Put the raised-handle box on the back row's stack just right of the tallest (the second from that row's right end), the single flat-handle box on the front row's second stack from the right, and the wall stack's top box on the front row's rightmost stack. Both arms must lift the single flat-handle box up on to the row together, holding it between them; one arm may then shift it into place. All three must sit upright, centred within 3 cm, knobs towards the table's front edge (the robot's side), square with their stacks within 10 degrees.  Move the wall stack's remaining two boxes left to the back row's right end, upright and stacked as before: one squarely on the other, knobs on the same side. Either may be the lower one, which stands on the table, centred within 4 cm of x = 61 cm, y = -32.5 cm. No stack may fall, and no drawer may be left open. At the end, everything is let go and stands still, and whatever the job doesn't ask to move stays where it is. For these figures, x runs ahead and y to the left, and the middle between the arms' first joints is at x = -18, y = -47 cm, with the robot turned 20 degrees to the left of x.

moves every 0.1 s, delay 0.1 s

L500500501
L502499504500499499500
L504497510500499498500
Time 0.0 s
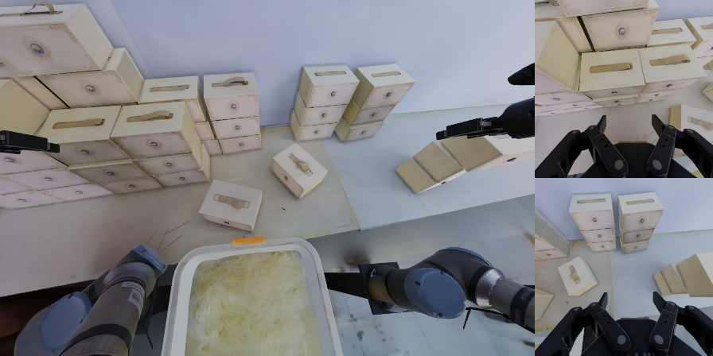C560 R631582334498587549600499506088 L364585319497588547600501505087

L506495517499498496500
L510493524499497495500
L514492532498497493500
L519491540498496492500
L525491548498495491500
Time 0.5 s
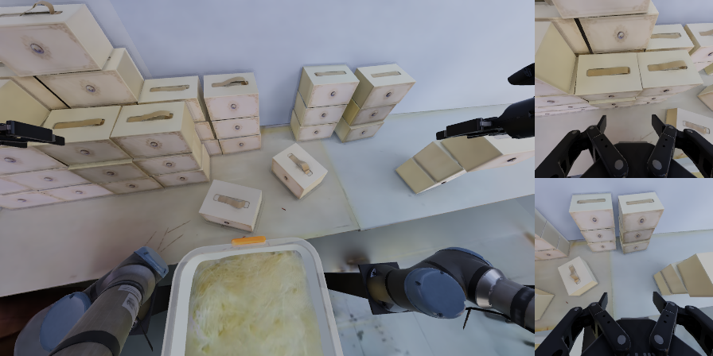C560 R631582334498587549600499506088 L366583324500589546600496507087

L532492556497494490500
L541494563496493489500
L550497570496492488500
L562501575495492488500
L574506579494491487500
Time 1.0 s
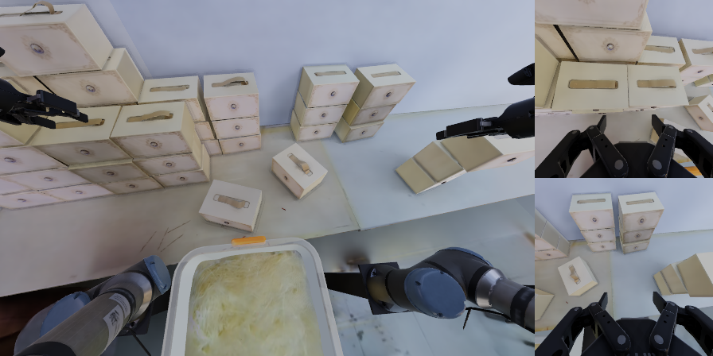C560 R631582334498587549600499506088 L377581341507590543598486514087

L587511582493491487500
L601517582493491488500
L582515562494493491500
L593519559494493491500
L606524556494492491500
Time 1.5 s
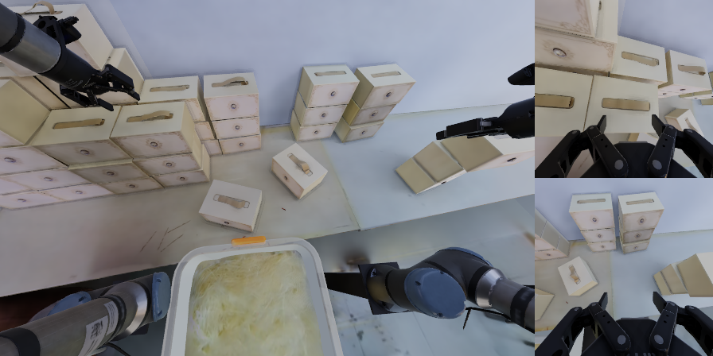C560 R631582334498587549600499506088 L401584364515591538594475524087

L626531555493491491500
L604526542494493493500
L617532538494492493500
L629538531493492493500
L604531522495493495500
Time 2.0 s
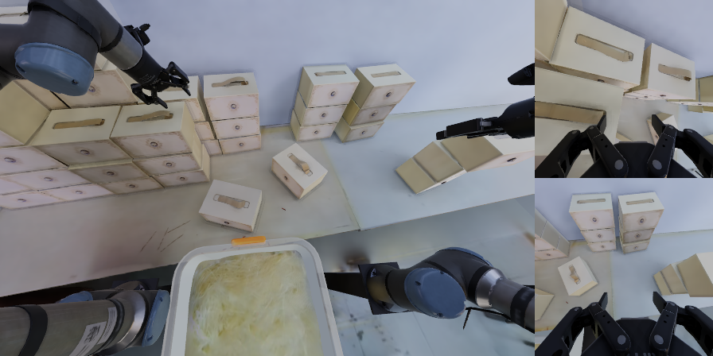C560 R631582334498587549600499506088 L434592379520592533589469533087

L620538517494493494500
L632543509494492494500
L608536505495494496500
L621542497494493495500
L630547488494493496500
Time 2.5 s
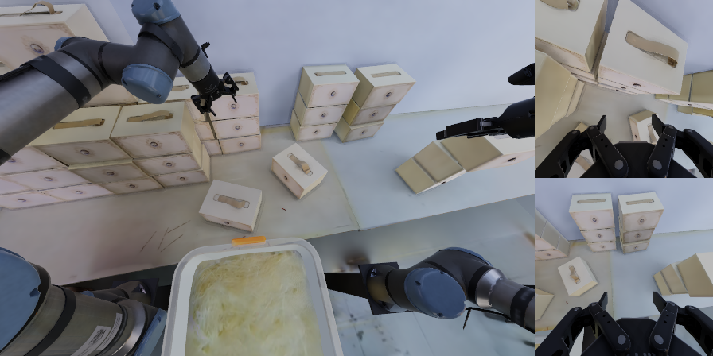C560 R631582334498587549600499506088 L473605383523593529584466543087

L604538488495494496500
L613543480495494496500
L617547472495494496500
L593537476496495497500
L598541469496495497500
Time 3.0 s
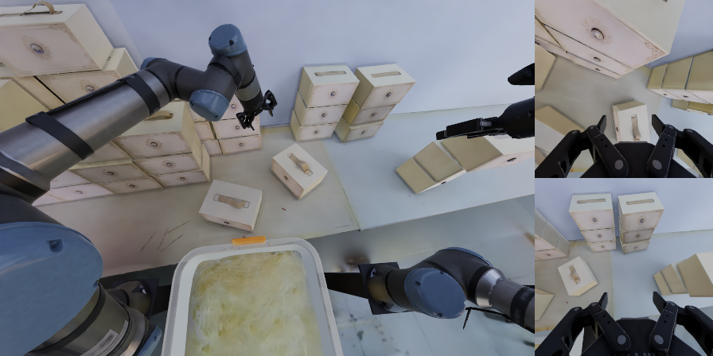C560 R631582334498587549600499506088 L504617379525594525580465549087

L598542464496495497500
L599545459496495497500
L596544456496495498500
L584540458496495498500
L569533463497496498500
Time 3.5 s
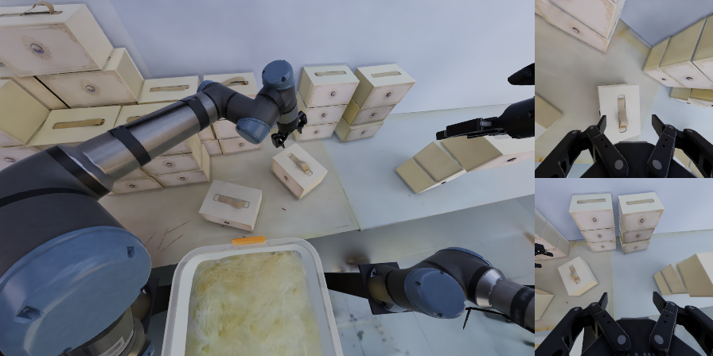C560 R631582334498587549600499506088 L533629368526594522576466555087

L550525472498497499500
L532516482
L518510489
L509505495
L505503498
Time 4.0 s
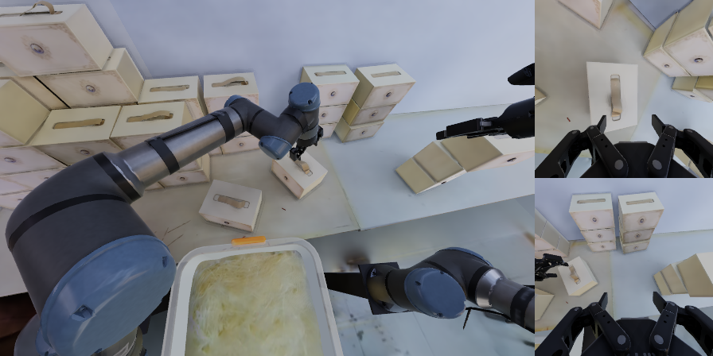C560 R631582334498587549600499506088 L547636360527594521574466558087

L503501499
L502501500
hold
hold
hold
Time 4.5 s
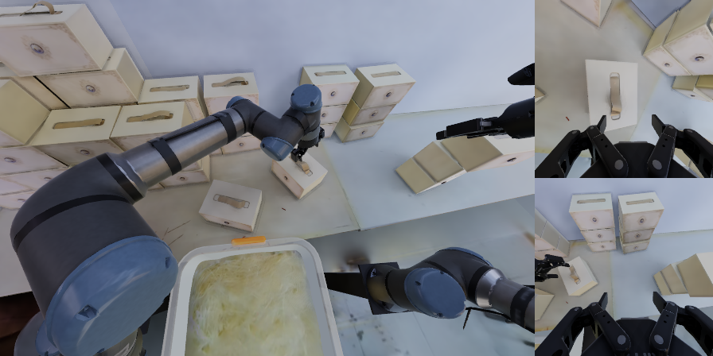C560 R631582334498587549600499506088 L548637359527594521574466558087

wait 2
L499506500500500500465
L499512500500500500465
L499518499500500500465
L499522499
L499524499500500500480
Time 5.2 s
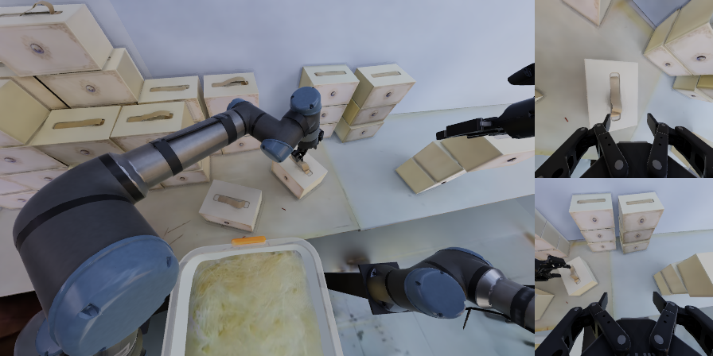C560 R631582334498587549600499506088 L549639359527594521574466558066

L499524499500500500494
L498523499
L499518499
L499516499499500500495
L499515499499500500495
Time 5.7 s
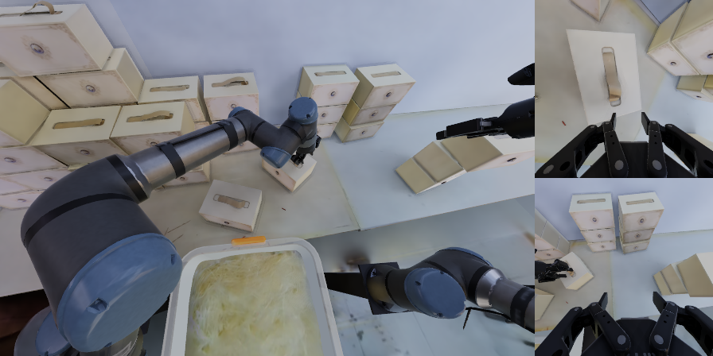C560 R631582334498587549600499506088 L548645359527594521574466558053

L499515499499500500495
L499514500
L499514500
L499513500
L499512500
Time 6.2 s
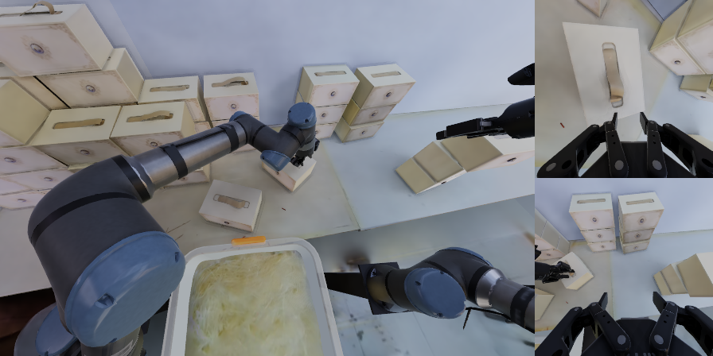C560 R631582334498587549600499506088 L548649359527594521574466558048

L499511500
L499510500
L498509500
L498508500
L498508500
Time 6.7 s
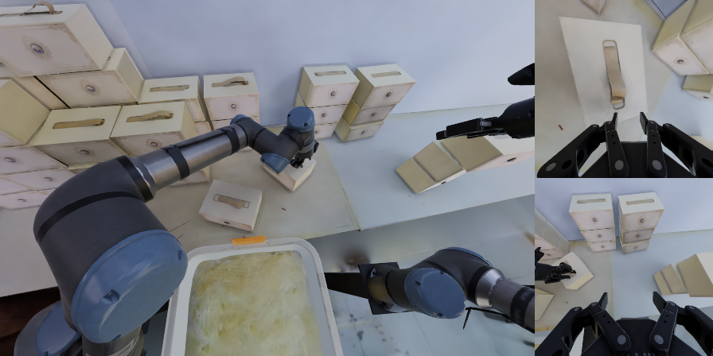C560 R631582334498587549600499506088 L548652359527594521574466558048

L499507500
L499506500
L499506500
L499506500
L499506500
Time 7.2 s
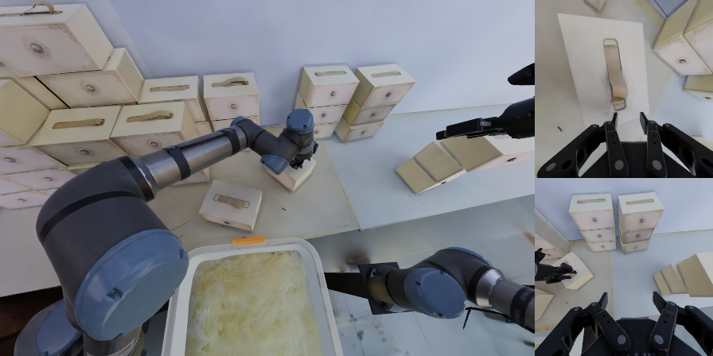C560 R631582334498587549600499506088 L548654359527594521574466558048

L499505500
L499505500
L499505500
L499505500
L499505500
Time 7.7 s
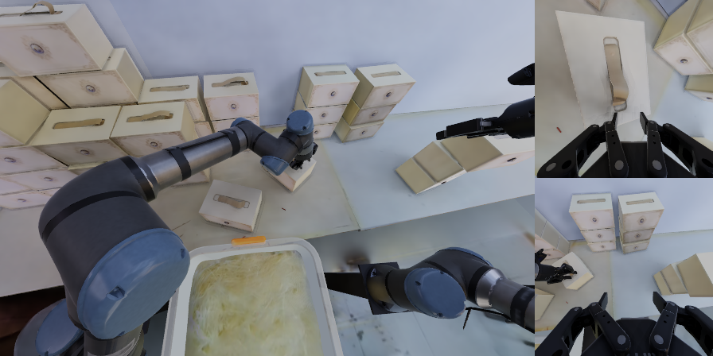C560 R631582334498587549600499506088 L548655359527594521574466558048

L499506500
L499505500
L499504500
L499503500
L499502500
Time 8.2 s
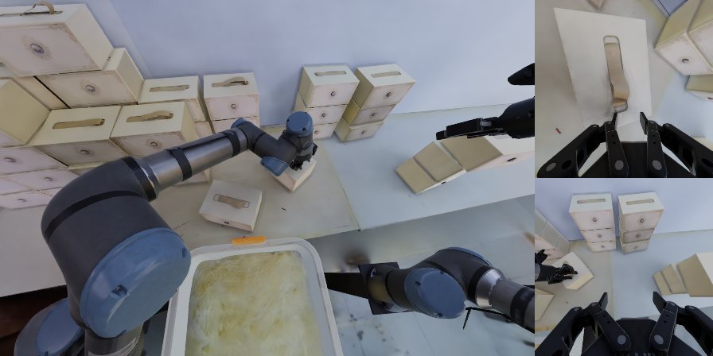C560 R631582334498587549600499506088 L548656359527594521574466558048

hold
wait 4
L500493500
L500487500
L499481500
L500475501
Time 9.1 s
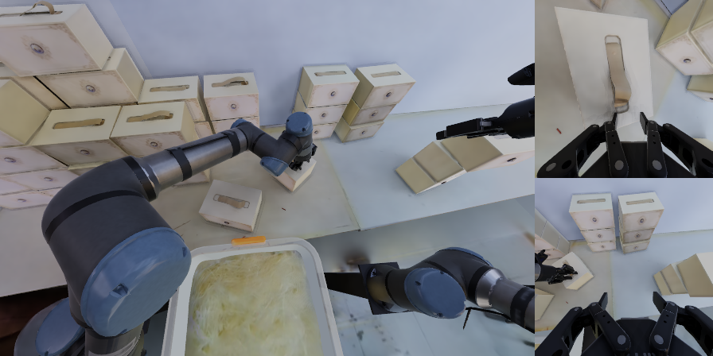C560 R631582334498587549600499506088 L548656359527594520574467558048

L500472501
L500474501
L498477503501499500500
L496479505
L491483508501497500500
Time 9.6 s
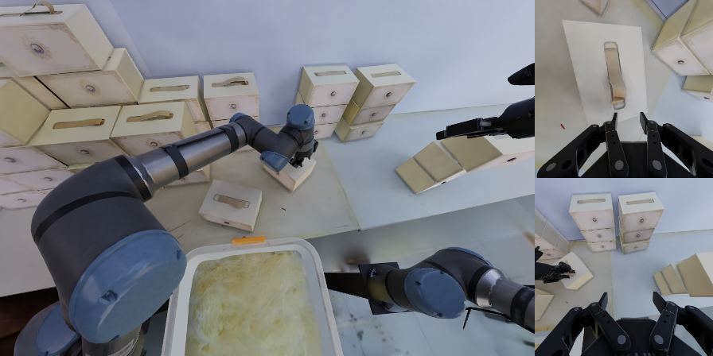C560 R631582334498587549600499506088 L548650359527594520574467558048

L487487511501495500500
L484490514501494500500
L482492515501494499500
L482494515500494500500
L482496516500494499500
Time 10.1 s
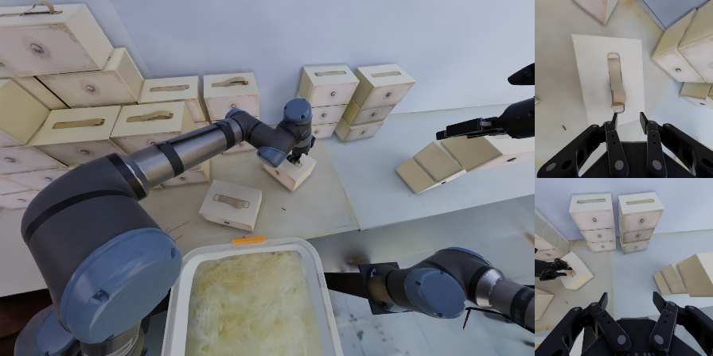C560 R631582334498587549600499506088 L544648362525594522571466562048

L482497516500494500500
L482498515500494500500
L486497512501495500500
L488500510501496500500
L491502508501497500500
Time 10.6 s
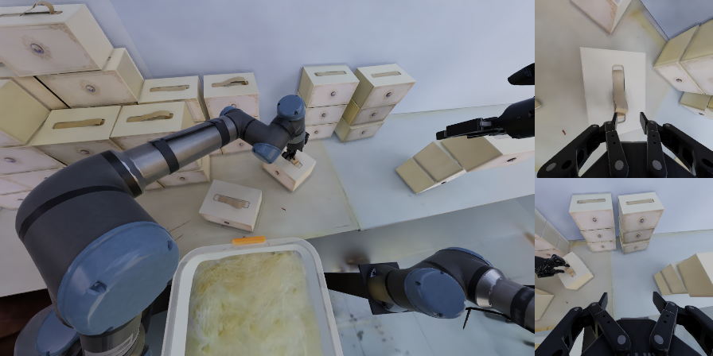C560 R631582334498587549600499506088 L539648367524594523568467566048

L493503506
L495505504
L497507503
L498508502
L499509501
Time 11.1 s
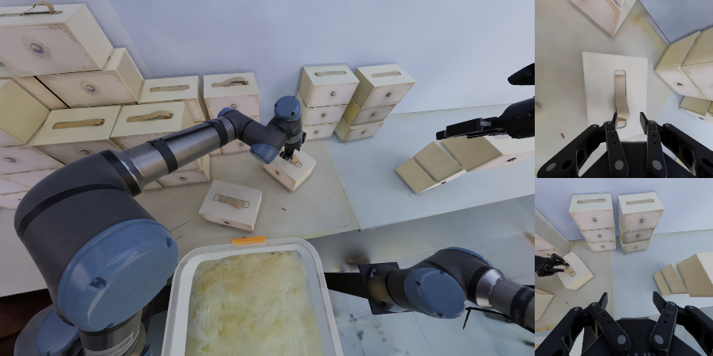C560 R631582334498587549600499506088 L537649368524594524566466567048

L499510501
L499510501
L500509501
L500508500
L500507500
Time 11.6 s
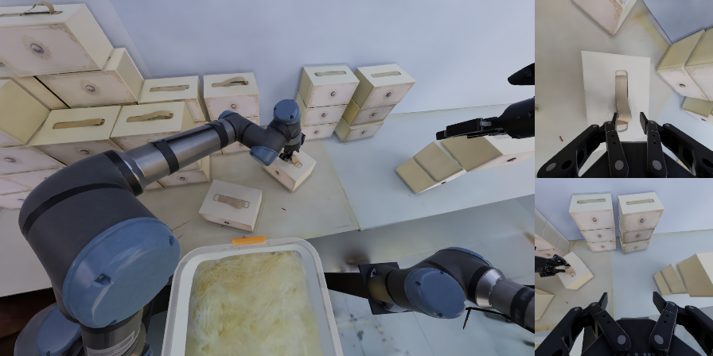C560 R631582334498587549600499506088 L537652369524594524566466567048

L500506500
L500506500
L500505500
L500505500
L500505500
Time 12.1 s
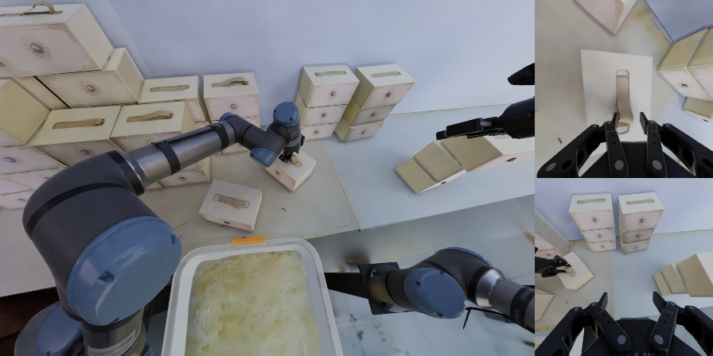C560 R631582334498587549600499506088 L536654369524594524566466567048

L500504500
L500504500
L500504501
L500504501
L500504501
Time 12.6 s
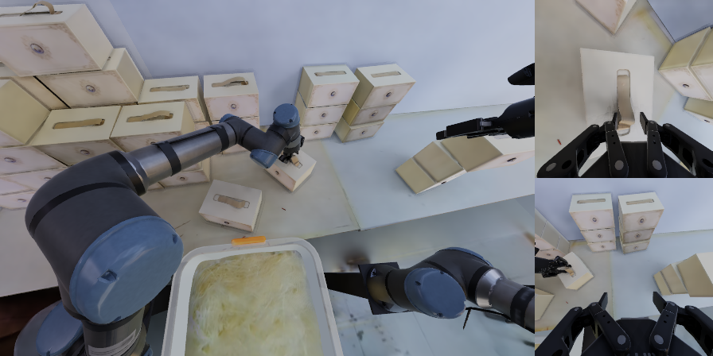C560 R631582334498587549600499506088 L536655369524594524566466567048

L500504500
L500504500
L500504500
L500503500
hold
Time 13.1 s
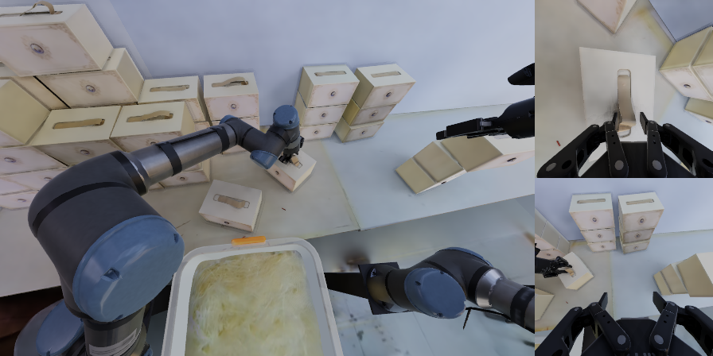C560 R631582334498587549600499506088 L536657369524594524566466567048

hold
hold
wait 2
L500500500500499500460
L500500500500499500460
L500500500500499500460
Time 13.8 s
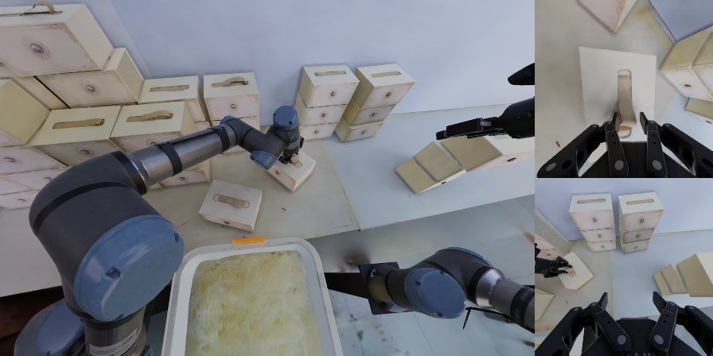C560 R631582334498587549600499506088 L536657369524594524566466567048

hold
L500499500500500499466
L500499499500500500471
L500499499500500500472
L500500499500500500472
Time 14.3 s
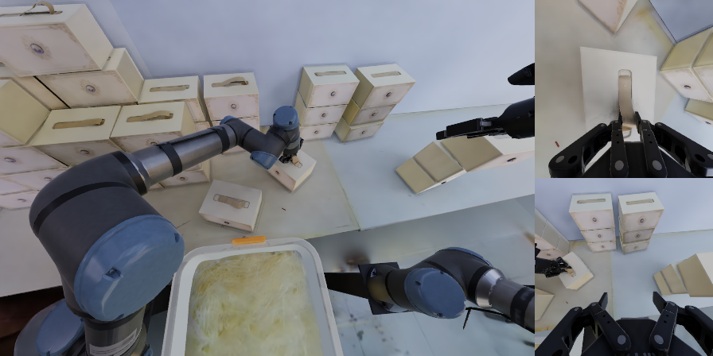C560 R631582334498587549600499506088 L536657369524594525565466567028

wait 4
L500497499
L500494499
L500488499
L500482499
L501476500
L501473501
L501477501
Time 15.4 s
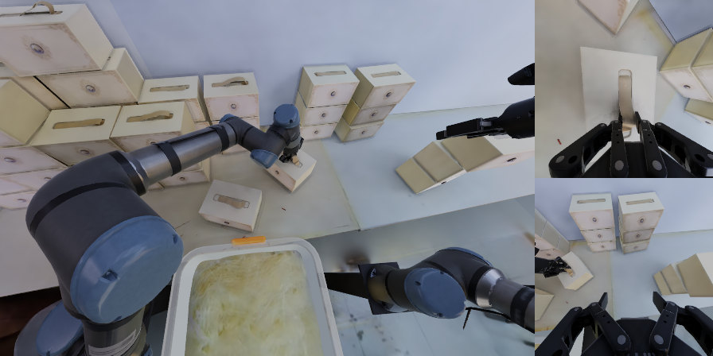C560 R631582334498587549600499506088 L536655369523594524566467568028

L501483501
L501488501
L501491501
L501493501
L500494500
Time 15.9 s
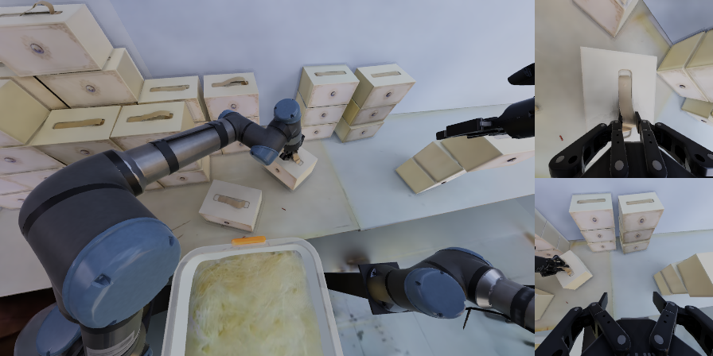C560 R631582334498587549600499506088 L536651369523594524565467568028

L500496500
L500498500
hold
hold
hold
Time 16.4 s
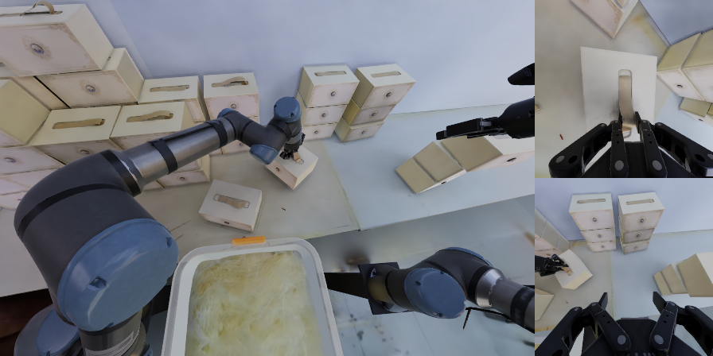C560 R631582334498587549600499506088 L536650369524594525565466567028

hold
L497494502
L488473506499496500490
L474442512499492500490
L456405517500486500490
L438372516500481500490
L446392512500484500490
L433375505500481500490
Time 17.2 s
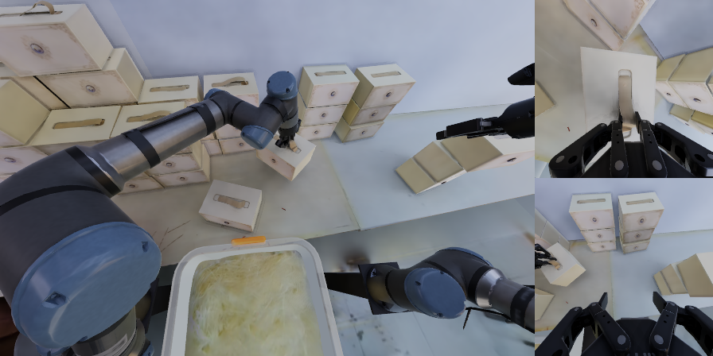C560 R631582334498587549600499506088 L528630372521594526559466574028

L449407501500486500490
L434389493500483500490
L422374483500481500490
L434397484500484500490
L426389475501483500490
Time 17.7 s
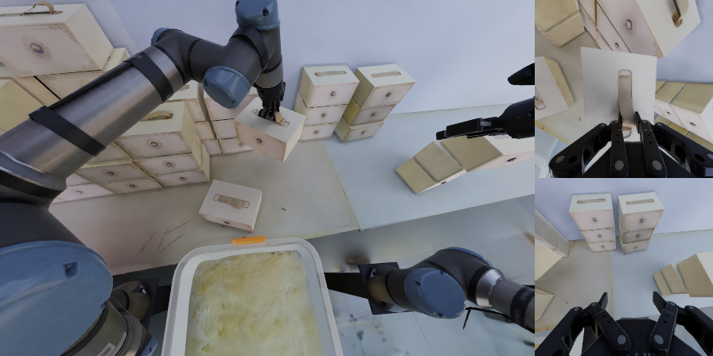C560 R631582334498587549600499506088 L509596372516594530545466583028

L426394468501483500490
L441419473500486500490
L445426472500487500490
L457445476500490500490
L470462483500493500490
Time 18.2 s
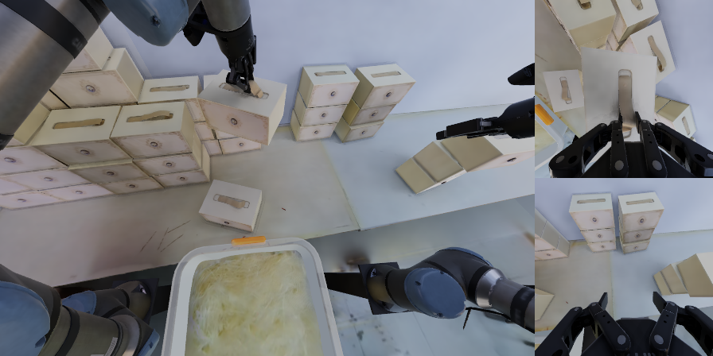C560 R631582334498587549600499506088 L490568365511594532532466589028

L480476489500496500490
L489487494
L494494498
L497497499
L498499500
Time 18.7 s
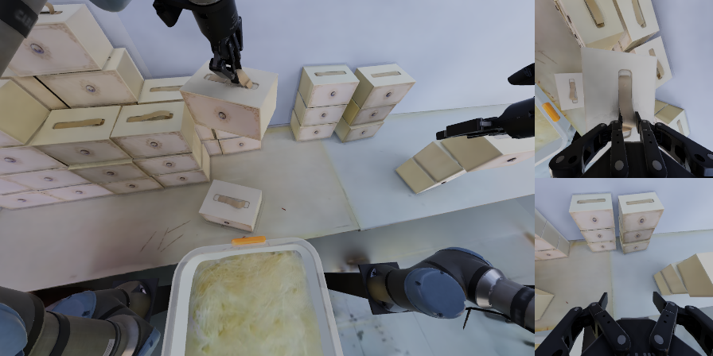C560 R631582334498587549600499506088 L484560361510594533528466590028

hold
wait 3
L489501514500497500490
L460502549500489500490
L416506594500479500490
L421508588500480500490
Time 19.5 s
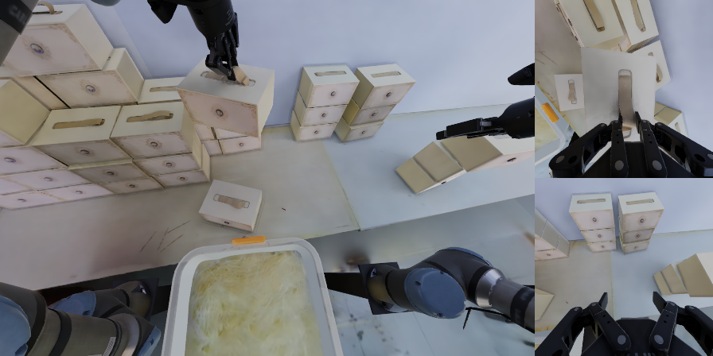C560 R631582334498587549600499506088 L480559365509594533524465591028

L381512613500473500490
L405510586500479500490
L372514598499474500490
L401512572499480500490
L382515575499477500490
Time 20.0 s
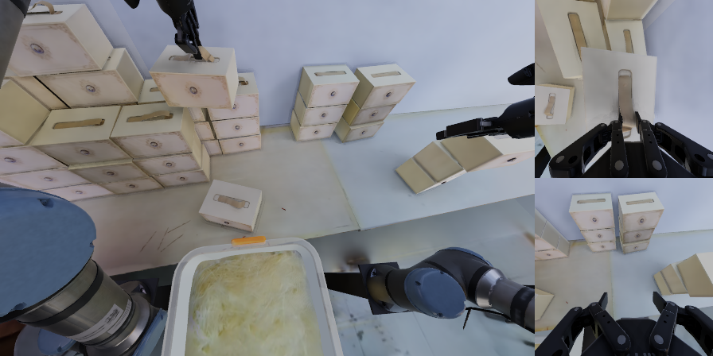C560 R631582334498587549600499506088 L450562395501594535501465594028

L412513553499483500490
L420512545500485500490
L446510529500490500490
L465507519500494500490
L481505511500497500490
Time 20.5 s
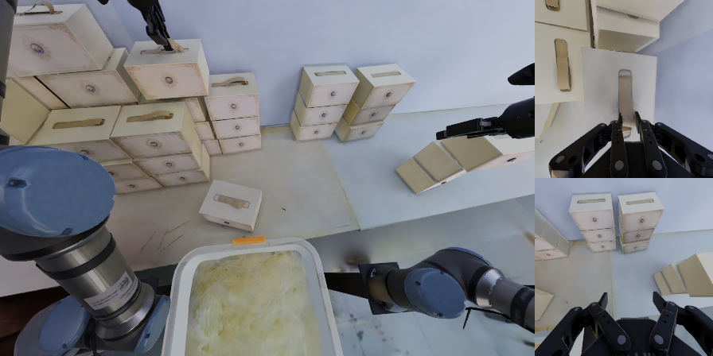C560 R631582334498587549600499506088 L422565411494594534484466593028

L491504506
L496503504
L498503503
L500503502
L500502501
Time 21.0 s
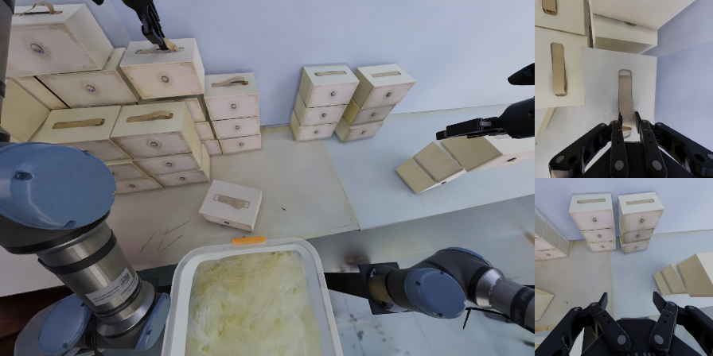C560 R631582334498587549600499506088 L419565413494594534483465592028

hold
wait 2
L498502500
L494504501
L492505501
L490504501
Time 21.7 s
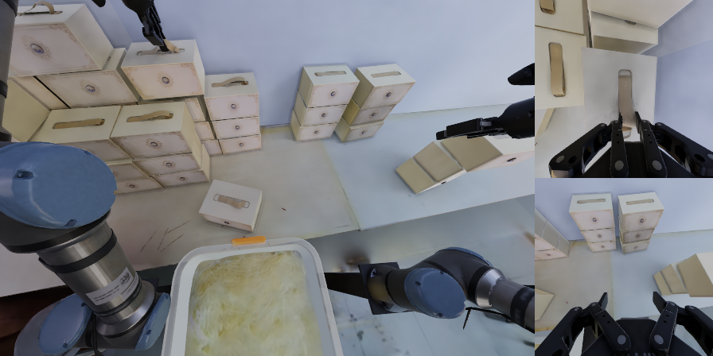C560 R631582334498587549600499506088 L419567414494594534483466592028

L490502500
L490502500
L491502500
L491501500
L492501499
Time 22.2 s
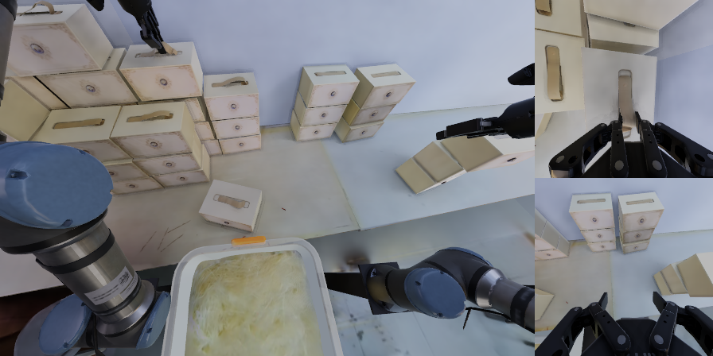C560 R631582334498587549600499506088 L416568414494594534483466592028

L493500499
L494500499
L494500499
L495499499
L496500499
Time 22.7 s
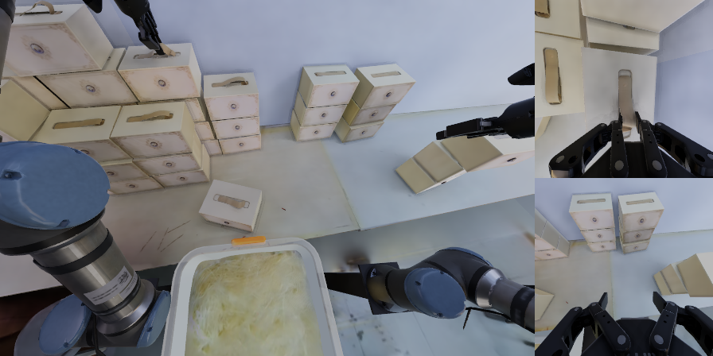C560 R631582334498587549600499506088 L414570414494594534483466592028

L497500499
L498500499
L498500499
L498500499
L498500499
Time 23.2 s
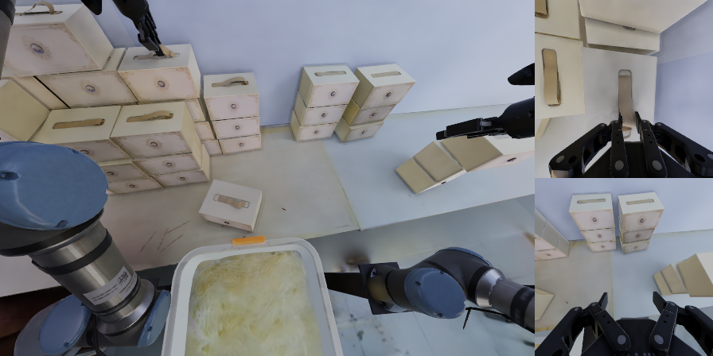C560 R631582334498587549600499506088 L413570415494594534483466592028

L499500499
L499500499
hold
L499501498
L499501498
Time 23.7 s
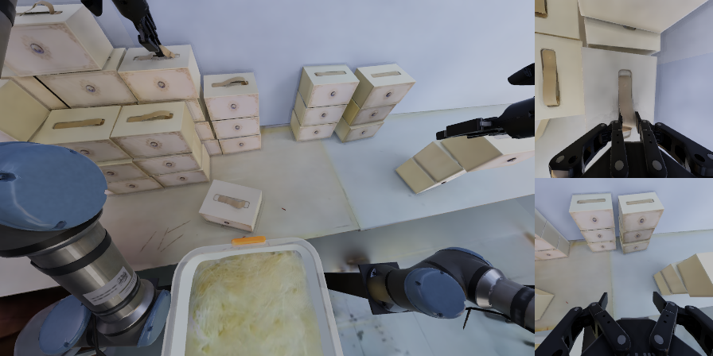C560 R631582334498587549600499506088 L413571415494594534483466592028

L499502498
L499502499
L500502499
hold
hold
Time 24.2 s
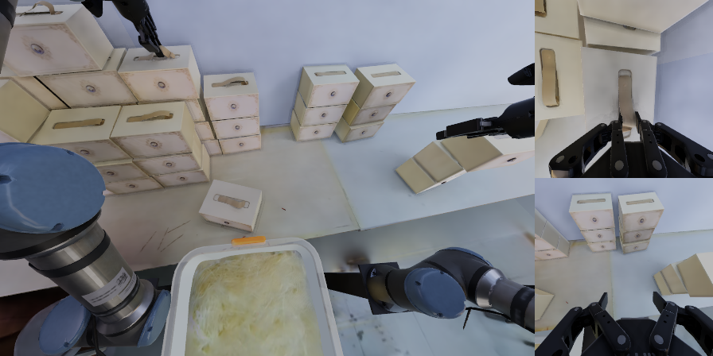C560 R631582334498587549600499506088 L413571415494594534483465592028

hold
hold
hold
L499501498
L499501498
L499501498
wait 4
L499501499499499500532
L499501499499499500532
L499501499499499500532
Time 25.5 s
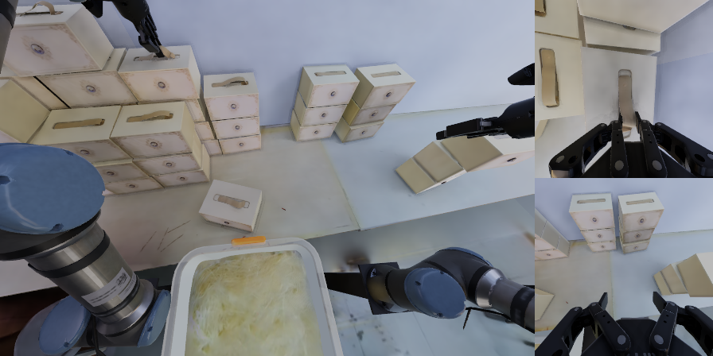C560 R631582334498587549600499506088 L413571415494594534483465592028

L499501499500499500532
L500500499500500500525
L500500499500500500510
hold
hold
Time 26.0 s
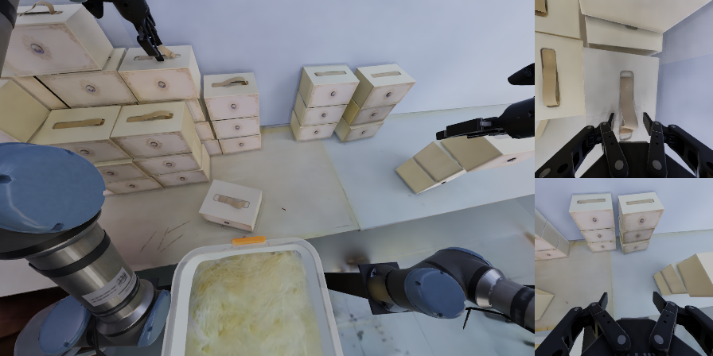C560 R631582334498587549600499506088 L413572414494594534482466592060

L500498499
L500498500
hold
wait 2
L501494498
L501489496
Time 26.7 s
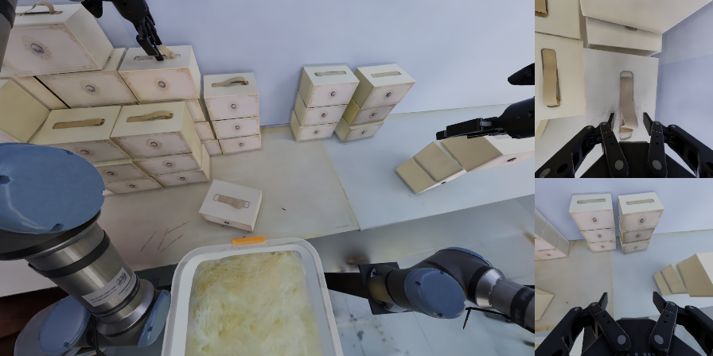C560 R631582334498587549600499506088 L413571414494594534483466592060

L501484494
L502481493
L502486495
L502487493
L503488491
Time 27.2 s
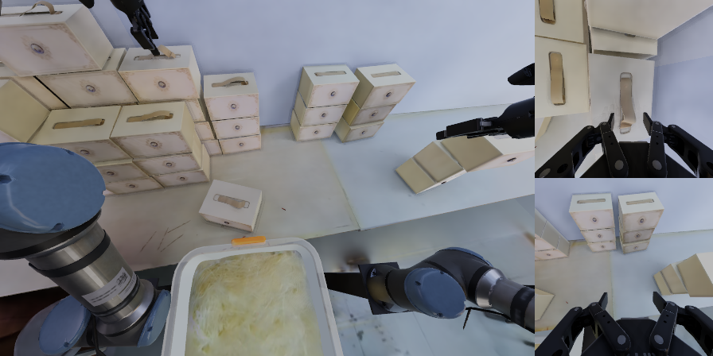C560 R631582334498587549600499506088 L413566412494594534483465592060

L504487488
L503489489
L503489489
L503491490
L502494493
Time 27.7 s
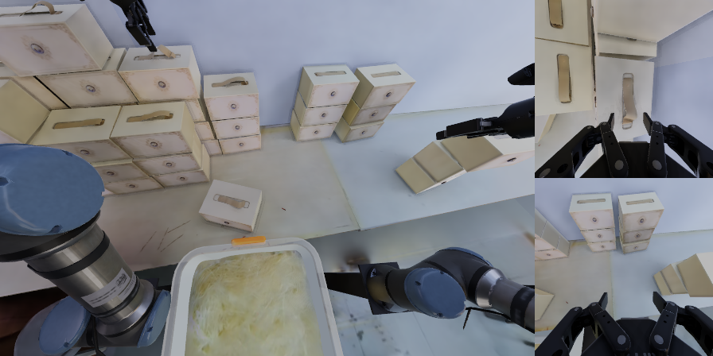C560 R631582334498587549600499506088 L413563410494594534483466592060

L502496495
L501498497
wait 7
L500501500
L501502497500497498500
L502504492499494496500
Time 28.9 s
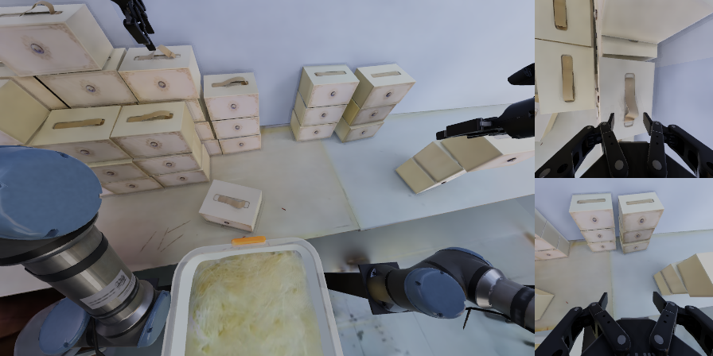C560 R631582334498587549600499506088 L414561408494594534482466592060

L504506486499489494500
L505508480498485491500
L506511473497480489500
L507514467497476486500
L508517460496471484500
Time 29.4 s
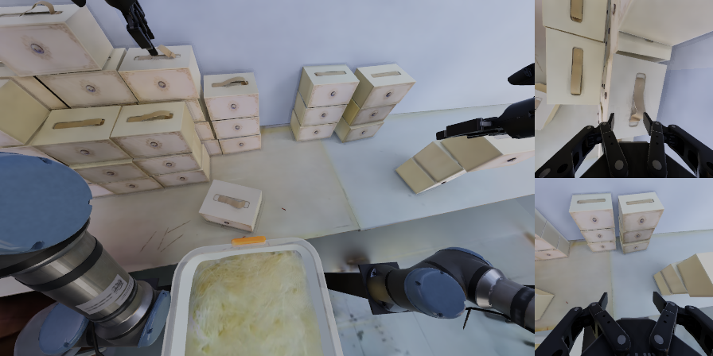C560 R631582334498587549600499506088 L415564403497595531469469590060

L510521454495468483500
L511525449493465482500
L513528443492462481500
L514532439491460480500
L515535434490458480500
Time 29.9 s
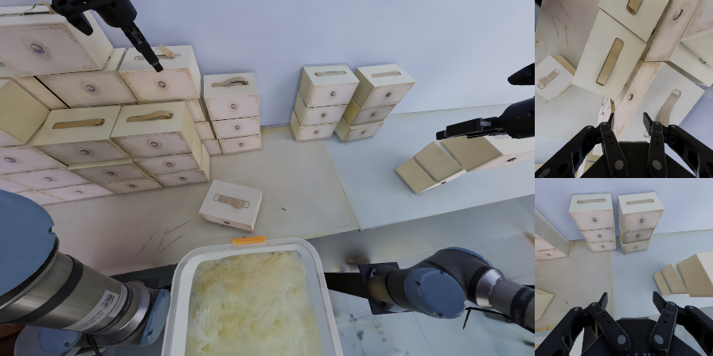C560 R631582334498587549600499506088 L418570389504597526436483575060

L516538431489456480500
L517540428487455480500
L518543427486455481500
L518545426486455481500
L518546426485456483500
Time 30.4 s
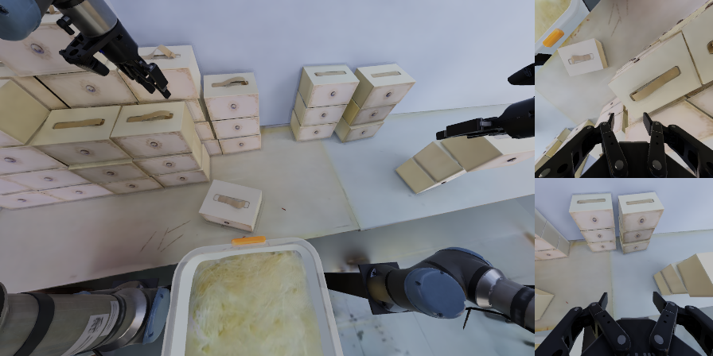C560 R631582334498587549600499506088 L423582368514597518408506539060

L518546428485457484500
L518546430485459485500
L518545434485462486500
L517543438485465487500
L515540444486468489500
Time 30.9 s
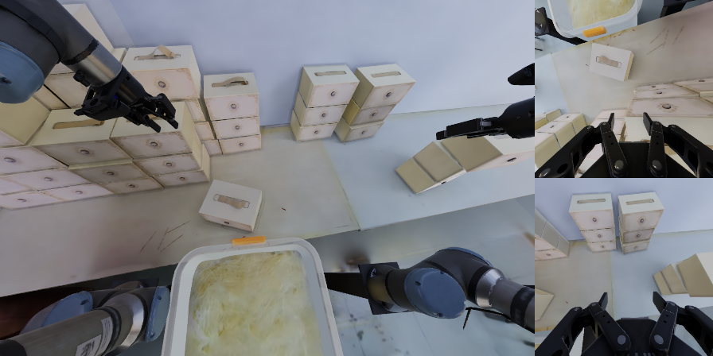C560 R631582334498587549600499506088 L429597344525596510404526490060

L513536450487472490500
L511530458489476492500
L509524467491481494500
L507518476494486496500
L504511485496491497500
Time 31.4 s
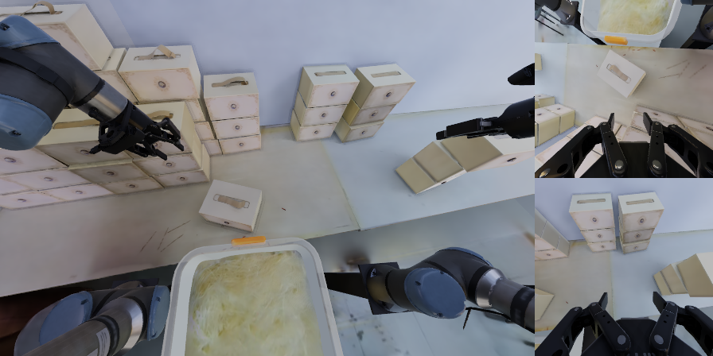C560 R631582334498587549600499506088 L433606331531595506412531464060

L502506492498495499500
L501503497499497499500
hold
hold
L499505501500497499500
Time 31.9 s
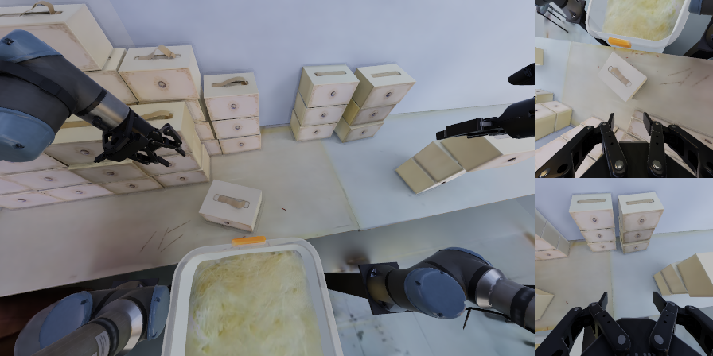C560 R631582334498587549600499506088 L433608328532595506415532458060

L497519502498490497500
L495539503496481494500
L493561502494470490500
L491579499492461486500
L491591493490455484500
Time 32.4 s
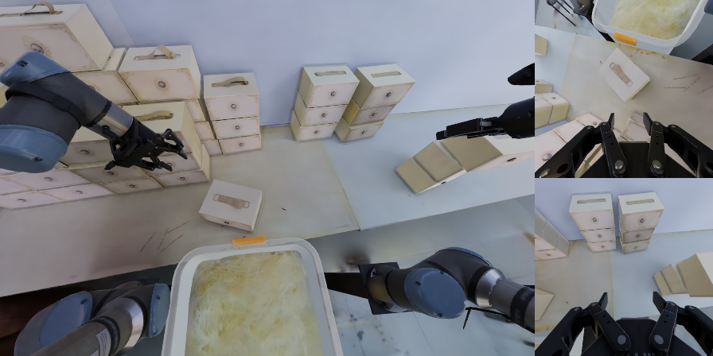C560 R631582334498587549600499506088 L433616329536593508423534446060

L492594486488452482500
L494590481488454482500
L497578478489459483500
L498559481491469487500
L500538486494479491500
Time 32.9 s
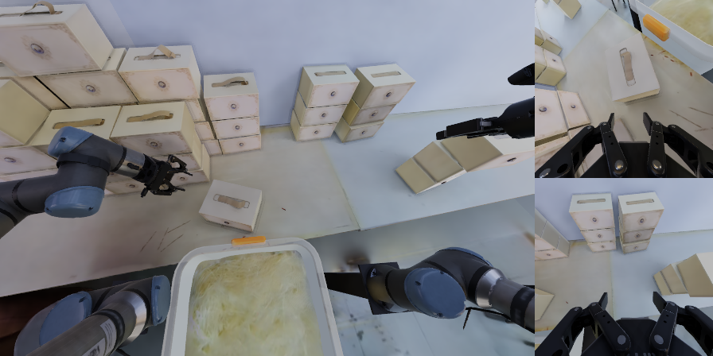C560 R631582334498587549600499506088 L430643325546587517463536414060

L500522491497488495500
L500511496498494497500
L500505498499497499500
L500502499
hold
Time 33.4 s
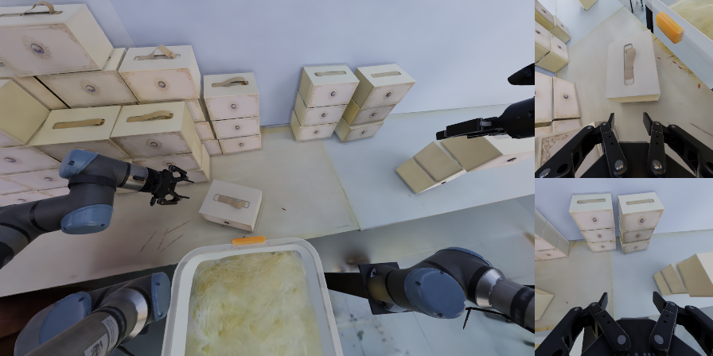C560 R631582334498587549600499506088 L430650322548585520478534409060

hold
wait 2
R496502503500499500500
R483507511500495498500
R463516523499490497500
R438527534499483494500
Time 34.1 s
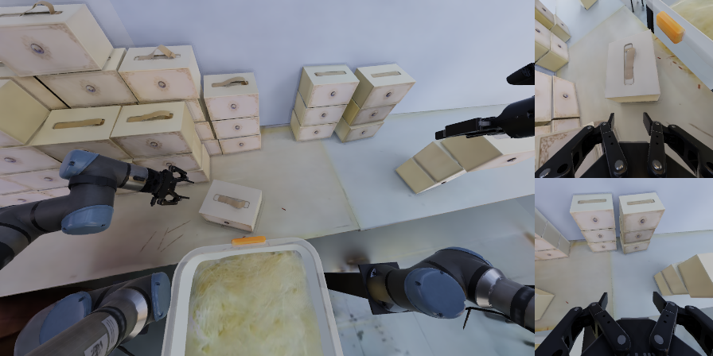C560 R630582335497587549600499507088 L430650322548585520478534408060

R410539542499476492500
R382551544499469490500
R401543534499475491500
R381552527500471490500
R362561515501467488500
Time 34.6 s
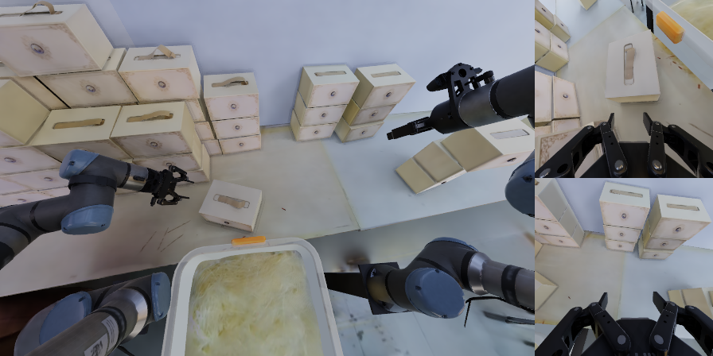C560 R604593347493588547595492530088 L430650322548585520478534408060

R387551508501473491500
R367562495502468489500
R401546491501476492500
R381558477502471490500
R410544479502478493500
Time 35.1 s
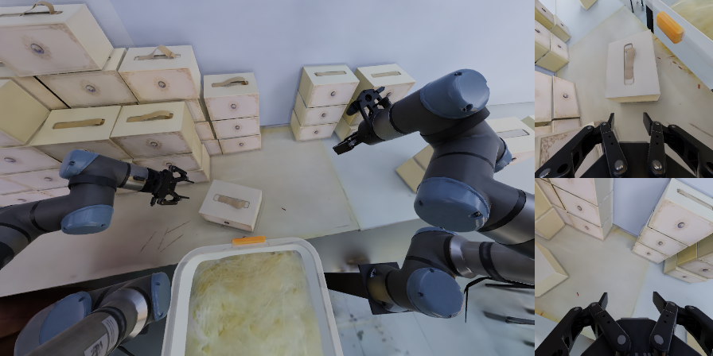C560 R568609349488589545580482557088 L430650322548585520478534408060

R390557463503472491500
R377567445504467490500
R399556452504473492500
R393563436505470491500
R424546450504478493500
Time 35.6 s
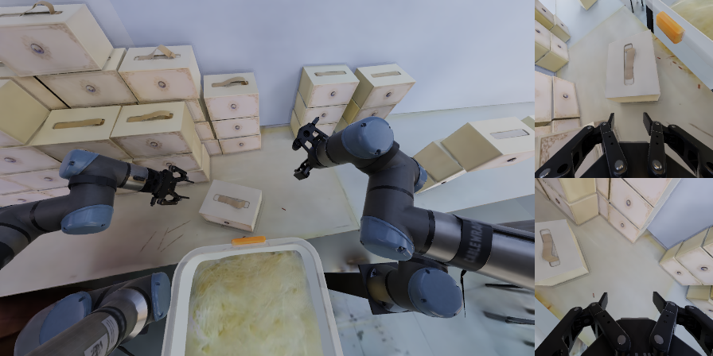C560 R532628337483589543556473578088 L430650322548585520478534408060

R421552438504475493500
R422554429505474493500
R425556423505474493500
R434551426505476493500
R451540440504481495500
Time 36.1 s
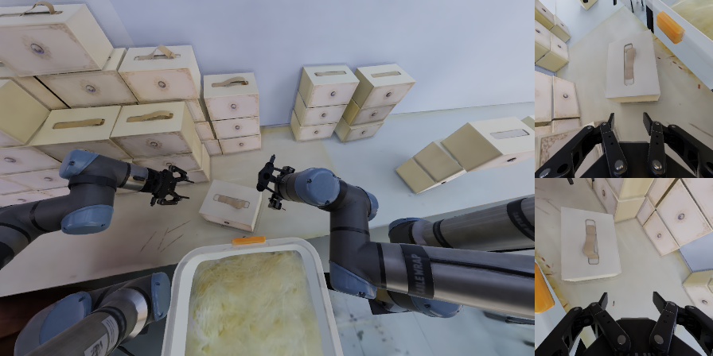C560 R510642319479588542534466588088 L430650322548585520478534408060

R469527459503487496500
R483516476502492498500
R492509488501496499500
R496504494
R498502497
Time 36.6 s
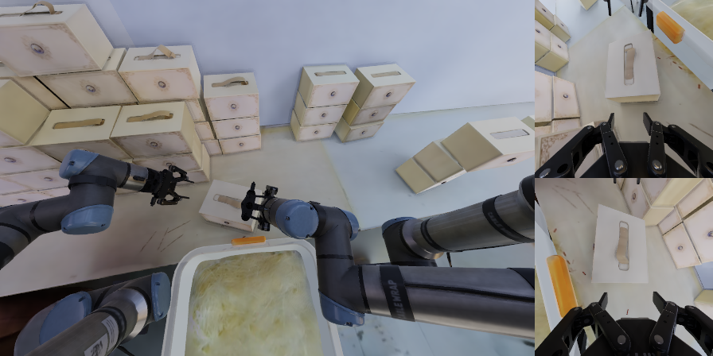C560 R500650307476588542521463590088 L430650322548585520478534408060

R499501499
hold
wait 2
R501506501500500500491 L502506501
R501511501500500500491 L504511501
R501516501500501500491 L506517502
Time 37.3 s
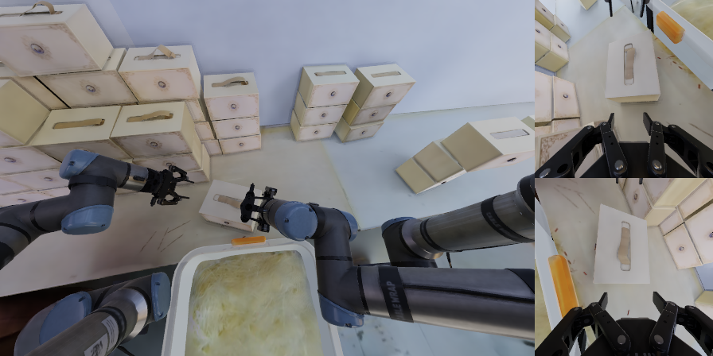C560 R500650307476588542520463590088 L430650322548585520478534409060

R501520502 L508521501
R501521502 L508522501
R501517502 L507518501
R501518502500501500491 L507519501
R501518502500501500491 L507519501
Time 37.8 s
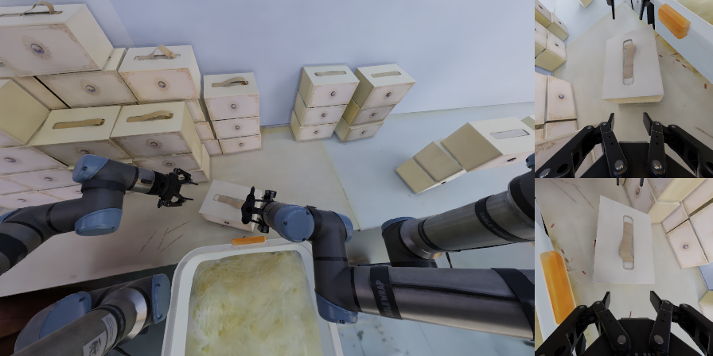C560 R500656307476588542521462590079 L432656323548585520478534409060

R501519502500501500491 L507520501
R501519502 L507520501
R500518502 L507519501
R500516502 L507518501
R500513502 L506515500
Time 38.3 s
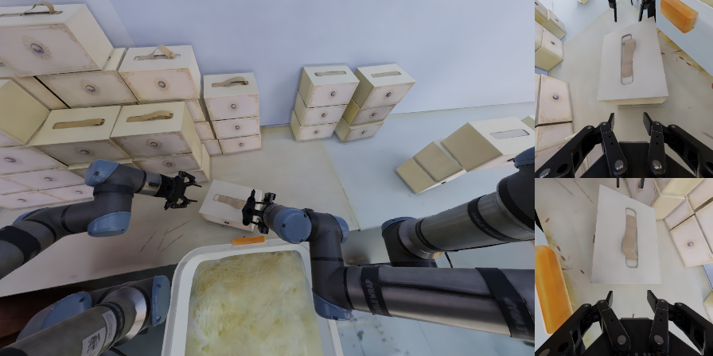C560 R500662308477588542521462590070 L434661323548585520478534409060

R501512502500501500490 L505513500
R501511502500501500490 L504512500
R501511502500501500490 L504511500
R501510502 L504511500
R500509502 L504510500
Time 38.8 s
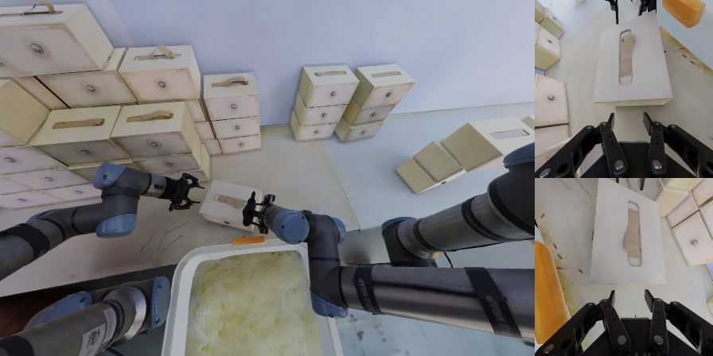C560 R500665308477588542522462590061 L436665323548585520478534409060

R500508501 L504510501
R500508501 L503509501
R500507501 L503508501
R501506501 L502507500
R501506501 L502506500
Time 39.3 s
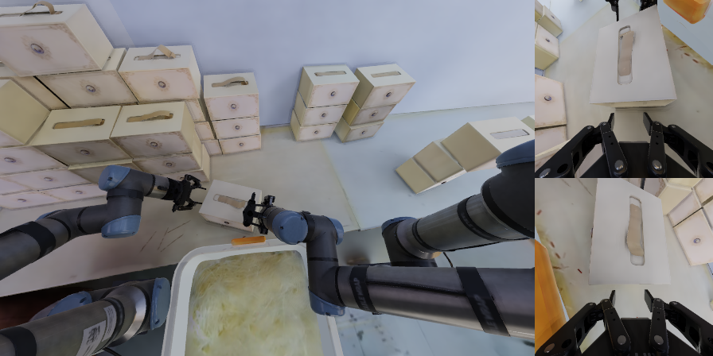C560 R500668308477588542522462590060 L437668324548585520478534409060

R501505501 L502506500
R501505501 L502505500
R500504501 L502505500
R500504501 L502505500
R500504501 L502505500
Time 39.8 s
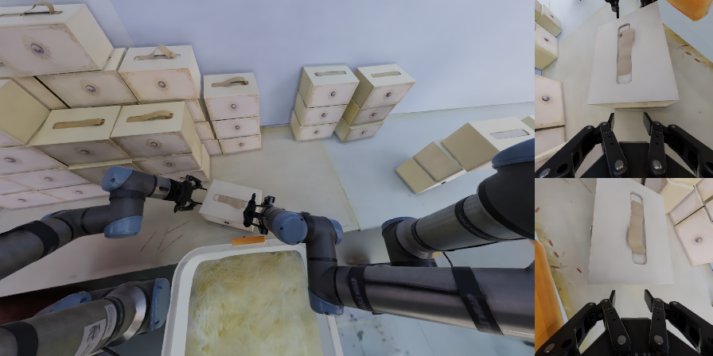C560 R500669308477588542522462590060 L437669324548585520478534409060

R500504501 L502505500
R501504501 L502505500
R501503501 L502505500
R501503501 L501505500
R500503501 L501505500
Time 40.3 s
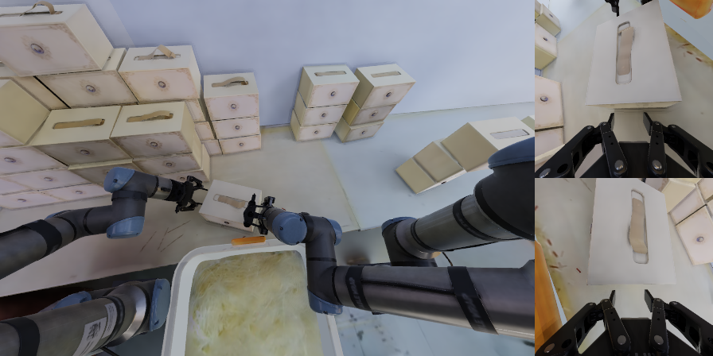C560 R500671308477588542522462590060 L438671324548585520478534409060

R500503501 L501504500
R500503501 L501503500
R500502501 L501502500
L501502499
hold
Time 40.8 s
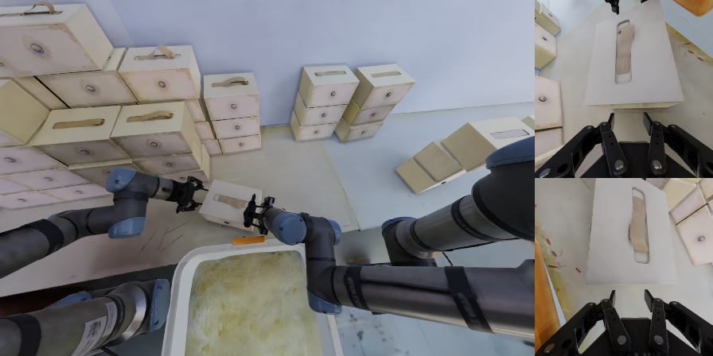C560 R500671308477588542522462590060 L438672324548585520478534409060

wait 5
R498500500 L502500500
R496500501 L503500500
R494500501 L505500499
R492499502 L506500499
R491499502 L507499498
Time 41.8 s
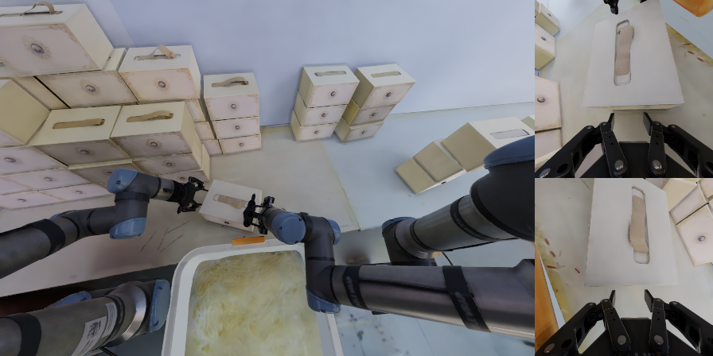C560 R499672309477588542522462590060 L439672323548585520478534408060

R491499502 L507500498
R491500502 L507500498
R491500502 L507500498
R493500501 L506500498
R494499501 L505500499
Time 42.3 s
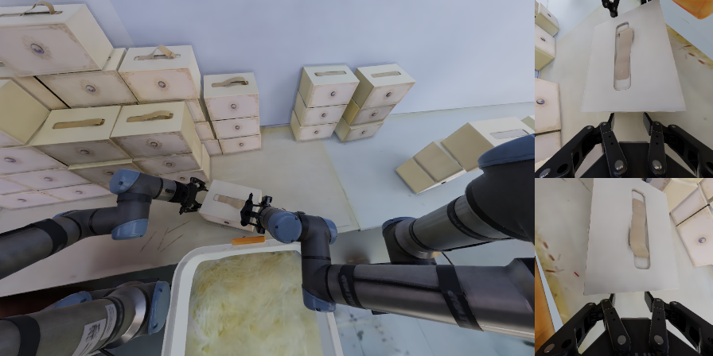C560 R498672309477588542522462590060 L441672323548586520478534408060

R494495500 L505496498
R495491500 L505493498
R495485500 L504487498
R494479500 L504482498
R494474500 L504478499
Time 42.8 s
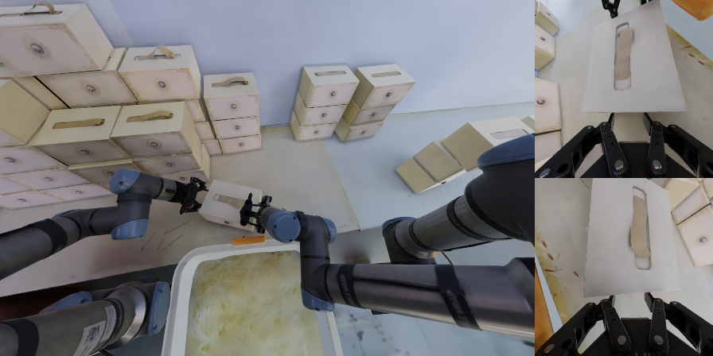C560 R498672310479588542522462590060 L441671323547586520478533408060

R494478500 L504482499
R494482500 L504486499
R494487500 L504491499
R494491499 L504494499
R494493499 L504496499
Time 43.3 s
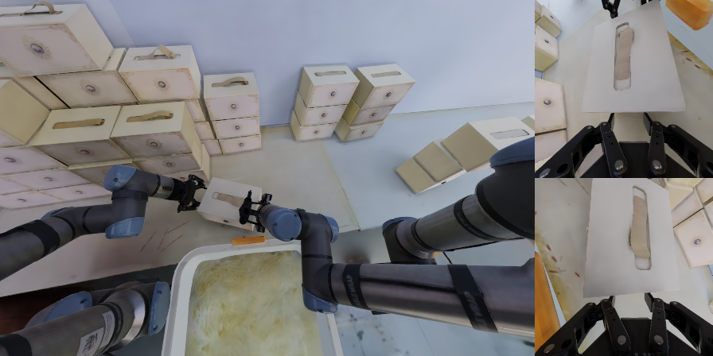C560 R498668310479588542522462590060 L441667323547586520478533408060

R494493499 L504497499
R494494499 L504498499
R494494499 L504498499
R494494499 L504498499
R494494499 L504498499
R494494499 L504498499
R494494499 L504498499
R494494499 L504498499
R494494499 L504498499
R494494499 L504498499
R492488501 L502493499
R491482502500498502500 L500487499
R489477503 L498481500501499499500
R488473504500497502500 L496478500
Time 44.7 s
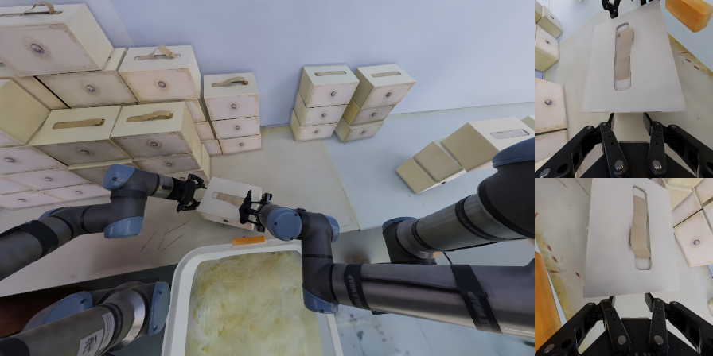C560 R498666310478588542521462590060 L441665323547586520478533408060

R487472504500498502500 L495476500
R487471504500498502500 L495475500500498499500
R488471504 L495474500
R489474504500498502500 L496477500
R489474504 L496477500500498498500
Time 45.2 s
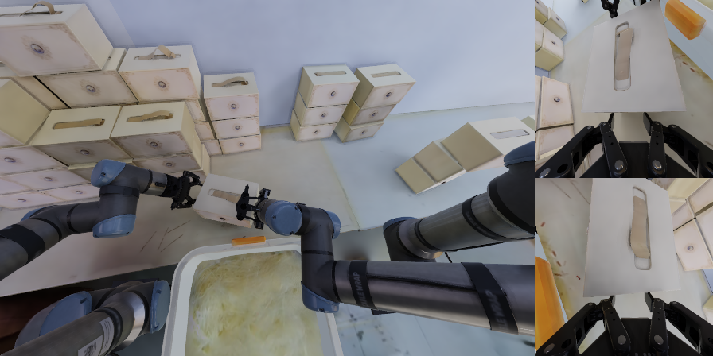C560 R496660311477588541520463591060 L439659323547586521480534408060

R489474504500497502500 L496477500
R489473504501497501500 L496476500
R488472504501497501500 L496475500501498499500
R488471504 L496475500
R488471504 L496475500
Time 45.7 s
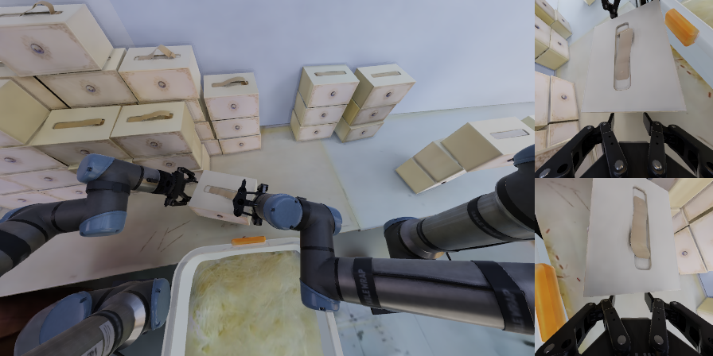C560 R494653313476588541517462591060 L436652323547586522482534408060

R488471504500498502500 L496474500500498499500
R489473504500498502500 L497477500
R488474504500498502500 L496477500
R488473504500497502500 L496477500500498499500
R488472504500497502500 L496476500
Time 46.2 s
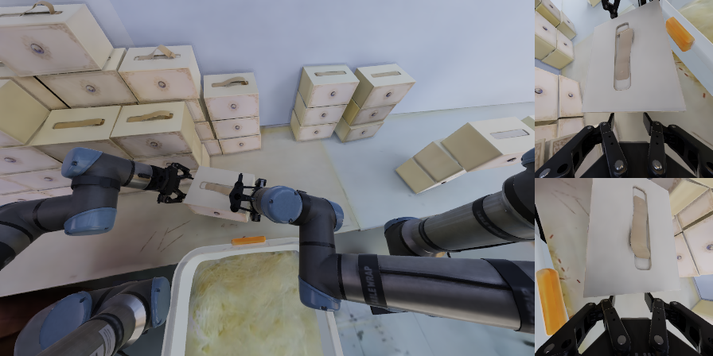C560 R492647314476588541516462591060 L434646323546586523484534407060

R488472504500497502500 L496476500
R488471504500497503500 L496475500500498499500
R488471504500497503500 L496475500
R487471504500497503500 L495474500
R488474503500498502500 L496477500501498499500
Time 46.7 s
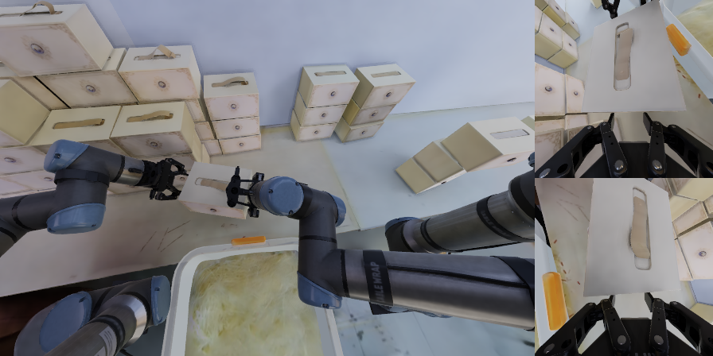C560 R490640315474588540514463592060 L432639324546586524486533407060

R488474503500497503500 L496477500
R488474503501497503500 L496477500
R488473503501497504500 L496476500501498499500
R488472504501497504500 L496474500
R488471504500496504500 L496474500
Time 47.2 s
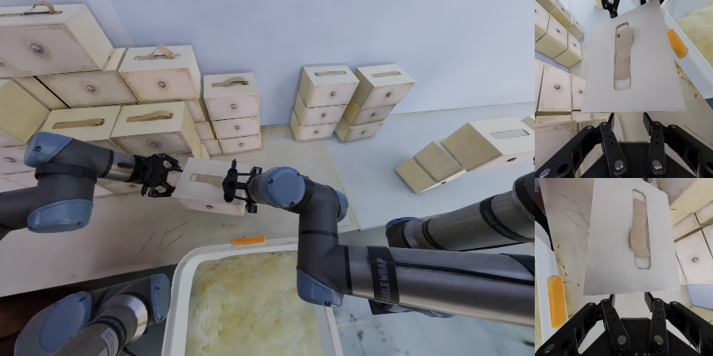C560 R488633317471587539512462592060 L430632324545586525488534407060

R488471504500496505500 L496474500500498499500
R488471504500496505500 L496474500
R489474503500497504500 L498477500
R489474503500497504500 L497477500500498499500
R489474503501497504500 L497477500
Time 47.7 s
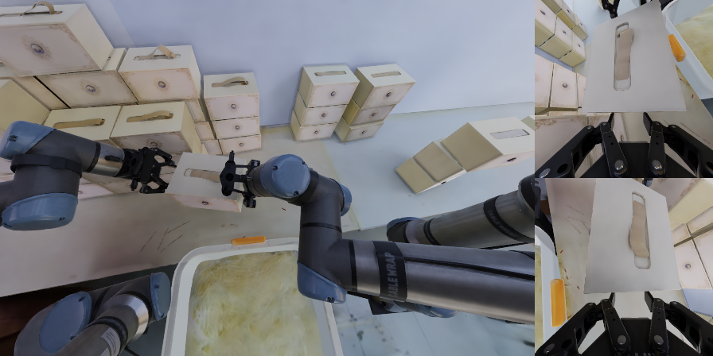C560 R486627318468586538510463592060 L428626324544586526490534406060

R488473503501496505500 L497476500
R488472503501496505500 L496475500500498499500
R487471503500496505500 L496474500
R487470503500496505500 L496474500501498499500
R487470503500496505500 L496474499
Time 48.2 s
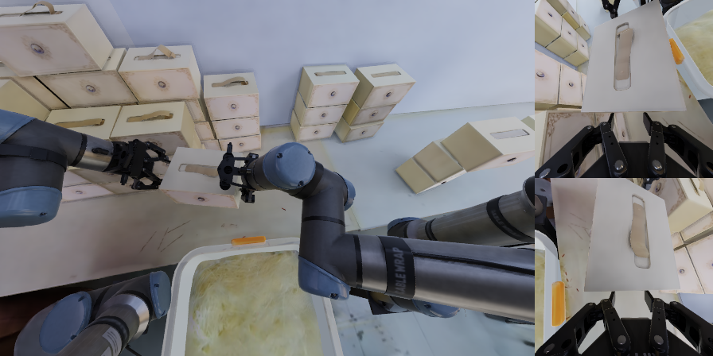C560 R484620319464585538508462592060 L426619324544586527492533406060

R488474502500497504500 L497477499
R488475503500497504500 L497477500501498499500
R488475503500497504500 L497476500
R488474503500496504500 L497475500
R488473503500496504500 L496475500500498499500
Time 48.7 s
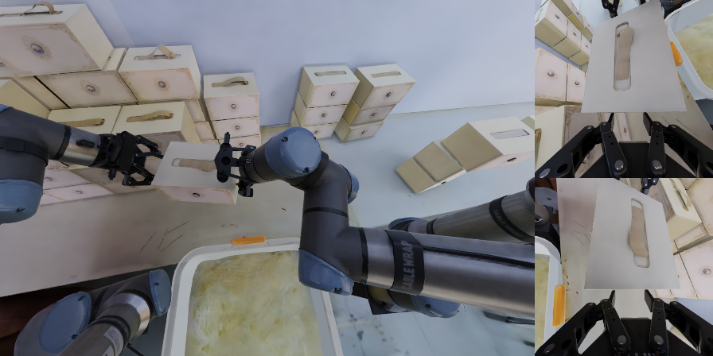C560 R482614321460584537506463593060 L424613324543586528494534406060

R488472503500496504500 L496474500
R487471503500496504500 L496474500
R487471503500496505500 L496474500500498499500
R488475502500496504500 L497477499
R488475502500496504500 L497477499
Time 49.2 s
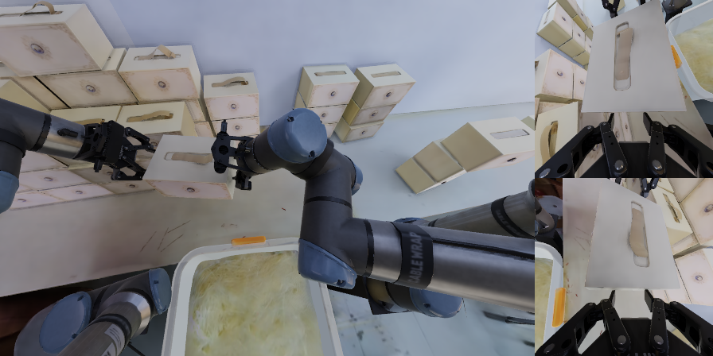C560 R480607322456583535504463593060 L422606324543586529496534406060

R488474502500496504500 L497477499501498499500
R488473502500496504500 L496476500
R487473503500496504500 L496475500501498499500
R487473503500496504500 L496474500
R488474503500496504500 L496474500500498499500
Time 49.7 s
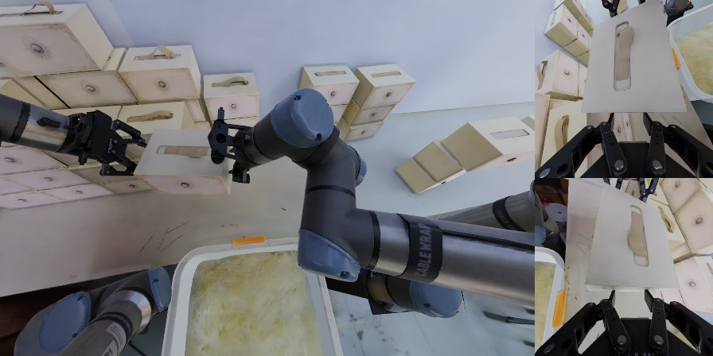C560 R478600324452581533502463593060 L420600324542586530498534406060

R488474503500496504500 L496474500
R489477502500497504500 L498477500
R488477503500497504500 L497478501500498499500
R487477504500497504500 L496478501
R486477504500496504500 L494478502
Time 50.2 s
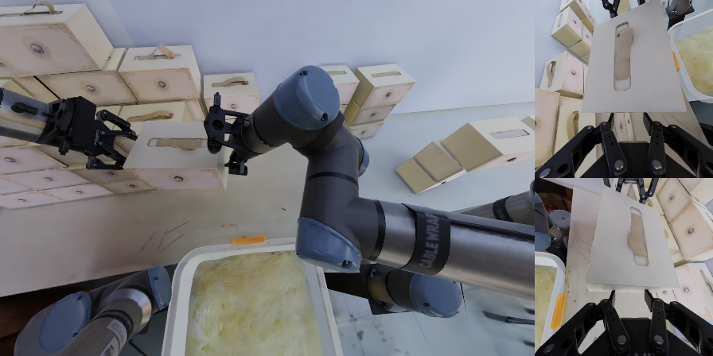C560 R476593325449580532500463593060 L418593325541586530500534406060

R485476505500496504500 L493477502501498499500
R484476505500496504500 L493477503
R485478505500496504500 L494479503
R484479506500496504500 L493480504501498499500
R483480507500496504500 L492481505
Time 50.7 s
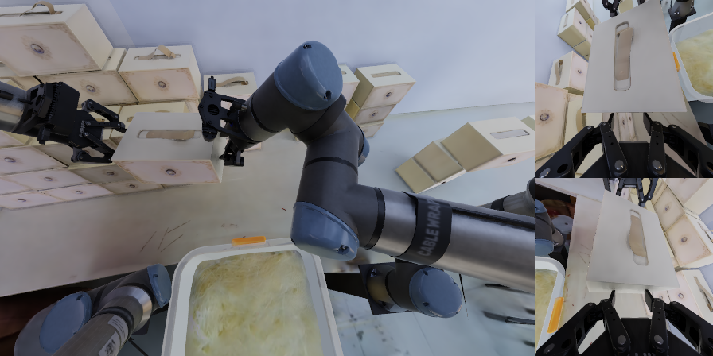C560 R473587327445578530498463593060 L415587325541586532502534406060

R482481508500496504500 L491482506
R480481509500496504500 L489482507500498499500
R480482509500497504500 L489482507
R479484510500497504500 L488484509
R478486511500497504500 L487486510500498499500
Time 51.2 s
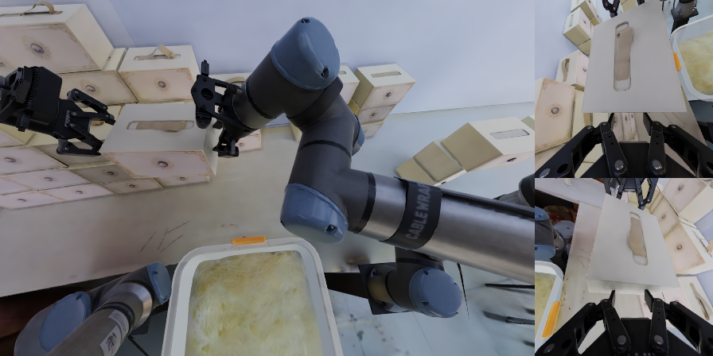C560 R469583330442576528496463593060 L411582327540586532504534406060

R478487512500496504500 L487488511
R477488513500496504500 L486490511
R477489513500496504500 L486490511
R479490510500497503500 L488492510501499499500
R479492511500497503500 L488493510
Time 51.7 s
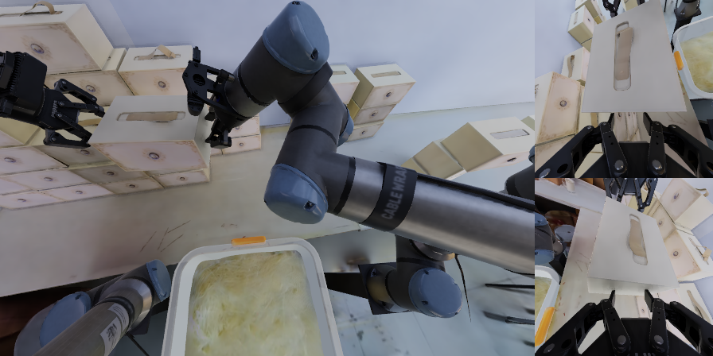C560 R464580335439574527495463593060 L406579331539586533505534406060

R479494511500497503500 L488495511
R478495512500497504500 L487496512501499498500
R477496513500497504500 L486497513
R477497513500497504500 L486497513
R476497513499497504500 L486497514500499499500
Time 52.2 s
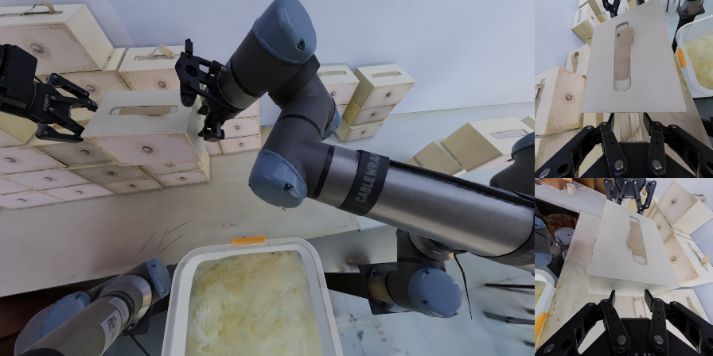C560 R459579339436573525493462592060 L401578334539586534507534406060

R476497513499497504500 L486498514
R478497512499497504500 L487498513
R477497512500497504500 L486498513
R477497512500497503500 L486498513501499499500
R476498513500497502500 L485498513
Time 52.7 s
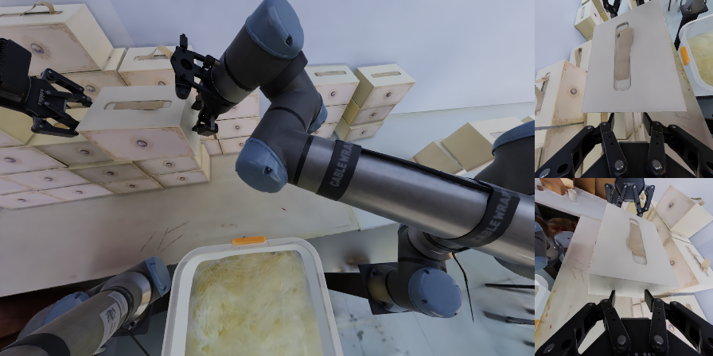C560 R454579344433571523492463593060 L396578338539586534508534406060

R476498513500498502500 L485499514
R476498513 L485499514
R476498513500498502500 L485499514500499499500
R476498514 L485498514
R478498512500498502500 L487498513
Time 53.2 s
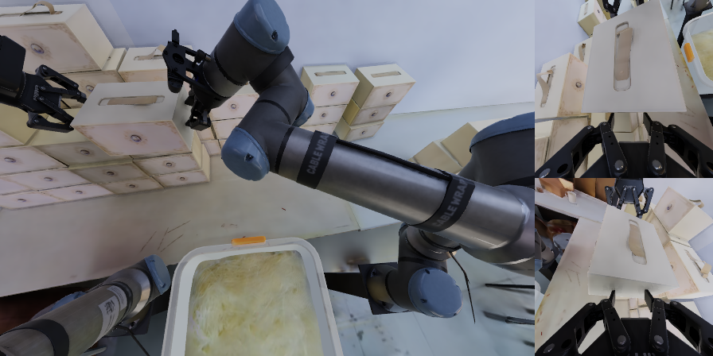C560 R448579349432570522492463592060 L391578342538586535509534406060

R478499512 L487498513
R478499512 L486499513
R477499512500498501500 L486499513501499499500
R476498513 L485499514
R476498513 L485499514
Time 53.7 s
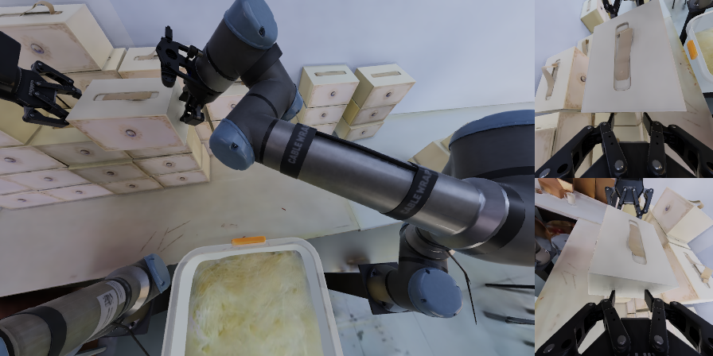C560 R443579353431569521491463592060 L386578346538586535510534406060

R476498513500498501500 L485499514
R476498513 L485499514500499499500
R478499512 L487499513
R478499512500498501500 L487499513
R478499512 L487499513
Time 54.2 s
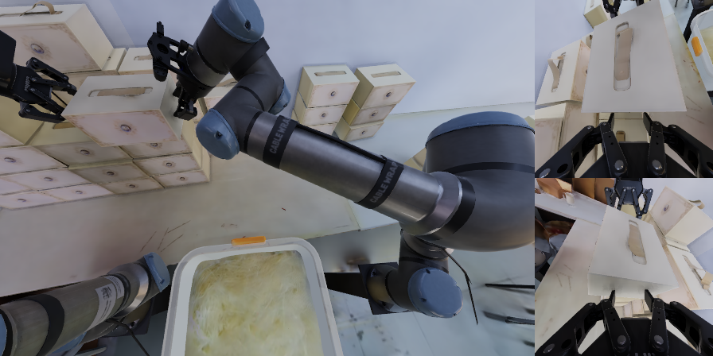C560 R437579359431569520490463592060 L380579351538586535512534407060

R477499512 L486500514
R476500512500498500500 L485500514501499500500
R476500513 L485500514
R477500512 L485500514
R478500511500498501500 L486500513
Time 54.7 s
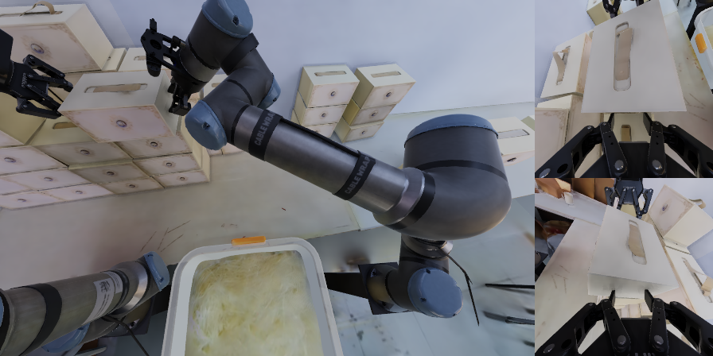C560 R432580363431569520489463592060 L375579355537586536512534407060

R479500510 L487500512
R481499508 L490500510
R483501507 L492501509
R485502506 L494502509500500499500
R486503505 L495503508
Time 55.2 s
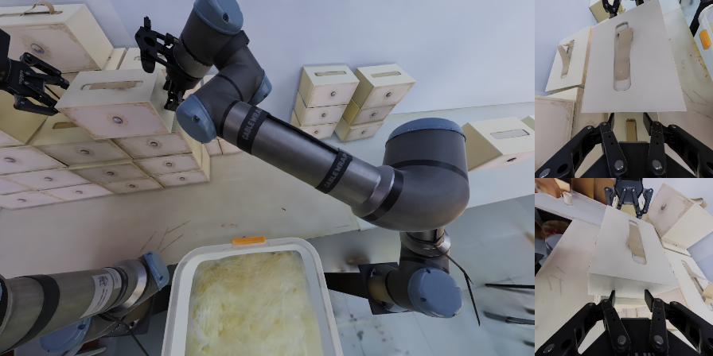C560 R427581367430569519488463592060 L370580358537586536513534407060

R487503504 L495504507
R488503502 L497503506
R489503501 L498504505
R490503501 L498504505
R490503500 L499504504
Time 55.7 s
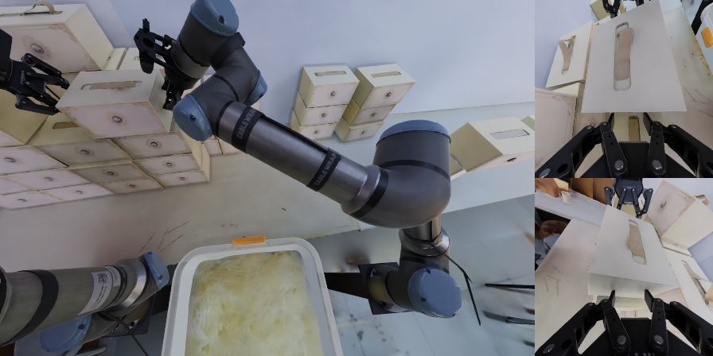C560 R425582369430569519488463592061 L368581360537586536513534407060

R491503500 L499504504
R491503500 L500504504
R491503500 L500504503
R492502499 L501504503
R492502499 L501503503
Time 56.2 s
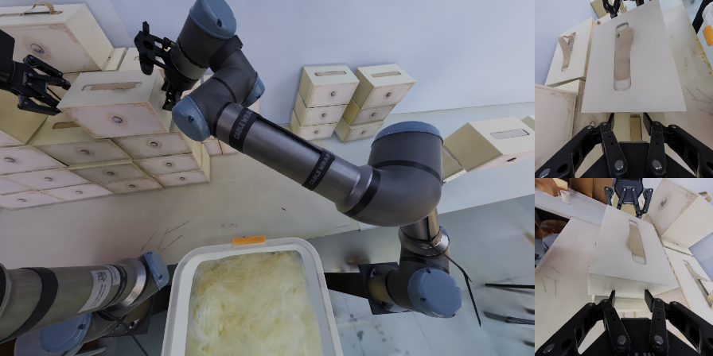C560 R424584371430569519488462592061 L367583361537586536513534407060

R493501498 L502503502
R494501497 L502503502
R494502497 L503503501
R494502497 L503503501
R495502497 L503503501
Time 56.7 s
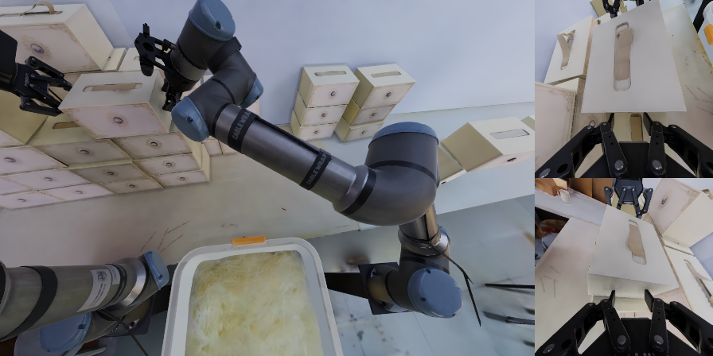C560 R423585371430569519488463592061 L366584362537586536513534407060

R495502497 L503503501
R495502496 L503503500
R495502496 L504503500
R495503496 L504503500
R496503496 L504503500
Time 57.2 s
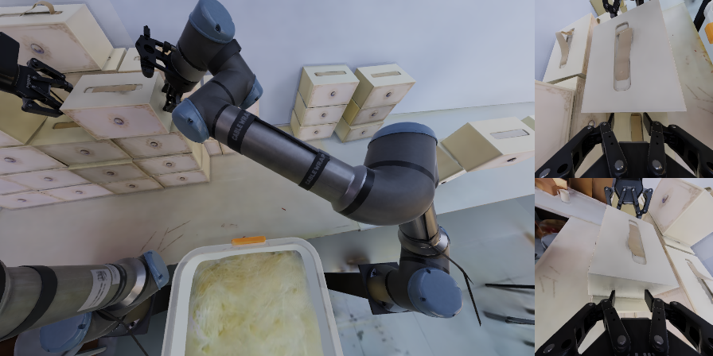C560 R423586371430569519488463592061 L366585362536586536513534407060

R496502496 L504503500
R496501496 L504502500
R496500496 L505501500
R496499496 L505500500
R496498496 L505500500
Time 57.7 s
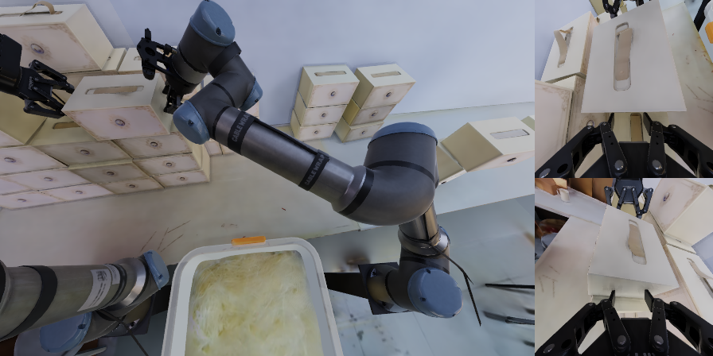C560 R423587372430569519488463592061 L366586362537586536513534407060

R496498496 L505499500
R496498496 L505499500
R496498495 L505499500
R496498495 L505499500
R496498495 L505499500
R496498495 L505499500
R496498495 L505499500
R496498496 L505499500
R496498496 L505499500
R502497496 L499499499
R508496497 L493498498
R511496498 L491498497
R511496499 L489494498
R511495501 L488490498
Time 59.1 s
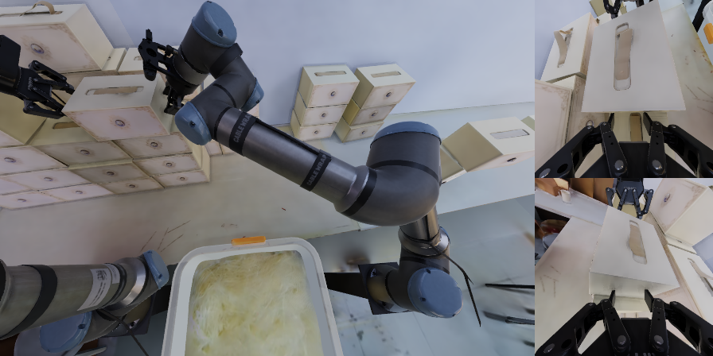C560 R424587371430569518487463592060 L365586362537585536513534407060

R509494501 L491485499
R507493500 L494480499
R505493500 L495477499
R505492500 L496476500
R504493500 L497475500
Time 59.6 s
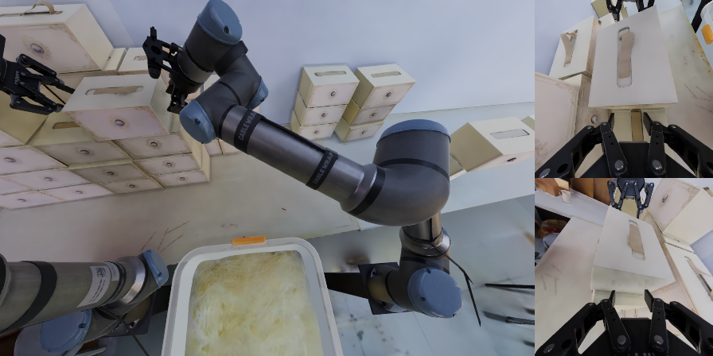C560 R426586371430569519487463592060 L363581361537585536513534407060

R504494500 L497479500
R504493500 L498479500
R504493500 L498478499
R503492500 L498478499
R503492500 L497478499
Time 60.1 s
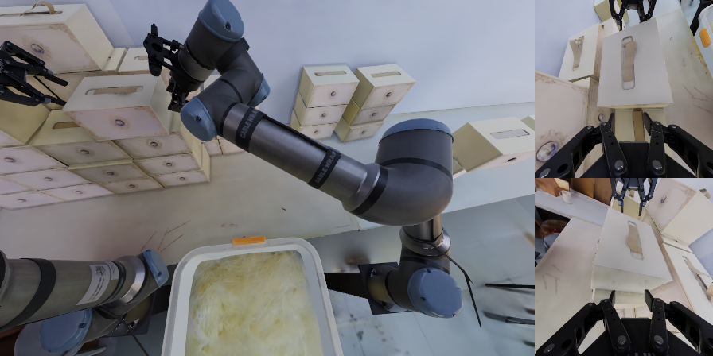C560 R427585371430569518487463592060 L362575361537585536513534407060

R503492500 L497479500
R503491500 L497480500
R503492499 L498483500
R502492499 L498485500
R502493499 L498486500
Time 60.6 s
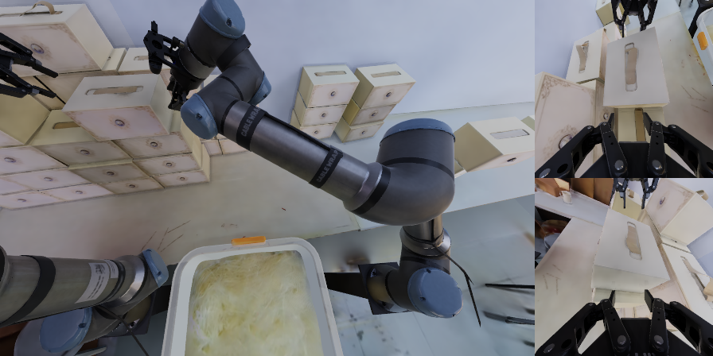C560 R428583372430569518487463592060 L361569361537585536513534407060

R502493500 L498487500
R502493500 L498487500
R502493500 L499488500
R502494500 L499489499
R502494499 L499490499
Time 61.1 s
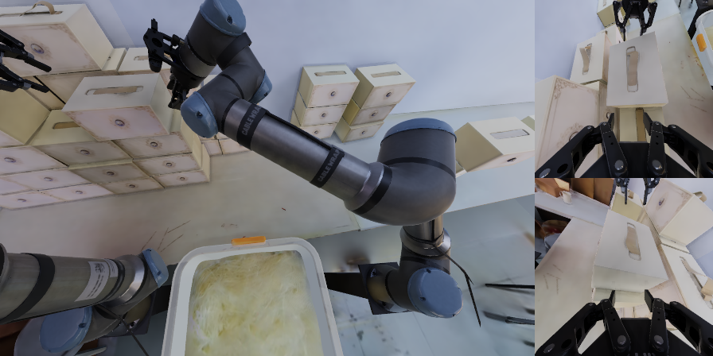C560 R428583372430569518487463592060 L361566361537585536513534407060

R502494499 L499491499
R502495499 L499492500
R501496500 L499493500
R501497500 L499493500
R501498500 L499494500
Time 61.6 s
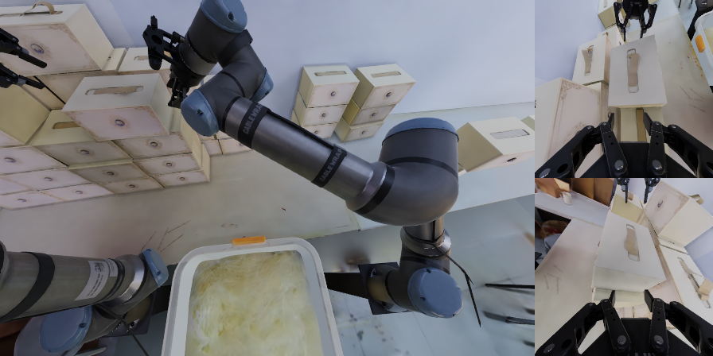C560 R429581371430569519487463592060 L361563361537585536513534407060

R500498500 L499494500
R500498500 L499494500
L499494500
R500499500 L499495500
R501499500 L499495500
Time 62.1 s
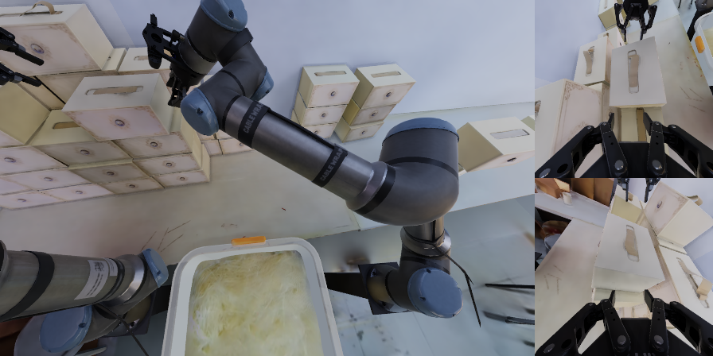C560 R429581371430569519488462592060 L361562361537585536513534407060

L499495500
L499495500
L499495500
L499495500
L499495500
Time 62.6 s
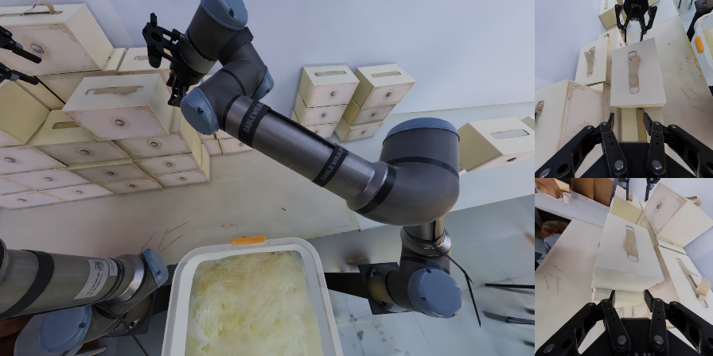C560 R429580371430569519488462592060 L361560361537585536513534407060

L499496500
L499497500
L499498500
hold
hold
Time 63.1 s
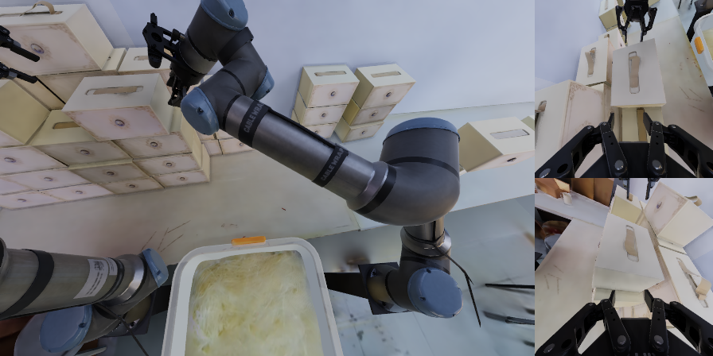C560 R429580372430569519487462592060 L361559361537585536513534407060

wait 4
R509500511501500499500
R536504541502502495500
R579510583505504490500
R574509577504504491500
R618514610506507486500
R596510585504505489500
R646514613505507484500
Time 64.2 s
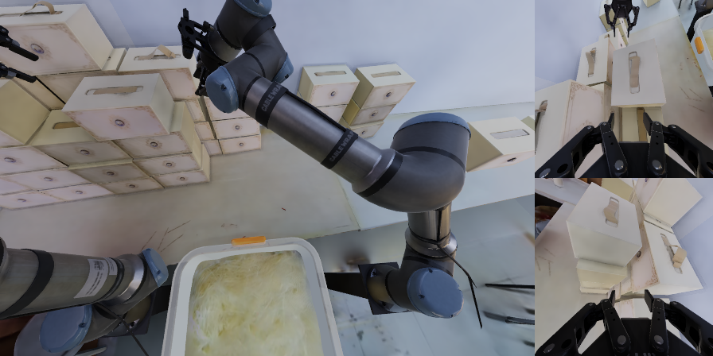C560 R449583392437574524487460591060 L360559361538585536513534407060

R618511587504506487500
R591508565503505490500
R639512581503506485500
R612509562502505488500
R591507549501504491500
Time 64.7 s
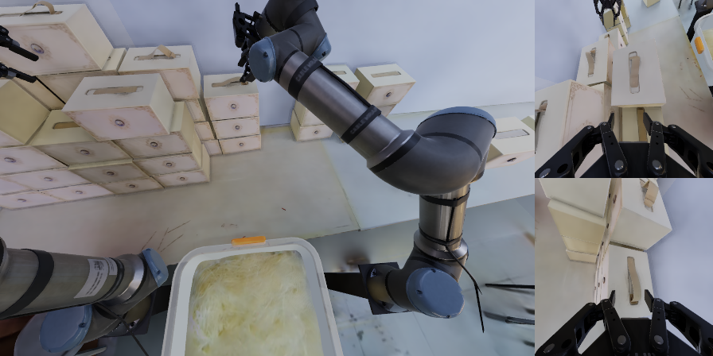C560 R484587418449581530487458590060 L360559361538585536513534407060

R645510564500505486500
R618508549500504489500
R597506539500503491500
R649509546498504487500
R620507534498503490500
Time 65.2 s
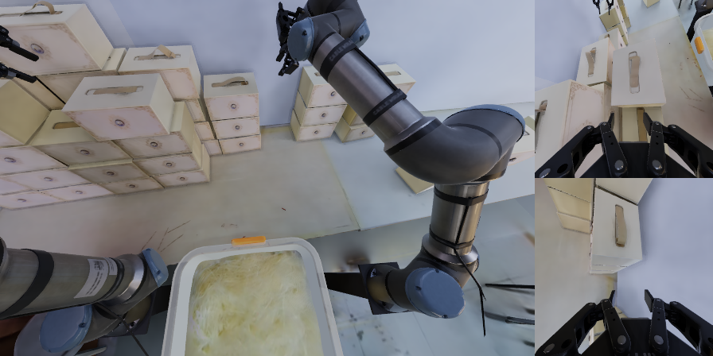C560 R519590434460586532486460590060 L360559361537585536513534407060

R597506526498503492500
R644508527497504489500
R614506519497503491500
R664508518495504488500
R629506511496503490500
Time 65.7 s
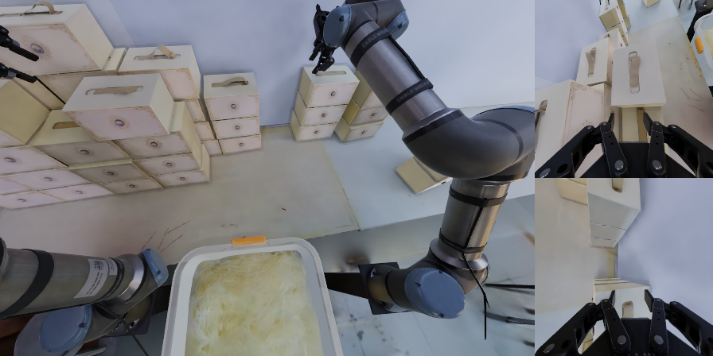C560 R557593443471590531486464592060 L360559361537585536513534407060

R653507504494503489500
R614505500496502492500
R618505495495502493500
R598503493496502494500
R571502494497501496500
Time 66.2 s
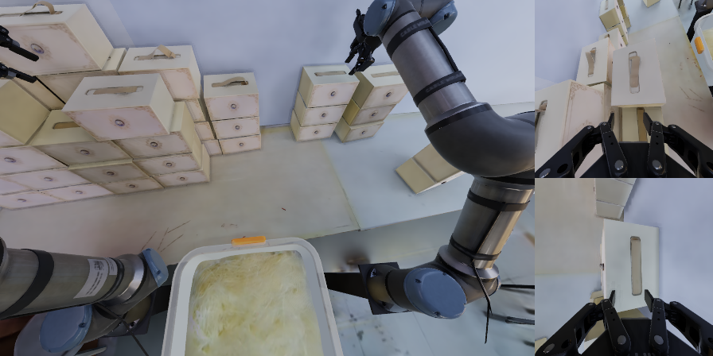C560 R600595444481595527485471594060 L360559361537585536513534407060

R546500495498501497500
R525500497
R512499498
R506499499
R503499500
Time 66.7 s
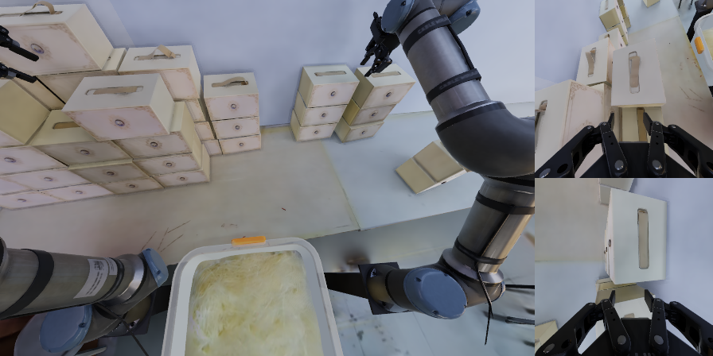C560 R611595443484595525485473595060 L360559361537585536513534407060

hold
hold
hold
hold
hold
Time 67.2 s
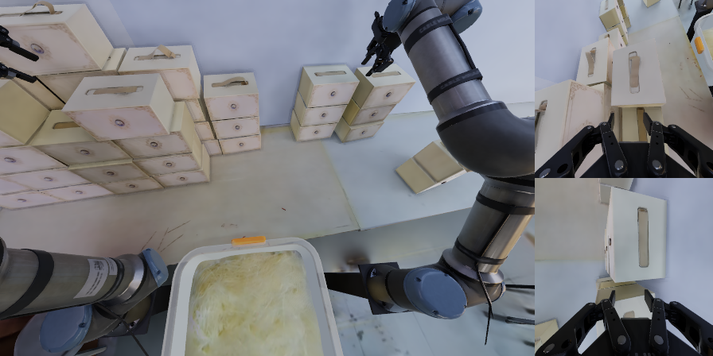C560 R612595443484595525485472595060 L360559361537585536513534407060

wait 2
L503502500499500500500
L511506501496500502500
L523511504491499505500
L537517506486499510500
L550522509482498515500
L562524512481497520500
L572523514481496525500
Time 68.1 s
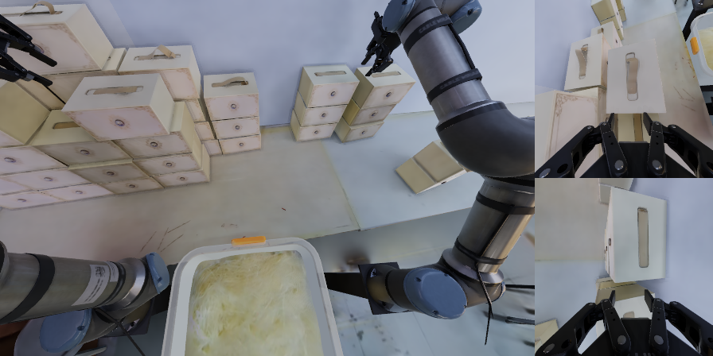C560 R612595443484595525485472595060 L369563362531591527512525404060

L581519516484494529500
L587513518489493533500
L592505519495492535500
L596498518502491535500
L597490517508491533500
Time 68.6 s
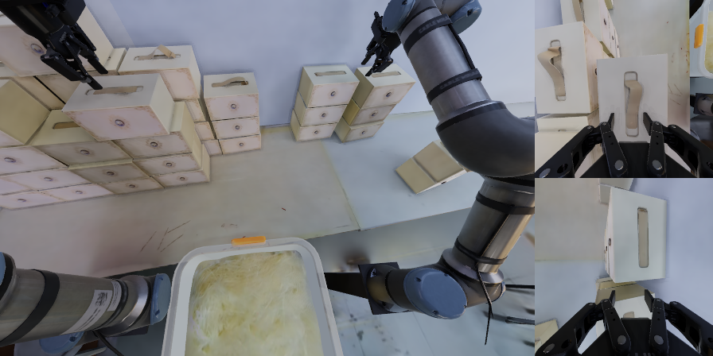C560 R612595443484595525485472595060 L393569367501599513512512401060

L594485514513492529500
L587482511515493525500
L575482507515495520500
L557485504513496514500
L538490503509498509500
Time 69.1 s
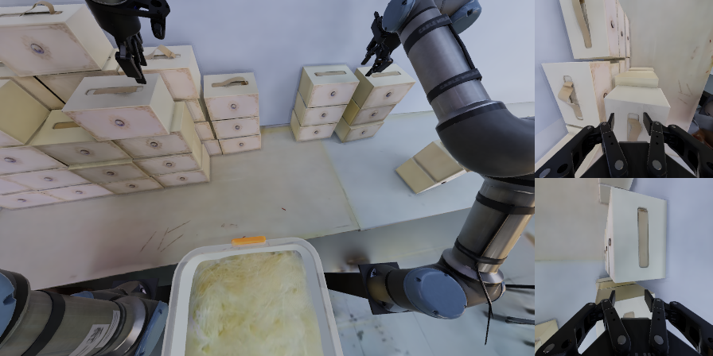C560 R612595443484595525485473595060 L420565370470593522514527405060

L522494502506499505500
L512497501503500502500
L506499501
L503500501
hold
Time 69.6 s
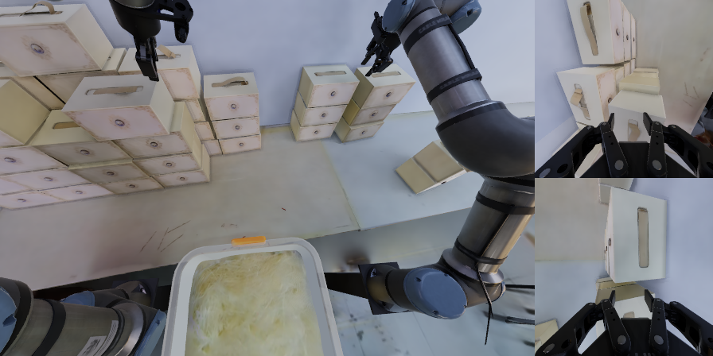C560 R612595443484595525485473595060 L427563370465590528513534407060

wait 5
L499506500
L499512500
L499518500
L499520499
L499521499
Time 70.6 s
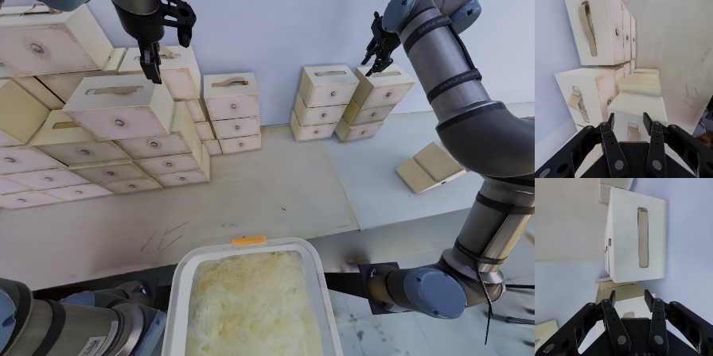C560 R612595443484595525485473595060 L427566371465590528513534407060

L499519499
L499519499
L499520499
L499521498
L499522498
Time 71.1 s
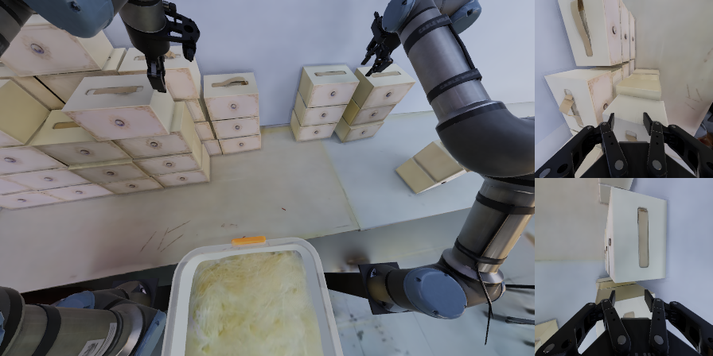C560 R612595443484595525485473595060 L427572371465590528513534407060

L499523498
L499520499
L499520499
L499520499
L498521499
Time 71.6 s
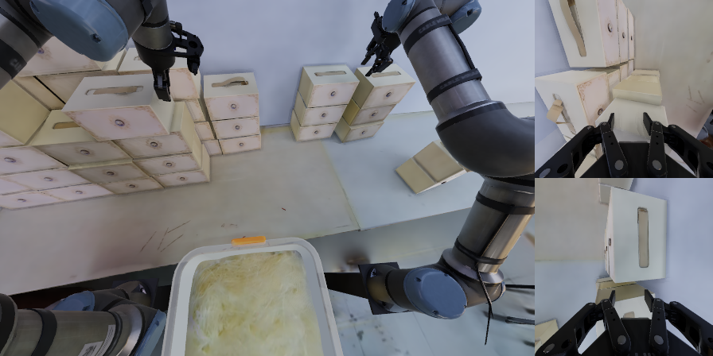C560 R612595443484595525485473595060 L427579371465590528513534407060

L498522499
L498517499
L496514498
L493510498
L493507498
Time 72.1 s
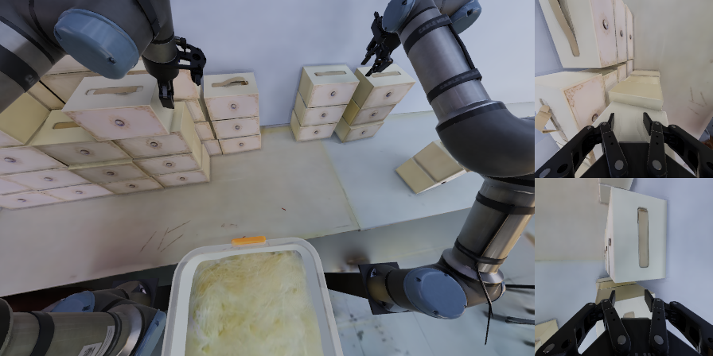C560 R612595443484595525485473595060 L427585371465590528513534407060

L494504498
L493502498
L492500498
L489499497
L487499497
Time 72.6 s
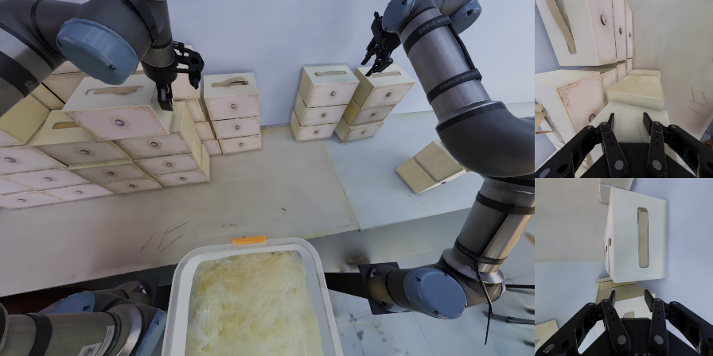C560 R612595443484595525485473595060 L425587371465590528513534407060

L483499496
L480499496
L477499495
L476499495
L475499494
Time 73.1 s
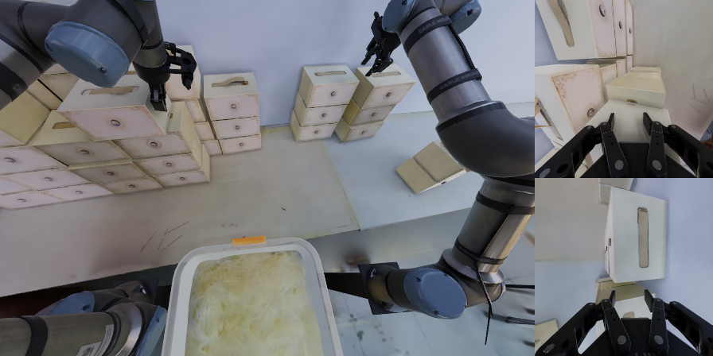C560 R612595443484595525485473595060 L419587370465590528513534407060

L475499494
L477499495
L477499495
L476499495
L476499495
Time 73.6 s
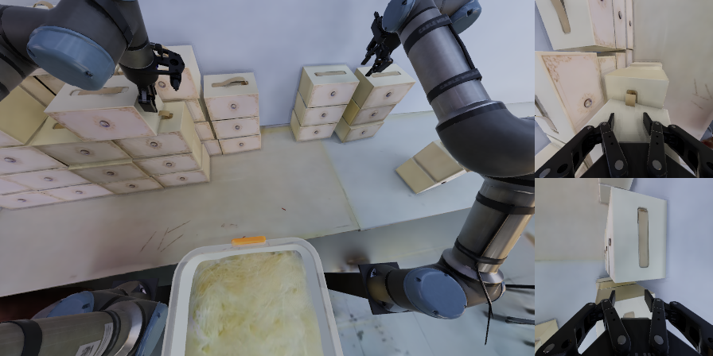C560 R612595443484595525485473595060 L412587369465590528513534407060

L475499495
L475499494
L475499494
L477499495
L477499495
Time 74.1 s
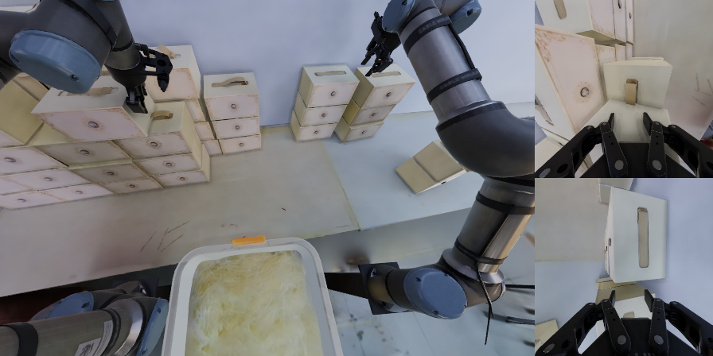C560 R612595443484595525485473595060 L406587367465590528513534407060

L476499495
L476499495
L475499494
L475499494
L475499494
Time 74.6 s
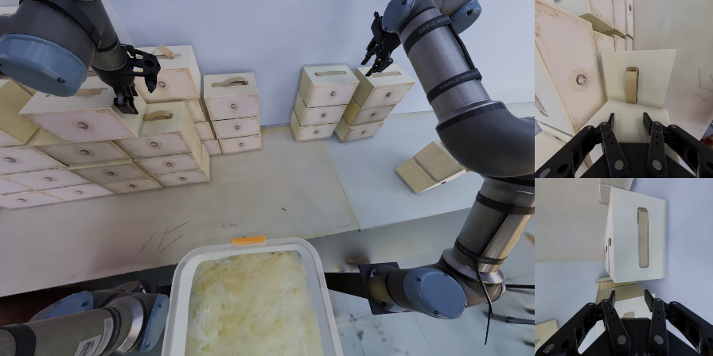C560 R612595443484595525485473595060 L399587366465590528513534407060

L477499495
L477499495
L477499495
L476499495
L475499494
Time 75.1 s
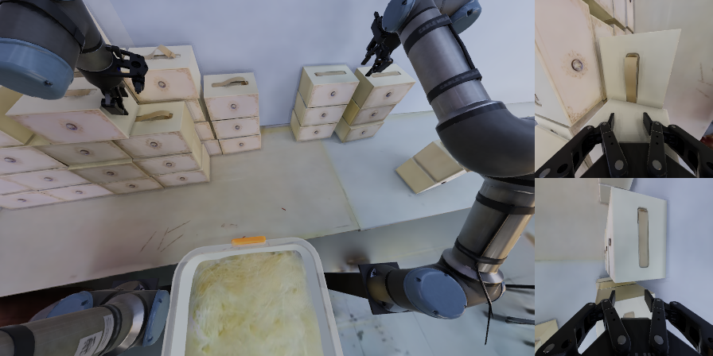C560 R612595443484595525485473595060 L392587365465590528513534407060

L475499494
L475499494
L477499495
L477499495
L477499495
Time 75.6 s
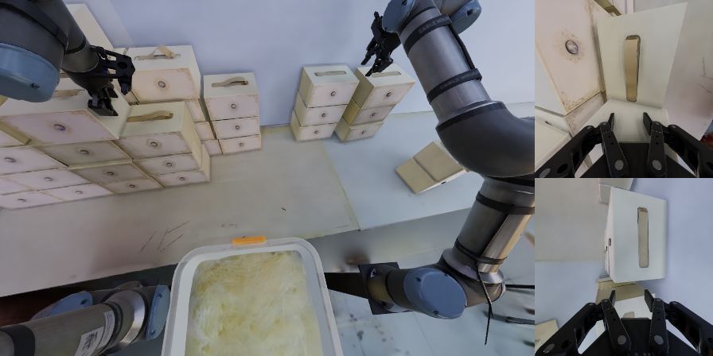C560 R612595443484595525485473595060 L384587364465590528513534407060

L476499495
L481499495
L484499496
L487499496
L497499497
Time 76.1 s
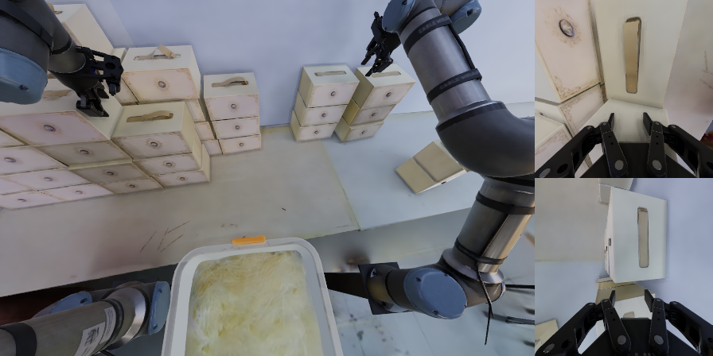C560 R612595443484595525485473595060 L378587363465590528513534407060

L506499498
L511498495
L514497491
L514495486
L513494482
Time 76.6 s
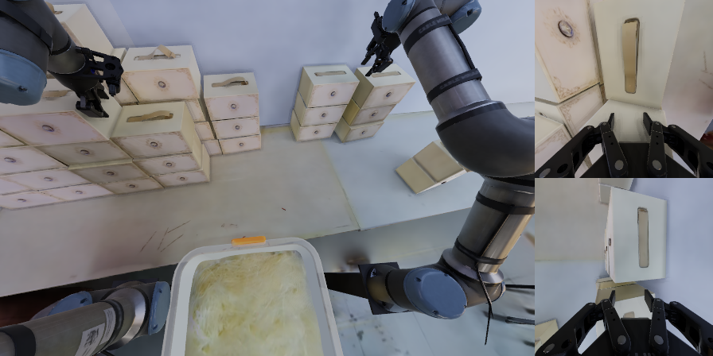C560 R612595443484595525485473595060 L380586362465590528513534407060

L512494480
L511493478
L511493478
L510493478
L510493478
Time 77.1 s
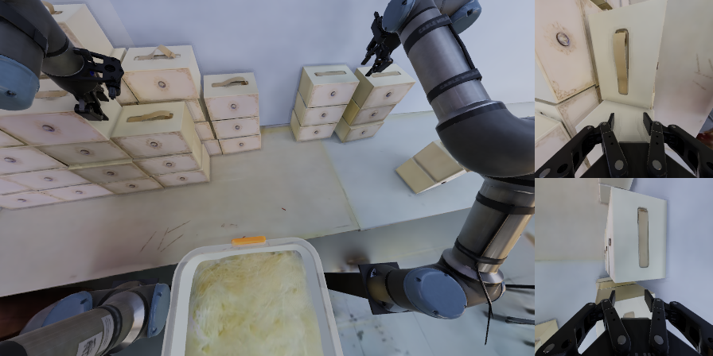C560 R612595443484595525485473595060 L383585356465590528513534407060

L510493477
L510493477
L510494477
L510494478
L509494480
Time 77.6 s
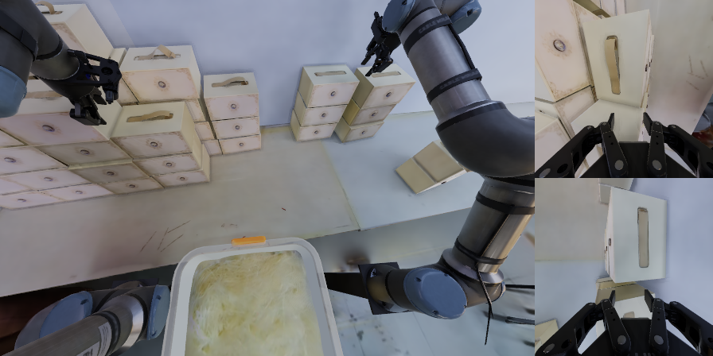C560 R612595443484595525485473595060 L386583350465590528513534407060

L508495482
L507495484
L507496485
L506496486
L506496487
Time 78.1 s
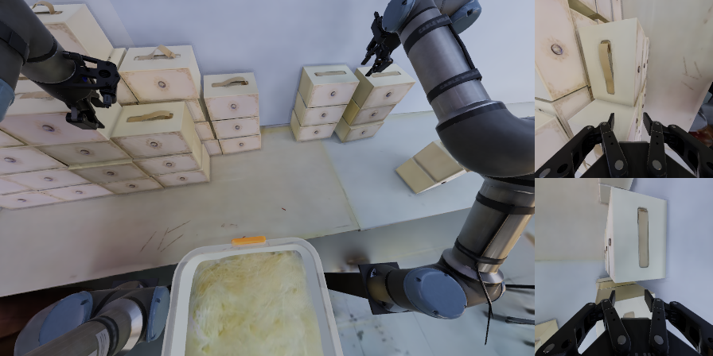C560 R612595443484595525485473595060 L388581345465590528513534407060

L505497488
L505497489
L504497490
L504498491
L503498492
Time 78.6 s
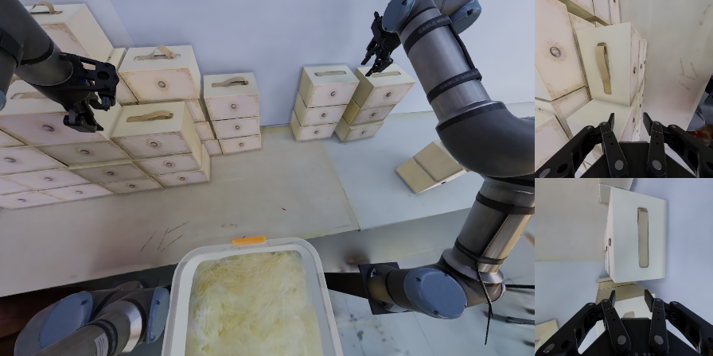C560 R612595443484595525485473595060 L390580342465590528513534407060

L503498492
L503498493
L503498493
L502498494
L502498494
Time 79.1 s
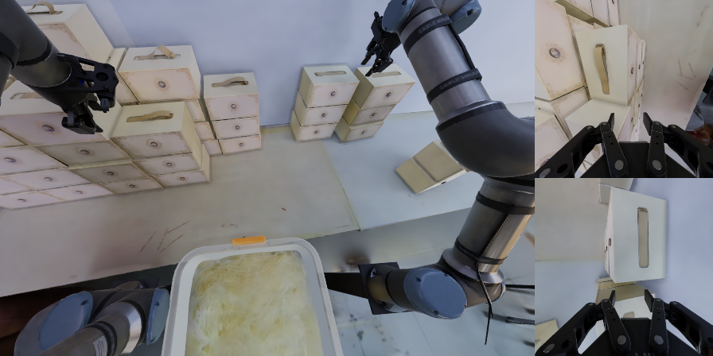C560 R612595443484595525485473595060 L391580340465590528513534407060

L502499495
L502499495
L502499495
L502499495
L502499495
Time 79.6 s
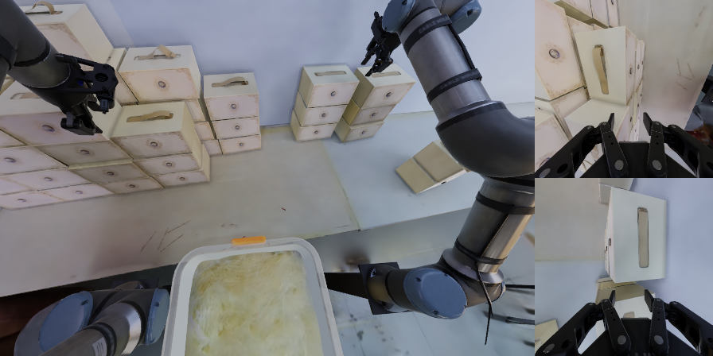C560 R612595443484595525485473595060 L391580339465590528513534407060

L502499495
L502498495
L502498494
L501499495
L501499496
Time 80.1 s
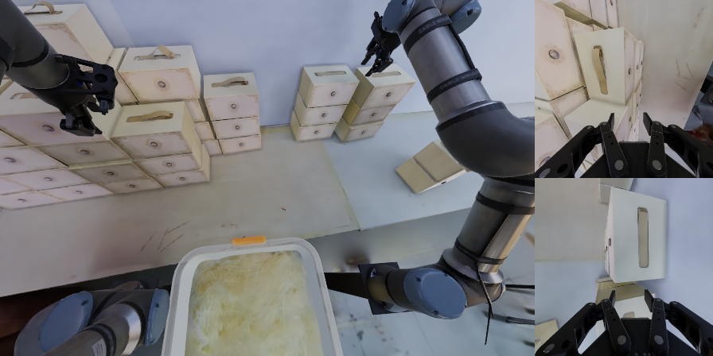C560 R612595443484595525485473595060 L392579338465590528513534407060

L501499497
L500500498
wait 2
L502499503
L509496518503501500500
L520493540506503499500
L534489567511506498500
L552487594515509496500
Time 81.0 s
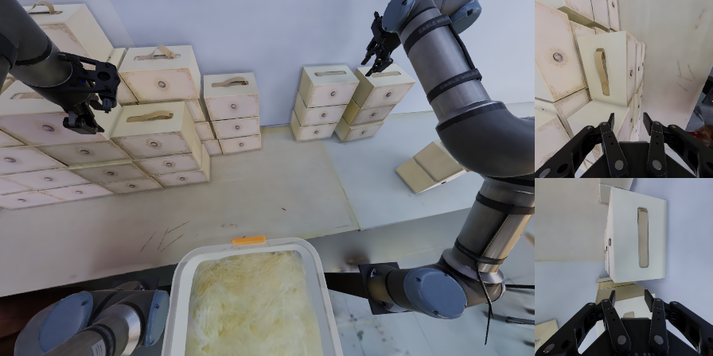C560 R612595443484595525485473595060 L394578341465589530512536407060

L572486617519512495500
L561489596516510495500
L579491608518512494500
L599495617521513493500
L584497595517511494500
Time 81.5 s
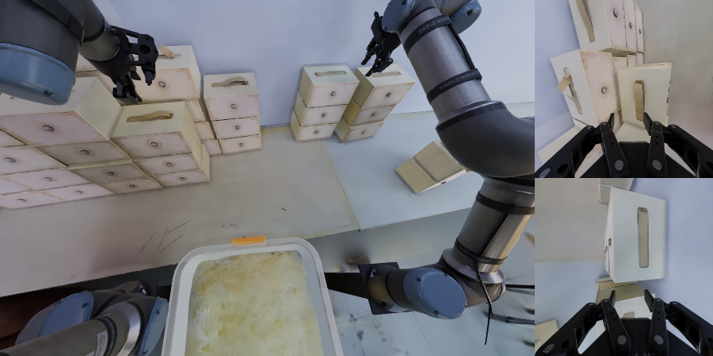C560 R612595443484595525485473595060 L414574374475583550504552415060

L607502605520513492500
L582503576515510494500
L609508586518513491500
L585507564514510493500
L615514573517513491500
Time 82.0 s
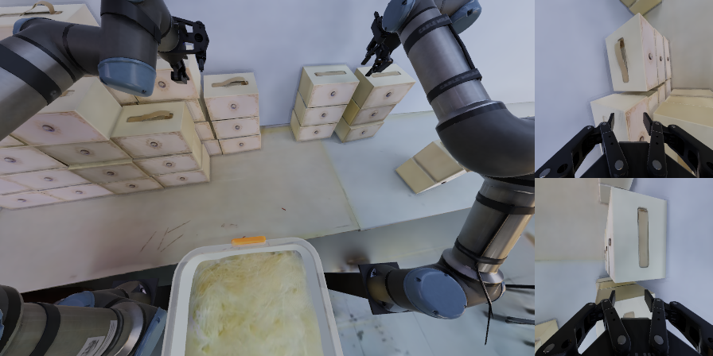C560 R612595443484595525485473595060 L440575399486575565499566425060

L590512554513510493500
L620519560517513490500
L594516544513510492500
L622525546516513489500
L595521533512510492500
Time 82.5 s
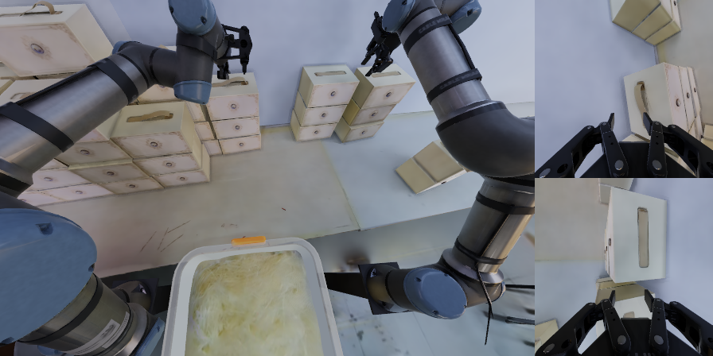C560 R612595443484595525485473595060 L471579417501564577497577436060

L621529531515513489500
L640538524517515487500
L616532517514513489500
L626539508516514488500
L627543498515515488500
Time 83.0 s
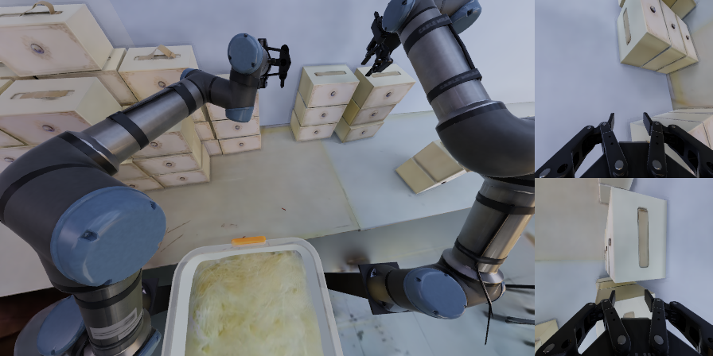C560 R612595443484595525485473595060 L507587426519550585499586449060

L600535495512511490500
L599538488512512490500
L591537483511511490500
L582535481510510491500
L565529483507508493500
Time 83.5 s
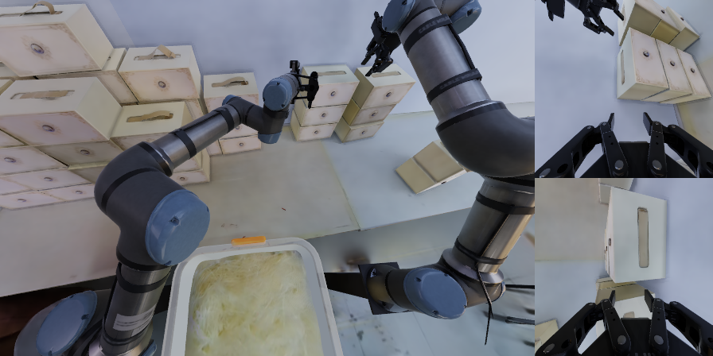C560 R612595443484595525485473595060 L539598424534535587503592461060

L544521487505505495500
L526513492503503497500
L514508496
L507505498
L503503499
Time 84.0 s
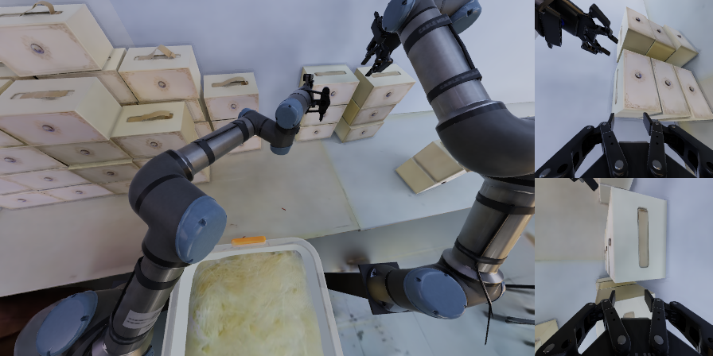C560 R612595443484595525485473595060 L552603420541529587506594466060

L502503500
L501502500
hold
hold
hold
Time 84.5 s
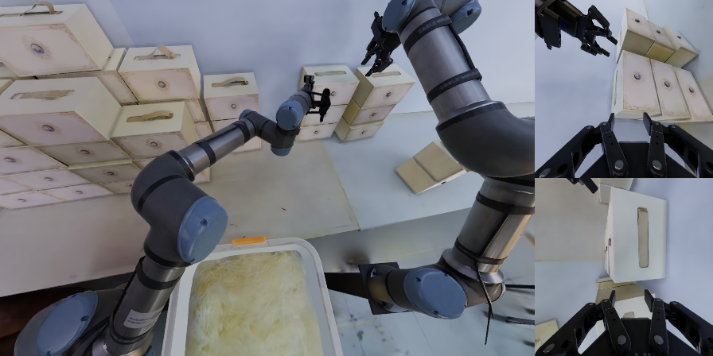C560 R612595443484595525485473595060 L553604420541528587506594467060

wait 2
R500504501 L498503505
R499509503 L497506510
R499513505500499500500 L496510515
R499517506 L494512518
R498519507 L494513519
R498521508 L494513519
R498520507499499500500 L494513519
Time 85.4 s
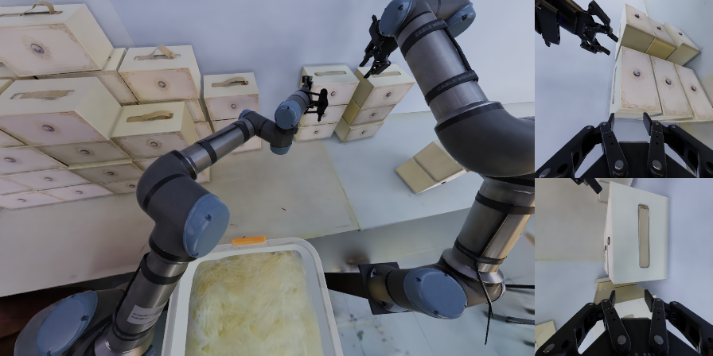C560 R611598444484595525484472595060 L552607424541528587506594466060

R499517506 L495511516
R499516505 L496510515
R499515505 L496509513
R499515505500499500500 L496509513
R499514505 L496508512
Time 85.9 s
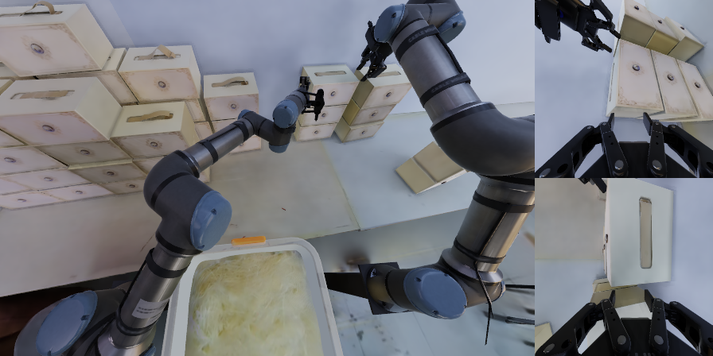C560 R611602446484595525484473595060 L551610428541528587506594466060

R499513504 L496508512
R499512504 L496507511
R500512504 L497507510
R500511503 L497506509
R500510503 L497506508
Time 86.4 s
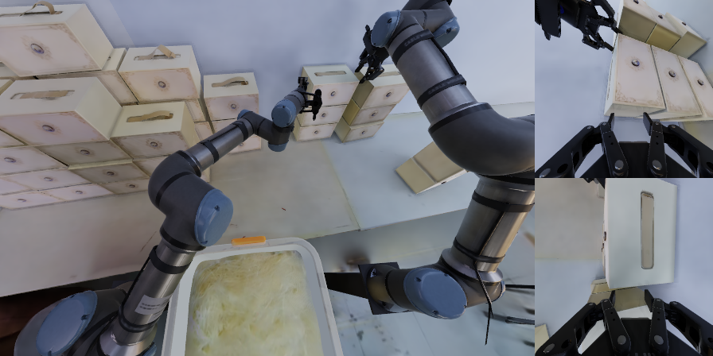C560 R611605447484595525483472595060 L550612431541528587506594466060

R500509503 L497505507
R500509503499499500500 L497505507500499500500
R500508503 L497504506
R500508502 L498504506
R500506502 L498504505
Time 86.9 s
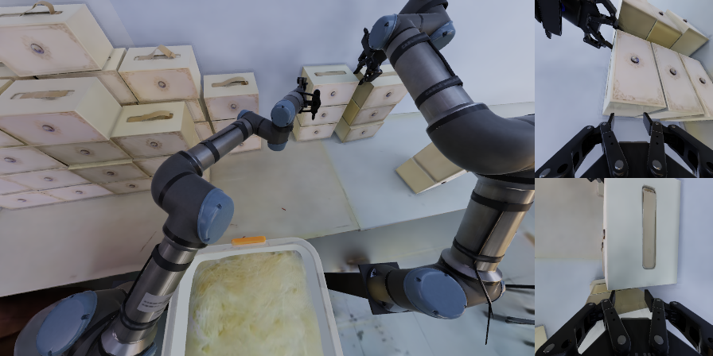C560 R611608448483596525482473595060 L549614433541528587506594467060

R500506502 L498504505
R499505502 L498503505
R499505502 L497503505
R499505502 L497503504
R499505502 L498503504
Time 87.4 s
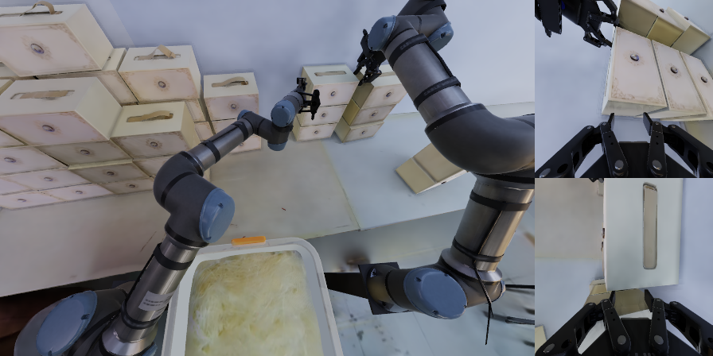C560 R611609448483596524482473595060 L549614435541528587507594467060

R500506502 L498503504
R500506502 L498503504
R500506501 L498503504
R500507501 L498503504
R500506501 L498503504
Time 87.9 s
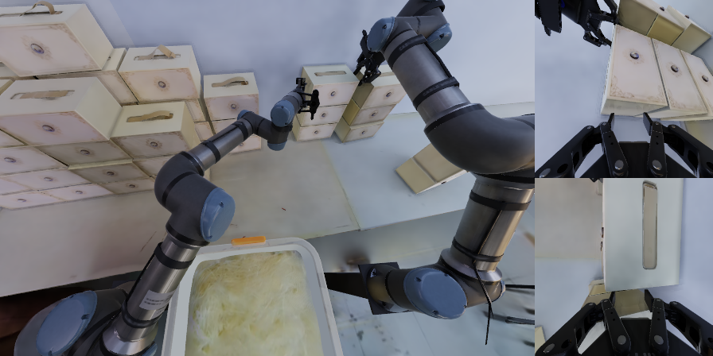C560 R611609449483596524482473595060 L549615435540528587507594467060

R500505501 L498502503
R500504501 L499501503
R500504501 L499501502
R500504501
R500503501
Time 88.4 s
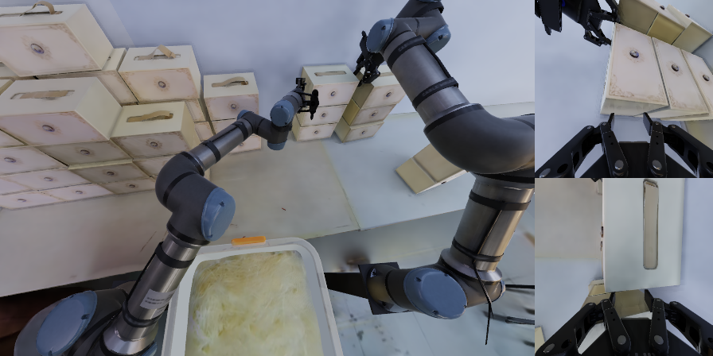C560 R611610449483596524482473595060 L549616436540528587507594467060

R500502500
hold
hold
hold
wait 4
R498498500 L502500500
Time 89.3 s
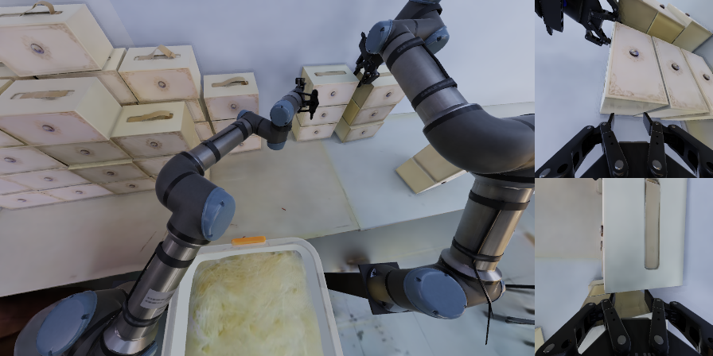C560 R611611449483596524482473595060 L548616436540528587507594467060

R496498499 L504500501
R494498499 L507499501
R492498499 L508499501
R491498499 L510499501
R491498499 L510499501
R493499499 L508500501
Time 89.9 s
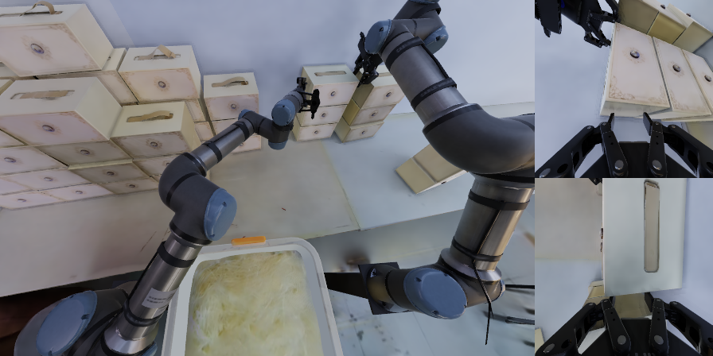C560 R609611449483596524482473595060 L550616437540528587506594467060

R495499499 L506500500
R496496498 L505497499
R496493497 L504494497
R496488496 L504488495
R496483495 L505483493
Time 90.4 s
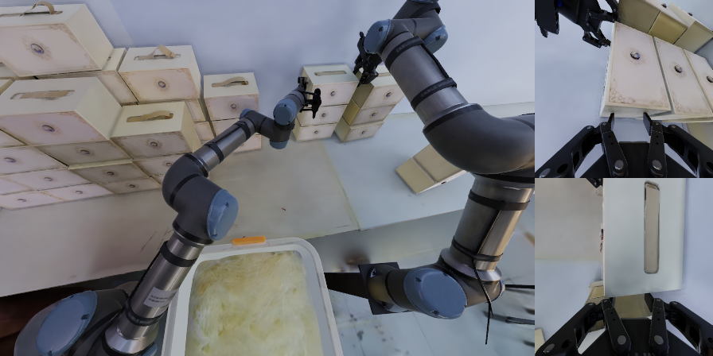C560 R609610449484596524483473595060 L551615438540528587506594466060

R496478495 L505477492
R496480496 L505477492
R496485497 L504482493
R496490498 L504487495
R496493498 L504490495
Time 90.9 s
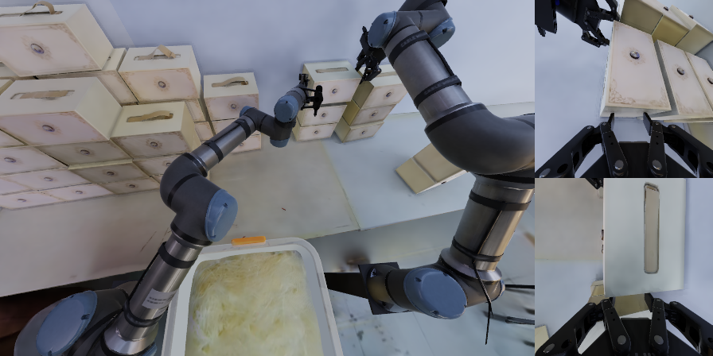C560 R609606447484596524483473595060 L551612437540529587506594466060

R496495499 L504493496
R496496499 L504494496
R496496499 L504494496
R496497499 L504494496
R496497499 L504494496
R495497500 L503494497
R495497500 L503494497
R495498500 L503495497
R496498500 L503495497
R496498500 L504495497
R496498500 L504495497
R496498500 L504495497
R492497495 L501493492
R489496490 L498492487
R486494485 L495491482
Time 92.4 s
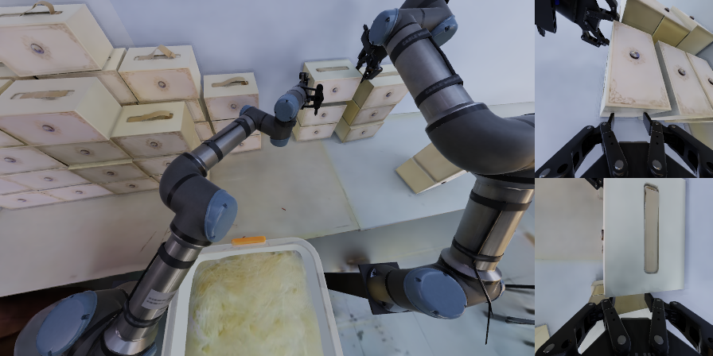C560 R609605447484596524483473595060 L551611436540529587506594466060

R484493482 L493489479
R483492480 L492489477
R483492479 L492489476
R482492479 L492489476
R484493481 L494489478
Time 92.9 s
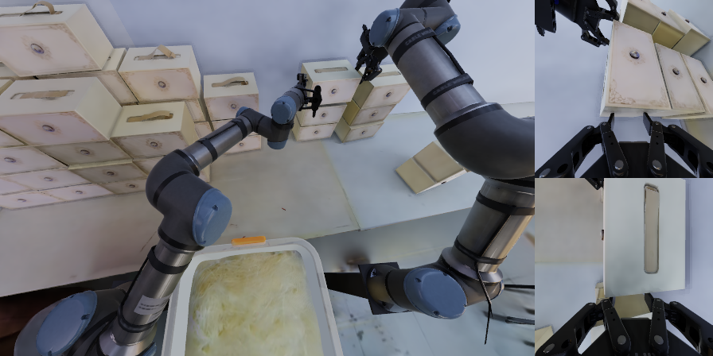C560 R605603441484596524483473595060 L547609431540529587506594466060

R484493481 L494489478
R483493481 L493489477
R483493480 L493489477
R482493479 L492489476
R482493479 L492489475
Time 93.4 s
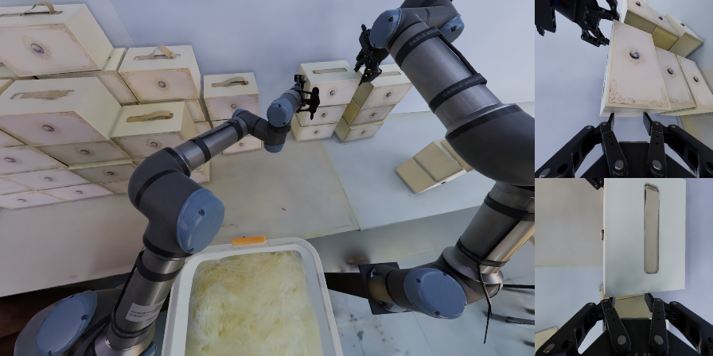C560 R602602436484596524483473595060 L544607426539529587506594466060

R482492479 L492489475
R482492479 L492489475
R484493481 L494490478
R484493481 L494490478
R484493481 L493490478
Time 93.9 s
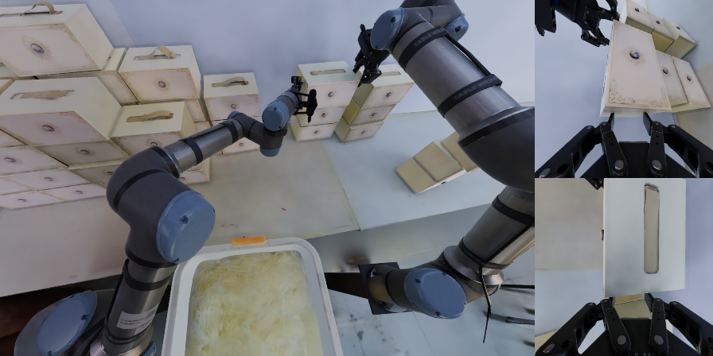C560 R599600430484596524483473595060 L541605420539529587506594466060

R483493480 L493490477
R482493479 L492489476
R482493479 L492489475
R482493479 L492489475
R482493479 L492489475
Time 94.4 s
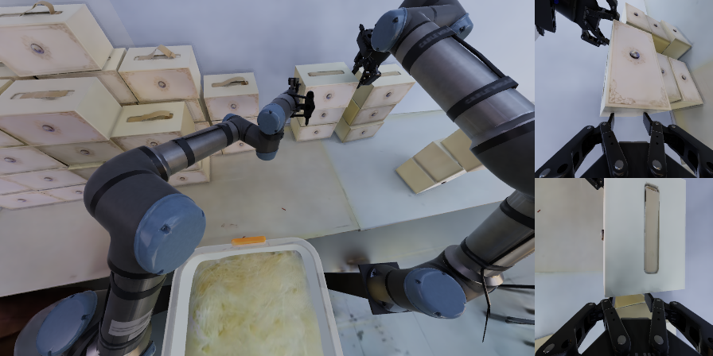C560 R595598425484596524483473595060 L537604414539529587506594466060

R484493481 L493490478
R484493481500499501500 L493490478
R483493481 L493490478
R483493480500499502500 L492490477500500500500
R482493480 L492490476
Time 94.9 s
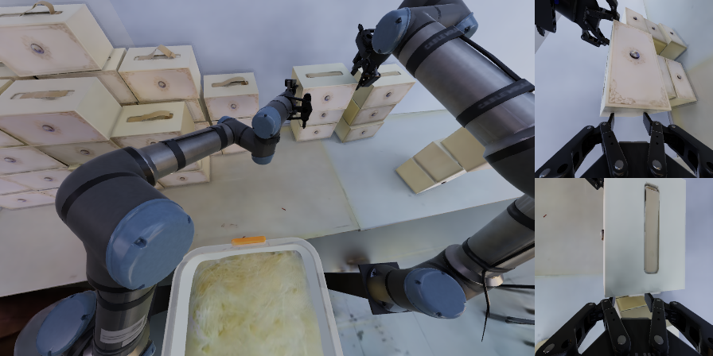C560 R592596419484596524483473595060 L534602409539529587506594466060

R482493479 L491489476
R481493479500498502500 L491490476
R481492479 L491490476
R483493481 L493491479
R482493482500499503500 L492491479500500500500
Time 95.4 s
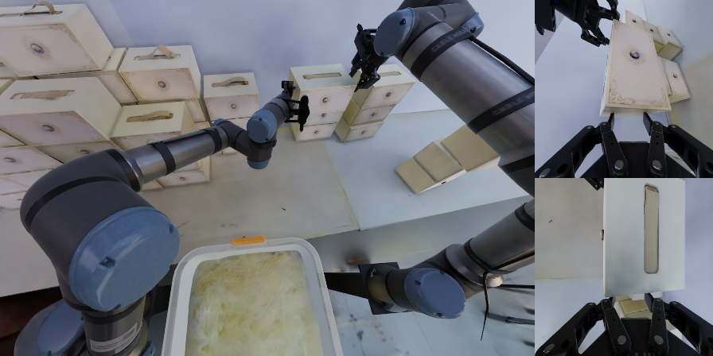C560 R588594413483596524482473595060 L530600403539529588506594466060

R482494482500499503500 L491491479
R480494481500499504500 L490490479500499500500
R480493481499499504500 L489490478
R479493481499498504500 L488490478500499500500
R479493480499498504500 L488490478
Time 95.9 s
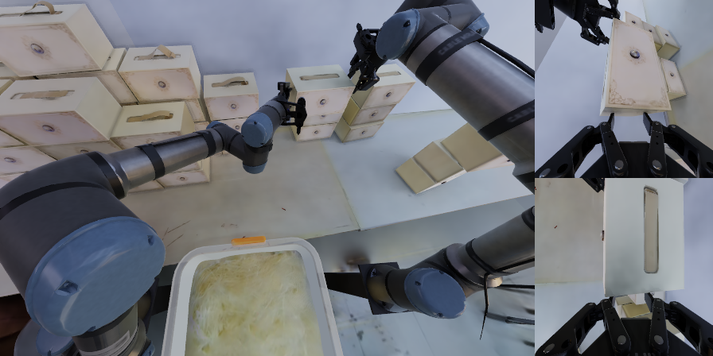C560 R584593408481595524483473595060 L526598397537530588506594466060

R479493480499498503500 L488490478500499500500
R481494483500499503500 L490491481
R480494484500499503500 L489491482501499500500
R479494484500499503500 L488491482
R478493484499499503500 L487491482501499500500
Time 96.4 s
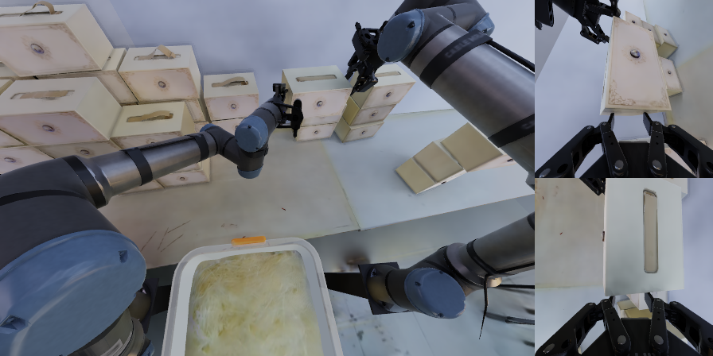C560 R579591403478595523482473595060 L522596392536530589506594466060

R477493483499499503500 L486491481
R476493483499499504500 L485490481500499501500
R476494482499498504500 L485490482
R476493482499498504500 L484491482
R478494485500498503500 L487492484
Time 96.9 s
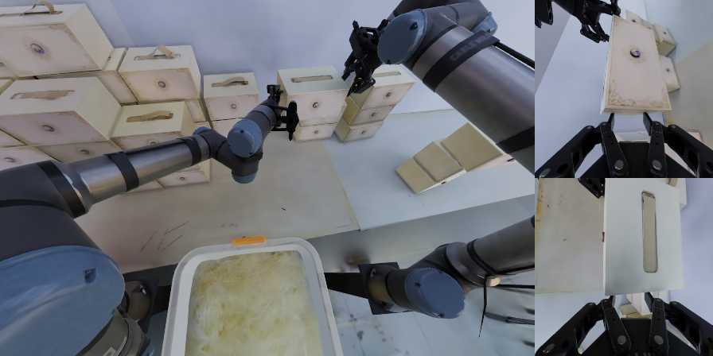C560 R574589399476594523483473595060 L517595388534530589506594466060

R477494486500499503500 L486492485500499500500
R477494487500499503500 L485492486
R475494487499499504500 L484492486
R474494486499499504500 L483492486500499500500
R473494486499499504500 L482492486
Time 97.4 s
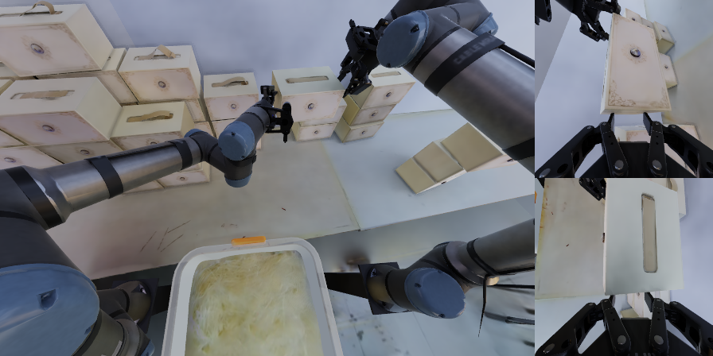C560 R569588395473594522483473595060 L511593384532530590506594466060

R473494486499499504500 L482491486500499501500
R473493486499498504500 L482491486
R475494487500498503500 L484492487
R475494488500498503500 L484493488500499500500
R474495489500499503500 L483493488
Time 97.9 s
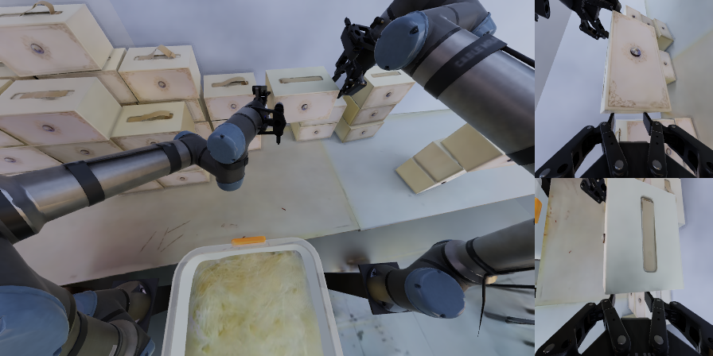C560 R563587392470593522483473595060 L505591381530531590506594466060

R473494489499499503500 L482493489
R472494489499499504500 L481493489501499500500
R472494489499499504500 L480492489
R471494489499499504500 L480492489
R471493489499499504500 L480492489500500501500
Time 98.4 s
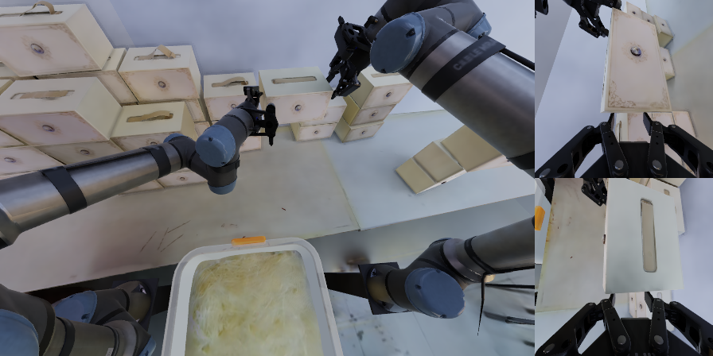C560 R556585389468592521483473595060 L499590378529531591506594466060

R474494491500499503500 L483492490
R474494491500499503500 L483493491500500500500
R474494492500499503500 L482493492
R473494492500499504500 L481493492500499500500
R472494492499499504500 L480493492
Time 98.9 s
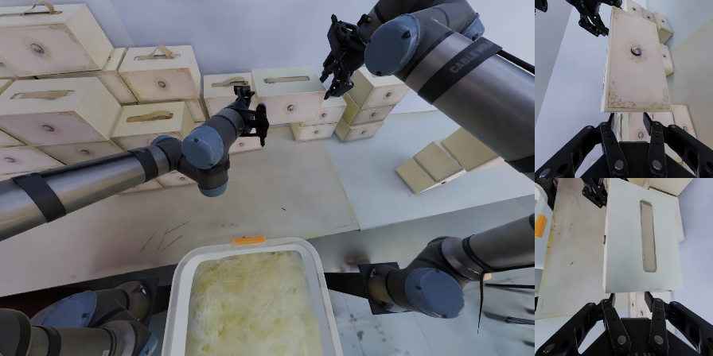C560 R549584386466592521484473595060 L492589376527531591506594466060

R471494492499498504500 L480493492
R471494492499498504500 L479493492
R471495492499499504500 L479493492500500501500
R474495493499499503500 L482494493
R474495493500499503500 L482494493500499501500
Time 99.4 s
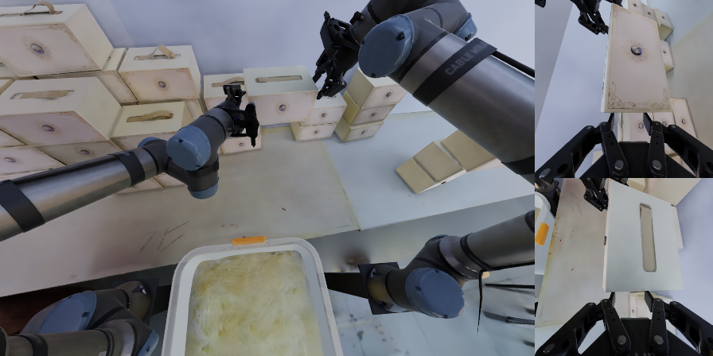C560 R543583385463591520484473595060 L485587374526532591506594466060

R474495493500499503500 L482494493
R473495493500499503500 L481494492
R471495493499499503500 L480494492
R471495492499499504500 L480494492500500500500
R471495492499499504500 L479494492
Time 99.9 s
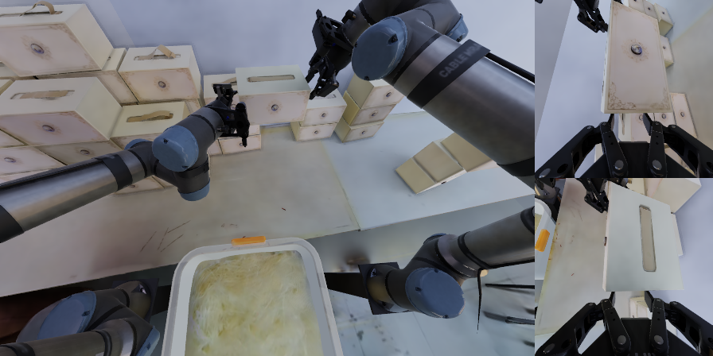C560 R537582383461590520485473595060 L479586373524532592505594466060

R471495492499499504500 L479494492501499500500
R474495493500499503500 L482494493
R474495493500499503500 L482494493
R474495493500499503500 L482493493500499500500
R473495493499499503500 L481493493
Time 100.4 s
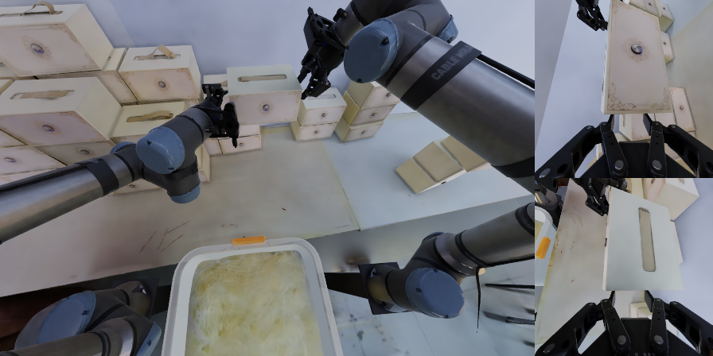C560 R530581381458589519485473595060 L472585371523532592506594466060

R472495493499499503500 L480493492
R471495492499499503500 L480494492500500501500
R471495492499499504500 L479494492
R471495492499499504500 L479494492500500501500
R474495493500499503500 L483494493
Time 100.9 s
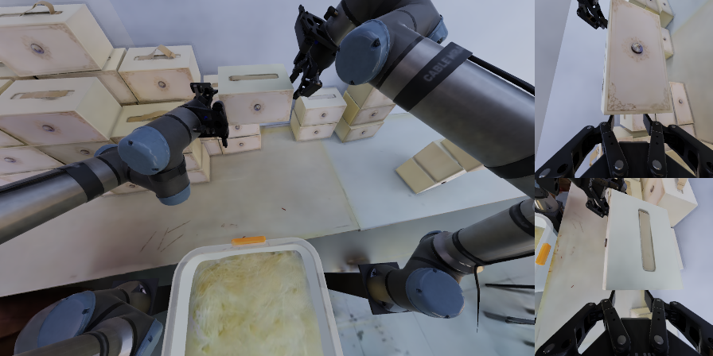C560 R523580380456588518486473595060 L465584370521533592505594466060

R474495493500499503500 L483495493500499500500
R474495493500498503500 L483495493
R473496493500498503500 L481495493
R472496493499498503500 L480495493501500500500
R471496492499499504500 L479495493501500501500
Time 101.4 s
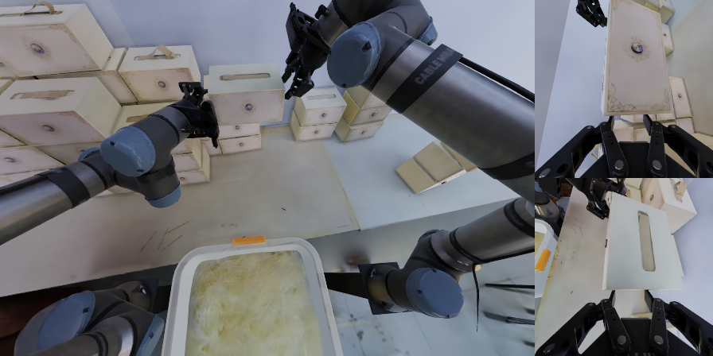C560 R516579378453587518486472595060 L459583368519533592505594466060

R471496492499499504500 L479494493
R471495492499499504500 L479494493500499501500
R474496493500499503500 L483495493
R474496493500499503500 L483495493
R474496494500499503500 L482496494
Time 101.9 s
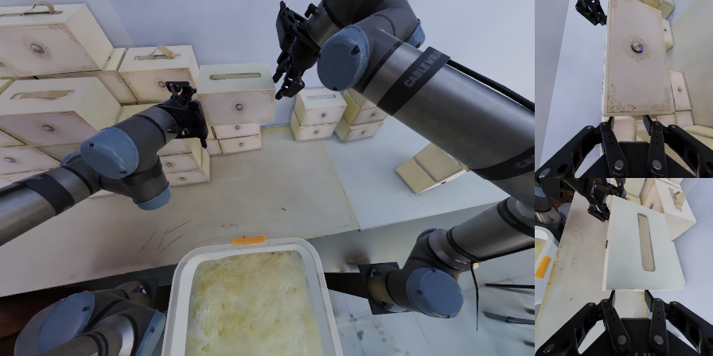C560 R509578376451585517486473595060 L452581367518533593505594466060

R473497494500499503500 L481496494500500500500
R472497494499499503500 L480496494
R471497493499499503500 L479496493500499500500
R471497493499499503500 L479496493
R470497493499498503500 L479496493501499500500
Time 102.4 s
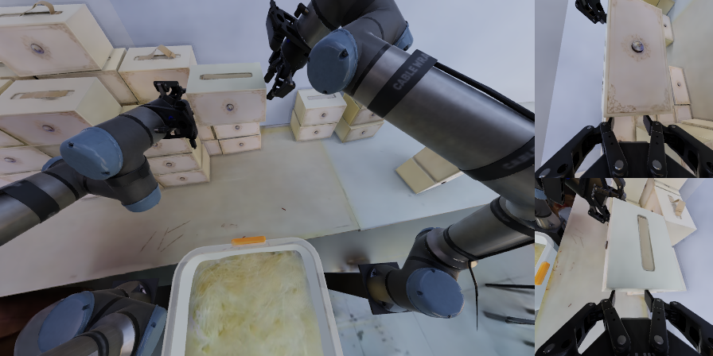C560 R502577375448584517487473595060 L444581365516533593505594465060

R473497493500498503500 L482496494
R473497494500499503500 L482496494
R473497493 L482497494500500500500
R472498493 L481497494
R472498494499499502500 L480497494
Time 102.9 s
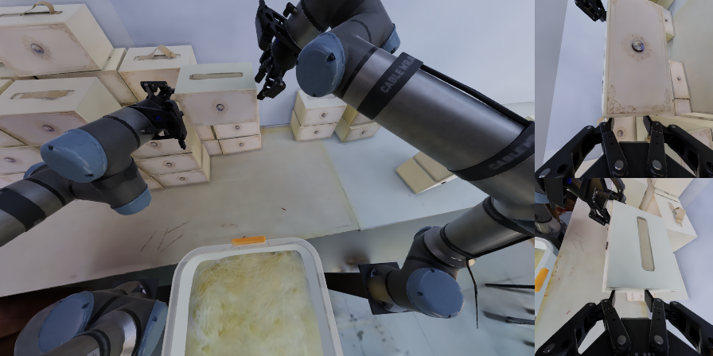C560 R496576374447583517487472595060 L438580364515533593505594466060

R471498494 L480497494500500500500
R471498494 L480497494
R471498494500499502500 L479497494
R474499494 L483497495
R474499494 L482497495
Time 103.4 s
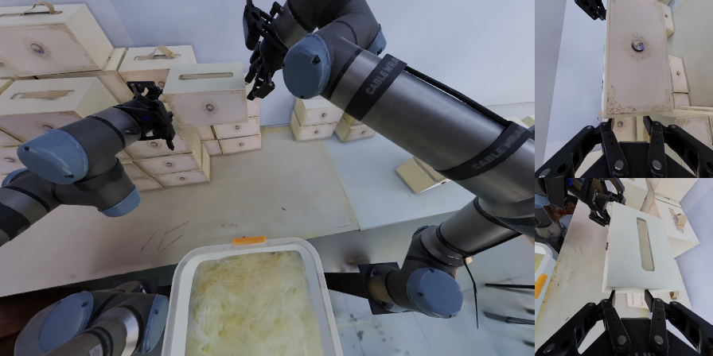C560 R489576373446582516487473595060 L431580363514534593505594465060

R474499494 L482498495
R473499494 L481498495
R472499494 L480498495
R471499494 L480498495
R471500494 L479498495
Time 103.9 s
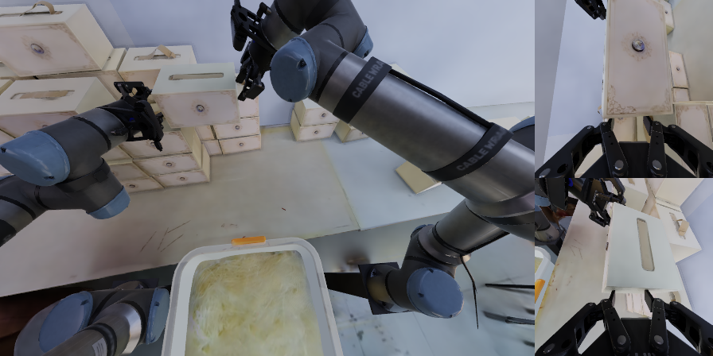C560 R481576372445582516487472595060 L423580362514534593506594465060

R471500494 L479498494
R474500495 L482498495
R474500495 L482498495
R474500495 L482499495
R473500495 L481499495
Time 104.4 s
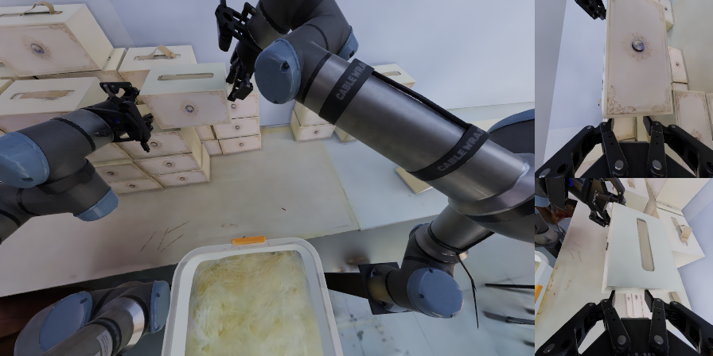C560 R475576371445582516487472595060 L417580361514534593506594465060

R472500494 L481499495
R472500494 L480498495
R472500494 L480498495
R471500494 L479498495
R474500495 L482498495
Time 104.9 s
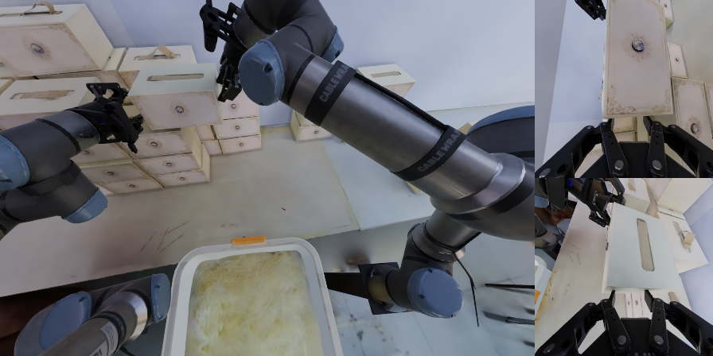C560 R468576370445582516487472595060 L410580360514534593506594465060

R474501495 L482499495
R474501495 L482499495
R474501494 L482499495
R473501494 L481499495
R472501494 L480499495
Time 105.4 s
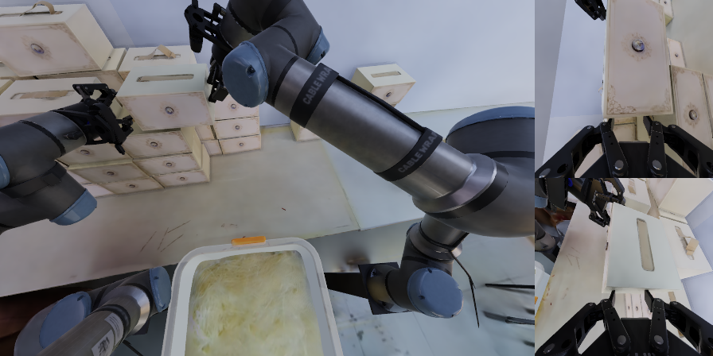C560 R461576369445582516487472595060 L403580359514534593506594465060

R473501494 L480500496
R473501494 L481500496
R475501495 L483500496
R480501495 L488499496
R482502496 L490500497
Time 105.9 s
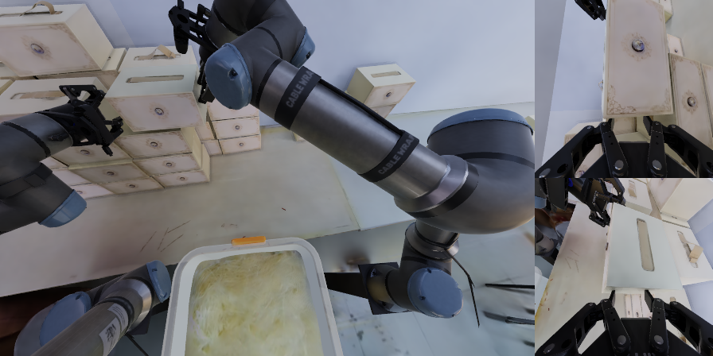C560 R454576368445582516487472595060 L396580358514534593506594465060

R483504496 L491501497
R484505496 L492502497
R484505496 L492503497
R486505496 L494503498
R487505496 L495503498
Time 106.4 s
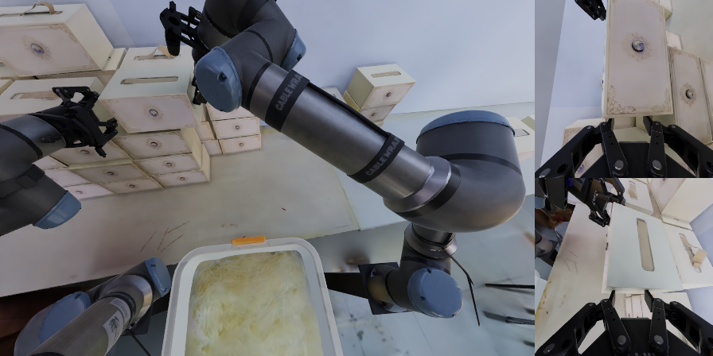C560 R450577368445582516487472595060 L392581358514534593506594465060

R488505496 L496503498
R489505497 L497503498
R489505497 L497503498
R490505497 L498503498
R490504497 L498502498
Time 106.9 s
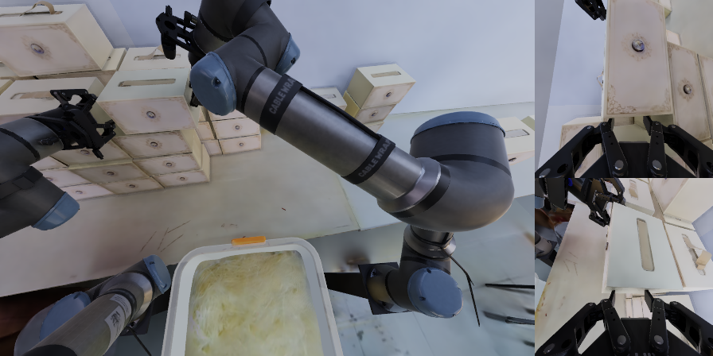C560 R448579368445582516487472595060 L390583358514534593506594465060

R491504497 L499502499
R491503497 L499502499
R492503497
R493503497 L501502499
R494503497 L502502499
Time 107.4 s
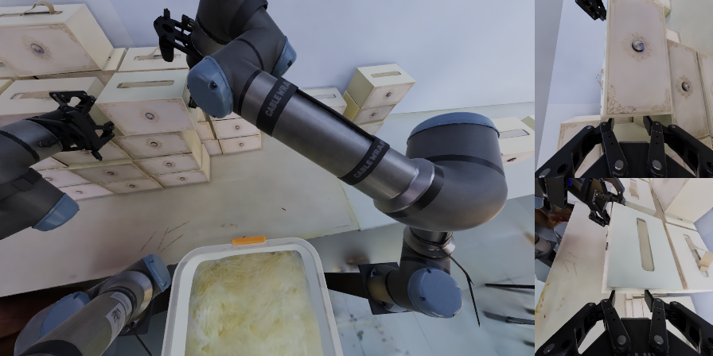C560 R446580368445582516487472595060 L388584357514534593506594465060

R494503497 L502502499
R495504497 L502502499
R495505497 L502502499
R495505497 L503502499
R495505497 L503502499
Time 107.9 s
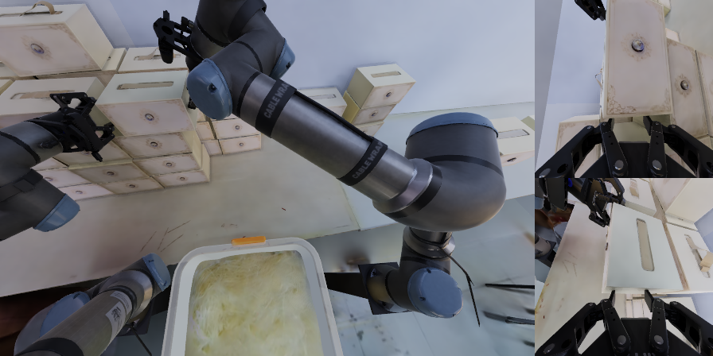C560 R445581367445582516487472595060 L388585357514534593506594465060

R496504497 L503502499
R496504497 L504502499
R496505497 L504503499
R496504497 L504503500
R496503497 L504502500
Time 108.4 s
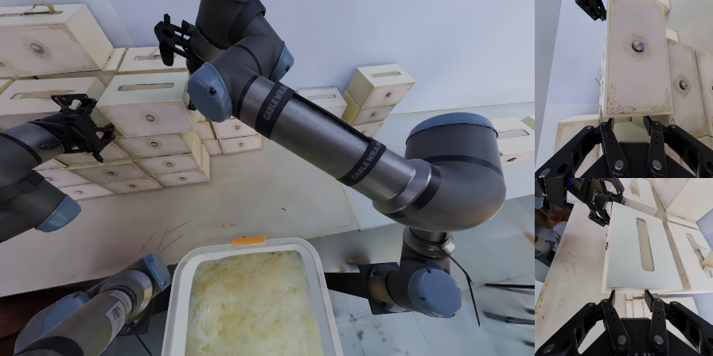C560 R445582368445582516487472595060 L388585357514533593506594466060

R496502497 L504501500
R497501497 L504501499
R497501497 L504500499
R497501497 L504500499
R497501497 L504500499
R497500497 L504500499
R497500497 L504500499
R497500497 L504500499
R497500497 L504500499
R497500497 L504500499
R497500497 L504500499
R497500497 L504500499
R501501498 L501499498
R504501499 L498499496
R504504501501500500500 L498498490
R504505504503500499500 L499497485
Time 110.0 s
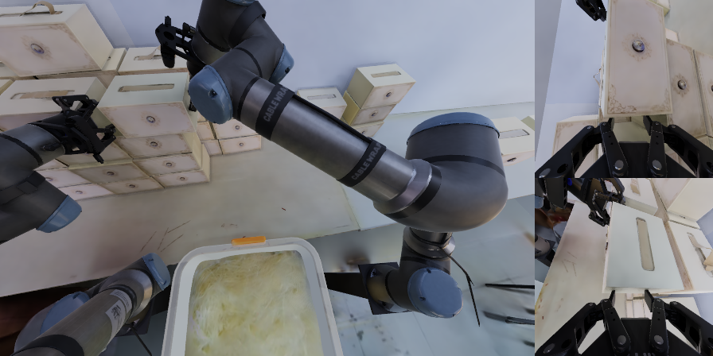C560 R445583367445582516487472595060 L388586357514533593506594466060

R503507507504500499500 L500497481
R502507508505501499500 L501497478
R500508508506501499500 L502497476
R500508508506501499500 L503497476
R499508508506501498500 L503496476
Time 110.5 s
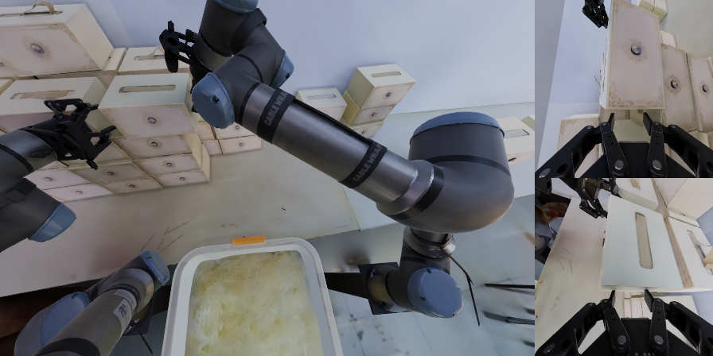C560 R446585369446582519487469594060 L387585351515533593506594466060

R499508508506501498500 L504496476
R499508508506501498500 L504495476
R498509508506501498500 L504495475
R498510508506501498500 L504495475
R498510508506501498500 L504496476
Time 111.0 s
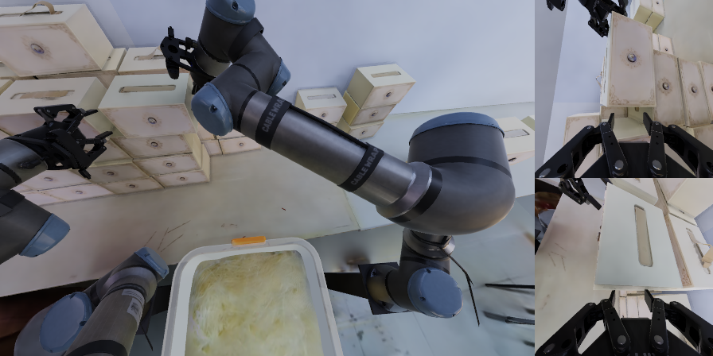C560 R446587372447581525487463592060 L388584344515533593506594466060

R497508506504500499500 L504495476500500501527
R497507504 L505494477500500501527
R496505502 L505492477501500501527
R495504500 L505492477501500500527
R495503500 L505491477501500500514
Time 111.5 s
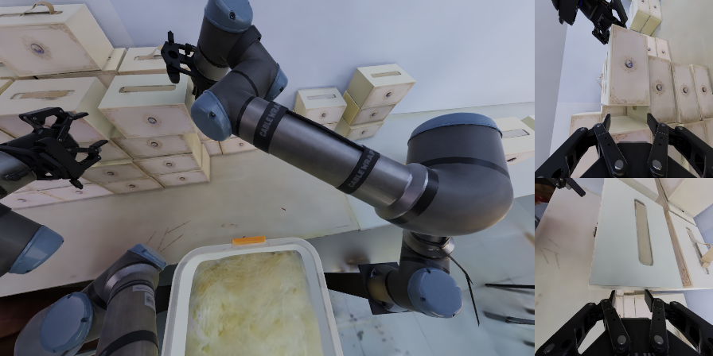C560 R446589373448581528487460591060 L389582336514533593505594466087

R495502499 L505491477
R493501499 L504492483
R492501499 L503494488
R487501498 L503496493
R483501497 L502498496
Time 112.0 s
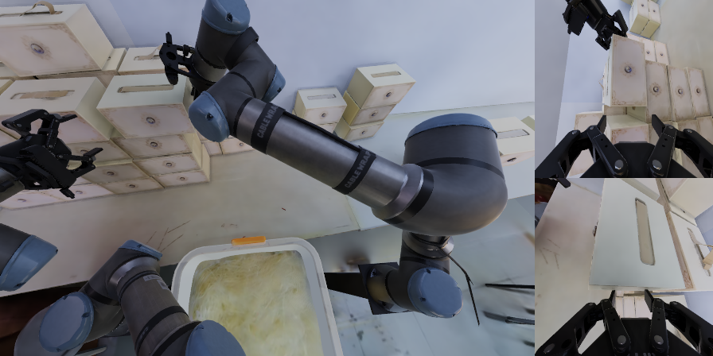C560 R444589373448581529487459590060 L390580331515533593505594466087

R479501496 L501498498
R476501495
R476501496
R477501496
R478501496
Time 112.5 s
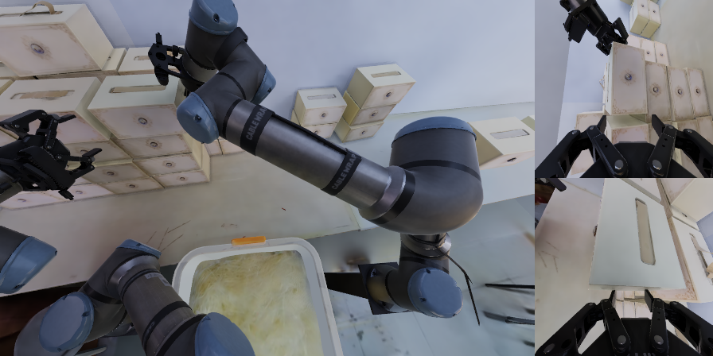C560 R439589372448581529487459590060 L390580331515533593505594466087

R480501496
R483501496
R485501497
R488501497
R494501499
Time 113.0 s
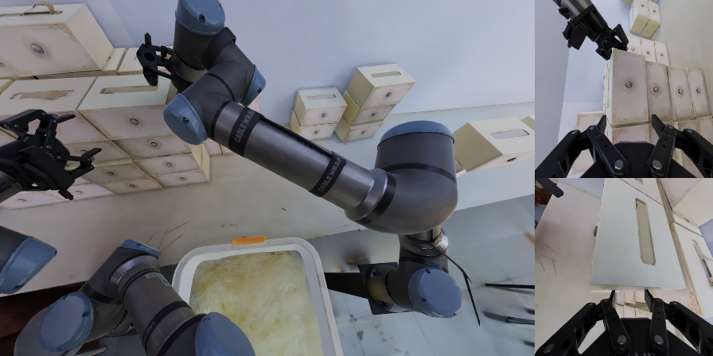C560 R433589372448581529487459590060 L390579331514532594505594467087

R499500500
R504500500
R506500501
R508500501
R509498502
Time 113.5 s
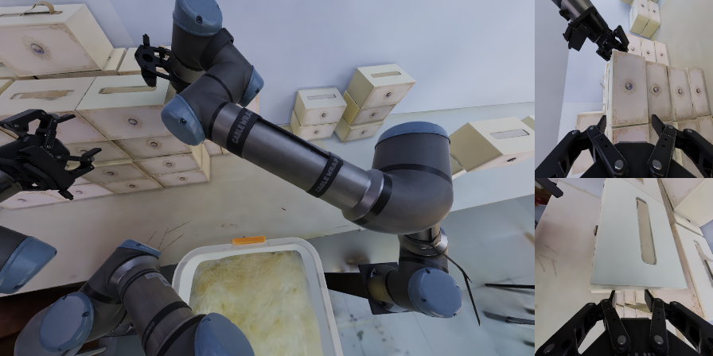C560 R433590371448581528487460591060 L390579331514533593505594467087

R508498501
R506498501
R505497501
R505497501
R505496501
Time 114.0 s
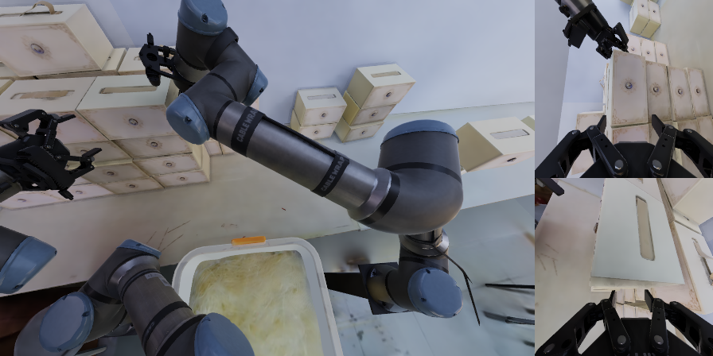C560 R435589372448581528487460591060 L390579331514533593505594466087

R504496501
R504496501
R504497500
R504497500
R504497500
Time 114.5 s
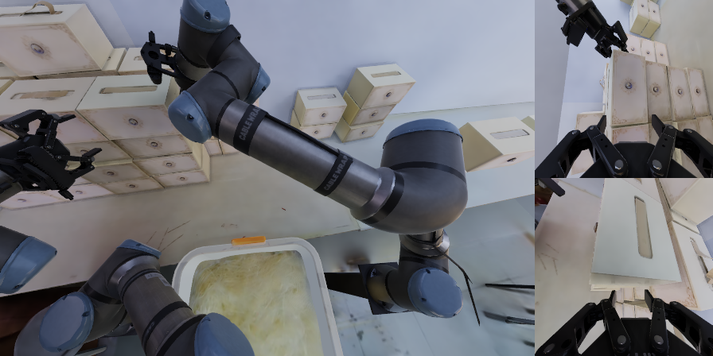C560 R436588372448581529487460590060 L390579331515533593505594466087

R504497500
R504497501
R504497501
R504497501
R504497501
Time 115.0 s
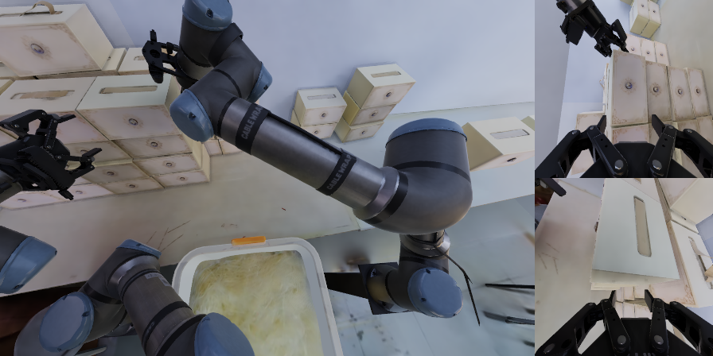C560 R437588372448581529487460590060 L390579331514533593505594466087

R503497500
R502498500
R501498500
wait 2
R502500501
R505504506501501500500
R510509512503501500500
R517518520505501500500
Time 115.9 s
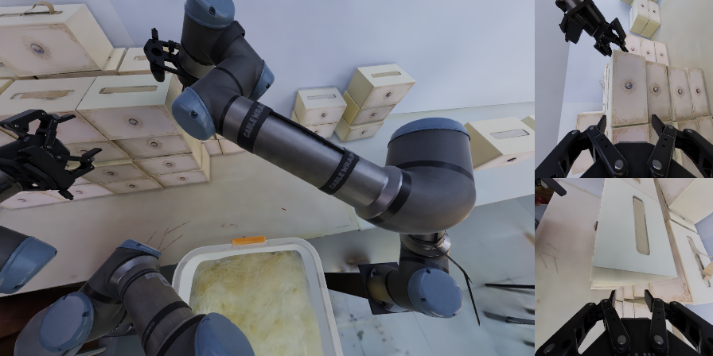C560 R439588373448581529487459590060 L390579331514533593505594466087

R526526528507502500500
R536534534509502500500
R547542539510503500500
R558548542512503500500
R571554542513504500500
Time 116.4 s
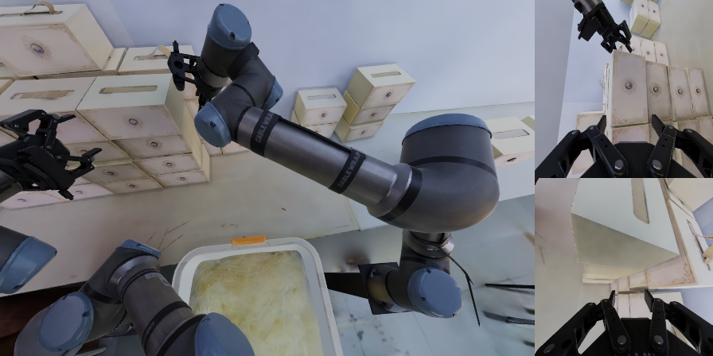C560 R447596381449578535488453587060 L390579331514533593505594466087

R583558540514504499500
R595561536515505499500
R607563531516505498500
R585549521512504498500
R593549515512505498500
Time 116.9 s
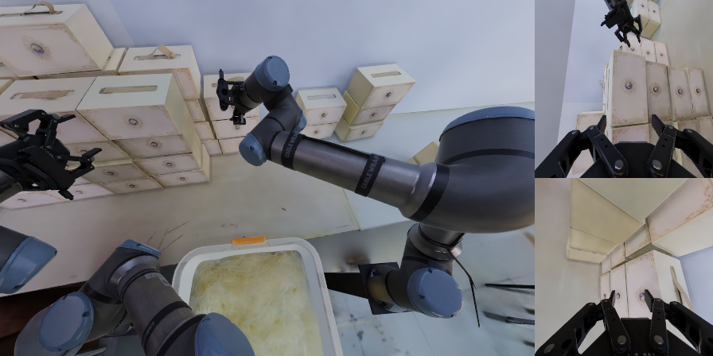C560 R472613393451573549492441580060 L390579331514533593505594466087

R601548509513505497500
R616551503514506497500
R594540500511505497500
R601539494511505497500
R606538487511505497500
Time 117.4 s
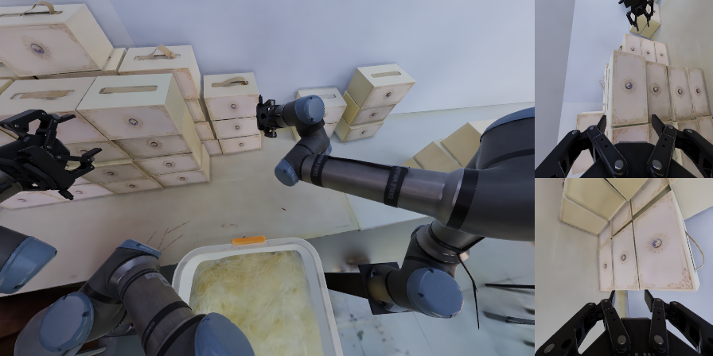C560 R504628395457566561494430571060 L390579331514533593505594466087

R616538481512506496500
R623536474512506496500
R595527478510505496500
R592523474509505496500
R587520472508505496500
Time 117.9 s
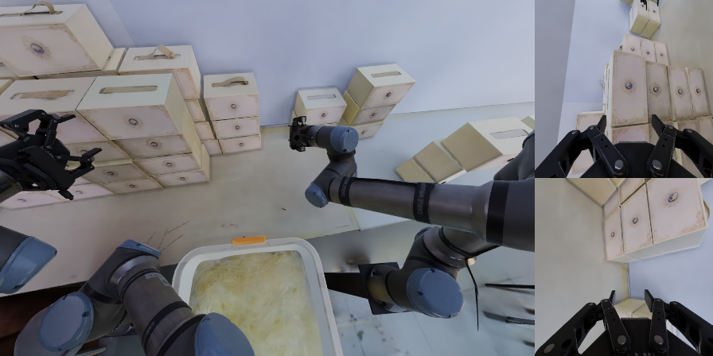C560 R534638390462561570495423564060 L390579331514533593505594466087

R585518470508505497500
R580516470507504497500
R567512473506504497500
R550509479505503498500
R533505486503502498500
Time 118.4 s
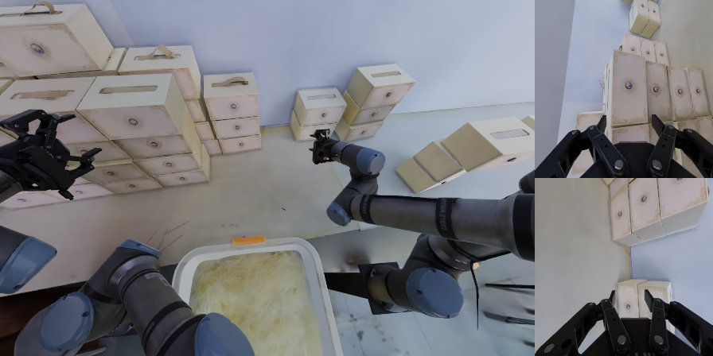C560 R558643382467556576495419558060 L390579331514533593505594466087

R519503492
R510502496
R505501498
R503501499
hold
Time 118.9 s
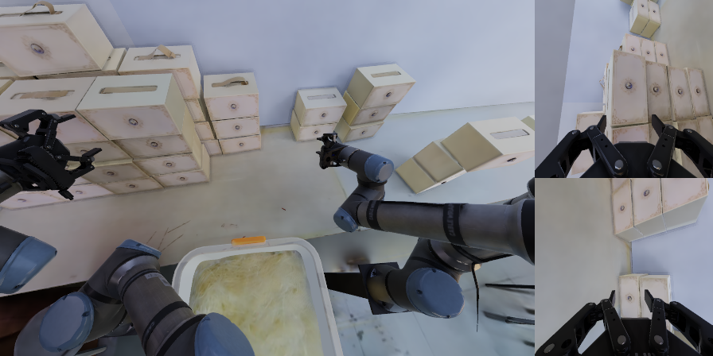C560 R564644379469555577494418557060 L390579331514533593505594466087

R505502507501501500500
R516507524503501501500
R535515548506502501500
R559526572509504500500
R587537589513505499500
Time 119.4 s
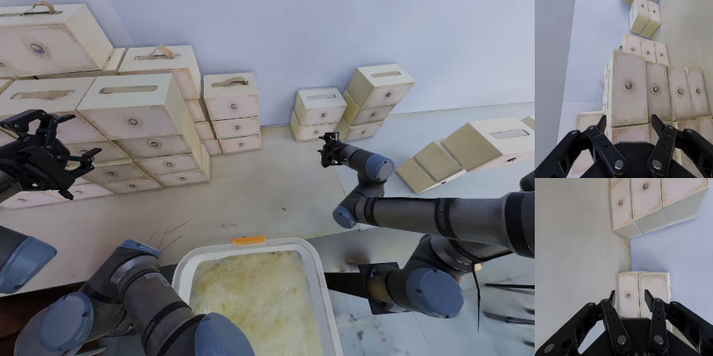C560 R568645384470553579495416555060 L390579331514533593505594466087

R575532573511504499500
R593539572513505498500
R604544563514505496500
R585536547511504497500
R586537538511504496500
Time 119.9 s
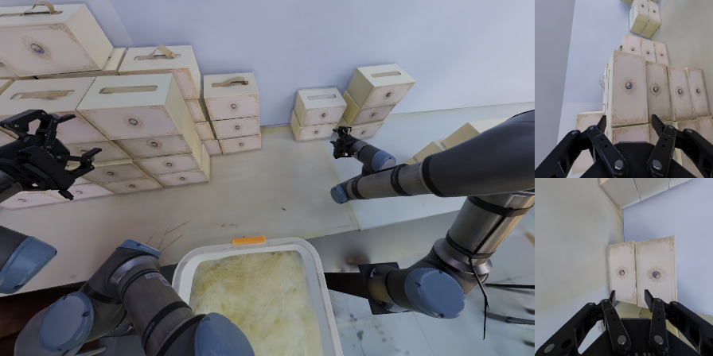C560 R594656406475543587496410544060 L390579331514533593505594466087

R569530526509503496500
R549522517507502497500
R531514510504501498500
R516508506
R507505503
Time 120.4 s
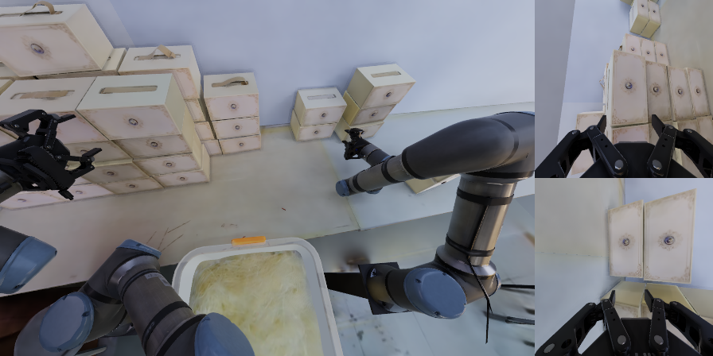C560 R613663414479536591494407536060 L390579331514533593505594466087

R503503502
R501502501
hold
hold
hold
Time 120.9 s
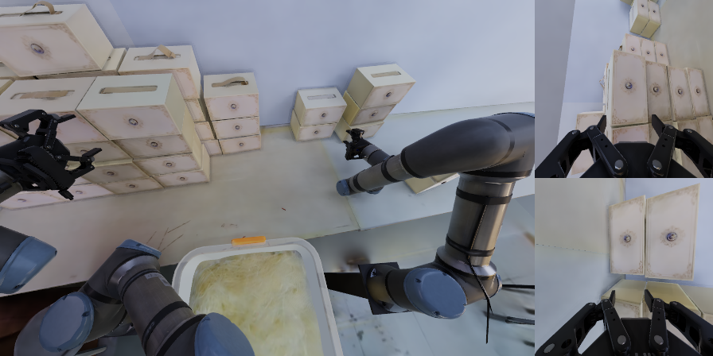C560 R615664415479536591494407536060 L390579331514533593505594466087

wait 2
R498500506498500500475
R497501512497501499475
R496501517495501499475
R496500521494501499490
R496500523493501499488
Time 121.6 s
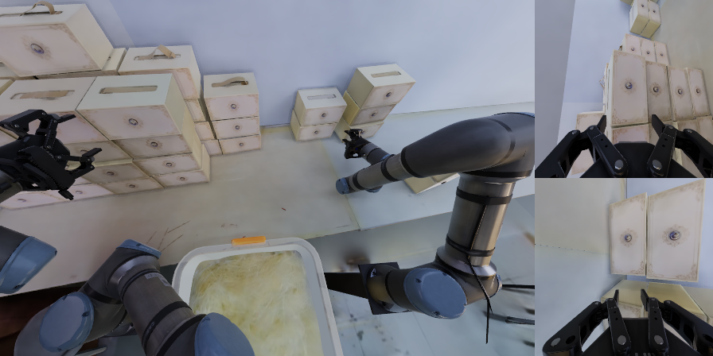C560 R614665417479538590494408538041 L390579331514533593505594466087

R497500521494501499500
R497500521495501499495
R497500521497501499495
R497500522498500499495
R496500522
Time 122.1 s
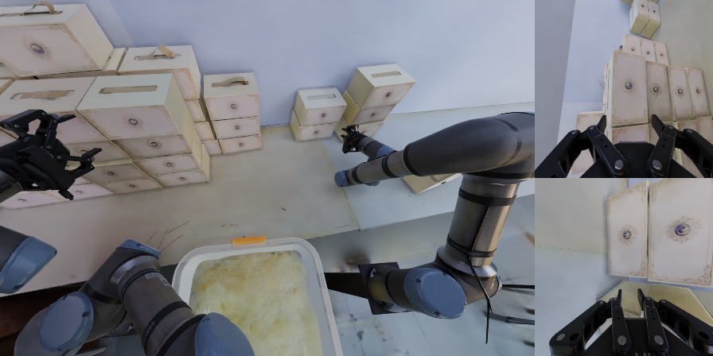C560 R613666423481544588493410543033 L390579331514533593505594466087

R497502521
R497502519499500500500
R498502516
R498501514
R498501513
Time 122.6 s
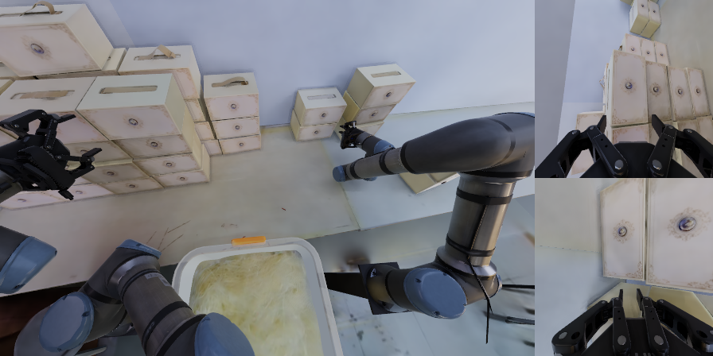C560 R612666429481545587492411544030 L390579331514533593505594466087

R498501512
R498501511
R499501510
R499501510
R499501509
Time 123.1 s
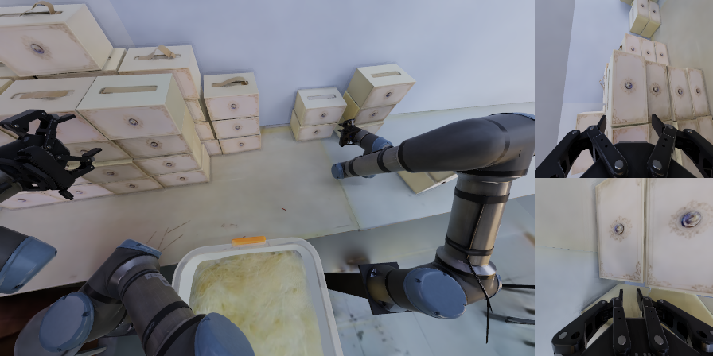C560 R611666433481545587493411544030 L390579331514533593505594466087

R499501508
R499501507
R500501506
R500501506
R500501505
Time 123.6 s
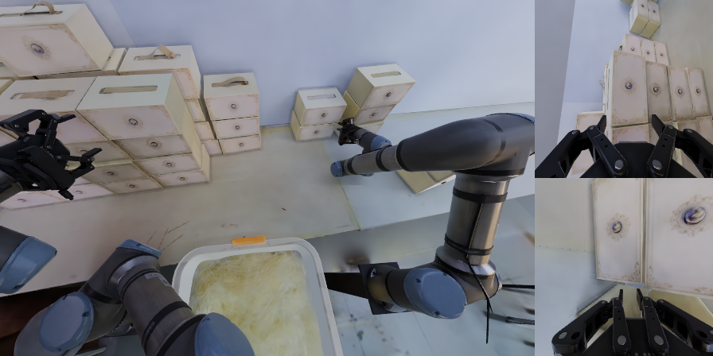C560 R611666435481545587493411544030 L390579331514533593505594466087

R500501505
R500501505
R500501504
R500501504
R500501504
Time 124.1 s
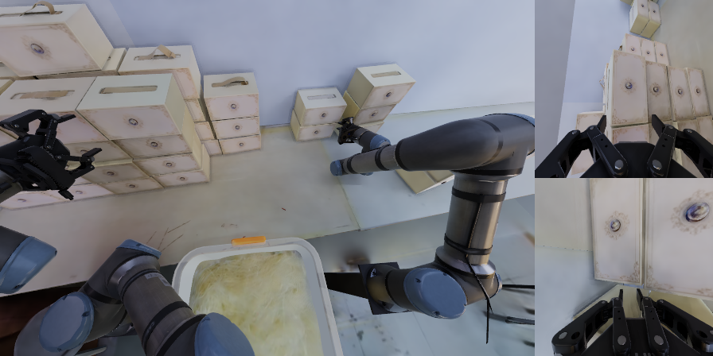C560 R611666437481545587493411544030 L390579331514533593505594466087

R500501504
R500501504
R500501504
R500501504
R500501504
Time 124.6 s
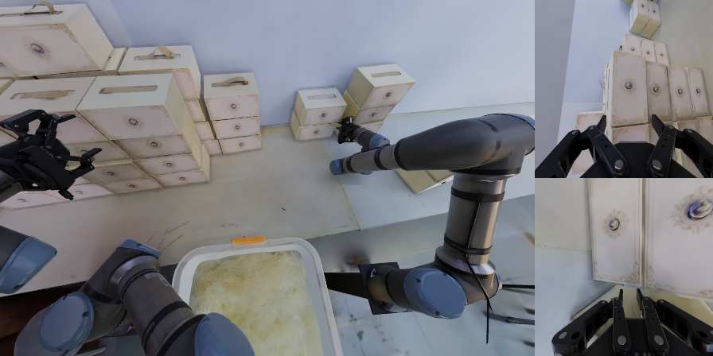C560 R610667438481545587493411544030 L390579331514533593505594466087

R500500503
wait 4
R496501499
R491501498
R488501497
R486501497
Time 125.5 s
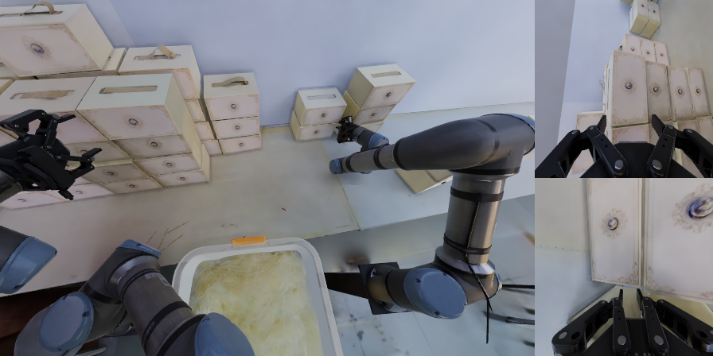C560 R609667439481545587493411544030 L390579331514533593505594466087

R485501496
R484500496
R482499496
R480499496
R478498496
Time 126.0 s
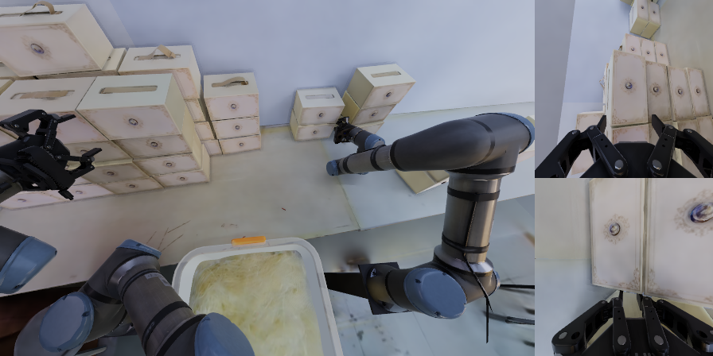C560 R605667438481545587493411545030 L390579331514533593505594466087

R477498496
R477498496
R477498495
R485498498
R494498500
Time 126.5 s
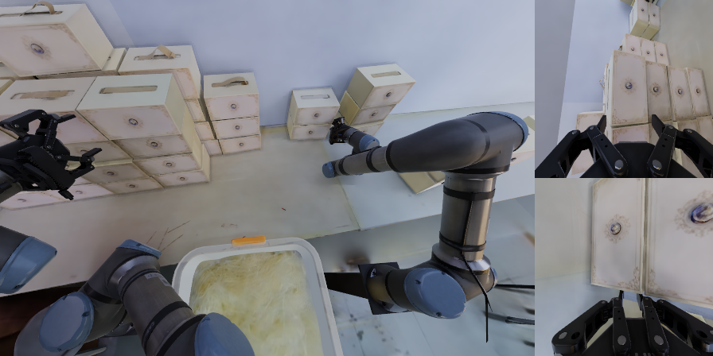C560 R599667437481545587493411545030 L390579331514533593505594466087

R498500506498498501519
R500502512497497503519
R499503517497496504519
R499505519497495504518
R499506519497495504506
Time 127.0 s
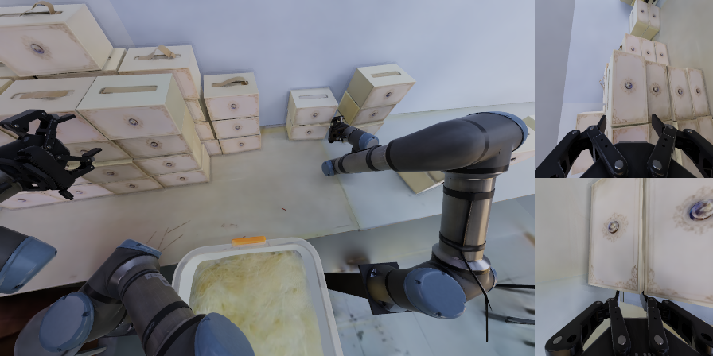C560 R598668439478546586493411546046 L390579331514533593505594466087

R499505518497496504500
R499504514497496503500
R499504513498497503516
R499503512498497502515
R498503511499498502515
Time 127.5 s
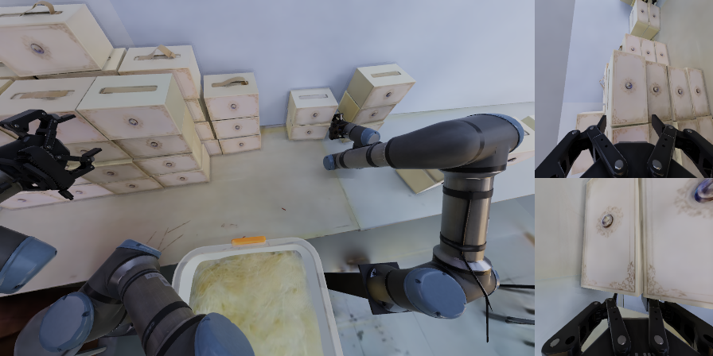C560 R597669444473548583494413548049 L390579331514533593505594466087

R498503511499498501515
R498503510
R498503509
R498503508500498501500
R498502507
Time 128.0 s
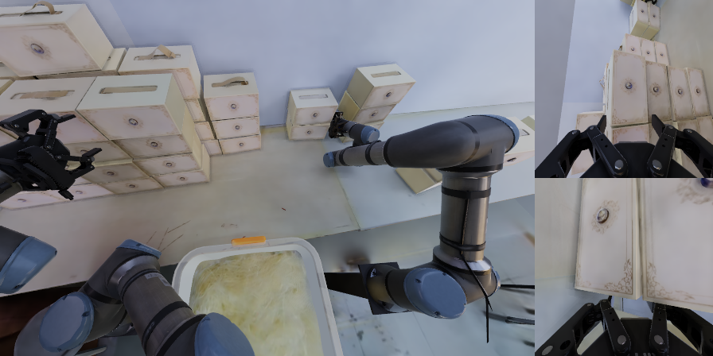C560 R597670448471548582495413549064 L390579331514533593505594466087

R499502507
R499502506
R499502506
R499501505499499500500
R499501504
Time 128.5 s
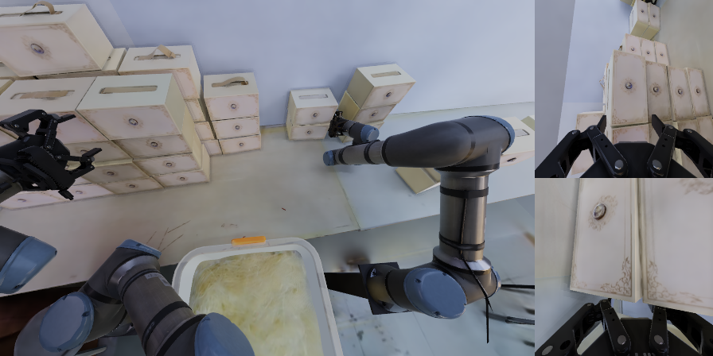C560 R597670450469548582495413549064 L390579331514533593505594466087

R499501504
R499501504
R499501504500499501500
R499501504
R499501504
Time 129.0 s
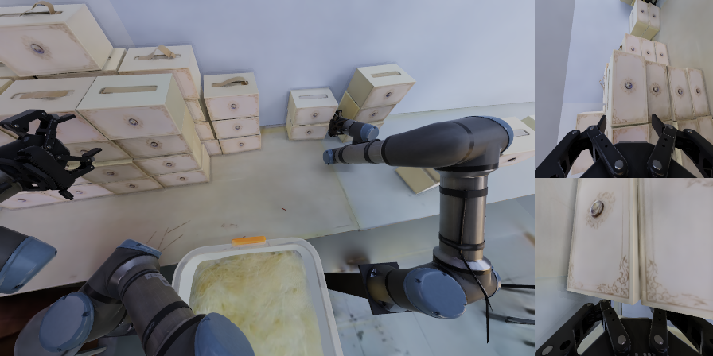C560 R596671451468549581494413550064 L390579331514533593505594466087

R499501504
R499502504
R499502504
R499501503499499500500
R499501502
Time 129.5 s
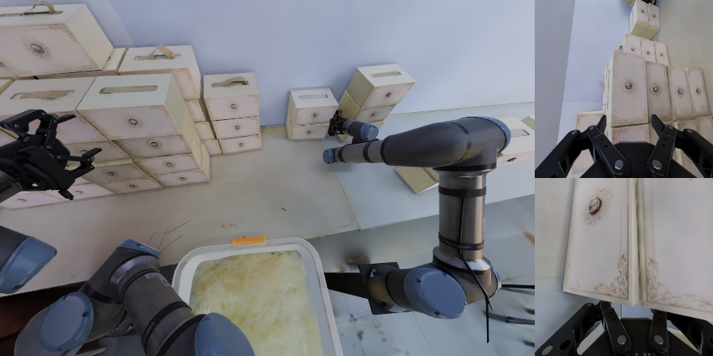C560 R596671452468548581495413549064 L390579331514533593505594466087

hold
hold
hold
hold
hold
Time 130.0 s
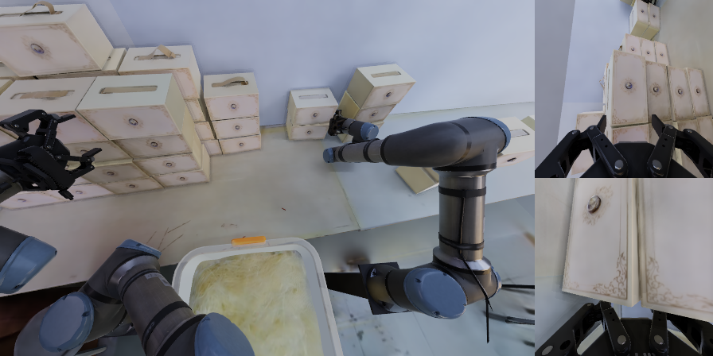C560 R596671453467549581494414550064 L390579331514533593505594466087

hold
R499500503501500501500
R497500507502500501500
R495500507
R493500505
R488500501501499500500
R483500498499498500500
R480500496498496501500
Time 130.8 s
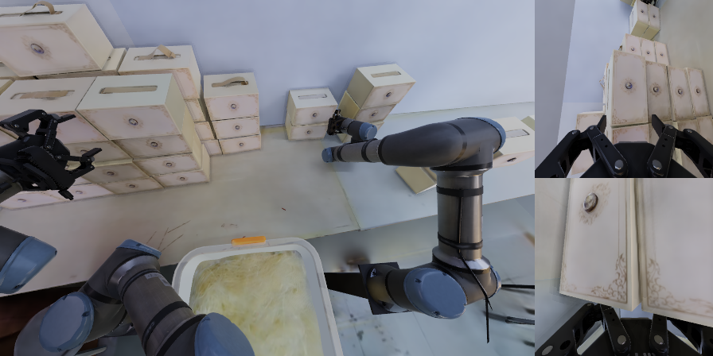C560 R594671454466548581495413549064 L390579331514533593505594466087

R477500495497496501500
R476499494497495501500
R478497495498496501500
R478497494497496501500
R477497494497495501500
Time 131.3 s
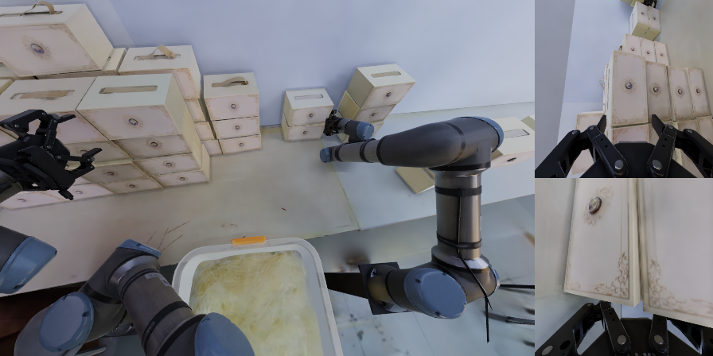C560 R588672453463550578493414551064 L390579331514533593505594466087

R476497494496495501500
R475497494495495501500
R475497494495495501500
R475497494495495502500
R475497494495495502500
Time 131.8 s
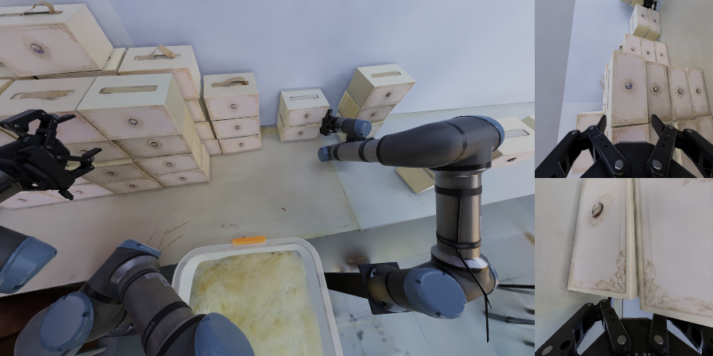C560 R581672451458553574491417555064 L390579331514533593505594466087

R475497494496496502500
R475497494496496502500
R475497494496497501500
R475497494496497501500
R475497494496497501500
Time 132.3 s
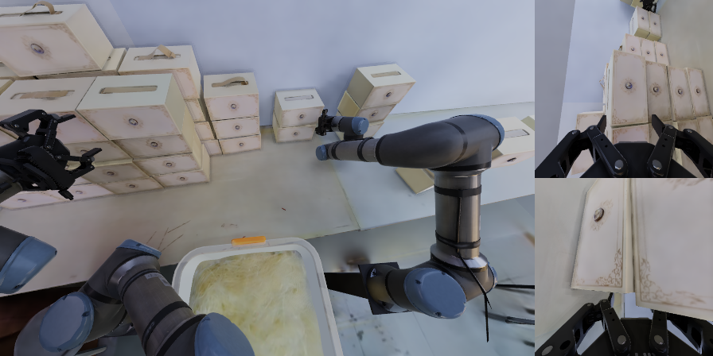C560 R574672449454556569490419558064 L390579331514533593505594466087

R476497494497498501500
R475497494
R476497493
R476497494
R478497494
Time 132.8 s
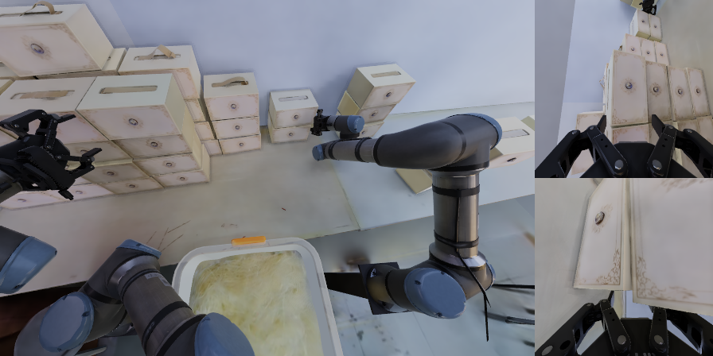C560 R567672447452557567489421560064 L390579331514533593505594466087

R479498494
R482498494
R483498495
R485498495
R486498496
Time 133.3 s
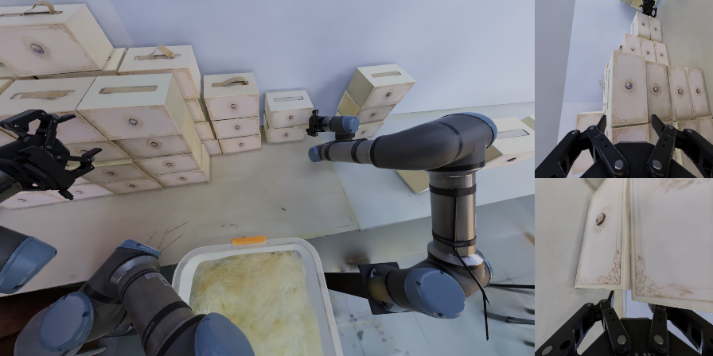C560 R561671446452557567489421560064 L390579331514533593505594466087

R487498496
R488498496
R490498497
R491498497
R492498497
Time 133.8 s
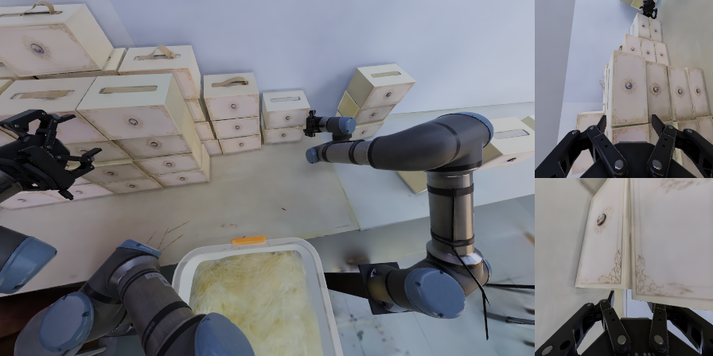C560 R557671445452557567489421560064 L390579331514533593505594466087

R492498497
R493498497
R493498498
R494498498
R495498498
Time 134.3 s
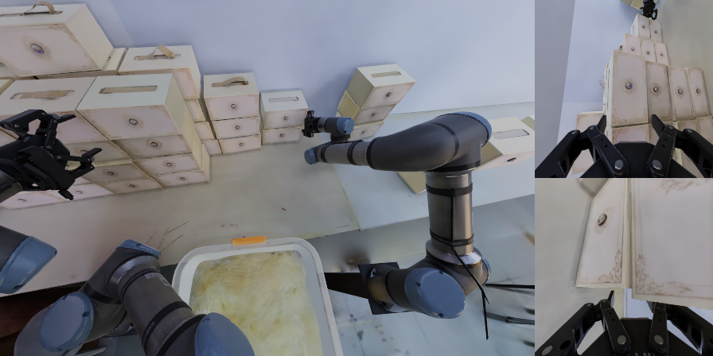C560 R555671444452557567489421560064 L390579331514533593505594466087

R495498498
R496498499
R496498499
R496498499
R496498499
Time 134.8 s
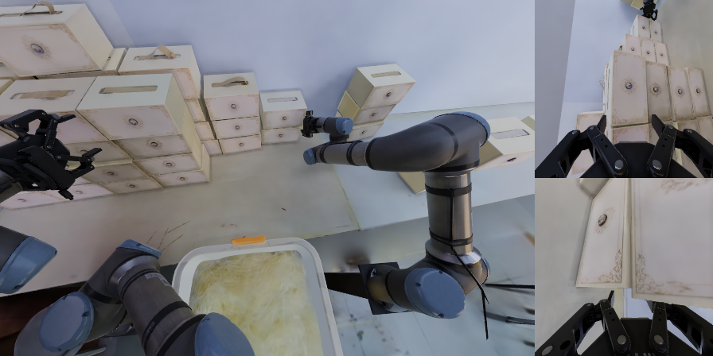C560 R553671444452557567489421560064 L390579331514533593505594466087

R495498499
R495498498
R495498498
R496498498
R497498499
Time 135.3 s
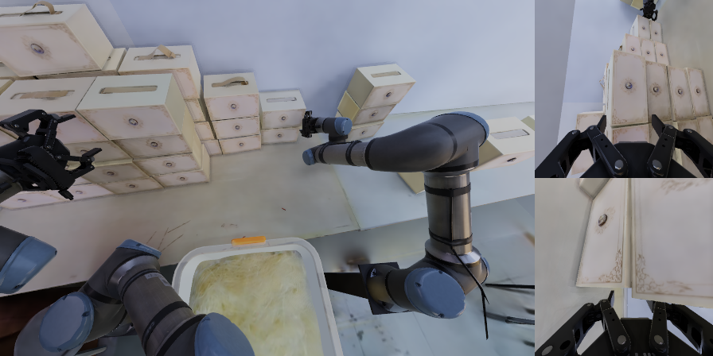C560 R552671443452557567489421560064 L390579331514533593505594466087

R498498499
R499498499
R499499500
R499499500
R505499499
R511499499
R517500498
R520500498
R520499496
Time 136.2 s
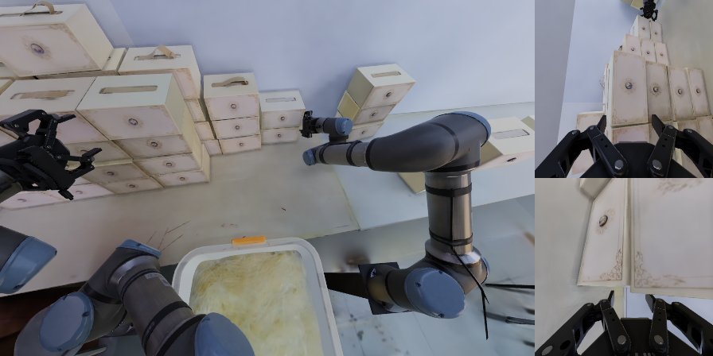C560 R553671443452557567490421560064 L390579331514533593505594466087

R518497493
R516494490499500500513
R513491486499500500513
R512489484499500500513
R511488483499500500513
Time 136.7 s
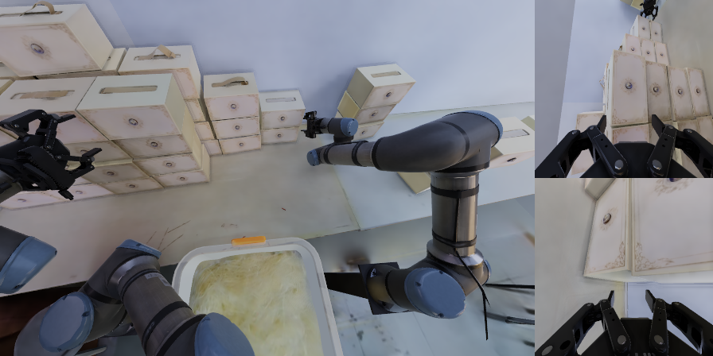C560 R558669440452557567490421560070 L390579331514533593505594466087

R510487482
R510488482
R509487482500500500511
R509487482500500500511
R509487482500500500511
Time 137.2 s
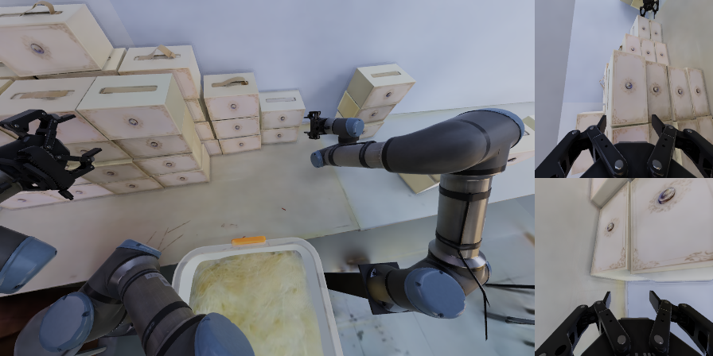C560 R560665435452558566490421561077 L390579331514533593505594466087

R509487482500500500510
R509487482
R509488482
R507491486
R505494491
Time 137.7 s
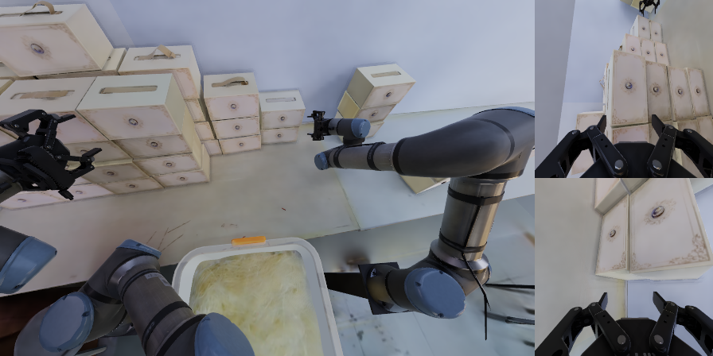C560 R562661429452557566490421561088 L390579331514533593505594466087

R503497495
R502499498
hold
hold
R501502500
R501502500
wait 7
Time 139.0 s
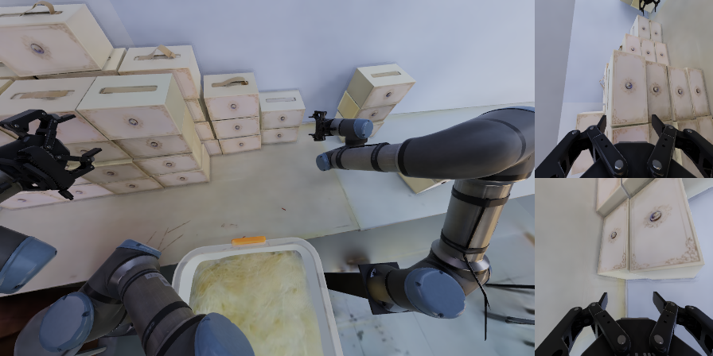C560 R563660427452557566490421561088 L390579331514533593505594466087

hold
hold
hold
hold
hold
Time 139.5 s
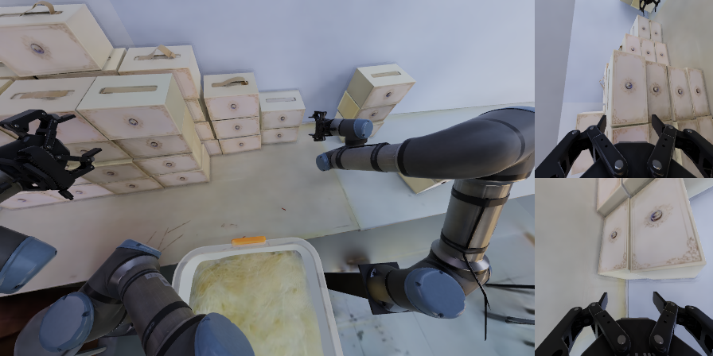C560 R563660427452558566490421561088 L390579331514533593505594466087

hold
hold
hold
hold
hold
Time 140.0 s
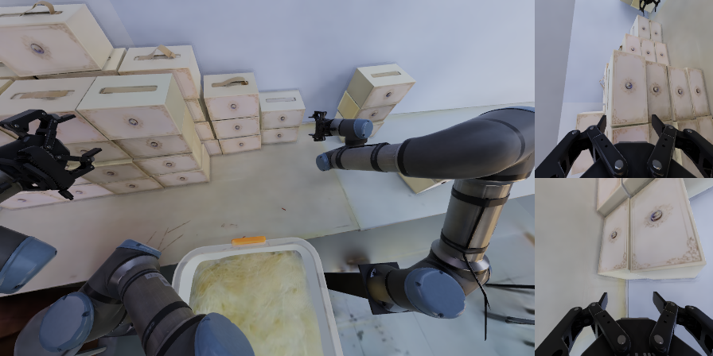C560 R563660427452558566490421561088 L390579331514533593505594466087

done
